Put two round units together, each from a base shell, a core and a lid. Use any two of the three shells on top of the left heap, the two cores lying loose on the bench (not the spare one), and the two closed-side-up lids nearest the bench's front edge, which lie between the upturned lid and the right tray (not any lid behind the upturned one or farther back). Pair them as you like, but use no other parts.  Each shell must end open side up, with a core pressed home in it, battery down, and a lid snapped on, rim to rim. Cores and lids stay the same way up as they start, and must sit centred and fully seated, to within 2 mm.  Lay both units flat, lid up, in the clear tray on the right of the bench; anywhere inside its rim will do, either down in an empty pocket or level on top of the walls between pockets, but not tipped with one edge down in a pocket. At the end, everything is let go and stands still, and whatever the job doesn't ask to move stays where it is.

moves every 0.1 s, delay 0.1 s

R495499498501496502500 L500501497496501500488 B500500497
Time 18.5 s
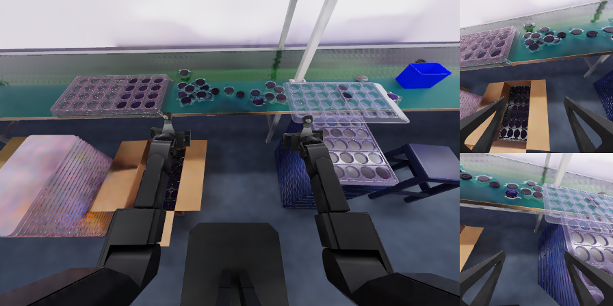C561 R578627345508553584599484501099e586602227 L444624347491553584599514502099e438603229

R491499495501492503500 L502504493492502500488
R488498492501488504500 L501502491488503500493
R488498488502486504500 L501500489486503500500
R486500485502485504500 L501497491486504500500
R482502485502484505500 L502495493486504500500
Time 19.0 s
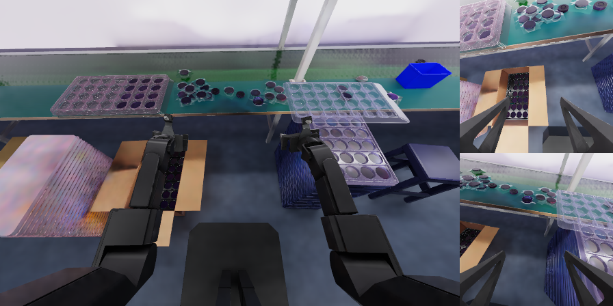C561 R569625343484549586598494521099e591601226 L444630339494574567599512495086e435602230

R483500486502484505500 L501495494487504501500
R484502486501484505500 L503496493487504500500
R485504485501484504500 L502499491486504500500
R485507485500485504500 L501499492486504500500
R485507486500485505500 L501500492485504501500
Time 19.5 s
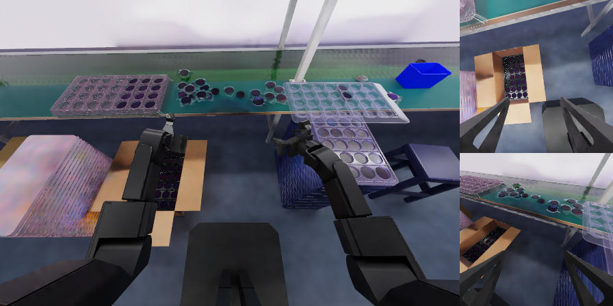C561 R558622338454540580587502549099e599598225 L444631333498590544599509486086e432600235

R485505488501485505500 L501501492485504501500
R486504489501485505500 L501505491484504500500
R487500494502486504500 L499506490484503500500
R494500499501491502500 L499505495490502500500
R496501499500493502500 L501504497493502500500e481489512
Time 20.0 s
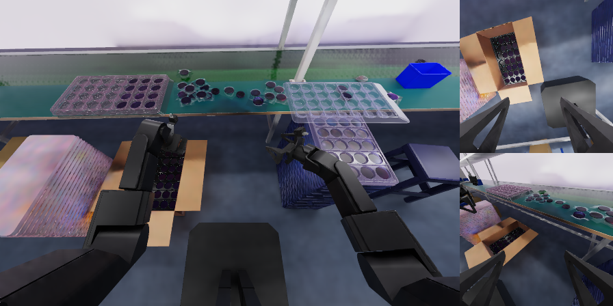C561 R549623332433532567572508569099e604595228 L445631328500598520598505479086e427596241

R495500497501492502500 L501505494491502500500e457475518
R495500498501492501500 L493504495491503504500
R497500499501494501500 L491502497493503505500
R500500500500496501500 L500502498495502501500
R499501499500496500500 L502504497495503502500
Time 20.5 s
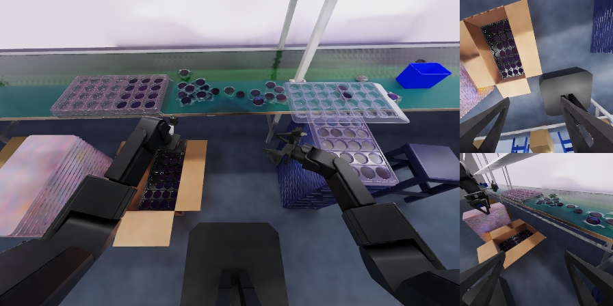C561 R544622330423527558562511577099e605594232 L446633325501600506597500475086e412586249

R498500499501495501500 L500504497494501501500
R497499499501495501500 L494502498494501502500
R501501501500497499500 L495501499497501502500
R503502501 L497501500
R505501502 L500502500e496493506
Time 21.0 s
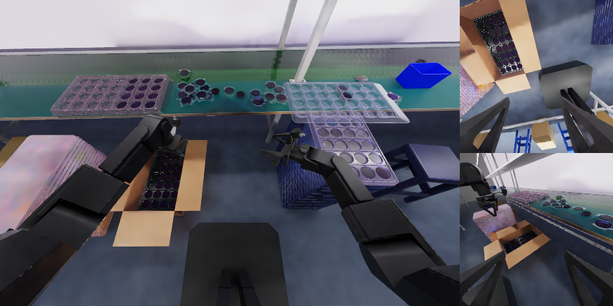C561 R542622329419524554558512581099e606593234 L445633324500600501597500474086e408581253

R504501502 L500502500e496493505
R504501502 L497500502
R504500502 L499499503
R503500501
hold
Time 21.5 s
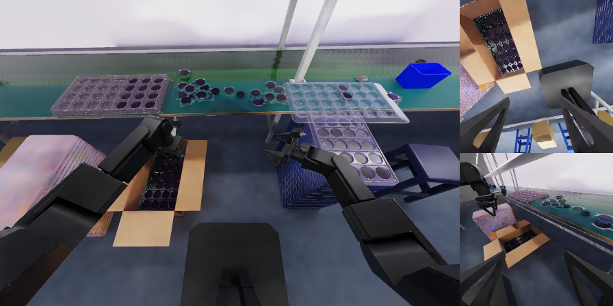C561 R543622329420525554558511581099e606593235 L445634323500600500597500474086e407580254

hold
hold
L501501499
hold
hold
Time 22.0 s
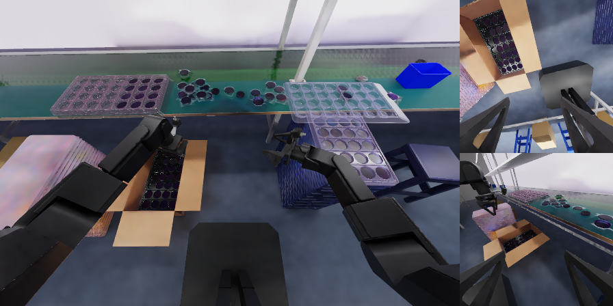C561 R543622330420525554558511581099e606593236 L445634324500600500597500474086e407580255

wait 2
B505499500
B510499500
B515498500
B519498500
B520497500
B520497500
B520496500
B520496500
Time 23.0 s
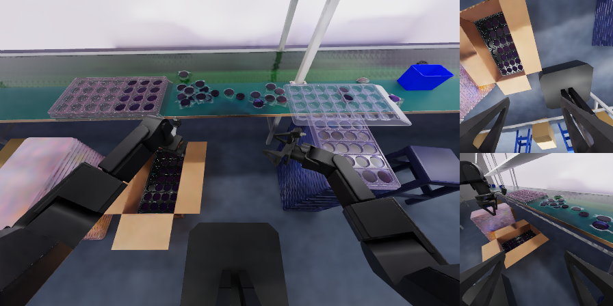C560 R541622331420525555558511581099e604593235 L443634325500600500596500473086e405580256

B521496500
B521497500
B521497500
B521497500
B520497500
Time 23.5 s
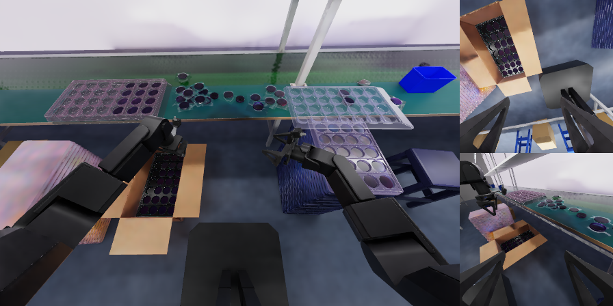C560 R538623336420525555559511580099e601594241 L440635332500600500596500473086e402581262

B520496500
B520496500
B520496500
B521497500
B521497500
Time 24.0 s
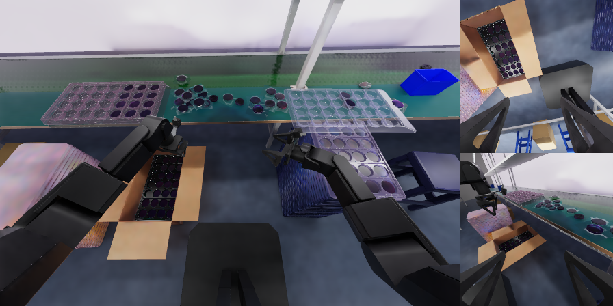C560 R538625338420525554558511581099e601596243 L440637332500600500596500474086e402583263

B521497500
B521497500
B520496500
B520496500
B520496500
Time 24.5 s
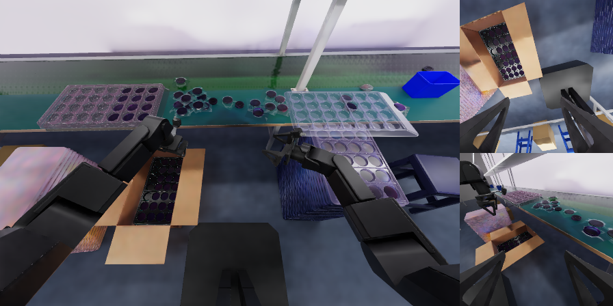C560 R537622334419525554557511581099e601592239 L440634328500600500597500474086e402580258

B520496500
B521497500
B521497500
B521497500
B521497500
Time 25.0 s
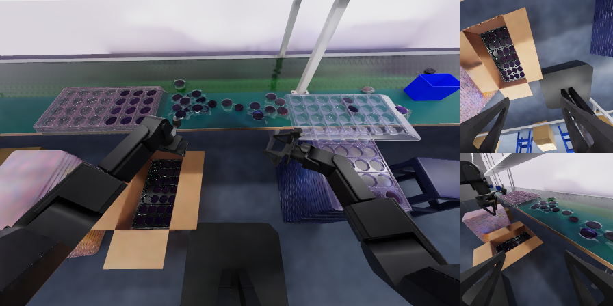C560 R537627337420525554558511581099e600598241 L439639331500600500596500473086e401585262

B520496500
B520496500
B520496500
B520497500
B520497500
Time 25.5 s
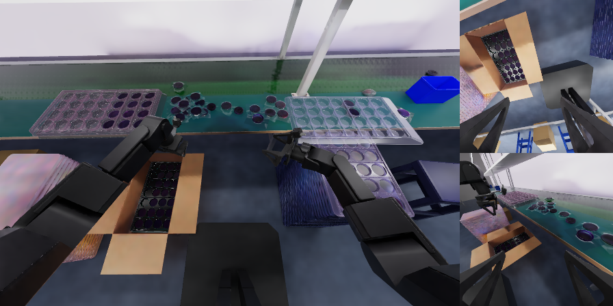C561 R537628335420525554558511581099e600599240 L439640330500600500596500474086e401586260

B520497500
B521497500
B521496500
B521496500
B521496500
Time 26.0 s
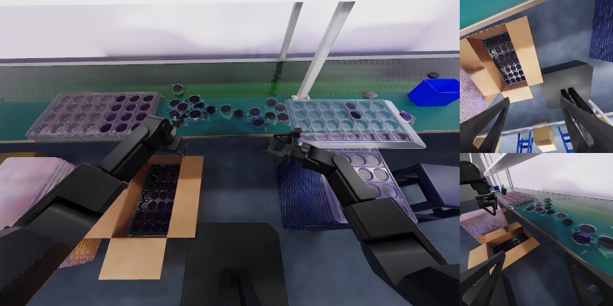C560 R539627337420525554558511581099e602598242 L441639332500600500596500474086e402585262

B521497500
B520497500
B520497500
B520497500
B520496500
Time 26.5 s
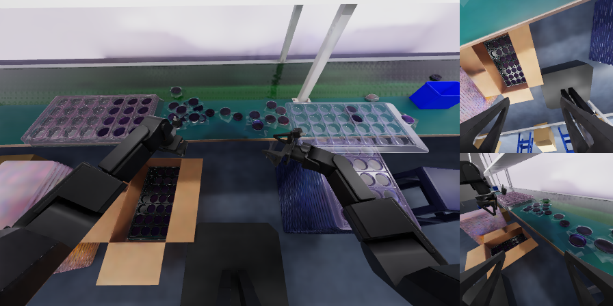C561 R541622329420525555558511581099e604593234 L443634324500600500596500473086e404580255

B521496500
B521496500
B521496500
B521497500
B520497500
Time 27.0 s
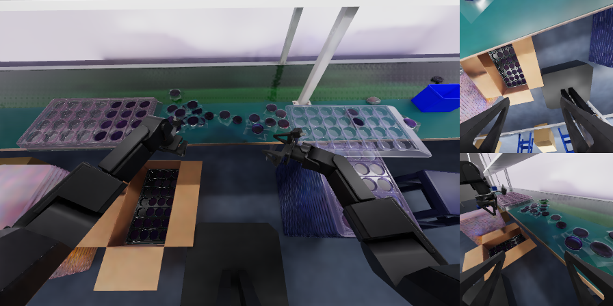C561 R537626334420525555558511580099e600597239 L439638329500600500596500473086e401584260

B520497500
B520497500
B520496500
B521496500
B521496500
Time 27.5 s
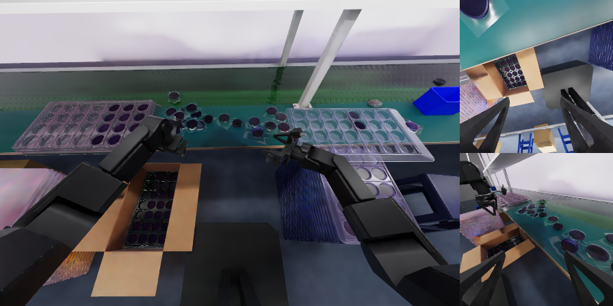C560 R538624335420525554558511581099e601594240 L440635329500600500597500474086e402582259

B521497500
B521497500
B520497500
B520497500
B520496500
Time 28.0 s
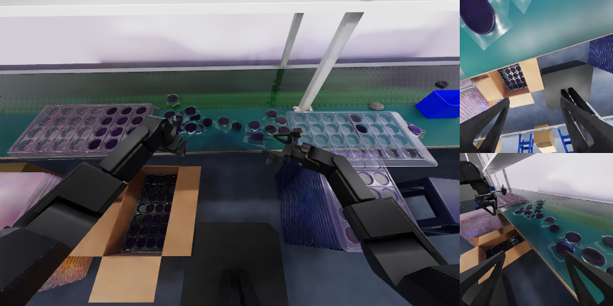C560 R539624337420525555558511580099e602595241 L441636332500600500596500473086e403582262

B520496500
B521496500
B521496500
B521497500
B521497500
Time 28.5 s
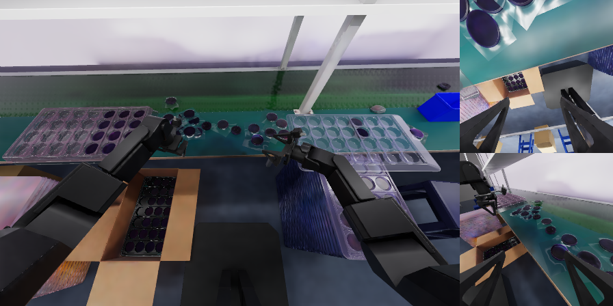C561 R537629335420525554558511581099e601600240 L439641329500600500597500474086e401587259

B520497500
B520497500
B520496500
B520496500
B520496500
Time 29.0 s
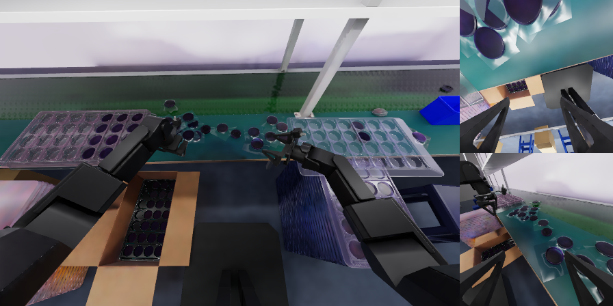C560 R537624335420525555559511580099e599595239 L439636330500600500596500473086e400582261

B521497500
B521497500
B521497500
B521497500
B520496500
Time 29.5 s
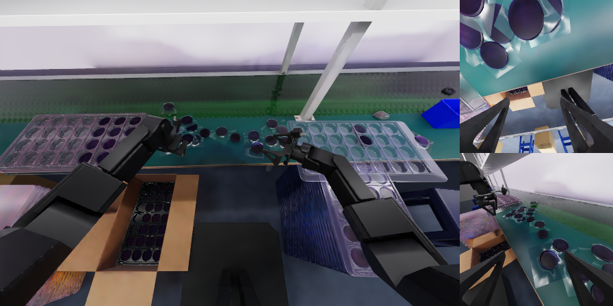C560 R538625330420525555558511581099e601596234 L440637325500600500596500473086e401583255

B520496500
B520496500
B520497500
B521497500
B521497500
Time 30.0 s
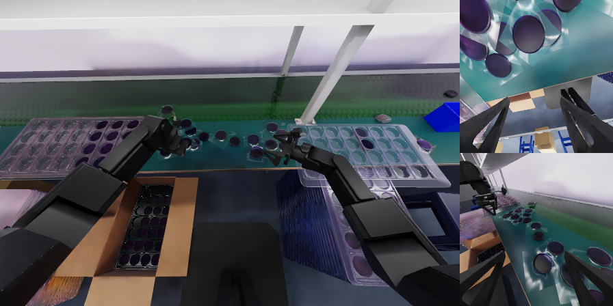C560 R538624337420525554558511581099e602595242 L440636331500600500597500474086e402582261

B521497500
B521496500
B520496500
B520496500
B520496500
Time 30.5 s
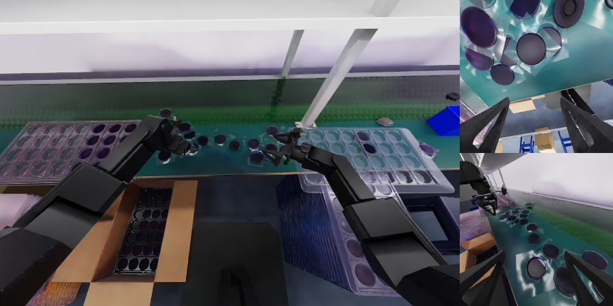C560 R539625333420525555559511580099e602596238 L441637329500600500596500473086e402583259

B520497500
B521497500
B521497500
B521497500
B521496500
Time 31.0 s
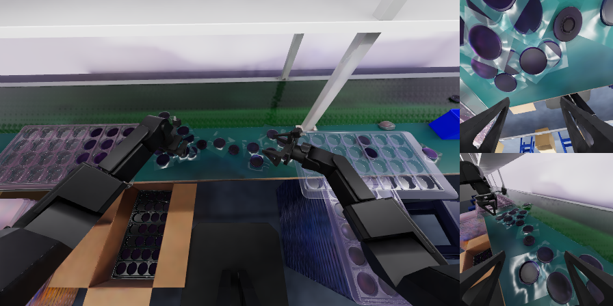C560 R539627335420525555559511580099e601597240 L441638331500600500596500473086e402585261

B520496500
B520496500
B520496500
B520497500
B521497500
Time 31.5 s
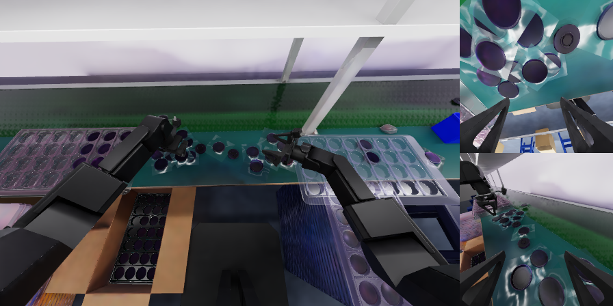C560 R537628336420525554558511581099e600599242 L439640331500600500597500474086e401586261

B521497500
B521497500
B521496500
B520496500
B520496500
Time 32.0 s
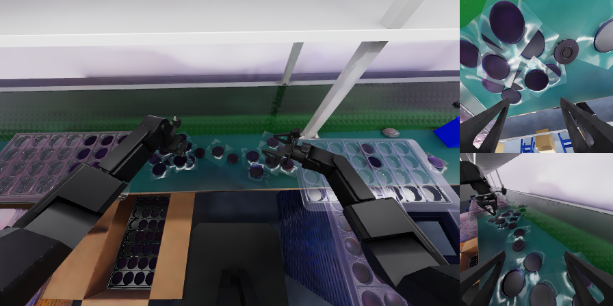C560 R541624336420525555558511581099e603595241 L443636331500600500596500473086e404582261

B515497500
B510498500
B506498500
hold
hold
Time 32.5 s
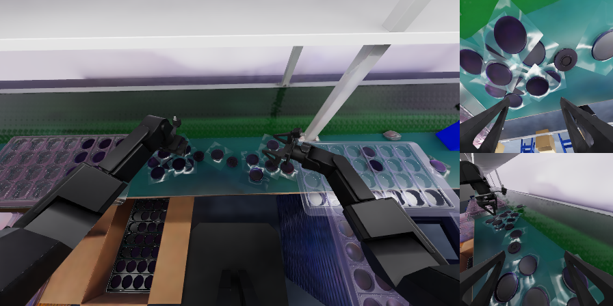C560 R540625332420525555559511580099e602596236 L442637327500600500596500473086e403583258

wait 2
L500510495
L501519490
L500528484497500500500e497499496
L501532480496500501500e496498497
L496524484497500502500
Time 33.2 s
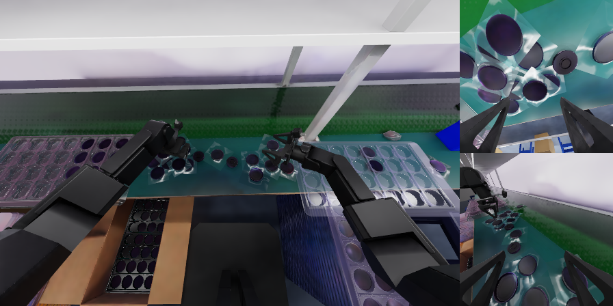C560 R540625332420525555559511580099e602596236 L443644325501600501596499473086e403583257

L496517491
L497517492
L499515492e497495504
L501514492e497494506
L497511496498502503500
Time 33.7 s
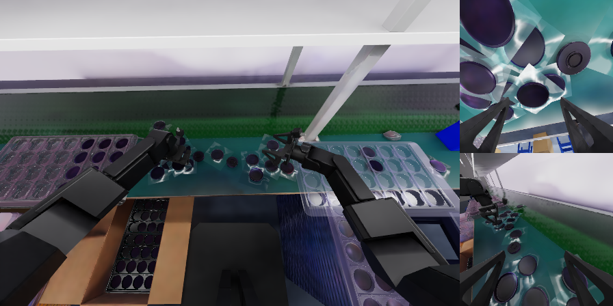C560 R540625332420525555559511580099e602596236 L443652321501600499596498473086e402583257

L495506503
L498504502
L500506499
L501508499e499496506
L500509499e499495507
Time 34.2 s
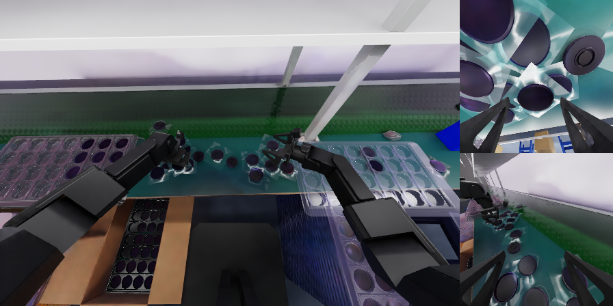C560 R540625332420525555559511580099e602596236 L442654322501600500597499474086e402582259

L499506499
L496502500
L497501500
hold
hold
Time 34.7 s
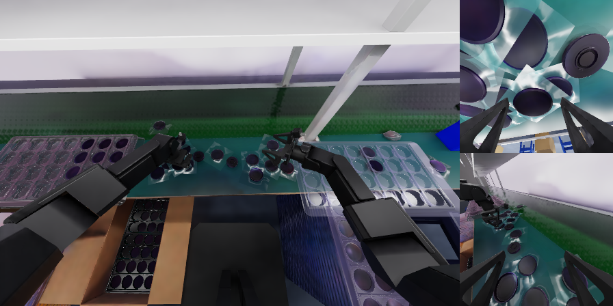C560 R540625332420525555559511580099e602596236 L442655322500600499596500473086e402581260

L499500500500500500461
L499500500500500500461
L499500500500500500475
L499500500500499500488
L499500500500500500488
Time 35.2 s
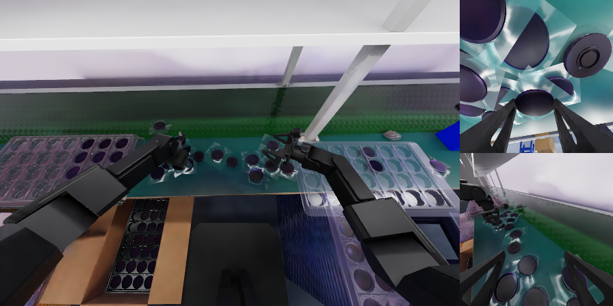C560 R540625332420525555559511580099e602596236 L442655322500600499596500473060e402581260

L500500500500500500488
L501487500
L502475501500500498490
L515469505501500490490
L526470509502499484490
L533477510502500482490e498495505
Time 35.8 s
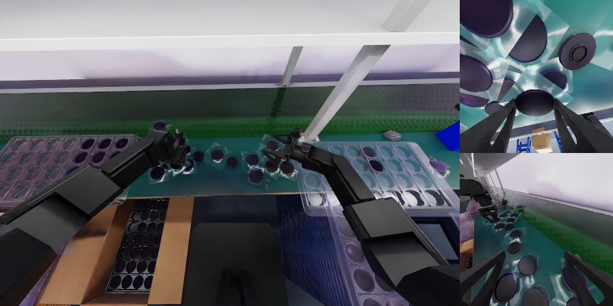C560 R540625332420525555559511580099e602596236 L444648322510599496597490476060e400579260

L534483508501500481490e500497506
L530486507500500483490
L530488505499498481490
L531490506499498481490
L532493504498498481490
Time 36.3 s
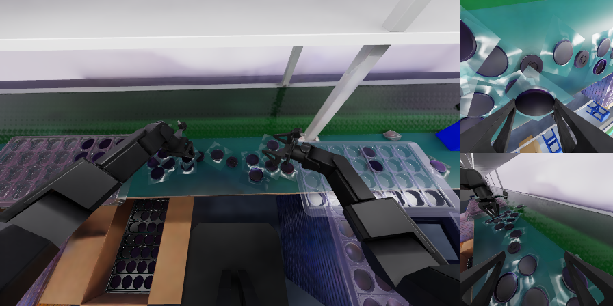C560 R540625332420525555559511580099e602596236 L459640326542591497588458478060e400579261

L531495502498498481490e509507502
L530496501497498481490e509507501
L527496501497498483490
L532495503497498481490
R496499501501496502500 L533493503498498480490
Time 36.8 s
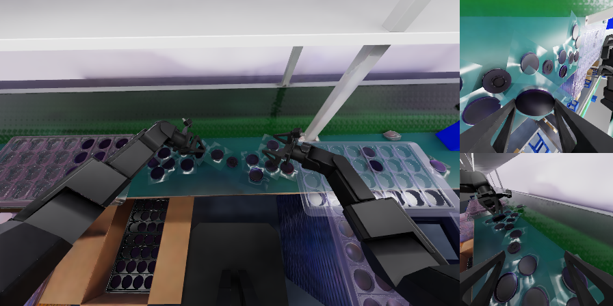C560 R540625332420525555559511580099e602596238 L474634328570571496569430481060e405583262

R491499501501492504500 L530497501497497481490
R487501504501489504500 L530497500496497481490
R485502504502486505500 L530497500496498481490
R483503503501485505500 L530496501497498481490
R483503504500486505500 L530496501496498481490e522511504
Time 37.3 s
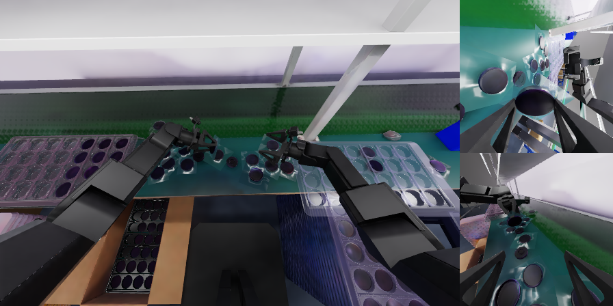C560 R533623332408514536538511592099e602592250 L488629331590543497542411484060e415589263

R481503503501485506500 L530497500496498481490e523510504
R477503503501485506500 L529499501496498483490
R474502503500484506500 L532496502496498482490
R474501502501484506500 L532493504497498481490
R470503502500487504500 L526494504497498484490
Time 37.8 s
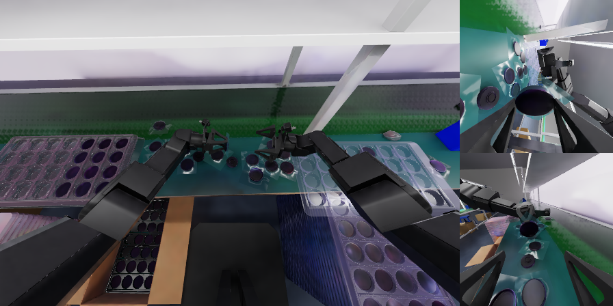C560 R525622333401502510510508599099e597585269 L501625332599511498511401490060e425593265

R467504501499491503500 L519496505498498489490
R474504498499494502500 L511496504499499493490
R478503498 L506497503499499497490e502497507
R481501500 L503498502e498496506
R478498500 L503500497
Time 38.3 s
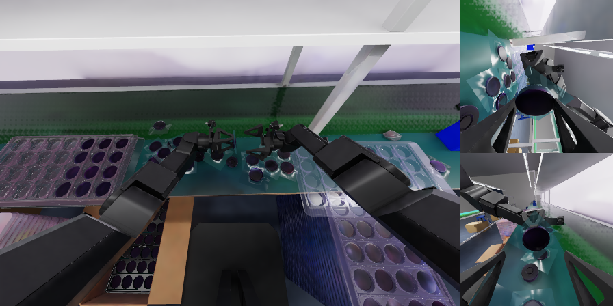C560 R514625333400502501501509600099e589581279 L507624333600501500501400492060e432594267

R480496500
R484497499
R487499499
R486498499
R484498498
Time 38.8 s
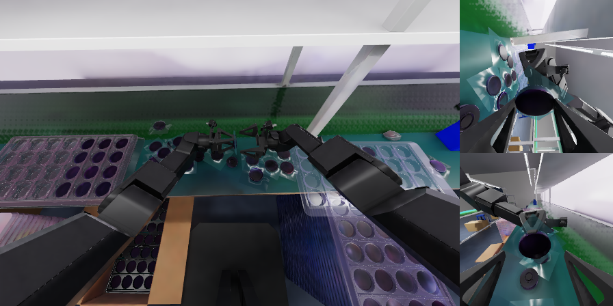C560 R510624333400502500500508600099e587582280 L507624333600501500501400492060e432594267

R485498498
R486498498
R489499498
R491499498
R493500498
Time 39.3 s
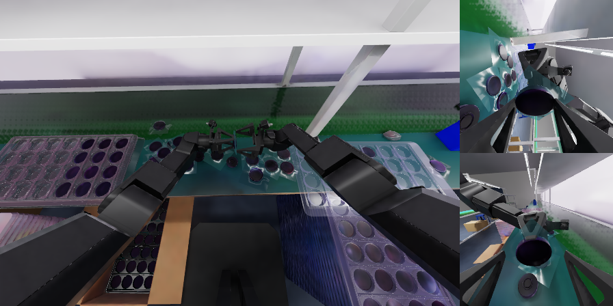C560 R507623333400501500500508600099e585583280 L507624333600501500501400492060e432594267

R493500498
R493500497
R493500497
R495500498
R498501498
R500501498
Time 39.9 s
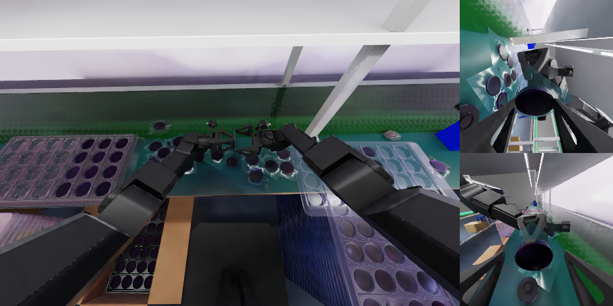C560 R505623333400500500500508600099e584583280 L507624333600501500501400492060e432594267

R500501498
R499501498
hold
hold
hold
R500500499500500500460
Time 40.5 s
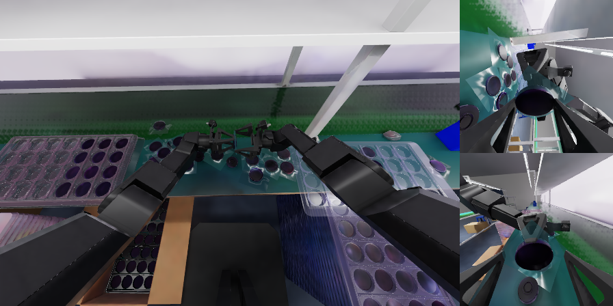C560 R505623333400500501501508600099e584583280 L507624333600501500501400492060e432594267

R500500499500500500460
R500500500500500500463
R500499501500500500483
R500499501500500500488
R499499501501500500488
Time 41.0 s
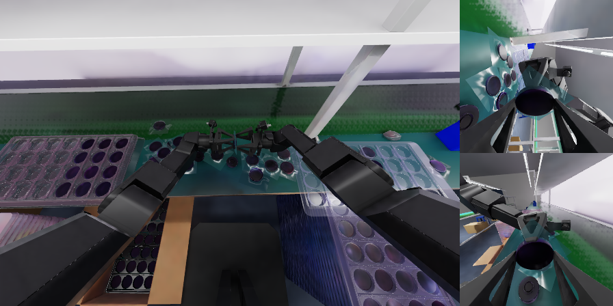C560 R505624333400500501501509600060e584583280 L507624333600501500501400492060e432594267

R499499501501500500488
L500500500500500500523
L500500500500500500523
L499500500500500500517
hold
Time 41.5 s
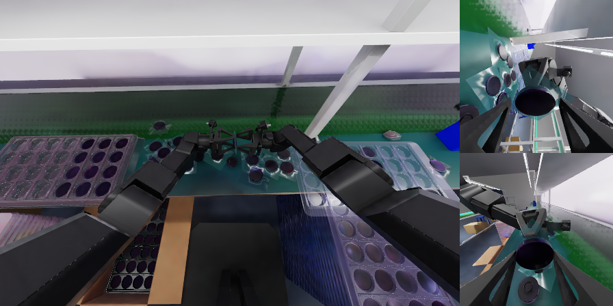C560 R505624333400500501501509600060e584584279 L507624333600501500501400492081e431594267

hold
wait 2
R508501498499501497490 L485500500
R516503496497503494490 L471501500
R515503493496505492490 L460504501501501507464
R514510490495507487490 L458507501502501512464
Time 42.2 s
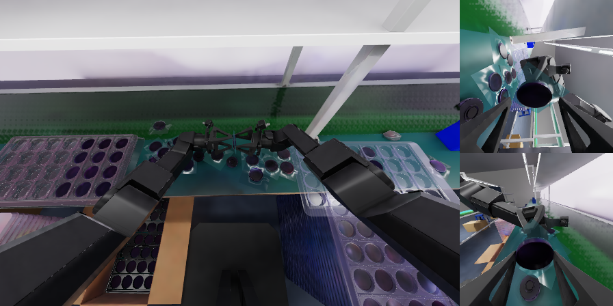C560 R507625332401510503505512599060e585586275 L498625333600503499503400492068e427593267

R508505491496505492490 L471503500503502510478
R503501490497505492490 L482503498503503512500
R502504491495507486490 L487505497503504517500
R499504486495507486490e503516467 L485501498505504518500e474481505
R496506482494506487490e503512472 L479500501506504518500e472478506
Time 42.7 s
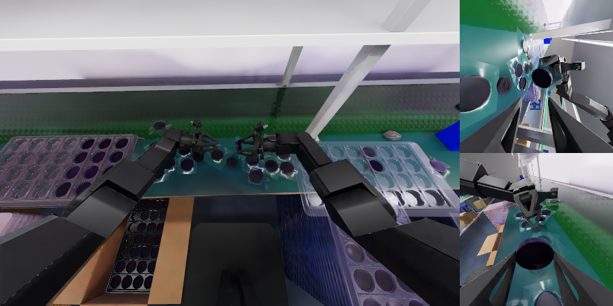C560 R509629329407533514522521595060e587595261 L486629332596528496527405488045e416587266

R498507482495504484490 L479502499505506520500
R501507484495505484490 L484501499504505518500
R500506483495505485490 L485501498505505518500
R498504484495506486490 L483501499505505518500
R495503483495505486490 L482501500505505518500
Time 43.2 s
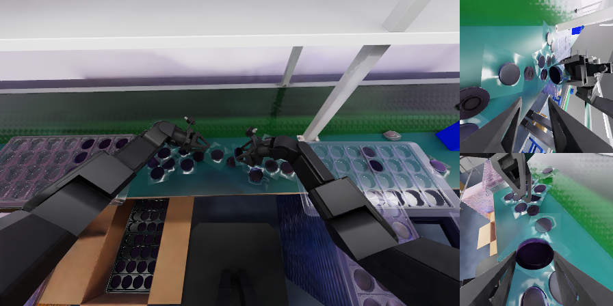C560 R510636323424563518540523589060e585600250 L475633330580560492557421480045e405579267

R492503482495505486490 L483501500505505518500
R493503484495505486490 L484501500505504517500
R494505482494505485490 L483502499505504518500
R494506482494505485490 L482502499504505518500
R493505482494505486490 L483501500504505518500
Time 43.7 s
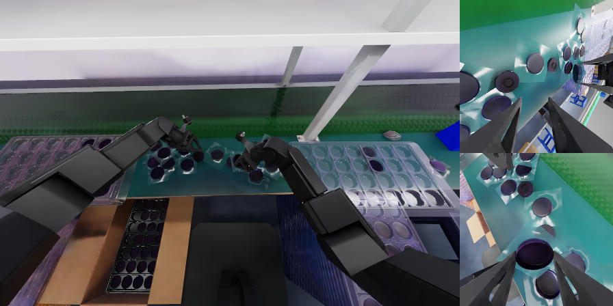C560 R510639317448584516557520580060e579604245 L465637329555583492578445471045e400573269

R494506483494505485490 L483501501504504518500
R494507483494505485490 L484501499504505518500
R494507483494505486490 L483503499504505518500
R494507483493505485490e489501504 L483502500504505518500
R495508483493505485490e490499508 L482502500504504518500
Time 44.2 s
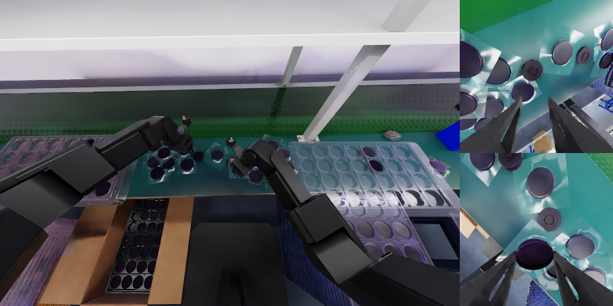C560 R509644310476597508571512569060e571606245 L454640328523597495590477463045e398569271

R497508486494503484490 L483502500504504517500
R496511492495504487490 L487501500503504513500e499488510
R499516497497501488490e507489530 L492500501502503509500e499488510
R509520498498501489490 L493498503502502507500
R513516499498501492490 L496498503502501504500
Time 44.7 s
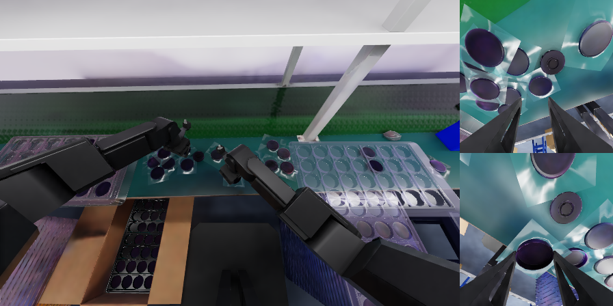C560 R505649304495600501577503564060e569604252 L448641328502600498591498458045e398565274

R509513500499500496490
R508511503 L499498502
R510511504 L499498502
R510510503e509494511 L499498502e499491507
R509510502e509493512 L500498502e499490507
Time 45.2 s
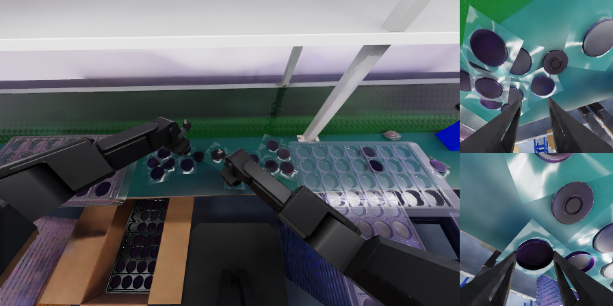C560 R505654303496600499578504563060e569603254 L448642328501600499591499458045e398565275

R512509505501499496490 L499497502
R510509504500500497490
R508507503 L502501499
R508503503
R507501504
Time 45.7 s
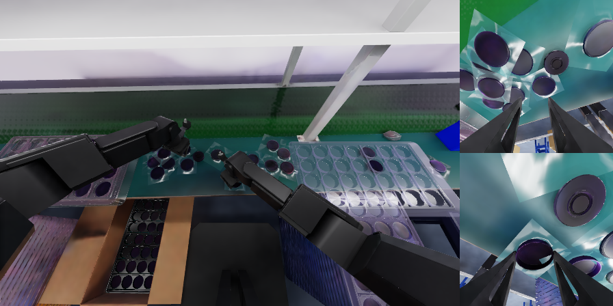C560 R506657303498600500577502564060e570602256 L447641329500600500590500457045e398563276

R506501504
R507501504
R506500504
R506501503
R505501502
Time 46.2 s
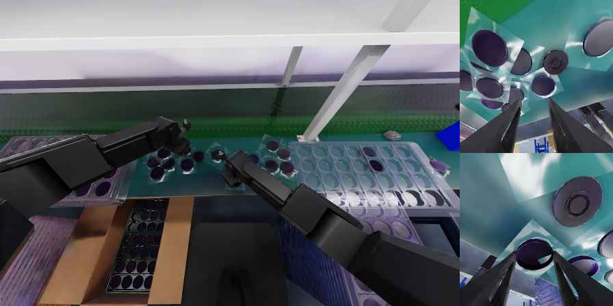C560 R507657304499600500577501564060e571602256 L447641328500600499590499457045e398563276

R503501500
hold
hold
hold
hold
R501500500500501500526
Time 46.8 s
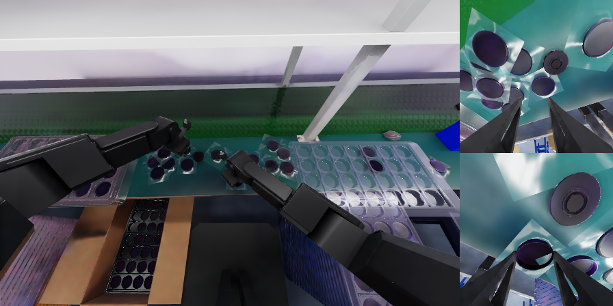C560 R507657304499600500577500564060e571602256 L447641328500600499590499457045e398563276

R500500500500501500526
R500500500500500500519
hold
hold
hold
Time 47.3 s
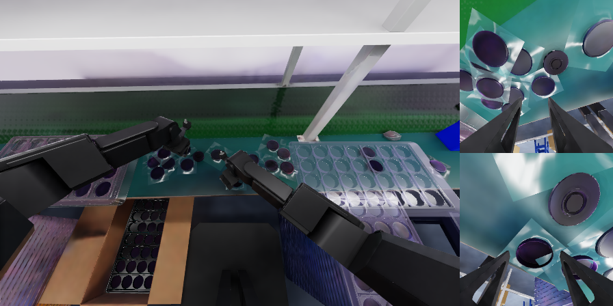C560 R507657304499600500577500563084e572601257 L447641328500600499590499457045e399563277

hold
R501490500 L508500504500502500500
R501479500 L517501508500503500500
R509473507501498501500 L530501513500505500500
R517472513502496502500e531481525 L538504515500506500500
R521479516504496500500 L529504512500504501500
R526486516504494499500 L514510507500502501500
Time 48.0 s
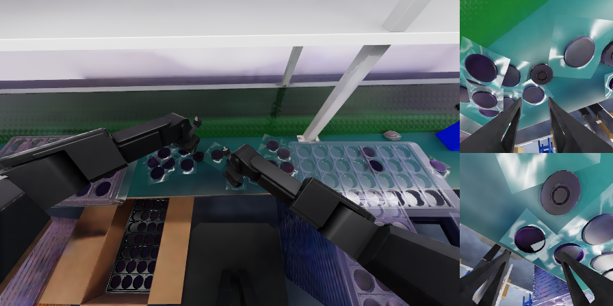C560 R515648307501600499576500565084e580597262 L461641333501600499587498451045e405564282

R524492510501494501500 L506516505
R530492513501495501500e532478515 L503520503499500502500e513503508
R535490519502495500500e535472520 L504520500e512503507
R537489520503493498500 L504518499
R529492513501494500500 L500515502
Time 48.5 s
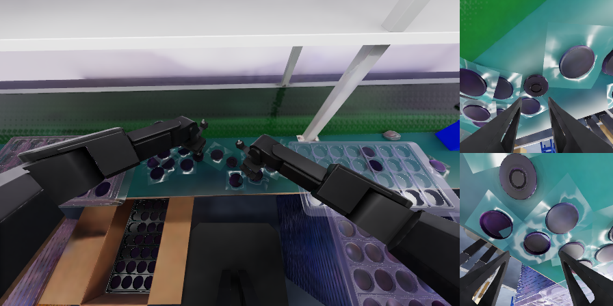C560 R530646313500600500569500573084e595587268 L462648334500600500586500450045e411566285

R529494511500494500500 L499511500
R532493515501494500500e526472513 L500507497
R534493518501496500500e526469515 L502505497
R526496512501497497500 L502505497
R516505505500498499500 L502504497
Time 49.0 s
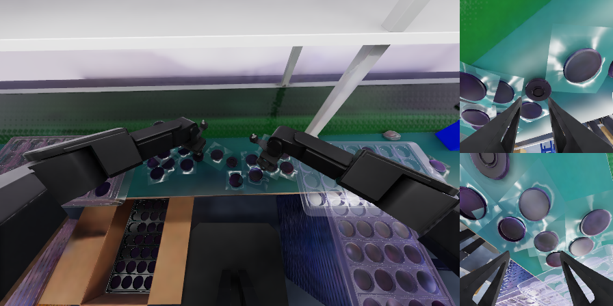C560 R545642320500600501563499578084e606577272 L461649335500600500587500450045e412566286

R510511502499496500500 L502504498
R515511504499498499500e506488507 L502504497
R516507506e507486509 L501503497
R512506505 L500503497
R503508501 L500502498
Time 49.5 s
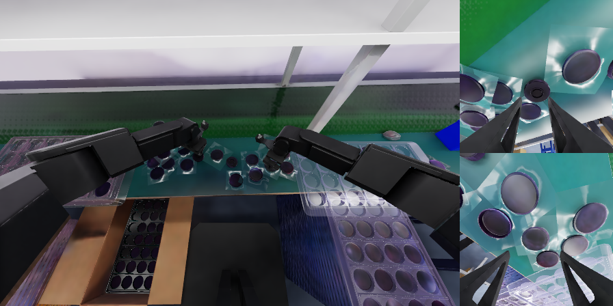C560 R550646322500600501559500580084e608573274 L462650335500600500587500450045e412567286

R498510497
R496510497
R496511496
R494511496e495499505
R492509496e495499506
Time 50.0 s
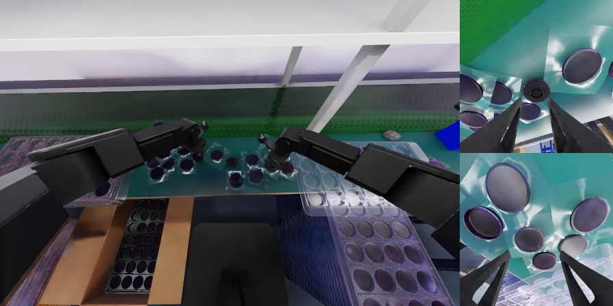C560 R552650322500600501560499580084e608572275 L462650335500600499587500450045e412567286

R492504497
R492499502
R491498501
R491499501
R493499500
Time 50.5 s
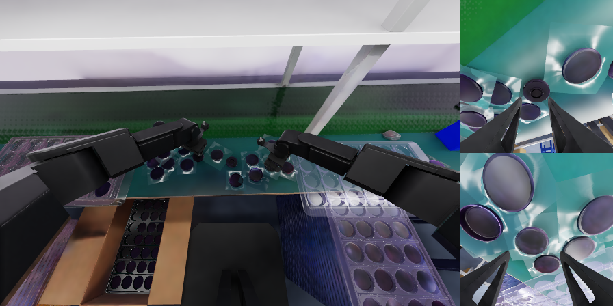C560 R551652321501600500559500581084e607572275 L462650335500600499587500450045e412567286

R496499500
hold
hold
R499504500 L500504497
R498508500 L500508494
R499508499 L500508493
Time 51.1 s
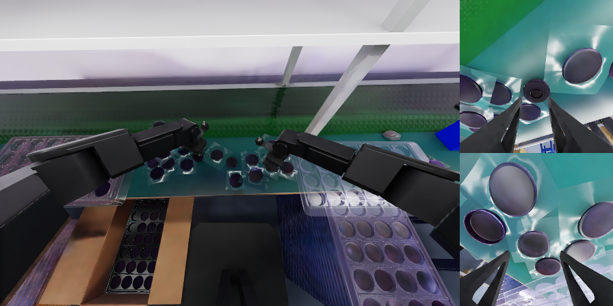C560 R549652322499600500559500580084e606572276 L462652334500600500587500450045e413567286

R500509498 L500507496
R501510498 L500506500
R502511497 L500506501
R501511496 L500507499
R501512495 L499508499
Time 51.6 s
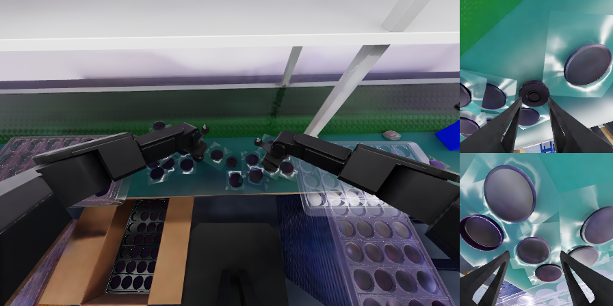C560 R549655322499600501560500580084e605573277 L462655333500600499587500450045e413569285

R500513494 L499508500
R501510494 L499506500
R502507494 L499506500
R502505494 L497506499
R502506494 L497506499
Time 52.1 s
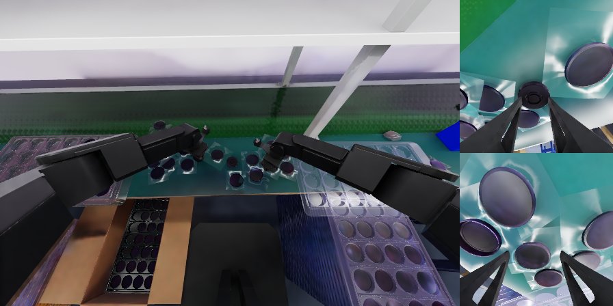C560 R548656323499600501560499580084e604574277 L463656333500600499586499449045e414569285

R501505494 L497506499
R501505494 L497506499
R500503496 L497506499
R500501498 L497506499
L497506499
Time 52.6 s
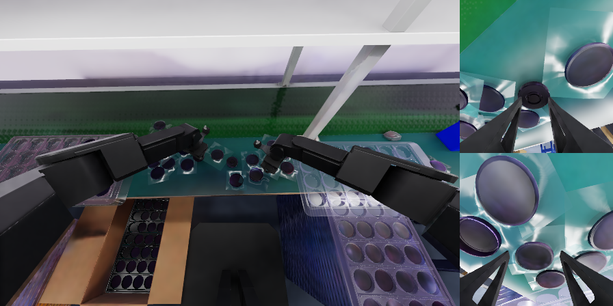C560 R549658322500600500559500580084e604574277 L463656333500600499586499449045e414569285

L497506499
L497506499
L497506499
L497506499
R500500500500499500464 L497506499501500500468
R500500500500499500464 L497506499501500501468
R500500500500500500477 L500500500500500500479 B500500500
R500500500500500500487 L500500500500500500488
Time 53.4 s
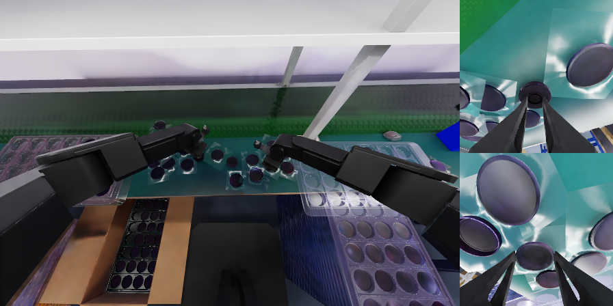C560 R549658321500600500559500581062e604574276 L462655333500600500586500450025e414569285

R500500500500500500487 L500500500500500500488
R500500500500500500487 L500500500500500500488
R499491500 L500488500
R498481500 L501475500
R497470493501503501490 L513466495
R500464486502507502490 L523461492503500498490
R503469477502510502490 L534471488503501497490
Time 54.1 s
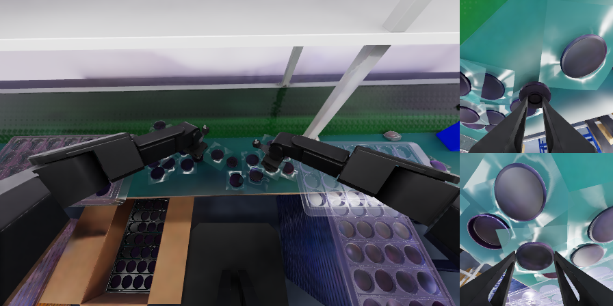C560 R548650318502600500563499578051e606574275 L464649329497600497588501453025e413569285

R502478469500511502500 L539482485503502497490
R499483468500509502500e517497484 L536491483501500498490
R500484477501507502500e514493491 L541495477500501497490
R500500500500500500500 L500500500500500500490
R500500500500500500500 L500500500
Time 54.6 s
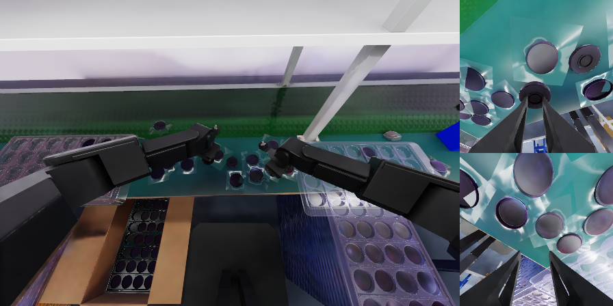C560 R548644307500600500573501569047e612574268 L479645322500600499587500451025e416571285

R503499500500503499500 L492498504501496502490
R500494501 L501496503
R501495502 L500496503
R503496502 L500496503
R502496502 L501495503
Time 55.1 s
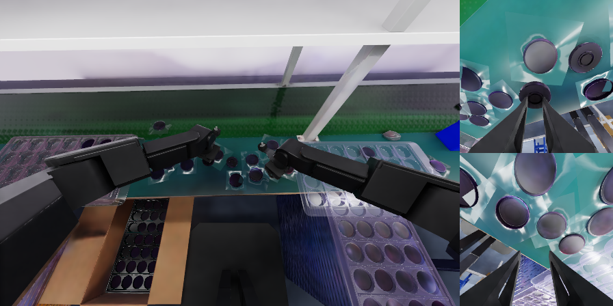C560 R547645307501600499574500567047e612574269 L476646323497600499589502455025e416572285

R503498508501496500538 L501495502
R504501513501492500538 L500497502
R507504522501489499524 L500497502
R509505530502487499505 L501497502
R509506531502488498500e493482525 L501497502
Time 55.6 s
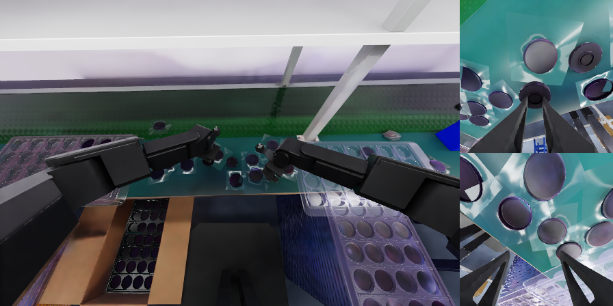C560 R548647311499600500560501580084e611572272 L476646323497600499589502455025e416572285

R505508528501489498500e490485524 L501497502
R502505519501494499500 L501498501
R501507512501499499500
R501510507
R500509506
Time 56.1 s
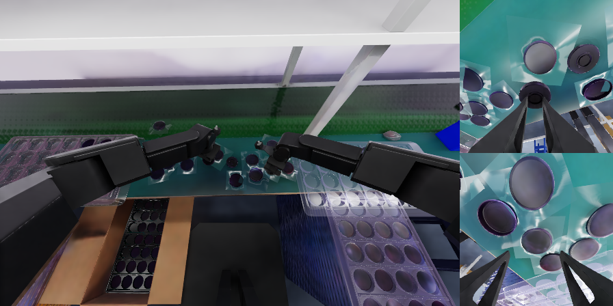C560 R549651317500600500552500585084e609568277 L477645323498600500589502454025e416571285

R499507505
R499507504
R499509503
R498506503
R499506502
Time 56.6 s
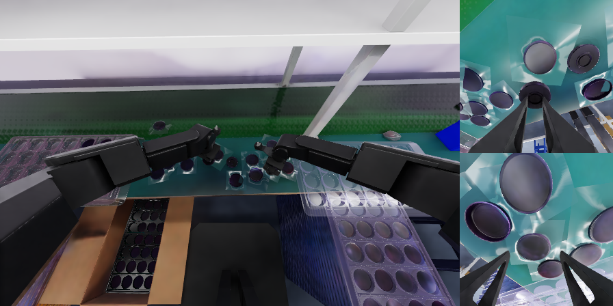C560 R549654318500600501552499585084e607569278 L477645323498600500589502454025e416571285

R499507501
R499509501
R498508500
R499506499
R499504498
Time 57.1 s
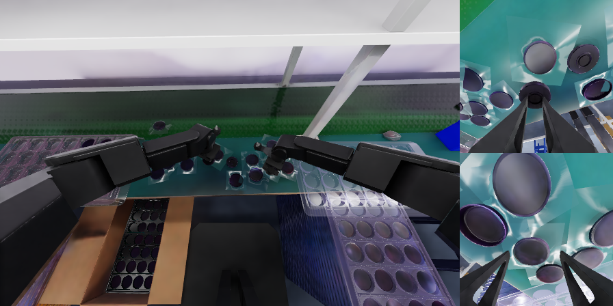C560 R549656319500600501552499585084e606570279 L477645323498600500589502454025e416571285

R499503498
R499503498
R499503498
R499502498
hold
hold
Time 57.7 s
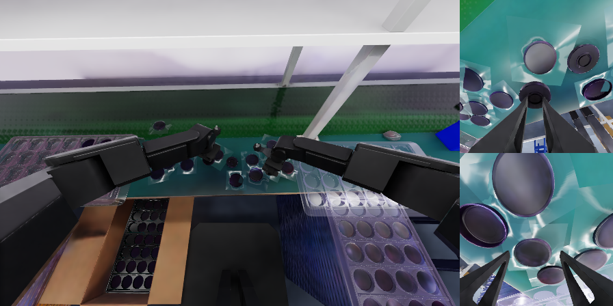C560 R549657319500600501552499585084e606570279 L477645323498600500589502454025e416571285

hold
R500500501500499500464
R500500500500499500464
R500499501500500500478
R500499501500500500487
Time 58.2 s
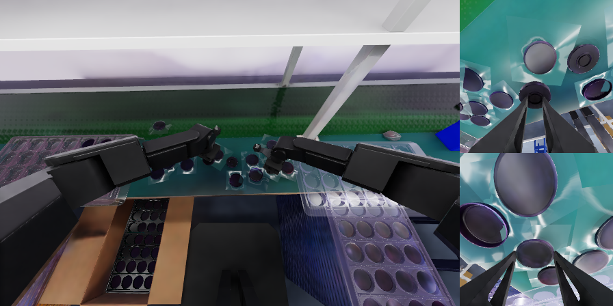C560 R549657318500600501551499586062e606570279 L477645323498600500589502454025e417571285

R500499501500500500487
R500499501500500500487
R499487501 L509496494
R498476500500501500490 L518493488
R496471493501506502490 L529494481500501499490
R500470489502511502490 L538498476500501498490
R503476486502510502490 L535500477e519504508
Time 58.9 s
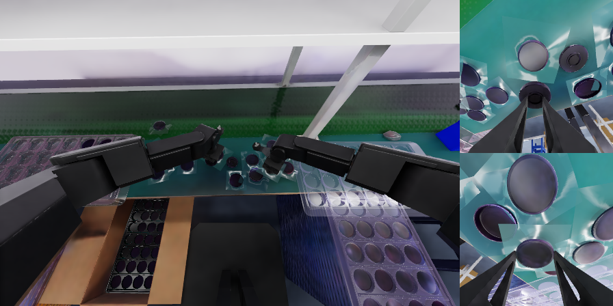C560 R548649317502600501559498581062e608570277 L484641320497600502590503457025e420572286

R500485476500510502490 L533504473498502498490e520503508
R500486473499512502490 L530502475
R501486477500511502490 L530497484501501499490
R502487482500509501490 L533498481500501498490
R502489486500507501490e509493497 L529501479
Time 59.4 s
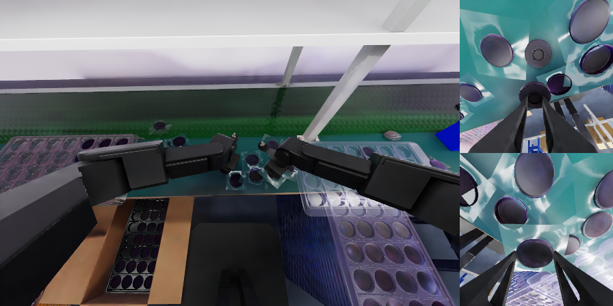C560 R548644306501600500574500567062e613571271 L498641311499600501591502458025e429575289

R502490489501505501490e508490501 L527502478e522501507
R506493491 L519504480e517498508
R504491501 L513506488
R504492505 L510506498501499499490
R504493505 L510510495
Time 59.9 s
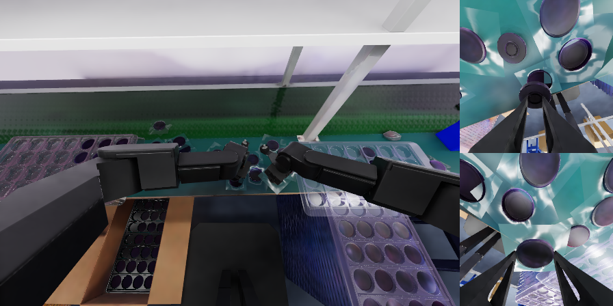C560 R548643302500600500577500564062e615570270 L507642304501600501590500456025e437576291

R504494505e503487509 L506512493e510502501
R504494505e503485511 L502515493e508501501
R505494505 L498513497
R502498501 L498511503
L499511501
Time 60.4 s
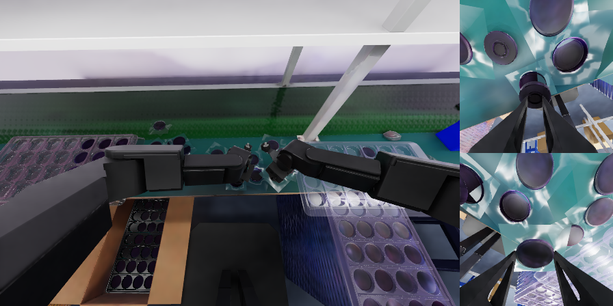C560 R549641304500600501577499564062e615567272 L509646303501600501590499457025e439577291

L499512498
L499510497
Re500493506 L499508495
Re500494506 L500507495
R501498502 L500506496
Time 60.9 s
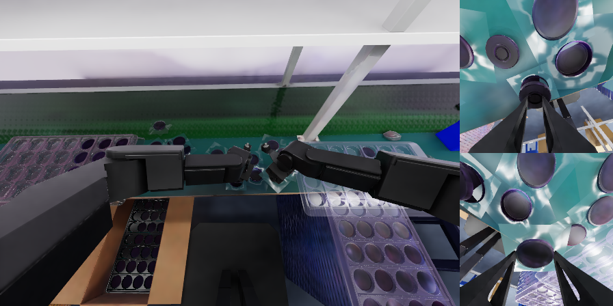C560 R549641303500600500577500564062e615566273 L508647304501600502590500457025e440577291

L500506495
L500506496
L500505496
L500502498
L500501500
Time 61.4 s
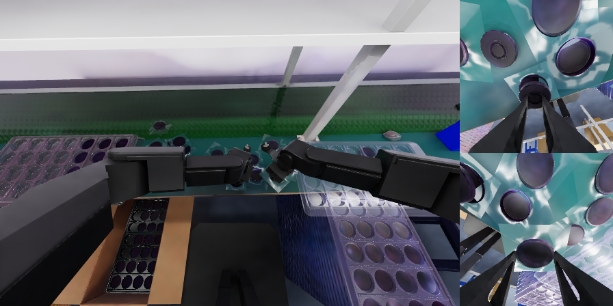C560 R549641303500600501577500564062e615566273 L508649303500600500590500457025e440578290

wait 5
L498500499
L495500499
L495500499
L497500499
L496501500
L497502500
L497503500
L497503500
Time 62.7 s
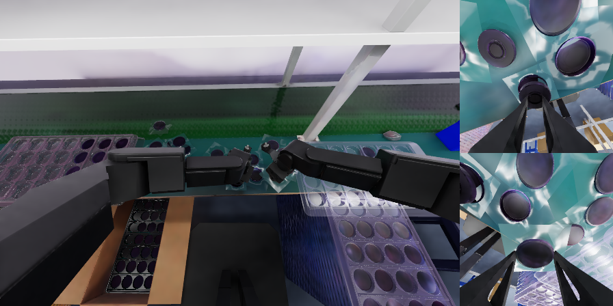C560 R549641303500600501577499564062e615566273 L509649302501600500590499457025e440578290

L496504501
L496504501
L496504500
L496504500
L496504501
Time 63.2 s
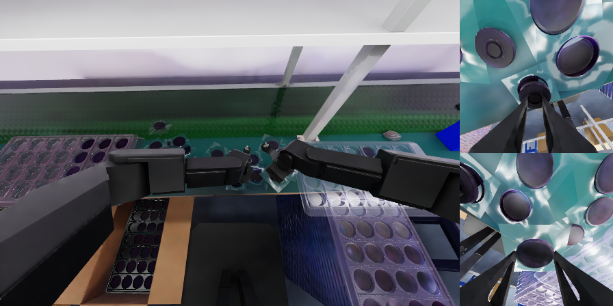C560 R549641303500600501577499564062e615566273 L508651302501600500590499457025e440579289

L496504501
L496504501
L497504501
L497504501
L498504501
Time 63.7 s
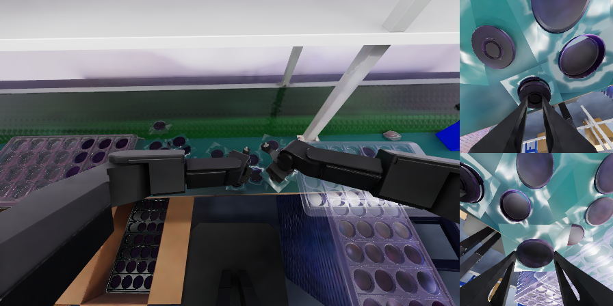C560 R549641303500600501577499564062e615566273 L508653303500600500590500457025e440579289

L498503500
hold
hold
hold
L499502500
L499504500
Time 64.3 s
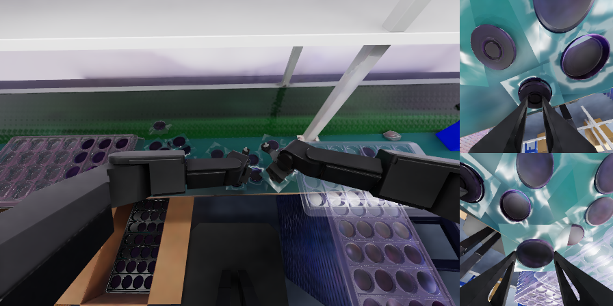C560 R549641303500600501577499564062e615566273 L508653303500600500590500457025e440580288

L499505500
L499505499
L499505500
L500505500
L500504500
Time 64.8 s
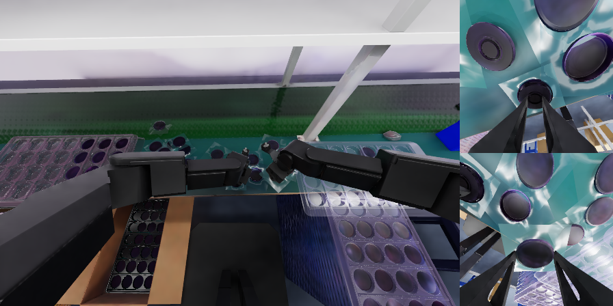C560 R549641303500600501577499564062e615566273 L507655303500600500591500458025e440580288

L500504500
L499504500
L499504500
L499504500
L499504500
L499504500
L499504500
L499504500
L499504500
L499504500
L499504500
L499504500
L499504500501500501522
L499504500501500501522
L499504499500500501516
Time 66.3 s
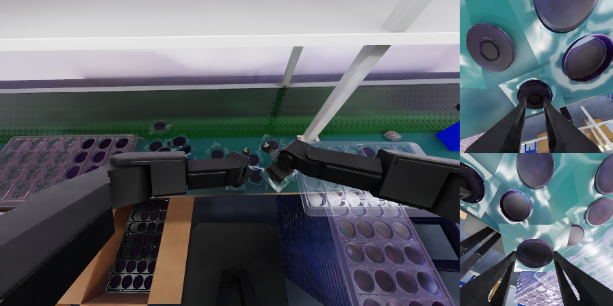C560 R549641303500600501577499564062e615566273 L508655303501600501591499457043e440580288

L497504499
L496503499
L496503499
L497503499
L496492499
L496481499
R489500499 L487474505501500500540
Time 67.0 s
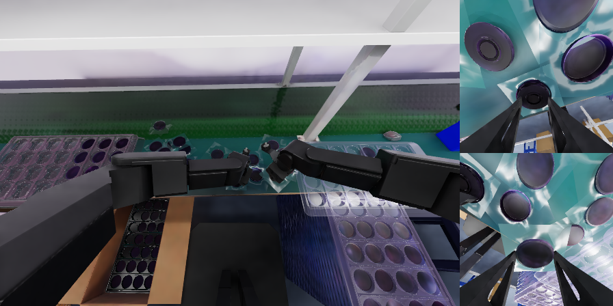C560 R549641303500600501577499564062e614566274 L507654301498600497591500459044e439579288

R477499497 L479469514503500498540
R473499496500499501490 L479473518503500498529
R463498495500498503490e477507517 L477481517503499498509
R463499494e474506519 L475485516502499498500
R457498493 L469486517501498498500
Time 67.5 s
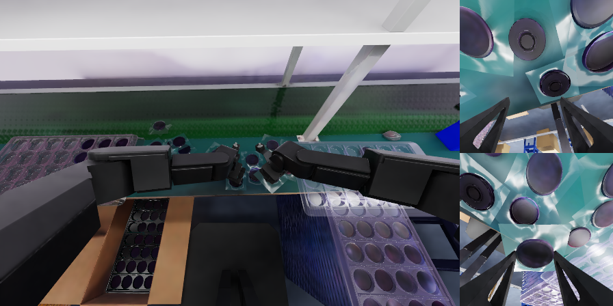C560 R540641302501600501579498561062e609568277 L495648305499600498592501461086e429575288

R466505494 L465486521502497499500
R481512496 L467485521503497498500
R494519497 L470485519503497498500
R499516497e492502504 L468485519502497498500
R496511493e492501505 L469485520502498498500
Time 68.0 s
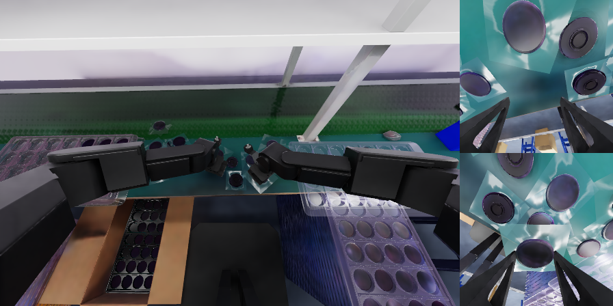C560 R532644302499600502578499562062e602570281 L477647311499600498594500466086e415570285

R495505494 L467485522503497499500
R494500503 L480487517503498500500
R493499503 L480488516502498500500
R494500501 L479488517502498499500
R496501501 L473488520502497499500
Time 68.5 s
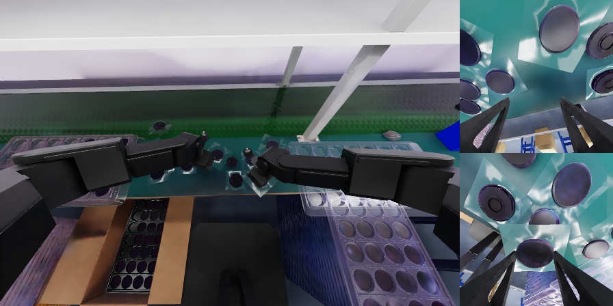C560 R531645300500600500577500564062e601570282 L467645316500600498595499468086e407566283

Re497496506 L473489519503497500500
Re497495507 L483490516503498500500
L490490512
L491489512502499500500
R499501498 L489489513502498500500
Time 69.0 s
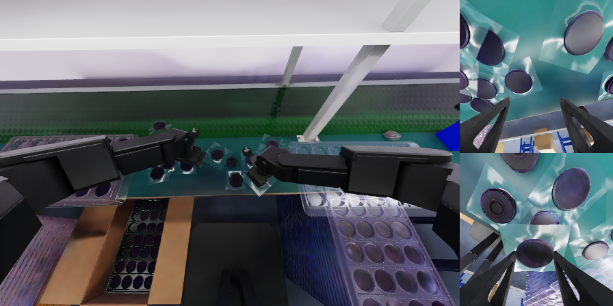C560 R531645301500600500577500563062e600569284 L458644319500600498596500471086e402563281

L490489513e494496497
L491490512e494497497
L491492511503498500500
L491496505
Re498495505 L493496504
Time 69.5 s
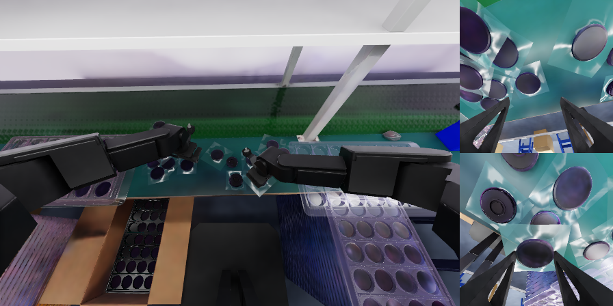C560 R531646300500600500577500563062e600569284 L454642322500600500596500473086e400562280

Re498495505 L496495504
R500498502 L498495504
L500495503
L500495503
L500495503
L500495503
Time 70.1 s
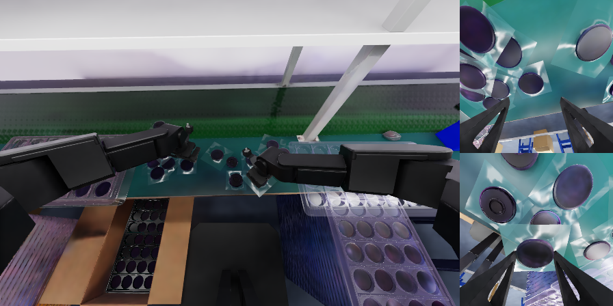C560 R531646300500600500577500563062e600568285 L453642323499600500596501473086e400561280

L500496503
L501497502
L501498501
L501498501
L501498501
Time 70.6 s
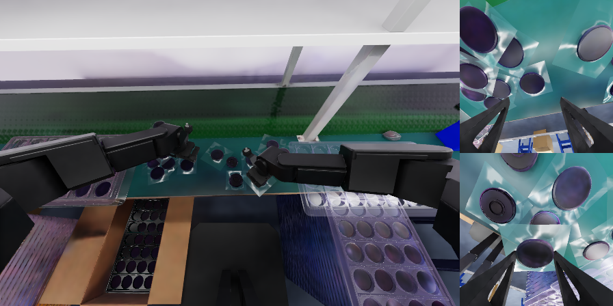C560 R531646301500600500577500563062e599568285 L453642323499600500596500474086e399561279

L501498501
L501498501
L501498501
L501498501
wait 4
R485499501 L488500504
R471498503 L476499509
R460497504 L463499514
R465499506 L456500517500497502500
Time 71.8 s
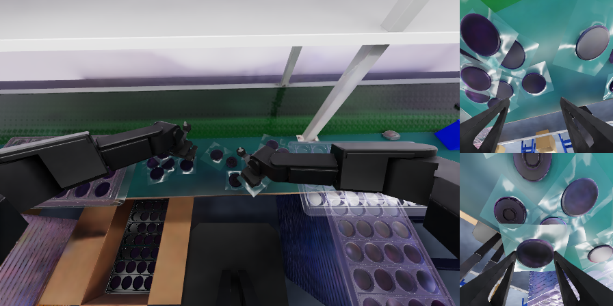C560 R521644300498600500577501564062e592570288 L448640325502600501595499470086e397559278

R472501507 L456502515499497502500
R477505506 L458502514499497501500
R479508506 L458501515500497501500
R483510506 L458501515500496502500
R492509504 L471502510499496502500e496499496
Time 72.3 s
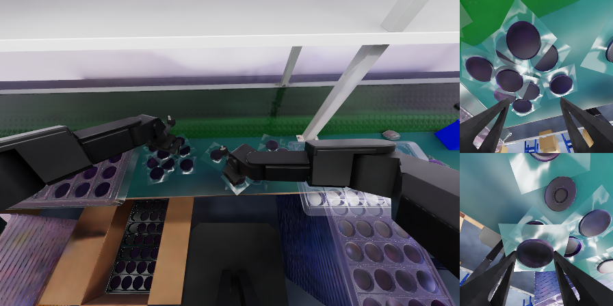C560 R507645303498600500577501564062e580572292 L431640332501600500596499471086e392554276

R500513502e492500502 L477508507499497502500e500504497
R505517500e496501500 L481513505
R506517501499501497490 L479519500498498501500
R504513502 L483517499498498501500
R503510499 L491518497498498501500
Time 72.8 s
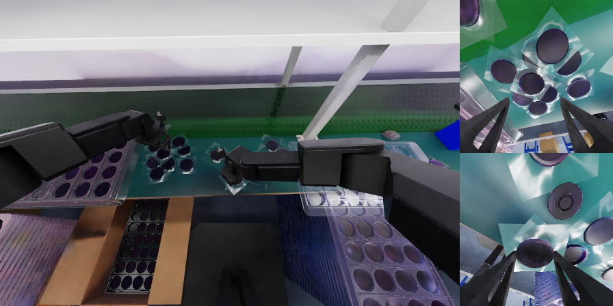C560 R506649304499600502577500564062e576573292 L421641337500600502596500473086e391553276

R504507497 L498518496
R503505496 L502519494
R503505496 L501518493
R502505496 L499517493
R502505496 L499517493
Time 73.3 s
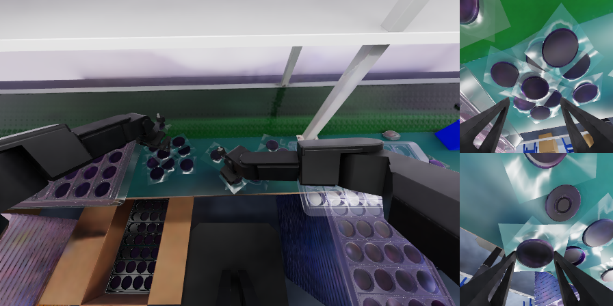C560 R506649305500600502577499564062e576573292 L421644337501600502597500474086e392554276

R502505496 L499516494
R501504496 L500514493
R501503496 L499511493
R500502497 L499510493
L499510493
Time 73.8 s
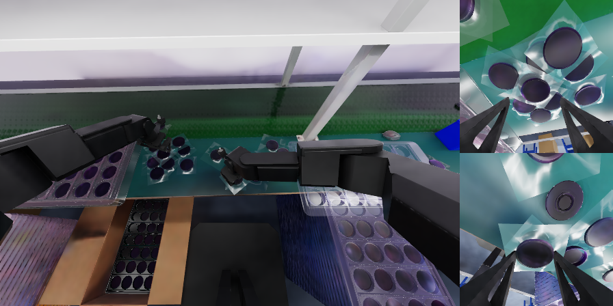C560 R507651304500600501578499563062e576573292 L421646338501600502597500474086e393556277

L499510493
L500508494
L501504497
hold
hold
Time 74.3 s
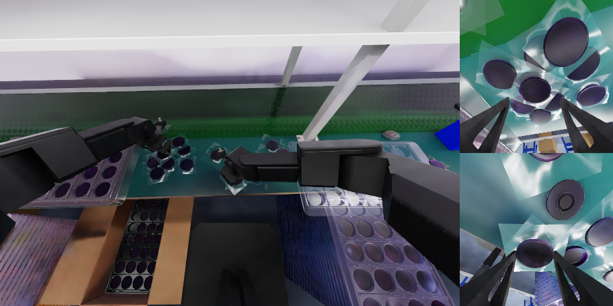C560 R507651304500600501578500563062e576574292 L420648336500600500597500474086e394556277

hold
R500502500
R501503500
R501504500
R501504500
R500504500
R500504500
R500504500
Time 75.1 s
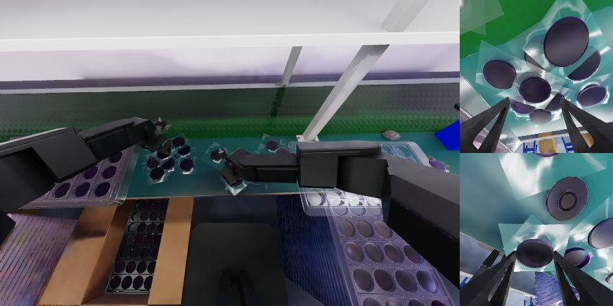C560 R507653303500600500578500563062e575574291 L421648336500600500597500474086e394556277

R500504500
R500505500
R500506500
R500506500
R500504500
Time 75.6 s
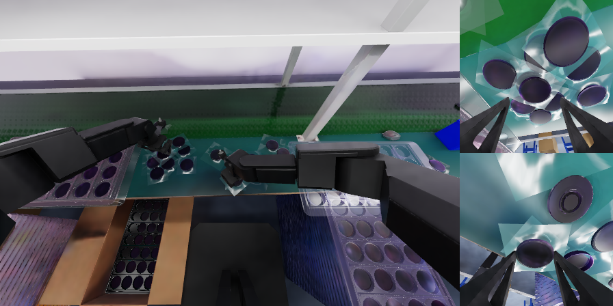C560 R507654304500600500578500563062e575575291 L421648336500600500597500474086e394556277

R501504500
R501504500
R501504500
R501504500
R502504500
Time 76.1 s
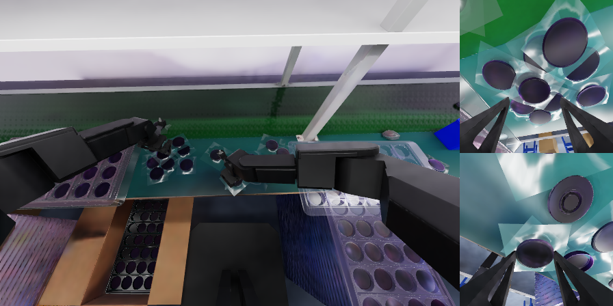C560 R507654304500600500577500563062e576575291 L421648336500600500597500474086e394556277

R501504500
R501504500
R501504500
R502504500
R502504500
R501504500
R501504500
R501504500
R503493500
R504482500
R515473502
R524468507
R536466515504501500490
R524476513503501501490
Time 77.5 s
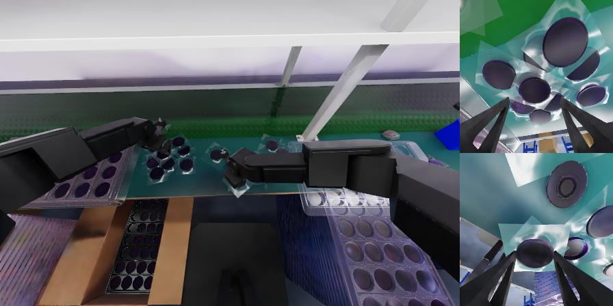C560 R514647302501600498578500563062e582572291 L421648336500600500597500474086e394556277

R521481509502499502490
R527481509
R540478514503501500490
R531482516504501500490
R527486513503500501490
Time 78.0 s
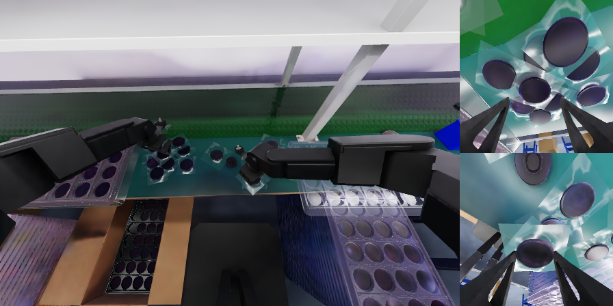C560 R528642302502600498578499563062e596566289 L421648336500600500597500474086e394556277

R529489510
R542490513
R534491514503501499490
R530490513
R530489512503499502490
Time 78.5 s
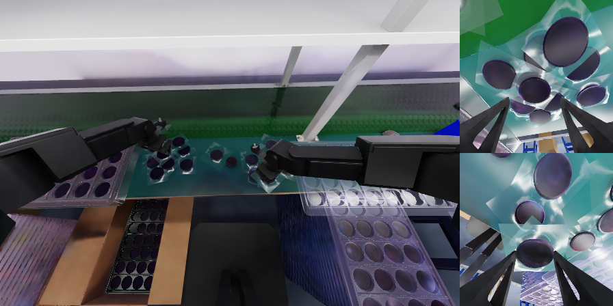C560 R540642303501600498575501566062e607560285 L421648336500600500597500474086e394556277

R543490512
R536490514503502499490
R530490515503501499490
R531490515503499501490
R544491515503501499490
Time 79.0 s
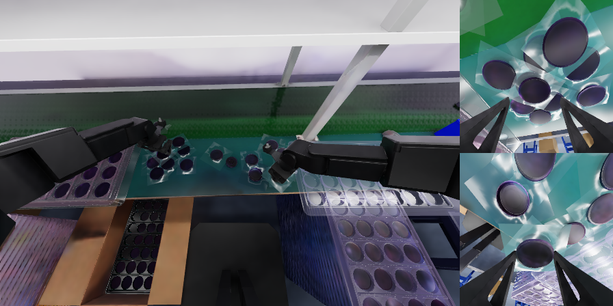C560 R552642303498600497573503568062e617555280 L420648336500600500597500474086e394556277

R540492516504503498490
R534492516503502499490
R535492514
R546492517504502498490
R540492516504503497490
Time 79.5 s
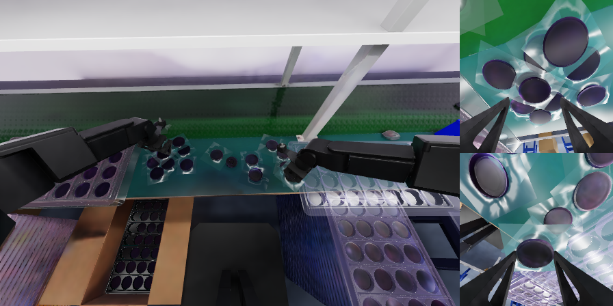C560 R569642304499600497573503568062e625549274 L421648336500600500597500474086e394557277

R536492515503502498490e515488485 L500503501
R536492514e516487484 L500506501
R547493515504502499490 L500508500
R541497506502503497490 L499507499
R539497506502502497490 L499506500
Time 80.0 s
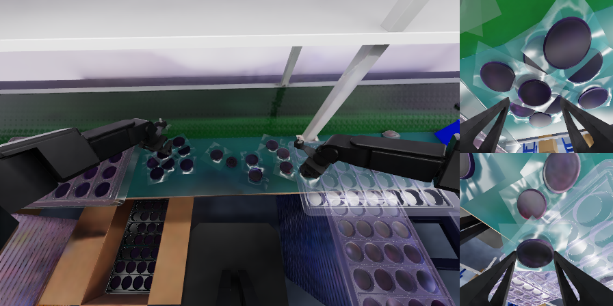C560 R585641307499600499574501568062e631544268 L421651336501600500597500474086e395558277

R537496507 L499506501
R549495510502501498490 L499508500
R542495510502503497490 L499506499
R540493512503502497490 L499506499
R538492513503500498490 L499506501
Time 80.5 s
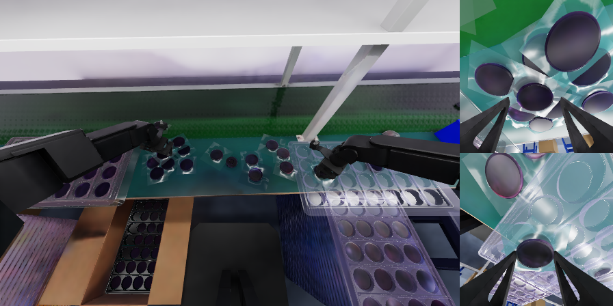C560 R597642307497600498572504570062e635540264 L420653336500600501597500474086e396559278

R550492513503501497490 L500508501
R543492512503502497490 L499506499
R537495511503503496490e505495492 L499504499
R529498510503500498490e503499494
R528500509
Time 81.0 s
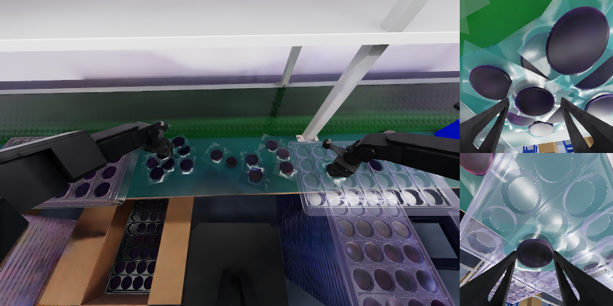C560 R611642310498600500571501571062e636538262 L420655336500600500597500474086e397560278

R527503503
R522501503
R515502502
R510504502
R507506501
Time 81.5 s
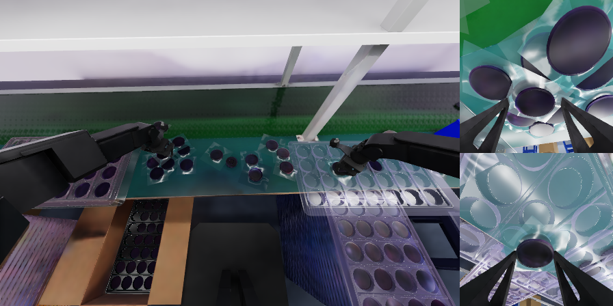C560 R619644311499600501572500569062e636539262 L420656336500600500597500474086e398560278

R504507502
R502507502
R503506501
R504504501
R503501500
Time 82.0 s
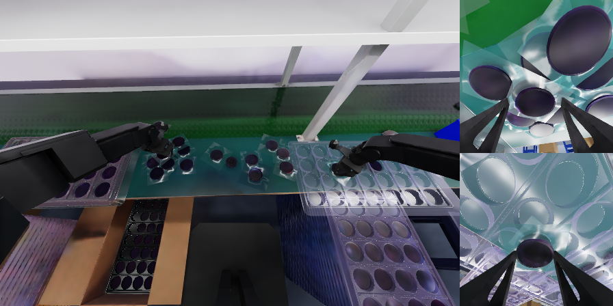C560 R619648311499600501572500569062e635540263 L420656336500600500597500474086e398560278

hold
hold
hold
hold
hold
hold
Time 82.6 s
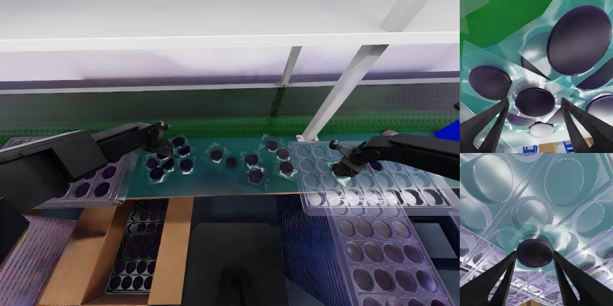C560 R620648311500600501572499569062e635541263 L420656336500600500597500474086e398560278

R501499501500500500526 L500500500500500500461
R501499500500500500526 L500500500500500500461
R501499501500500500520 L500500500500500500475
L500500500500500500488
L500500500500500500488
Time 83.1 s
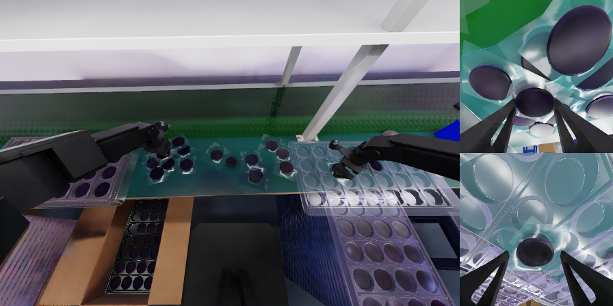C560 R620648311500600501572500569086e635540262 L420656336500600500597500474060e397560278

L500500500500500500488
hold
R500488501 L501487500
R499476502 L503475499500500499490
R485471506504498507512 L519469501500501490490
R473470513507496513512 L529468504501500484490
R463478514507495515507 L535475506502499483490
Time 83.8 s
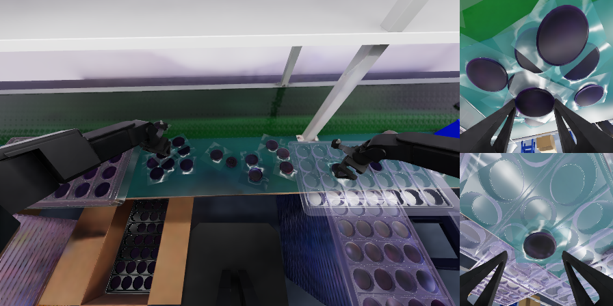C560 R615641310493600502569504572097e637538260 L425649335509600497596490476060e395558277

R460485514507495516500 L538482503500499482490
R474490511505497511500 L524490501500499488490
R474492511505497511500 L523493498500499488490
R464492512506495514500 L534493495498499483490
R471494510504496510500 L526494496499500488490
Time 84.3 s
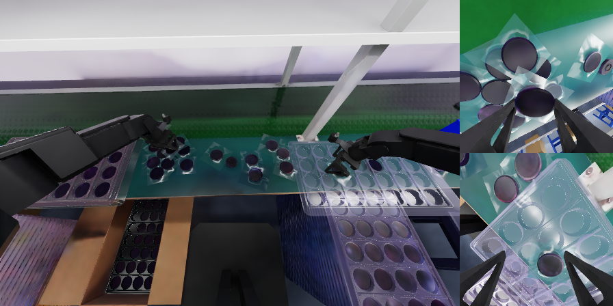C560 R601637315470595510562511577098e637537260 L439643336535594497591465478060e394559275

R470495509504496511500 L528493499499500488490e504513495
R465494509505495514500e495513502 L532491498499499484490e505515493
R473498507504496510500e496513502 L527495498499498487490
R473500506503497511500 L525496497498499488490
R470498507504496513500 L528491498498498484490
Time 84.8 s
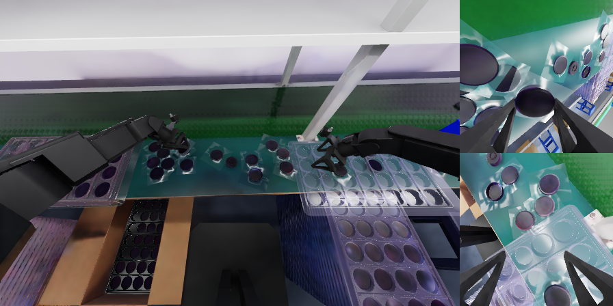C560 R586633319450586514553517583098e635541262 L453639335554584496581446479060e397564274

R477501506503497509500 L521495499499498489490
R473500506503496510500 L523496497499498488490
R470497507505496513500 L528493498498498484490
R477499506503498509500 L521496499498499489490
R474500505503497510500 L523496499498498489490
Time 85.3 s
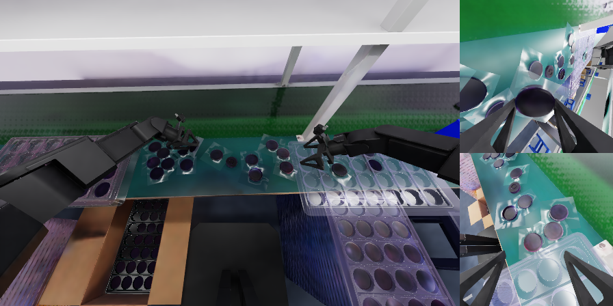C560 R572632322434573516543520588098e632546266 L466636334572569495568429481060e400569273

R469498508505496513500 L526492499498497485490
R475501507503497509500 L520496498499498489490
R472499506503496510500 L523497497498499488490e513518495
R471497507504496513500 L527493499498498484490e516520494
R477500507502498510500e488518505 L522495501498497487490
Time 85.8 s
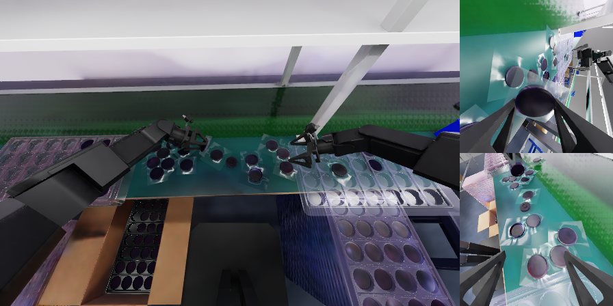C560 R559629325419556515531520593098e626552270 L478632334586550496549414484060e405575273

R473500506503497510500e485520506 L523497498498498488490
R470498508505497513500 L525492500498497485490
R476499507502498510500 L517497499498498489490
R472499507502497511500 L524497497498499488490
R471497508505496513500 L526493499497497485490
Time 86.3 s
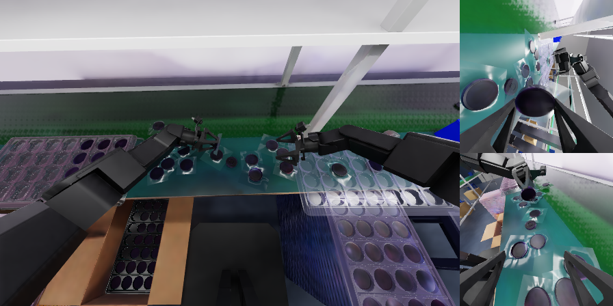C560 R546627327409539512520519596098e619559275 L490629333595531496530406486060e414582272

R477500509503498509500 L520496500497498489490
R472498508503497510500 L522496498498499488490
R471495510505496513500 L523493500498497484490e528520493
R476497510503498509500 L518498500497497489490e524518491
R471496510503497510500 L519500498497497490490
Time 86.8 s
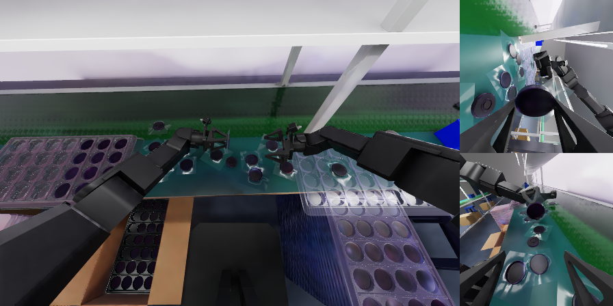C560 R532627329402520507510515598098e608565281 L503625333600508498508401490060e424588272

R471492512505496514500 L514497499498498491490
R477497513504498508500 L506498503498497494490
R471496511503498505500 L503500500
R473494510503498506500
R476496510503498505500 L496501500e503505494
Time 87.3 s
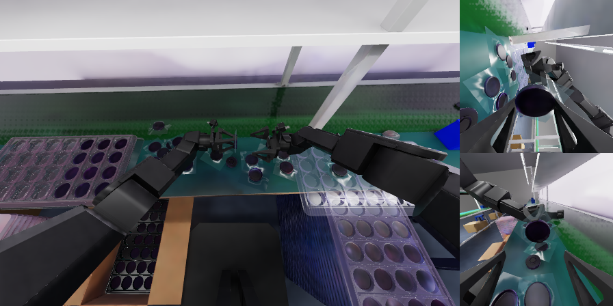C560 R521625332400502503503511599098e596569287 L508624333600501498501400490060e430591271

R474496507502499502500 L496501500e504506493
R480497506e489505502
R484494506
R485493504501500503500
R485498499
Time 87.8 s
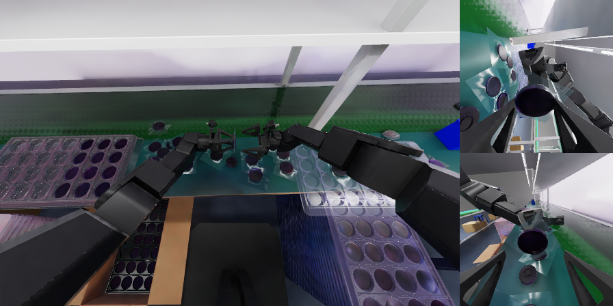C560 R511624334400500501501509600098e590570289 L507624333600500499500400491060e430592269

R487500500
R490501501
R491500501
R490499501
R490499501
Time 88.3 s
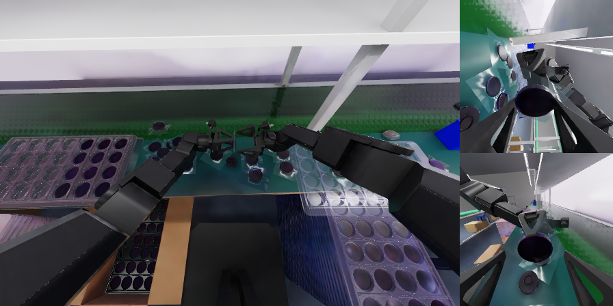C560 R507624333400501500500508600098e587571290 L506624333600500500500400491060e430593269

R491498501
R493499500
R496499501
R497499501
R497500500
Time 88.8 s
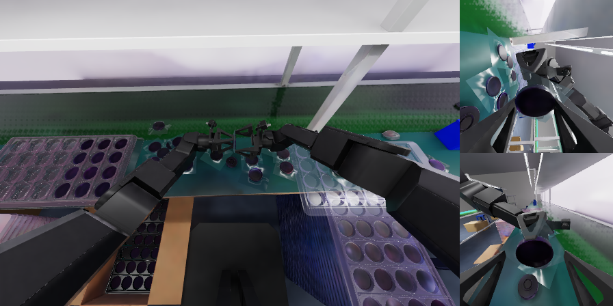C560 R506624333400501500500508600098e586571290 L506624333600500500500400491060e430593269

R497499500
R497500500
R498500500
hold
hold
hold
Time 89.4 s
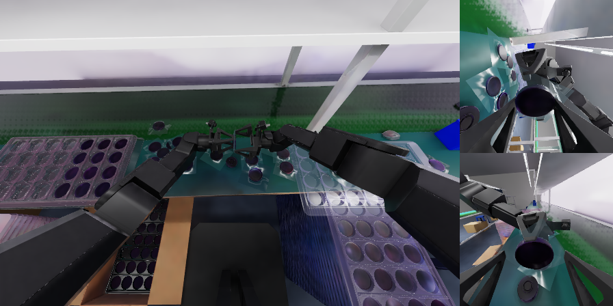C560 R505624333400500501501509600098e585572290 L506624333600500500500400491060e430593269

hold
R498500500
R496500499
R496500499500500500460
R497499498500500500460
R498499499500500500463
R499498499501500501484
R500498500501500500488
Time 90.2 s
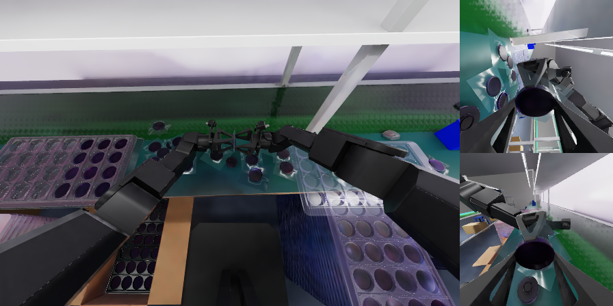C560 R504625333400500502502510600059e585572290 L506625333600501500500400491060e431593269

R500499500501499500488
R500498500501499500488
L500500500500501500523
L500500500500501500523
L501499501500500500517
hold
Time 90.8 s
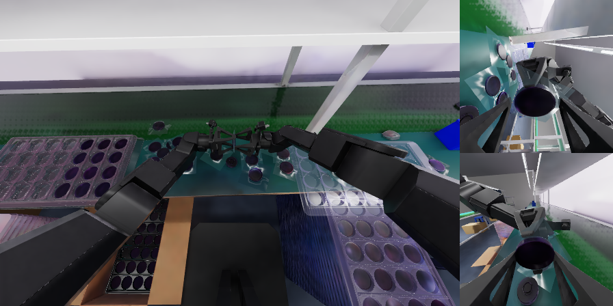C560 R504624333400500502502509600059e586572290 L507624333600500499500400491081e430593269

hold
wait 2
R508501499499501497490 L484501501
R516503497498503494490 L470501500
R516504493496505491490 L458505501501499507464
R512509489494507488490 L452507501502499513464
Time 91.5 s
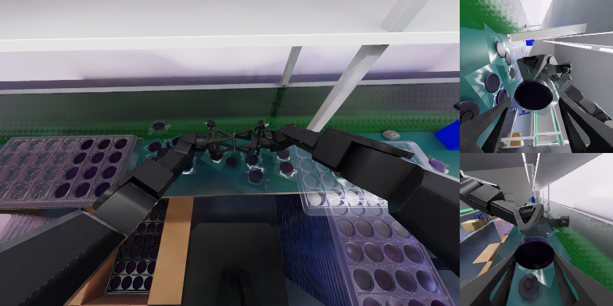C560 R507625334401511505506511599059e590572287 L500625332600502498502400491068e427591268

R502506485495504493490 L465502498503501510478
R497504483495503492490 L480501495503503511500
R499506488494506487490 L487505491503504516500
R503506484493506486490 L483501491505505518500
R503508481492506486490 L476501493506504518500
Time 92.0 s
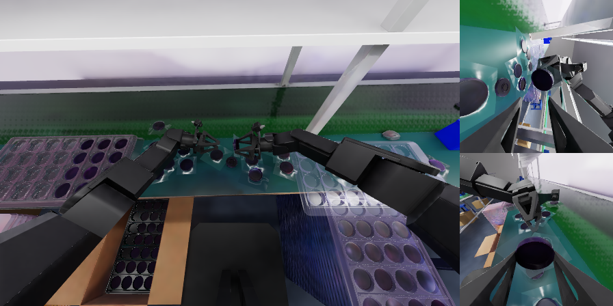C560 R507630329407535513521519596059e599575280 L486629331595530495529405487045e415586266

R500507481493506486490 L479501493505504518500
R498505481494506486490 L483500492505505517500
R498505481493506486490 L483498494505506517500
R498505481493506487490 L481498496505505518500
R499506482493505487490e500511487 L481497498506504518500
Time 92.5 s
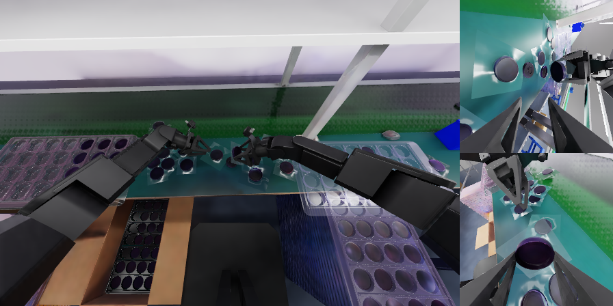C560 R507635323424563519539521589059e603577274 L476634327580560491558421480045e404580265

R499508480492506486490e497512489 L481497496506505517500
R497508483493507486490 L482498495505505517500
R491505481493505487490 L482499496505505518500
R488505480493505487490 L483498496506505518500
R489508477493504486490 L483498496505505517500
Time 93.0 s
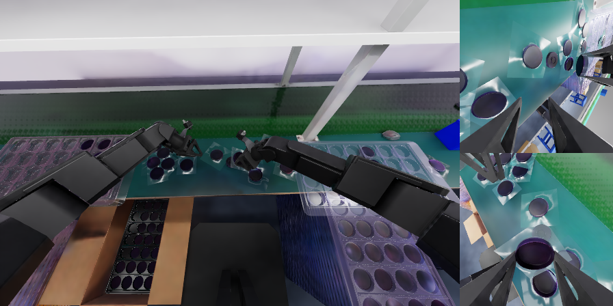C560 R510639319449584518558518579059e601580272 L465638324554584492579446471045e398574265

R490510477492504486490 L482498495505505517500
R491510479492505486490 L481499496505505518500
R492510480492505486490 L482499495504505518500
R492510481492505486490 L483499495504505517500
R493510482493505485490 L483500495505505517500
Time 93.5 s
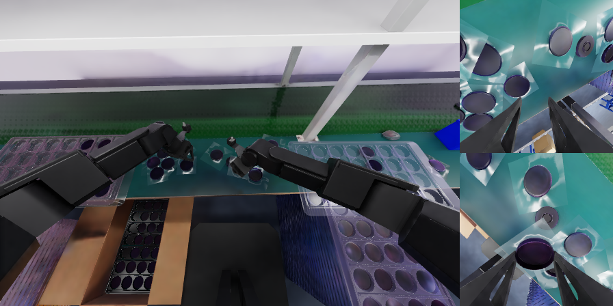C560 R510643310477597509571510570059e591584274 L455641321523597495590476463045e396570267

R493509484493505485490 L482501495505504518500
R494516488494504487490 L487499496503503513500
R497520495496503490490 L493497498502503507500
R501520498497503491490 L492496502503502506500e497489508
R502513500499502494490e489494512 L494496502502501504500e497488508
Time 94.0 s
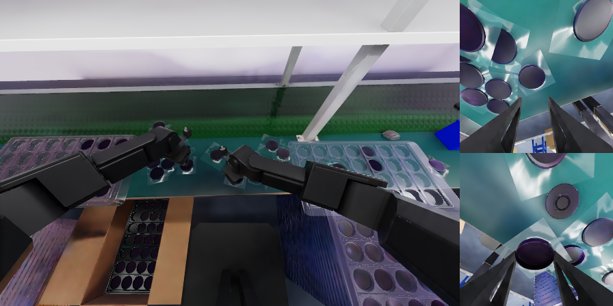C560 R508650304497600501577502564059e581587277 L449643318502600498591498458045e395568268

R500511500500501497490e493492512 L497494503
R501509504 L500495502
R502510505 L500496501
R500510502 L500495501
R499509500e494496507 L499496502e498492505
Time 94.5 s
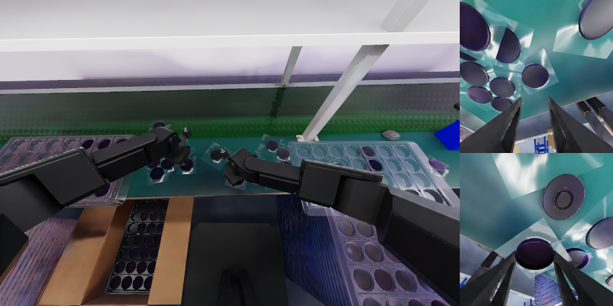C560 R509654305499600502578500563059e579585280 L448642319500600499590500457045e395566270

R499510498e494495508 L499497502e498491506
R501508503 L498498502
R501504505
R499502503 L500501498
R498501502 L500501498
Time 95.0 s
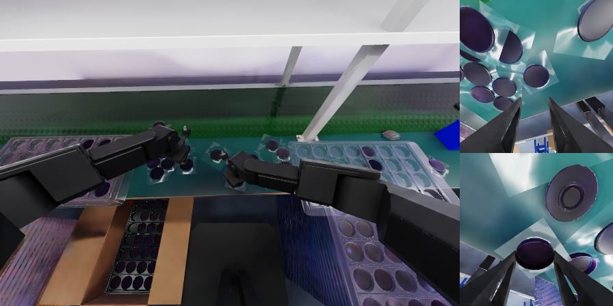C560 R509657303499600501578500563059e578585281 L448641319500600500590500457045e394564271

R498501502 L500501498
R499501503
R499501503
R500500502
hold
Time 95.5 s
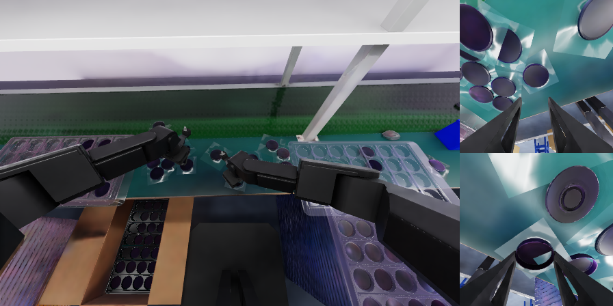C560 R508657304500600501578500563059e578585281 L448642319500600499590500457045e394564271

hold
hold
R500500501499500499527
R500500501499500499527
R499500501500500500519
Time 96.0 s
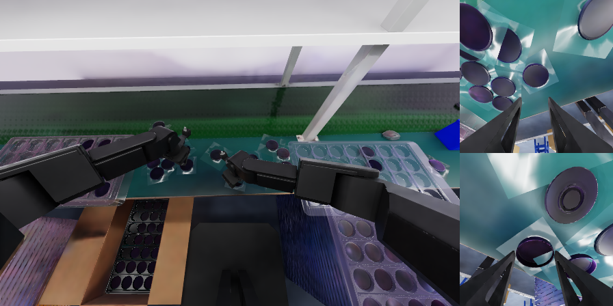C560 R508657304500600500578500563082e578584281 L448642319500600499590500457045e394564271

hold
hold
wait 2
R501489499 L513500502500504500500
R501478499 L525500503500508500500
R509474505501497501492 L538500505500511500500
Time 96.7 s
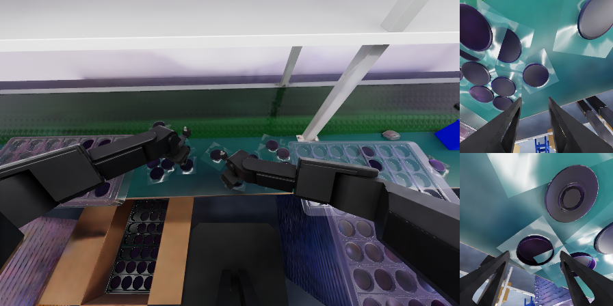C560 R507654303501600498578501563084e579583282 L450641319499600499589500454045e396564273

R523477511502495501492 L544501506500513499500
R534483512502496500495e532476511 L540502506501512499500
R538489510501495500500e533474509 L533503507501510501500
R538491512502492499500 L533504506500510502500e526500523
R541494510501494499500 L536503507500510501500e529498525
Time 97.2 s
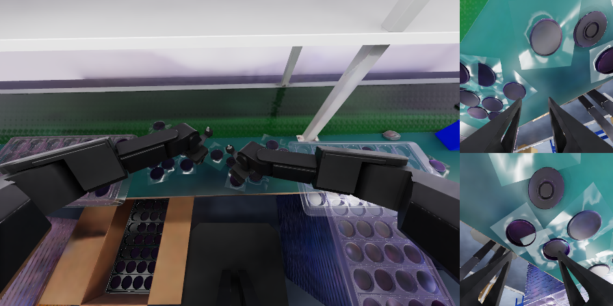C560 R520647307499600500570501571076e590575285 L470641320500600500577500436045e406567281

R528497506501497499500 L523502506500506501500
R528496507501496499500 L521503505499506501500
R530495507500493500500 L526505503499508501500
R543494511500494499500e530474500 L535503507500510500500
R533495511e521480501 L526502505500507500500
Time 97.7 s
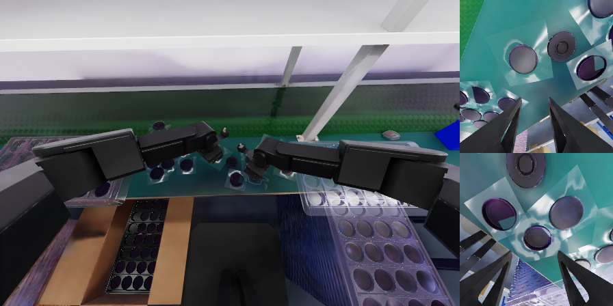C560 R533646310498600499562502578076e601568284 L484641322501600499566498425045e417566289

R531496510502497498500 L521503506501506501500e522495516
R531497507501494499500 L525504506500508502500e526493518
R545496510501494498500 L533502508500510502500
R534496511 L527501505500506500500
R533497511500499498500 L516509503500504501500
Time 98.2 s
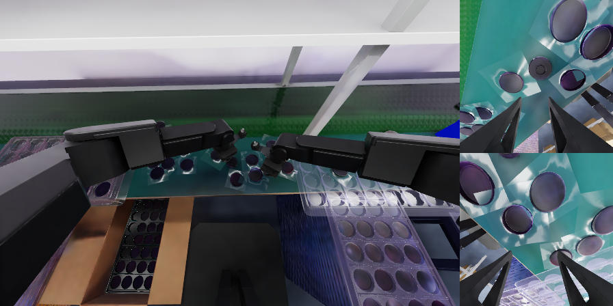C560 R547644313499600501555500584076e610559283 L499640323502600500554499416045e428565296

R534498508500495499500 L511515504500504502500
R546496513501495498500 L515517505500504502500
R537497512501499497500 L515510504500503501500
R530503510501500497500 L505513504e514499505
R524507506501497499500 L499516504e509500502
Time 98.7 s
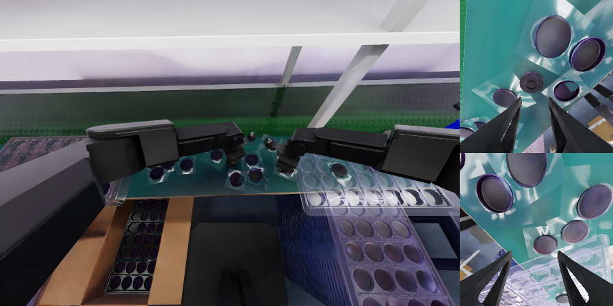C560 R558644316498600499547502588076e616553281 L504646324502600499549499413045e436566298

R527507507501497497500 L496517503
R529505508501499497500 L501514501
R519506507 L501510499
R513508505 L500508498
R509509502e500506496 L500507497
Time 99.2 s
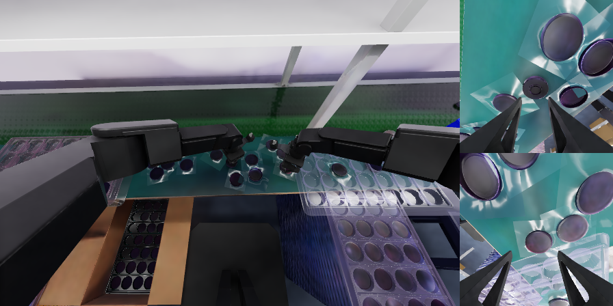C560 R565647318499600500543501590076e617553281 L503649326500600500550500413045e438566298

R507510500e499508496 L501506497
R502511498 L501506496
R500512496 L501506496
R499511496 L501505496
R500508496 L501503498
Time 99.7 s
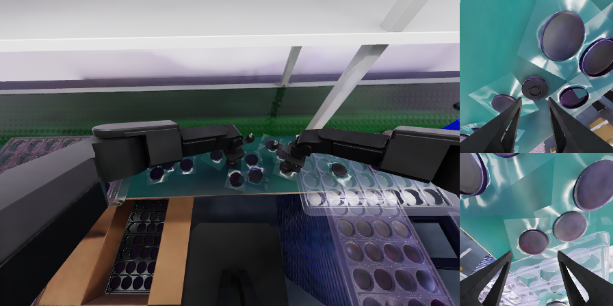C560 R566650319500600501543499590076e617554281 L503650325500600500550500413045e438566298

R501506495
R500505495
R500505495
R500505495
R500505495
R500503497
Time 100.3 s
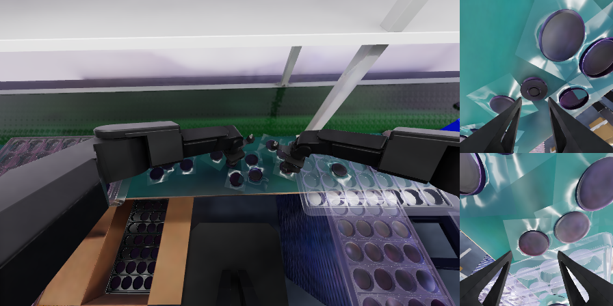C560 R567651318500600500543500590076e616555281 L503650325500600500550500413045e438566298

hold
hold
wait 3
R500505499 L499504500
R500510499 L499509500
R500509498 L499508499
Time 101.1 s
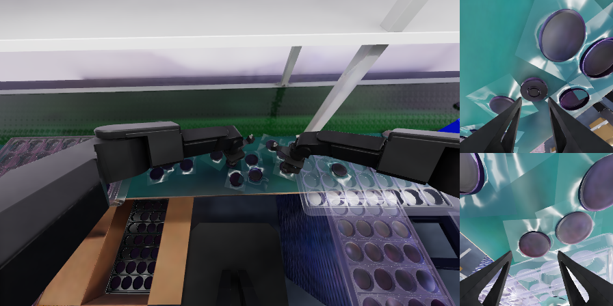C560 R567653318500600501544499590076e616556280 L503652325500600500550500413045e439567298

R500508498 L499507499
R501508498 L499506501
R501509497 L499507501
R501509497 L498507500
R501509498 L499507499
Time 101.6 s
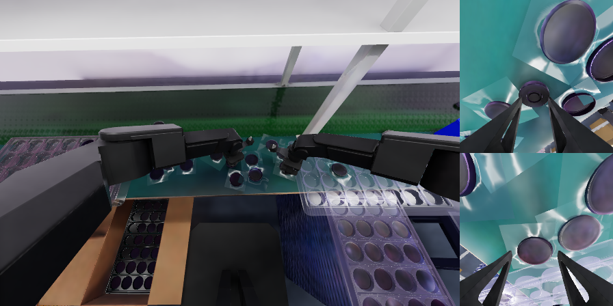C560 R566656319499600501544499590076e614558281 L503655325500600500550500413045e440568297

R501509498 L499507499
R501507496 L499506500
R502505496 L499506499
R501503497 L498506499
R501502497 L497505498
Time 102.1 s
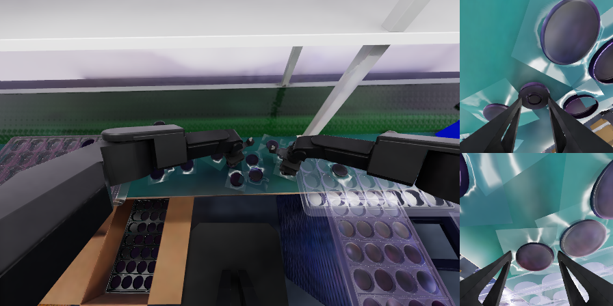C560 R566658319499600501544499590076e613559281 L503656325500600500549500413045e441568297

R501502497 L496505498
R501502497 L496506498
R501501498 L495506498
L495506498
L496506498
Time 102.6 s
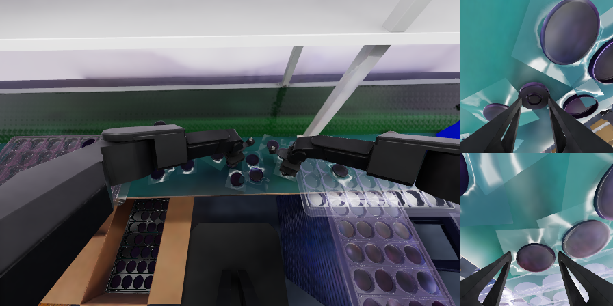C560 R566658318500600501544500590076e613559281 L504656325500600500549500413045e441568297

L495506498
L495506498
L495506498
L495506498
L495506498
R500500500500500500472 L495506498500500501467
R500500500500500500472 L496505498500500501467
R500500500500500500485 L495506497499499501479
R500500500500500500487 L494506497499499501489
R500500500500500500487 L494506498499499501489
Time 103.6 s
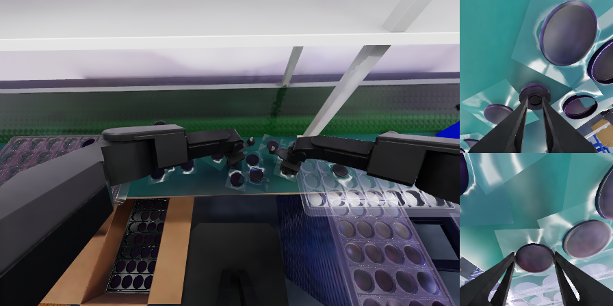C560 R566658318500600501544500590061e613559281 L504655326501600500549500413025e441568297

R500500500500500500487 L494506497499499501489
R499489500 L494506497
R498479500 L494506497
R489469496501505501490 L494506498
R486465495502511501490 L494506497
R475468490502514503490 L493506498
R469475483502516503490 L494506497
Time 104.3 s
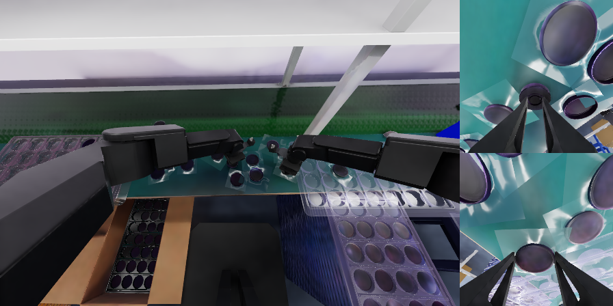C560 R562649315503600501556498583061e616559279 L504655326501600500549500413025e441568297

R467482474500516503490 L494506497
R465484472499516504490 L494506497
R468484480500513504490 L494506497
R469485485500508505490 L494506497
R481490492500504503490 L494495497
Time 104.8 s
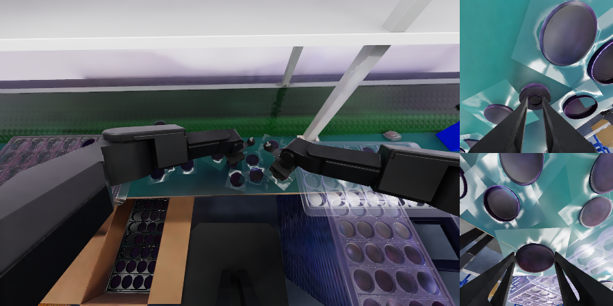C560 R551643305502600500577498564061e615563276 L504655326501600500549500413025e440568297

R491494497 L494483497
R496496500 L497470496500498500490
R497497501 L502461495501496498490
R497496501 L509466492502491496490
R498497500 L512477485502486496490
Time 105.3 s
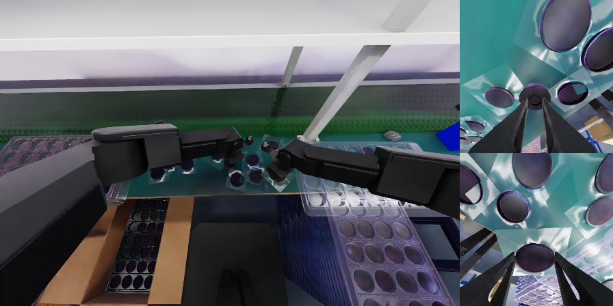C560 R549642304501600500578499563061e614564276 L502647323497600500558502418025e437569296

R498498500e500494505 L511488476500485497490
Re500493506 L510496469499485497490
L510496471499485498490
R501496506 L511493474499485497490e503507495
R501497505 L512492477500485497490e505505498
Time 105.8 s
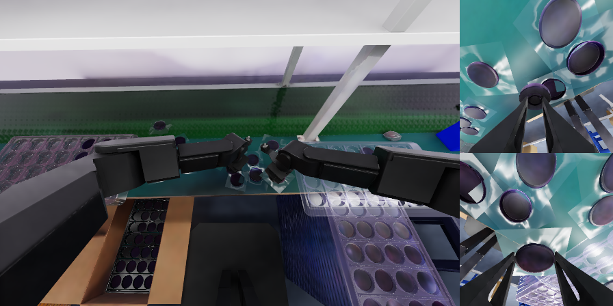C560 R548642304501600499578500563061e614564276 L504645312498600500582502443025e436574292

R501498503 L513492475500488498490
L513493482501493497490
L510502485499497497490
L506505492500497498490e505501500
Re500495505 L504506494500496499490e506500502
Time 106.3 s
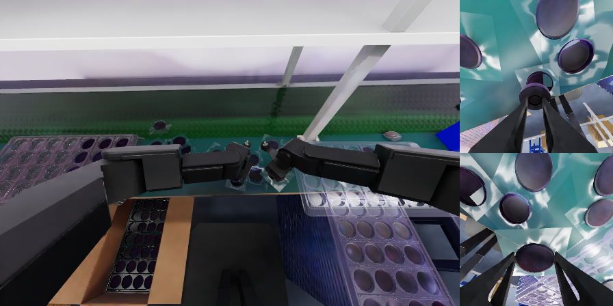C560 R548641304501600500578500563061e614563277 L507646304500600500590500456025e438577290

Re499494505 L502502496
L502501501
L501503503
L500506503
L500507500
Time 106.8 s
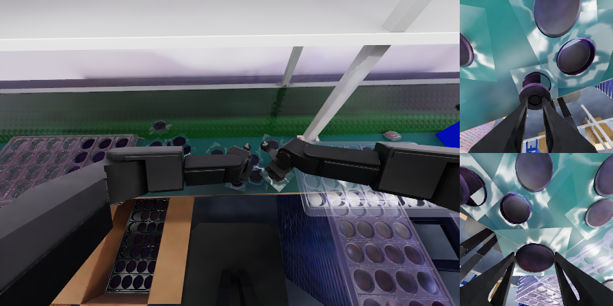C560 R548641305500600500578500563061e614562278 L508648304500600501590501456025e439578290

L500508499
L500504500
Le502496504
L501499501e501496504
L500497503
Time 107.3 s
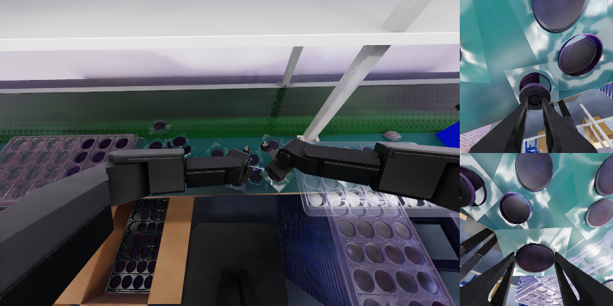C560 R548641304501600500578500563061e614562278 L508651301500600498590499457025e440579289

L501495506
L501495506
L501496506
L501497504
hold
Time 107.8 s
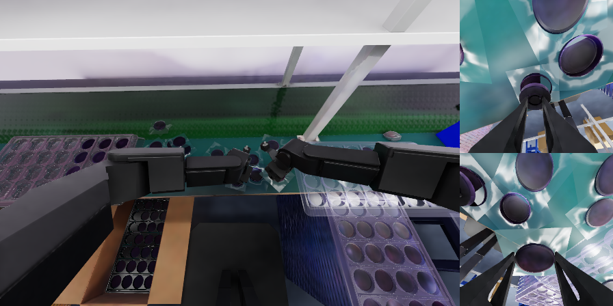C560 R548641304500600500578500563061e614562278 L508651303500600499590500457025e440578290

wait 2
L502500503
L504500506
L503500505
L500500503
L498502501
L498503500
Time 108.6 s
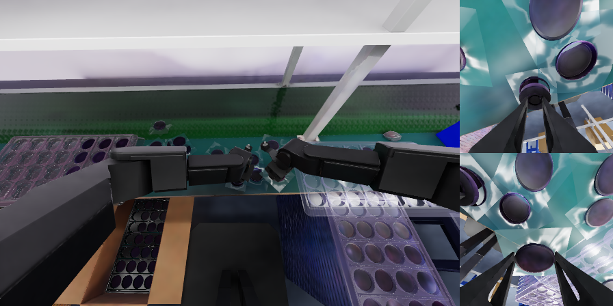C560 R548641304501600500578500563061e614562278 L509650304500600500590500456025e441578290

L498504500
L498505500
L498506499
L498506498
L499506497
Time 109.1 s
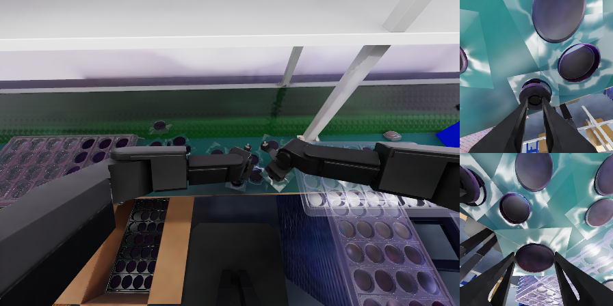C560 R548641304501600500578500563061e614562278 L509651305500600501590501456025e441578290

L499507497
L500507496
L500508495
L499507494
L499506493
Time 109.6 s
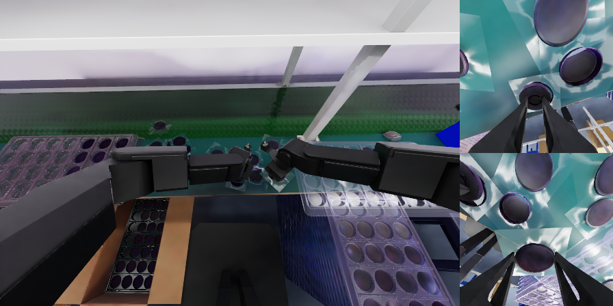C560 R548641304501600500578500563061e614562278 L509652306500600502590501456025e442578290

L499505494
L499505494
L499507494
L499508494
L499508494
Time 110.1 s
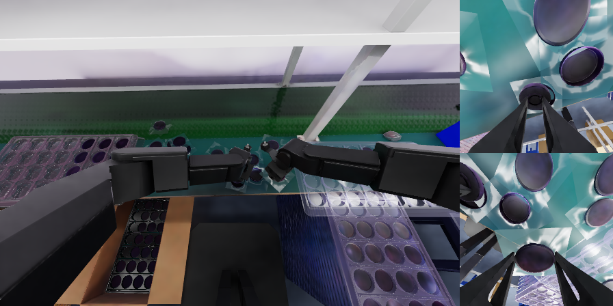C560 R548641304501600500578500563061e614562278 L509653306500600501590501456025e442578290

L499509495
L499511494
L499512494
L498512494
L498512495
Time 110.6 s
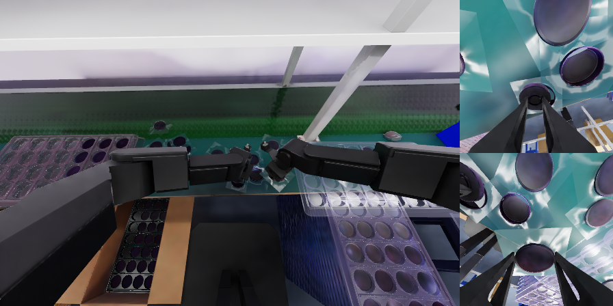C560 R548641304501600500578500563061e614562278 L509653306501600501590500457025e442578290

L498512495
L498512495
L498512495
L497512495
L497512494
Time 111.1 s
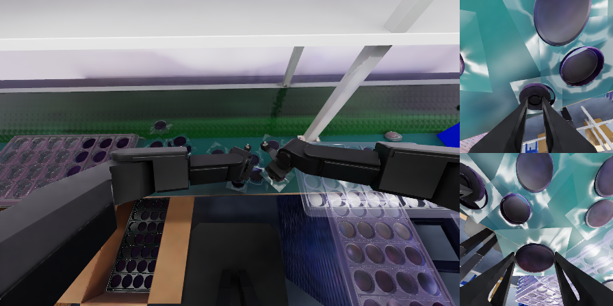C560 R548641304501600500578500563061e614562278 L509653306501600500590500457025e442578290

L497512494
L497512494
L497512494
L497512495
L497512494
L497512494
L498507495
L498503497
L498500498
L499496499
L500491498
L501488495
L503485493
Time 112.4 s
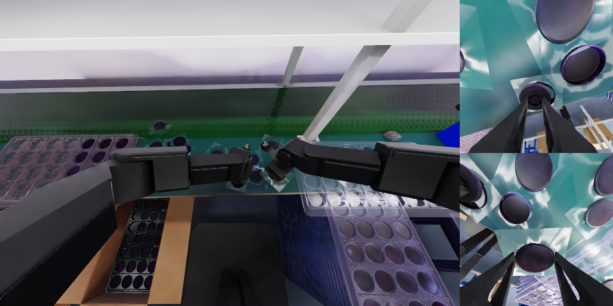C560 R548641304501600500578500563061e614562278 L509651305499600498591500458025e442578290

L503485491
L502493493
L500501496
L498506499
L497507499
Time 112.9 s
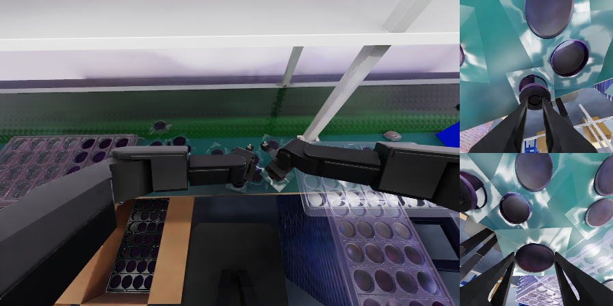C560 R548641304501600500578500563061e614562278 L511648303501600500590499457025e442578291

L497506498
L495506498
L496505497
L496504497
L496504498
L496504498
L497503498
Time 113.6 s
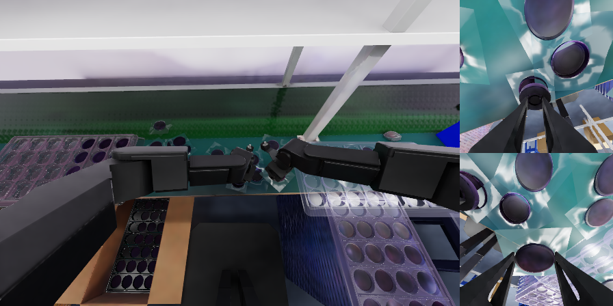C560 R548641304501600500578500563061e614562278 L511649303501600500590499457025e442578290

L498502498
L498501499
hold
hold
hold
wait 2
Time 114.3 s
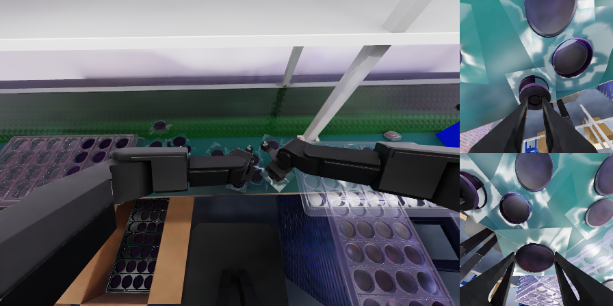C560 R548641304501600500578500563061e614562278 L510650302500600500590500457025e442578290

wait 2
L499500501
L498501503
L498501502
L499502501
L500503501
L500504501
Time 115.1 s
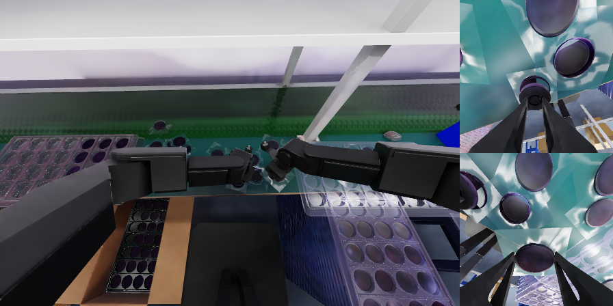C560 R548641304501600500578500563061e614562278 L510650302500600500590500456025e441578290

L500504502
L500503502
L501503501
L501503500
L501504500
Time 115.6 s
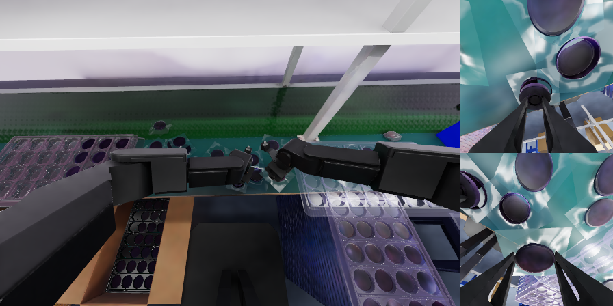C560 R548641304501600500578500563061e614562278 L509652302500600500590500456025e441579289

L502503501
L502503501
L502503501
L501503501
L502501501
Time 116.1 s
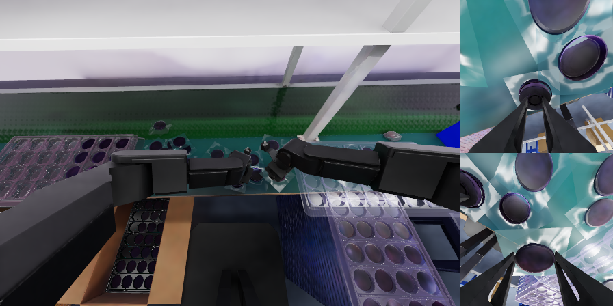C560 R548641304501600500578500563061e614562278 L509653303500600500590501456025e441579289

L502500501
L502501501
L502502501
L502504501
L501504500
L501505501
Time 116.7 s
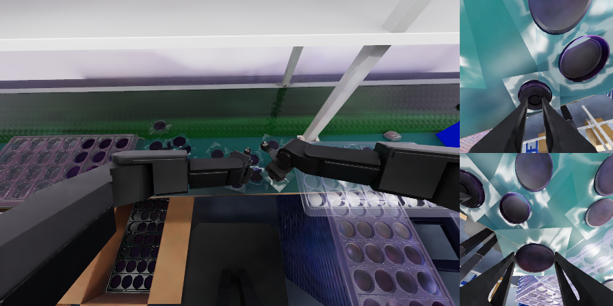C560 R548641304501600500578500563061e614562278 L508655303499600500590501457025e442580289

L503503500
L502505500
L503504500
L502504500
L502504500
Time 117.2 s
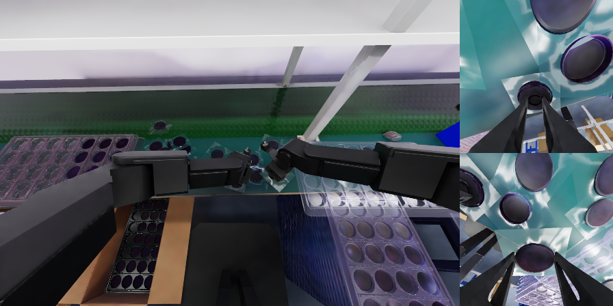C560 R548641304501600500578500563061e614562278 L508655303500600500590500457025e442580288

L502504500
L502504500
L502504500
L502504500
L502504500
L502504500
L502504500
L502504500
L502504500
L502504500
L502504500500499500522
L502504500500499500522
L502504499500500500516
L500504497
L499504497
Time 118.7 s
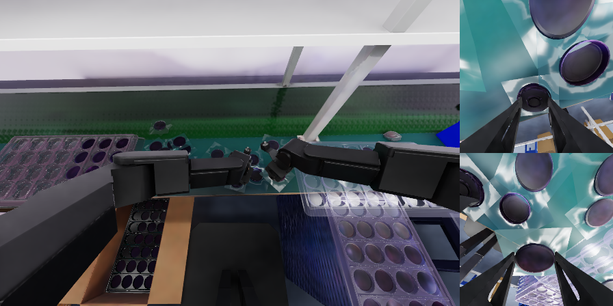C560 R548641304501600500578500563061e614562278 L509655304500600501590500457044e442580288

L499504497
L499504497
L499492497
L498481497
L488475498500500500540
L478471504502500498540
L477476508503499499529
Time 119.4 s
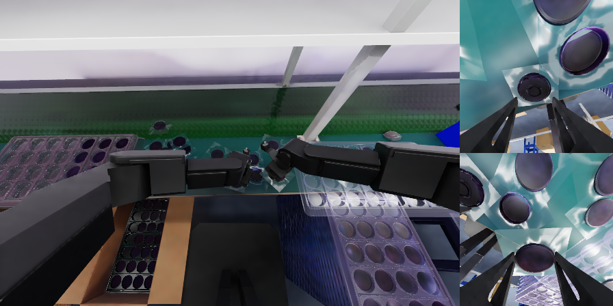C560 R548641304501600500578500563061e613562278 L504650301499600498591500459078e438578288

R491500498 L475483506502499499509
R482499496 L475486504502499498500
R472499494 L468487504502498498500
R476499495501497502490 L476491504
R474499494 L479491502501499498500
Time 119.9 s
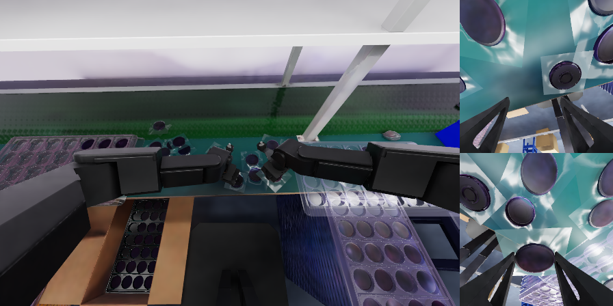C560 R542641304500600500578500563061e609564281 L488647303497600500593503464087e423574286

R469500493e476507514 L478489501500499497500
R456500490e467510518 L466489500500497498500
R468505494500497501490 L461492500501496500500
R484510500 L466492497
R496517501 L469492497500498498500
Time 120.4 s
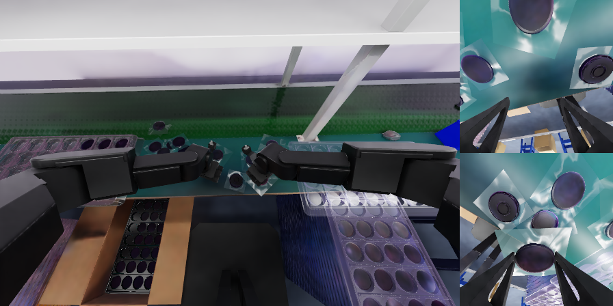C560 R530642301499600501577500564061e600567285 L473645303498600500594502467087e409569281

R500515500 L467491499500497498500
R497509496 L469492500
R497506494 L476492499500498499500
R498506494 L482493499
R498506494 L491493499
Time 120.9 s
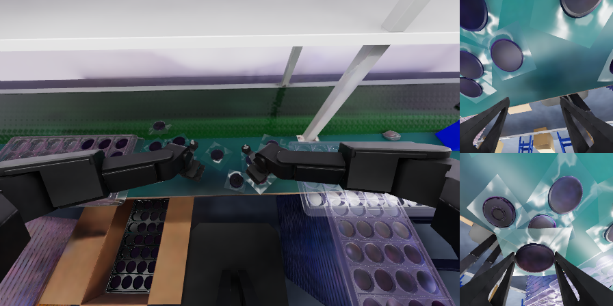C560 R530644303500600502578499563061e599568285 L458644304498600499596502472087e398565275

R498506494e496500502 L492494499501499499500
R498505496e497498503 L493494499e491498491
L494494498
R499498504 L494494500
R500498503 L495493501
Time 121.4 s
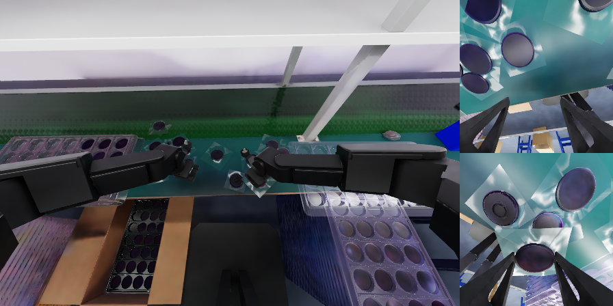C560 R530646300501600500577499564061e598569286 L453643303498600499596502473087e394563272

R500498503 L496494501501500498500
R499498503 L495494501
R499498503 L497495500
R499498502 L500495500
R500499501 L503495500
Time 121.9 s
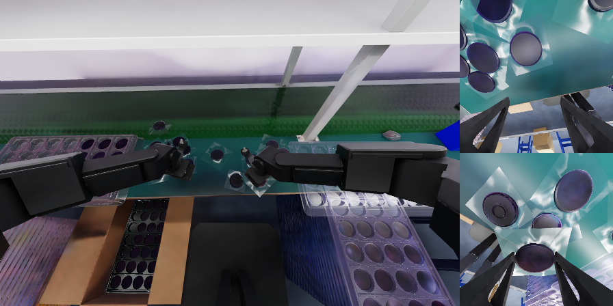C560 R530646301501600501578499563061e598568286 L450643304498600499596501474087e392562270

L503495500
L503495500
L503495500
L503496500
L502497500
L501498501
hold
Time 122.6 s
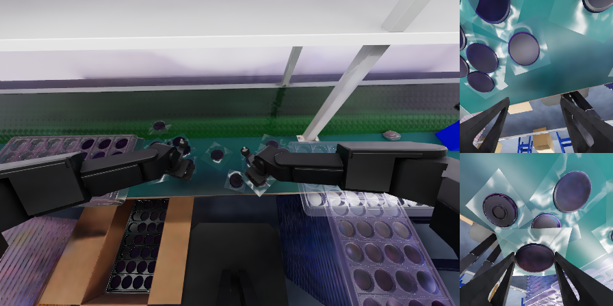C560 R530645301501600501578499563061e597569287 L451642303500600500596500473087e392561270

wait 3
R486500501
R472500502
R459500504
R461500505
R470502506
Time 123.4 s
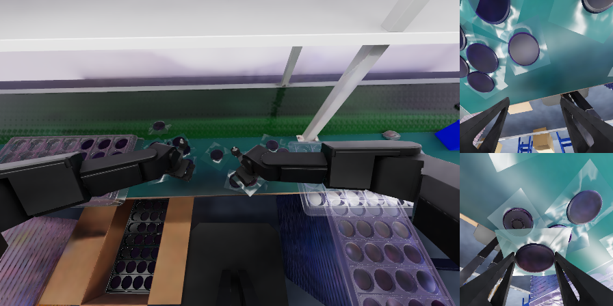C560 R516645302499600500577500564062e588571289 L451642303500600500596500473087e392561270

R478506505
R483509504
R486510503
R489509501
R494507499
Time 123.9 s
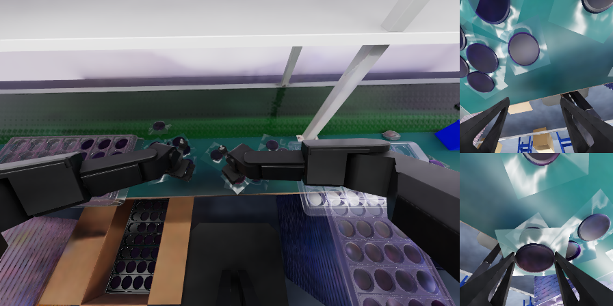C560 R507647304500600501577499563062e578573292 L451642303500600500596500473087e392561270

R499509497e495500501
R501511497e497500500
R502511498
R500509502
R500510499
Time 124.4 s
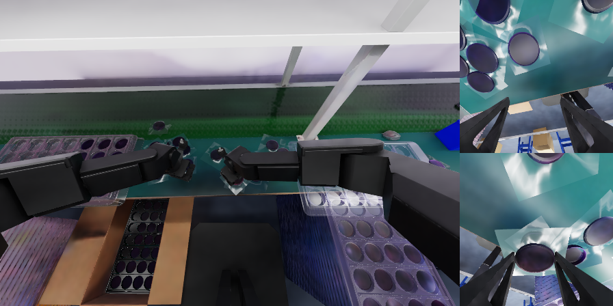C560 R507650304500600501577499563062e576573292 L451642303500600500596500473087e392561270

R500510497
R500508496
R500506494
R500506493
R499505493
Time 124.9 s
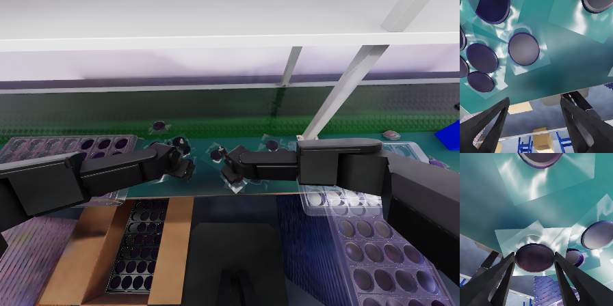C560 R507651306501600502578498563062e575573292 L451642303500600500596500473087e392561270

R499505493
R499506493
R500505493
R500503496
hold
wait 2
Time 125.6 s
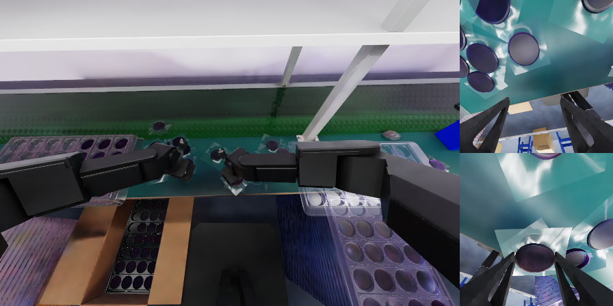C560 R507653304501600501578499563062e575574292 L451642303500600500596500473087e392561270

R499501500
R499503499
R499504499
R500504499
R500504500
R500504500
R500504499
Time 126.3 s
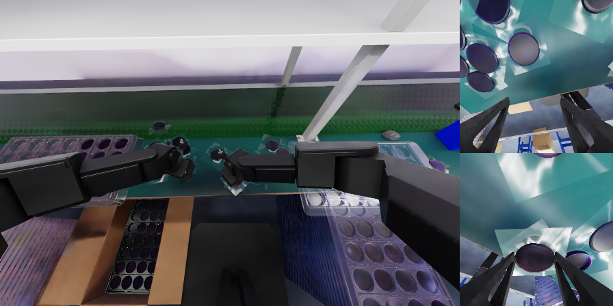C560 R507654304501600501578499563062e574575291 L451642303500600500596500473087e392561270

R500504499
R500505499
R501505499
R501506499
R501507499
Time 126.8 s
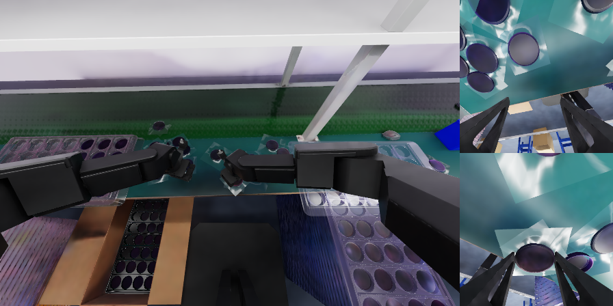C560 R507656304500600501577499563062e574575291 L451642303500600500596500473087e392561270

R500506499
R500506499
R501506499
R501506499
R501505499
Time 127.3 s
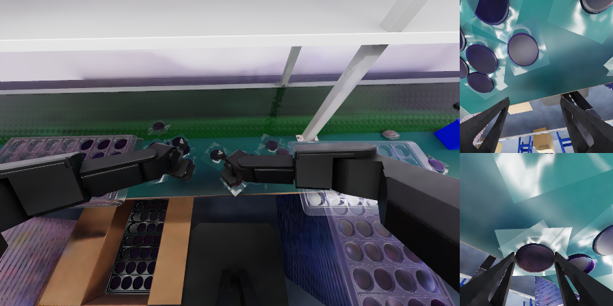C560 R506656304500600501577499564062e575575291 L451642303500600500596500473087e392561270

R502505499
R501505499
R502506499
R502506499
R502505499
R501505499
R502506499
R501505499
R502506499
R502506499
R502495499
R503485499
R516471501
R528459504
R542464514502499501490
R541473514503497501490
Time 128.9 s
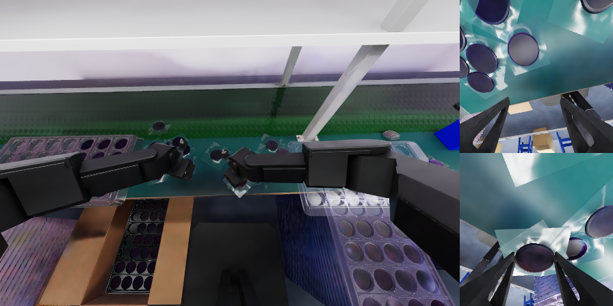C560 R515646303501600499577500564062e583571291 L451642303500600500596500473087e392561270

R536479508501497501490
R536484508501496501490
R540489511502496501490
R543492511502496500490
R544493510502496499490
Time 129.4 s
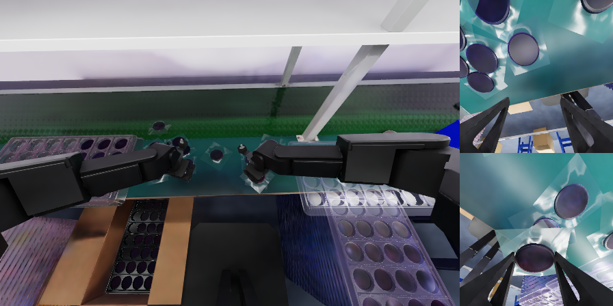C560 R532643304500600499571501570062e600563288 L451642303500600500596500473087e392561270

R542493511502496499490
R542494509501495499490
R544495508501496499490
R545495510502497499490
R546495511502497499490
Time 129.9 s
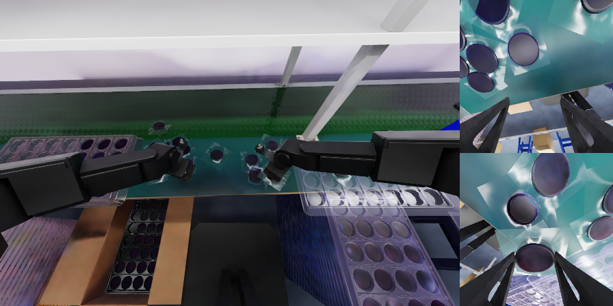C560 R549643305498600499563502578062e613555283 L451642303500600500596500473087e392561270

R547496512502497498490
R548496513502497498490e525483483
R548496512502496498490e523484483
R548496513502498498490
R548498509501498498490
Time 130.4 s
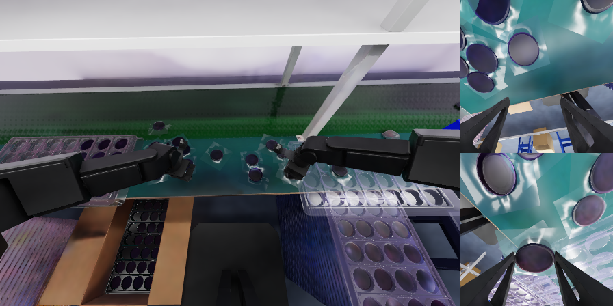C560 R567643306498600498554503584062e623548277 L451642303500600500596500473087e392561270

R547496512502497498490
R550495514503497497490
R550495513503497497490
R548495511502498498490
R535495510502500498490
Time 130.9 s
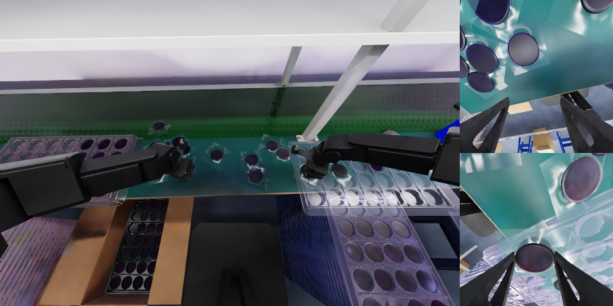C560 R585644308497600498546503589062e629542272 L451642303500600500596500473087e392561270

R530498510503500497490
R524501508502498498490
R527502507
R526501508502500498490e505499494
R521499507e505499494
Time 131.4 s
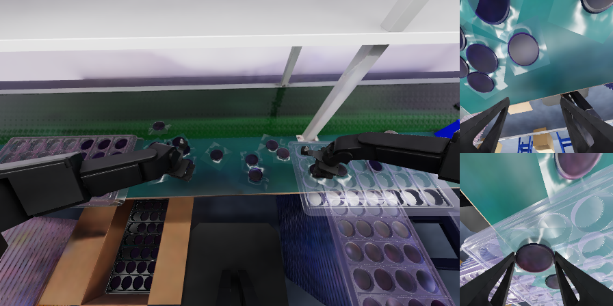C560 R594646310499600499542501591061e630541271 L451642303500600500596500473087e392561270

R515501506
R511505500
R509507499
R507507499
R505507500
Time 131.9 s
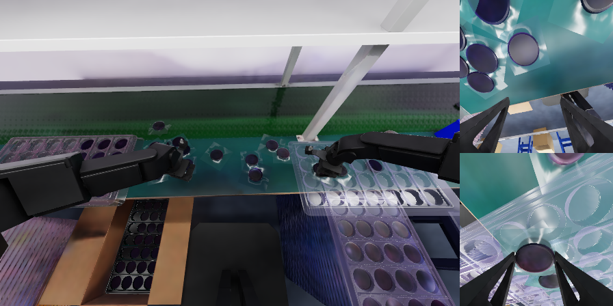C560 R598648311499600501544500590061e630542271 L451642303500600500596500473087e392561270

R502507500
R501504501
hold
hold
hold
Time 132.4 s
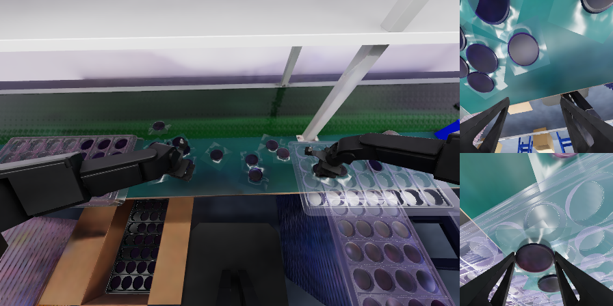C560 R598650311500600501544500590062e630543271 L451642303500600500596500473087e392561270

hold
R501500500500499500526
R500500500500499500526
R500499500500500500520
hold
hold
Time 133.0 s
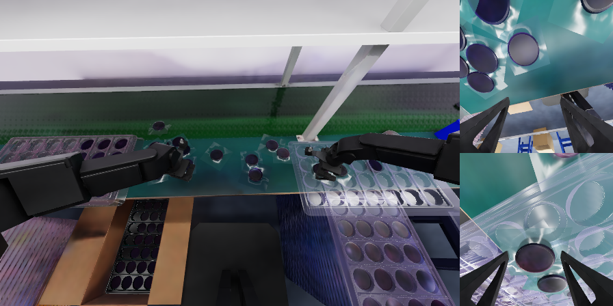C560 R598650311499600501544500590086e630542271 L451642303500600500596500473087e392561270

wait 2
R500488500
R500476500
R497461498
R497450500
R493451498503500501500
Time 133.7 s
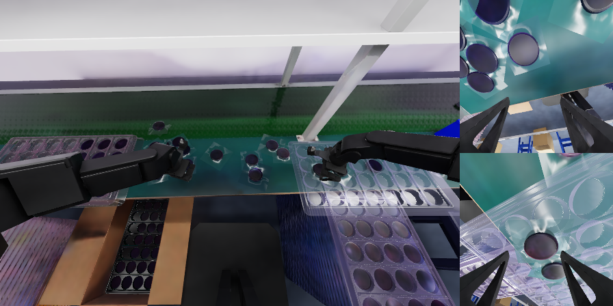C560 R599640308501600498544502590086e633538268 L451642303500600500596500473087e392561270

R489457496503499502500
R491473498502499502500
R496486503
R499493505
R500493505
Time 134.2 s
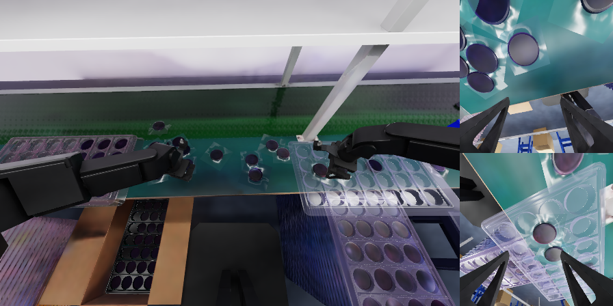C560 R596631306501600499543501590086e637532263 L451642303500600500596500473087e392561270

R499493505
R500495504
R501497502
R502498500
hold
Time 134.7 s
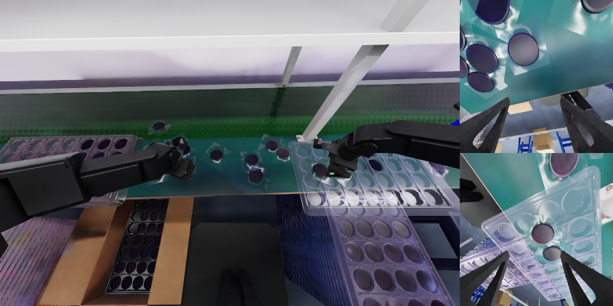C560 R596629307500600500543500590086e637531263 L451642303500600500596500473087e392561270

hold
hold
hold
hold
hold
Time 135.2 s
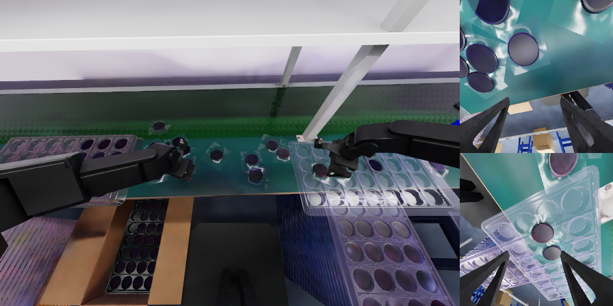C560 R596629307500600500543500590086e637531263 L451642303500600500596500473087e392561270

hold
hold
hold
hold
hold
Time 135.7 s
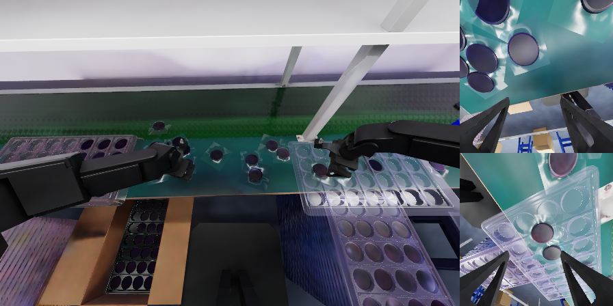C560 R596629307500600500543500590086e637531263 L451642303500600500596500473087e392561270

hold
hold
hold
hold
hold
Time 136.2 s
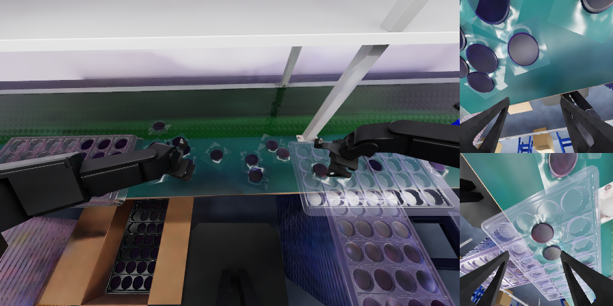C560 R596629307500600500543500590086e637531263 L451642303500600500596500473087e392561270

done
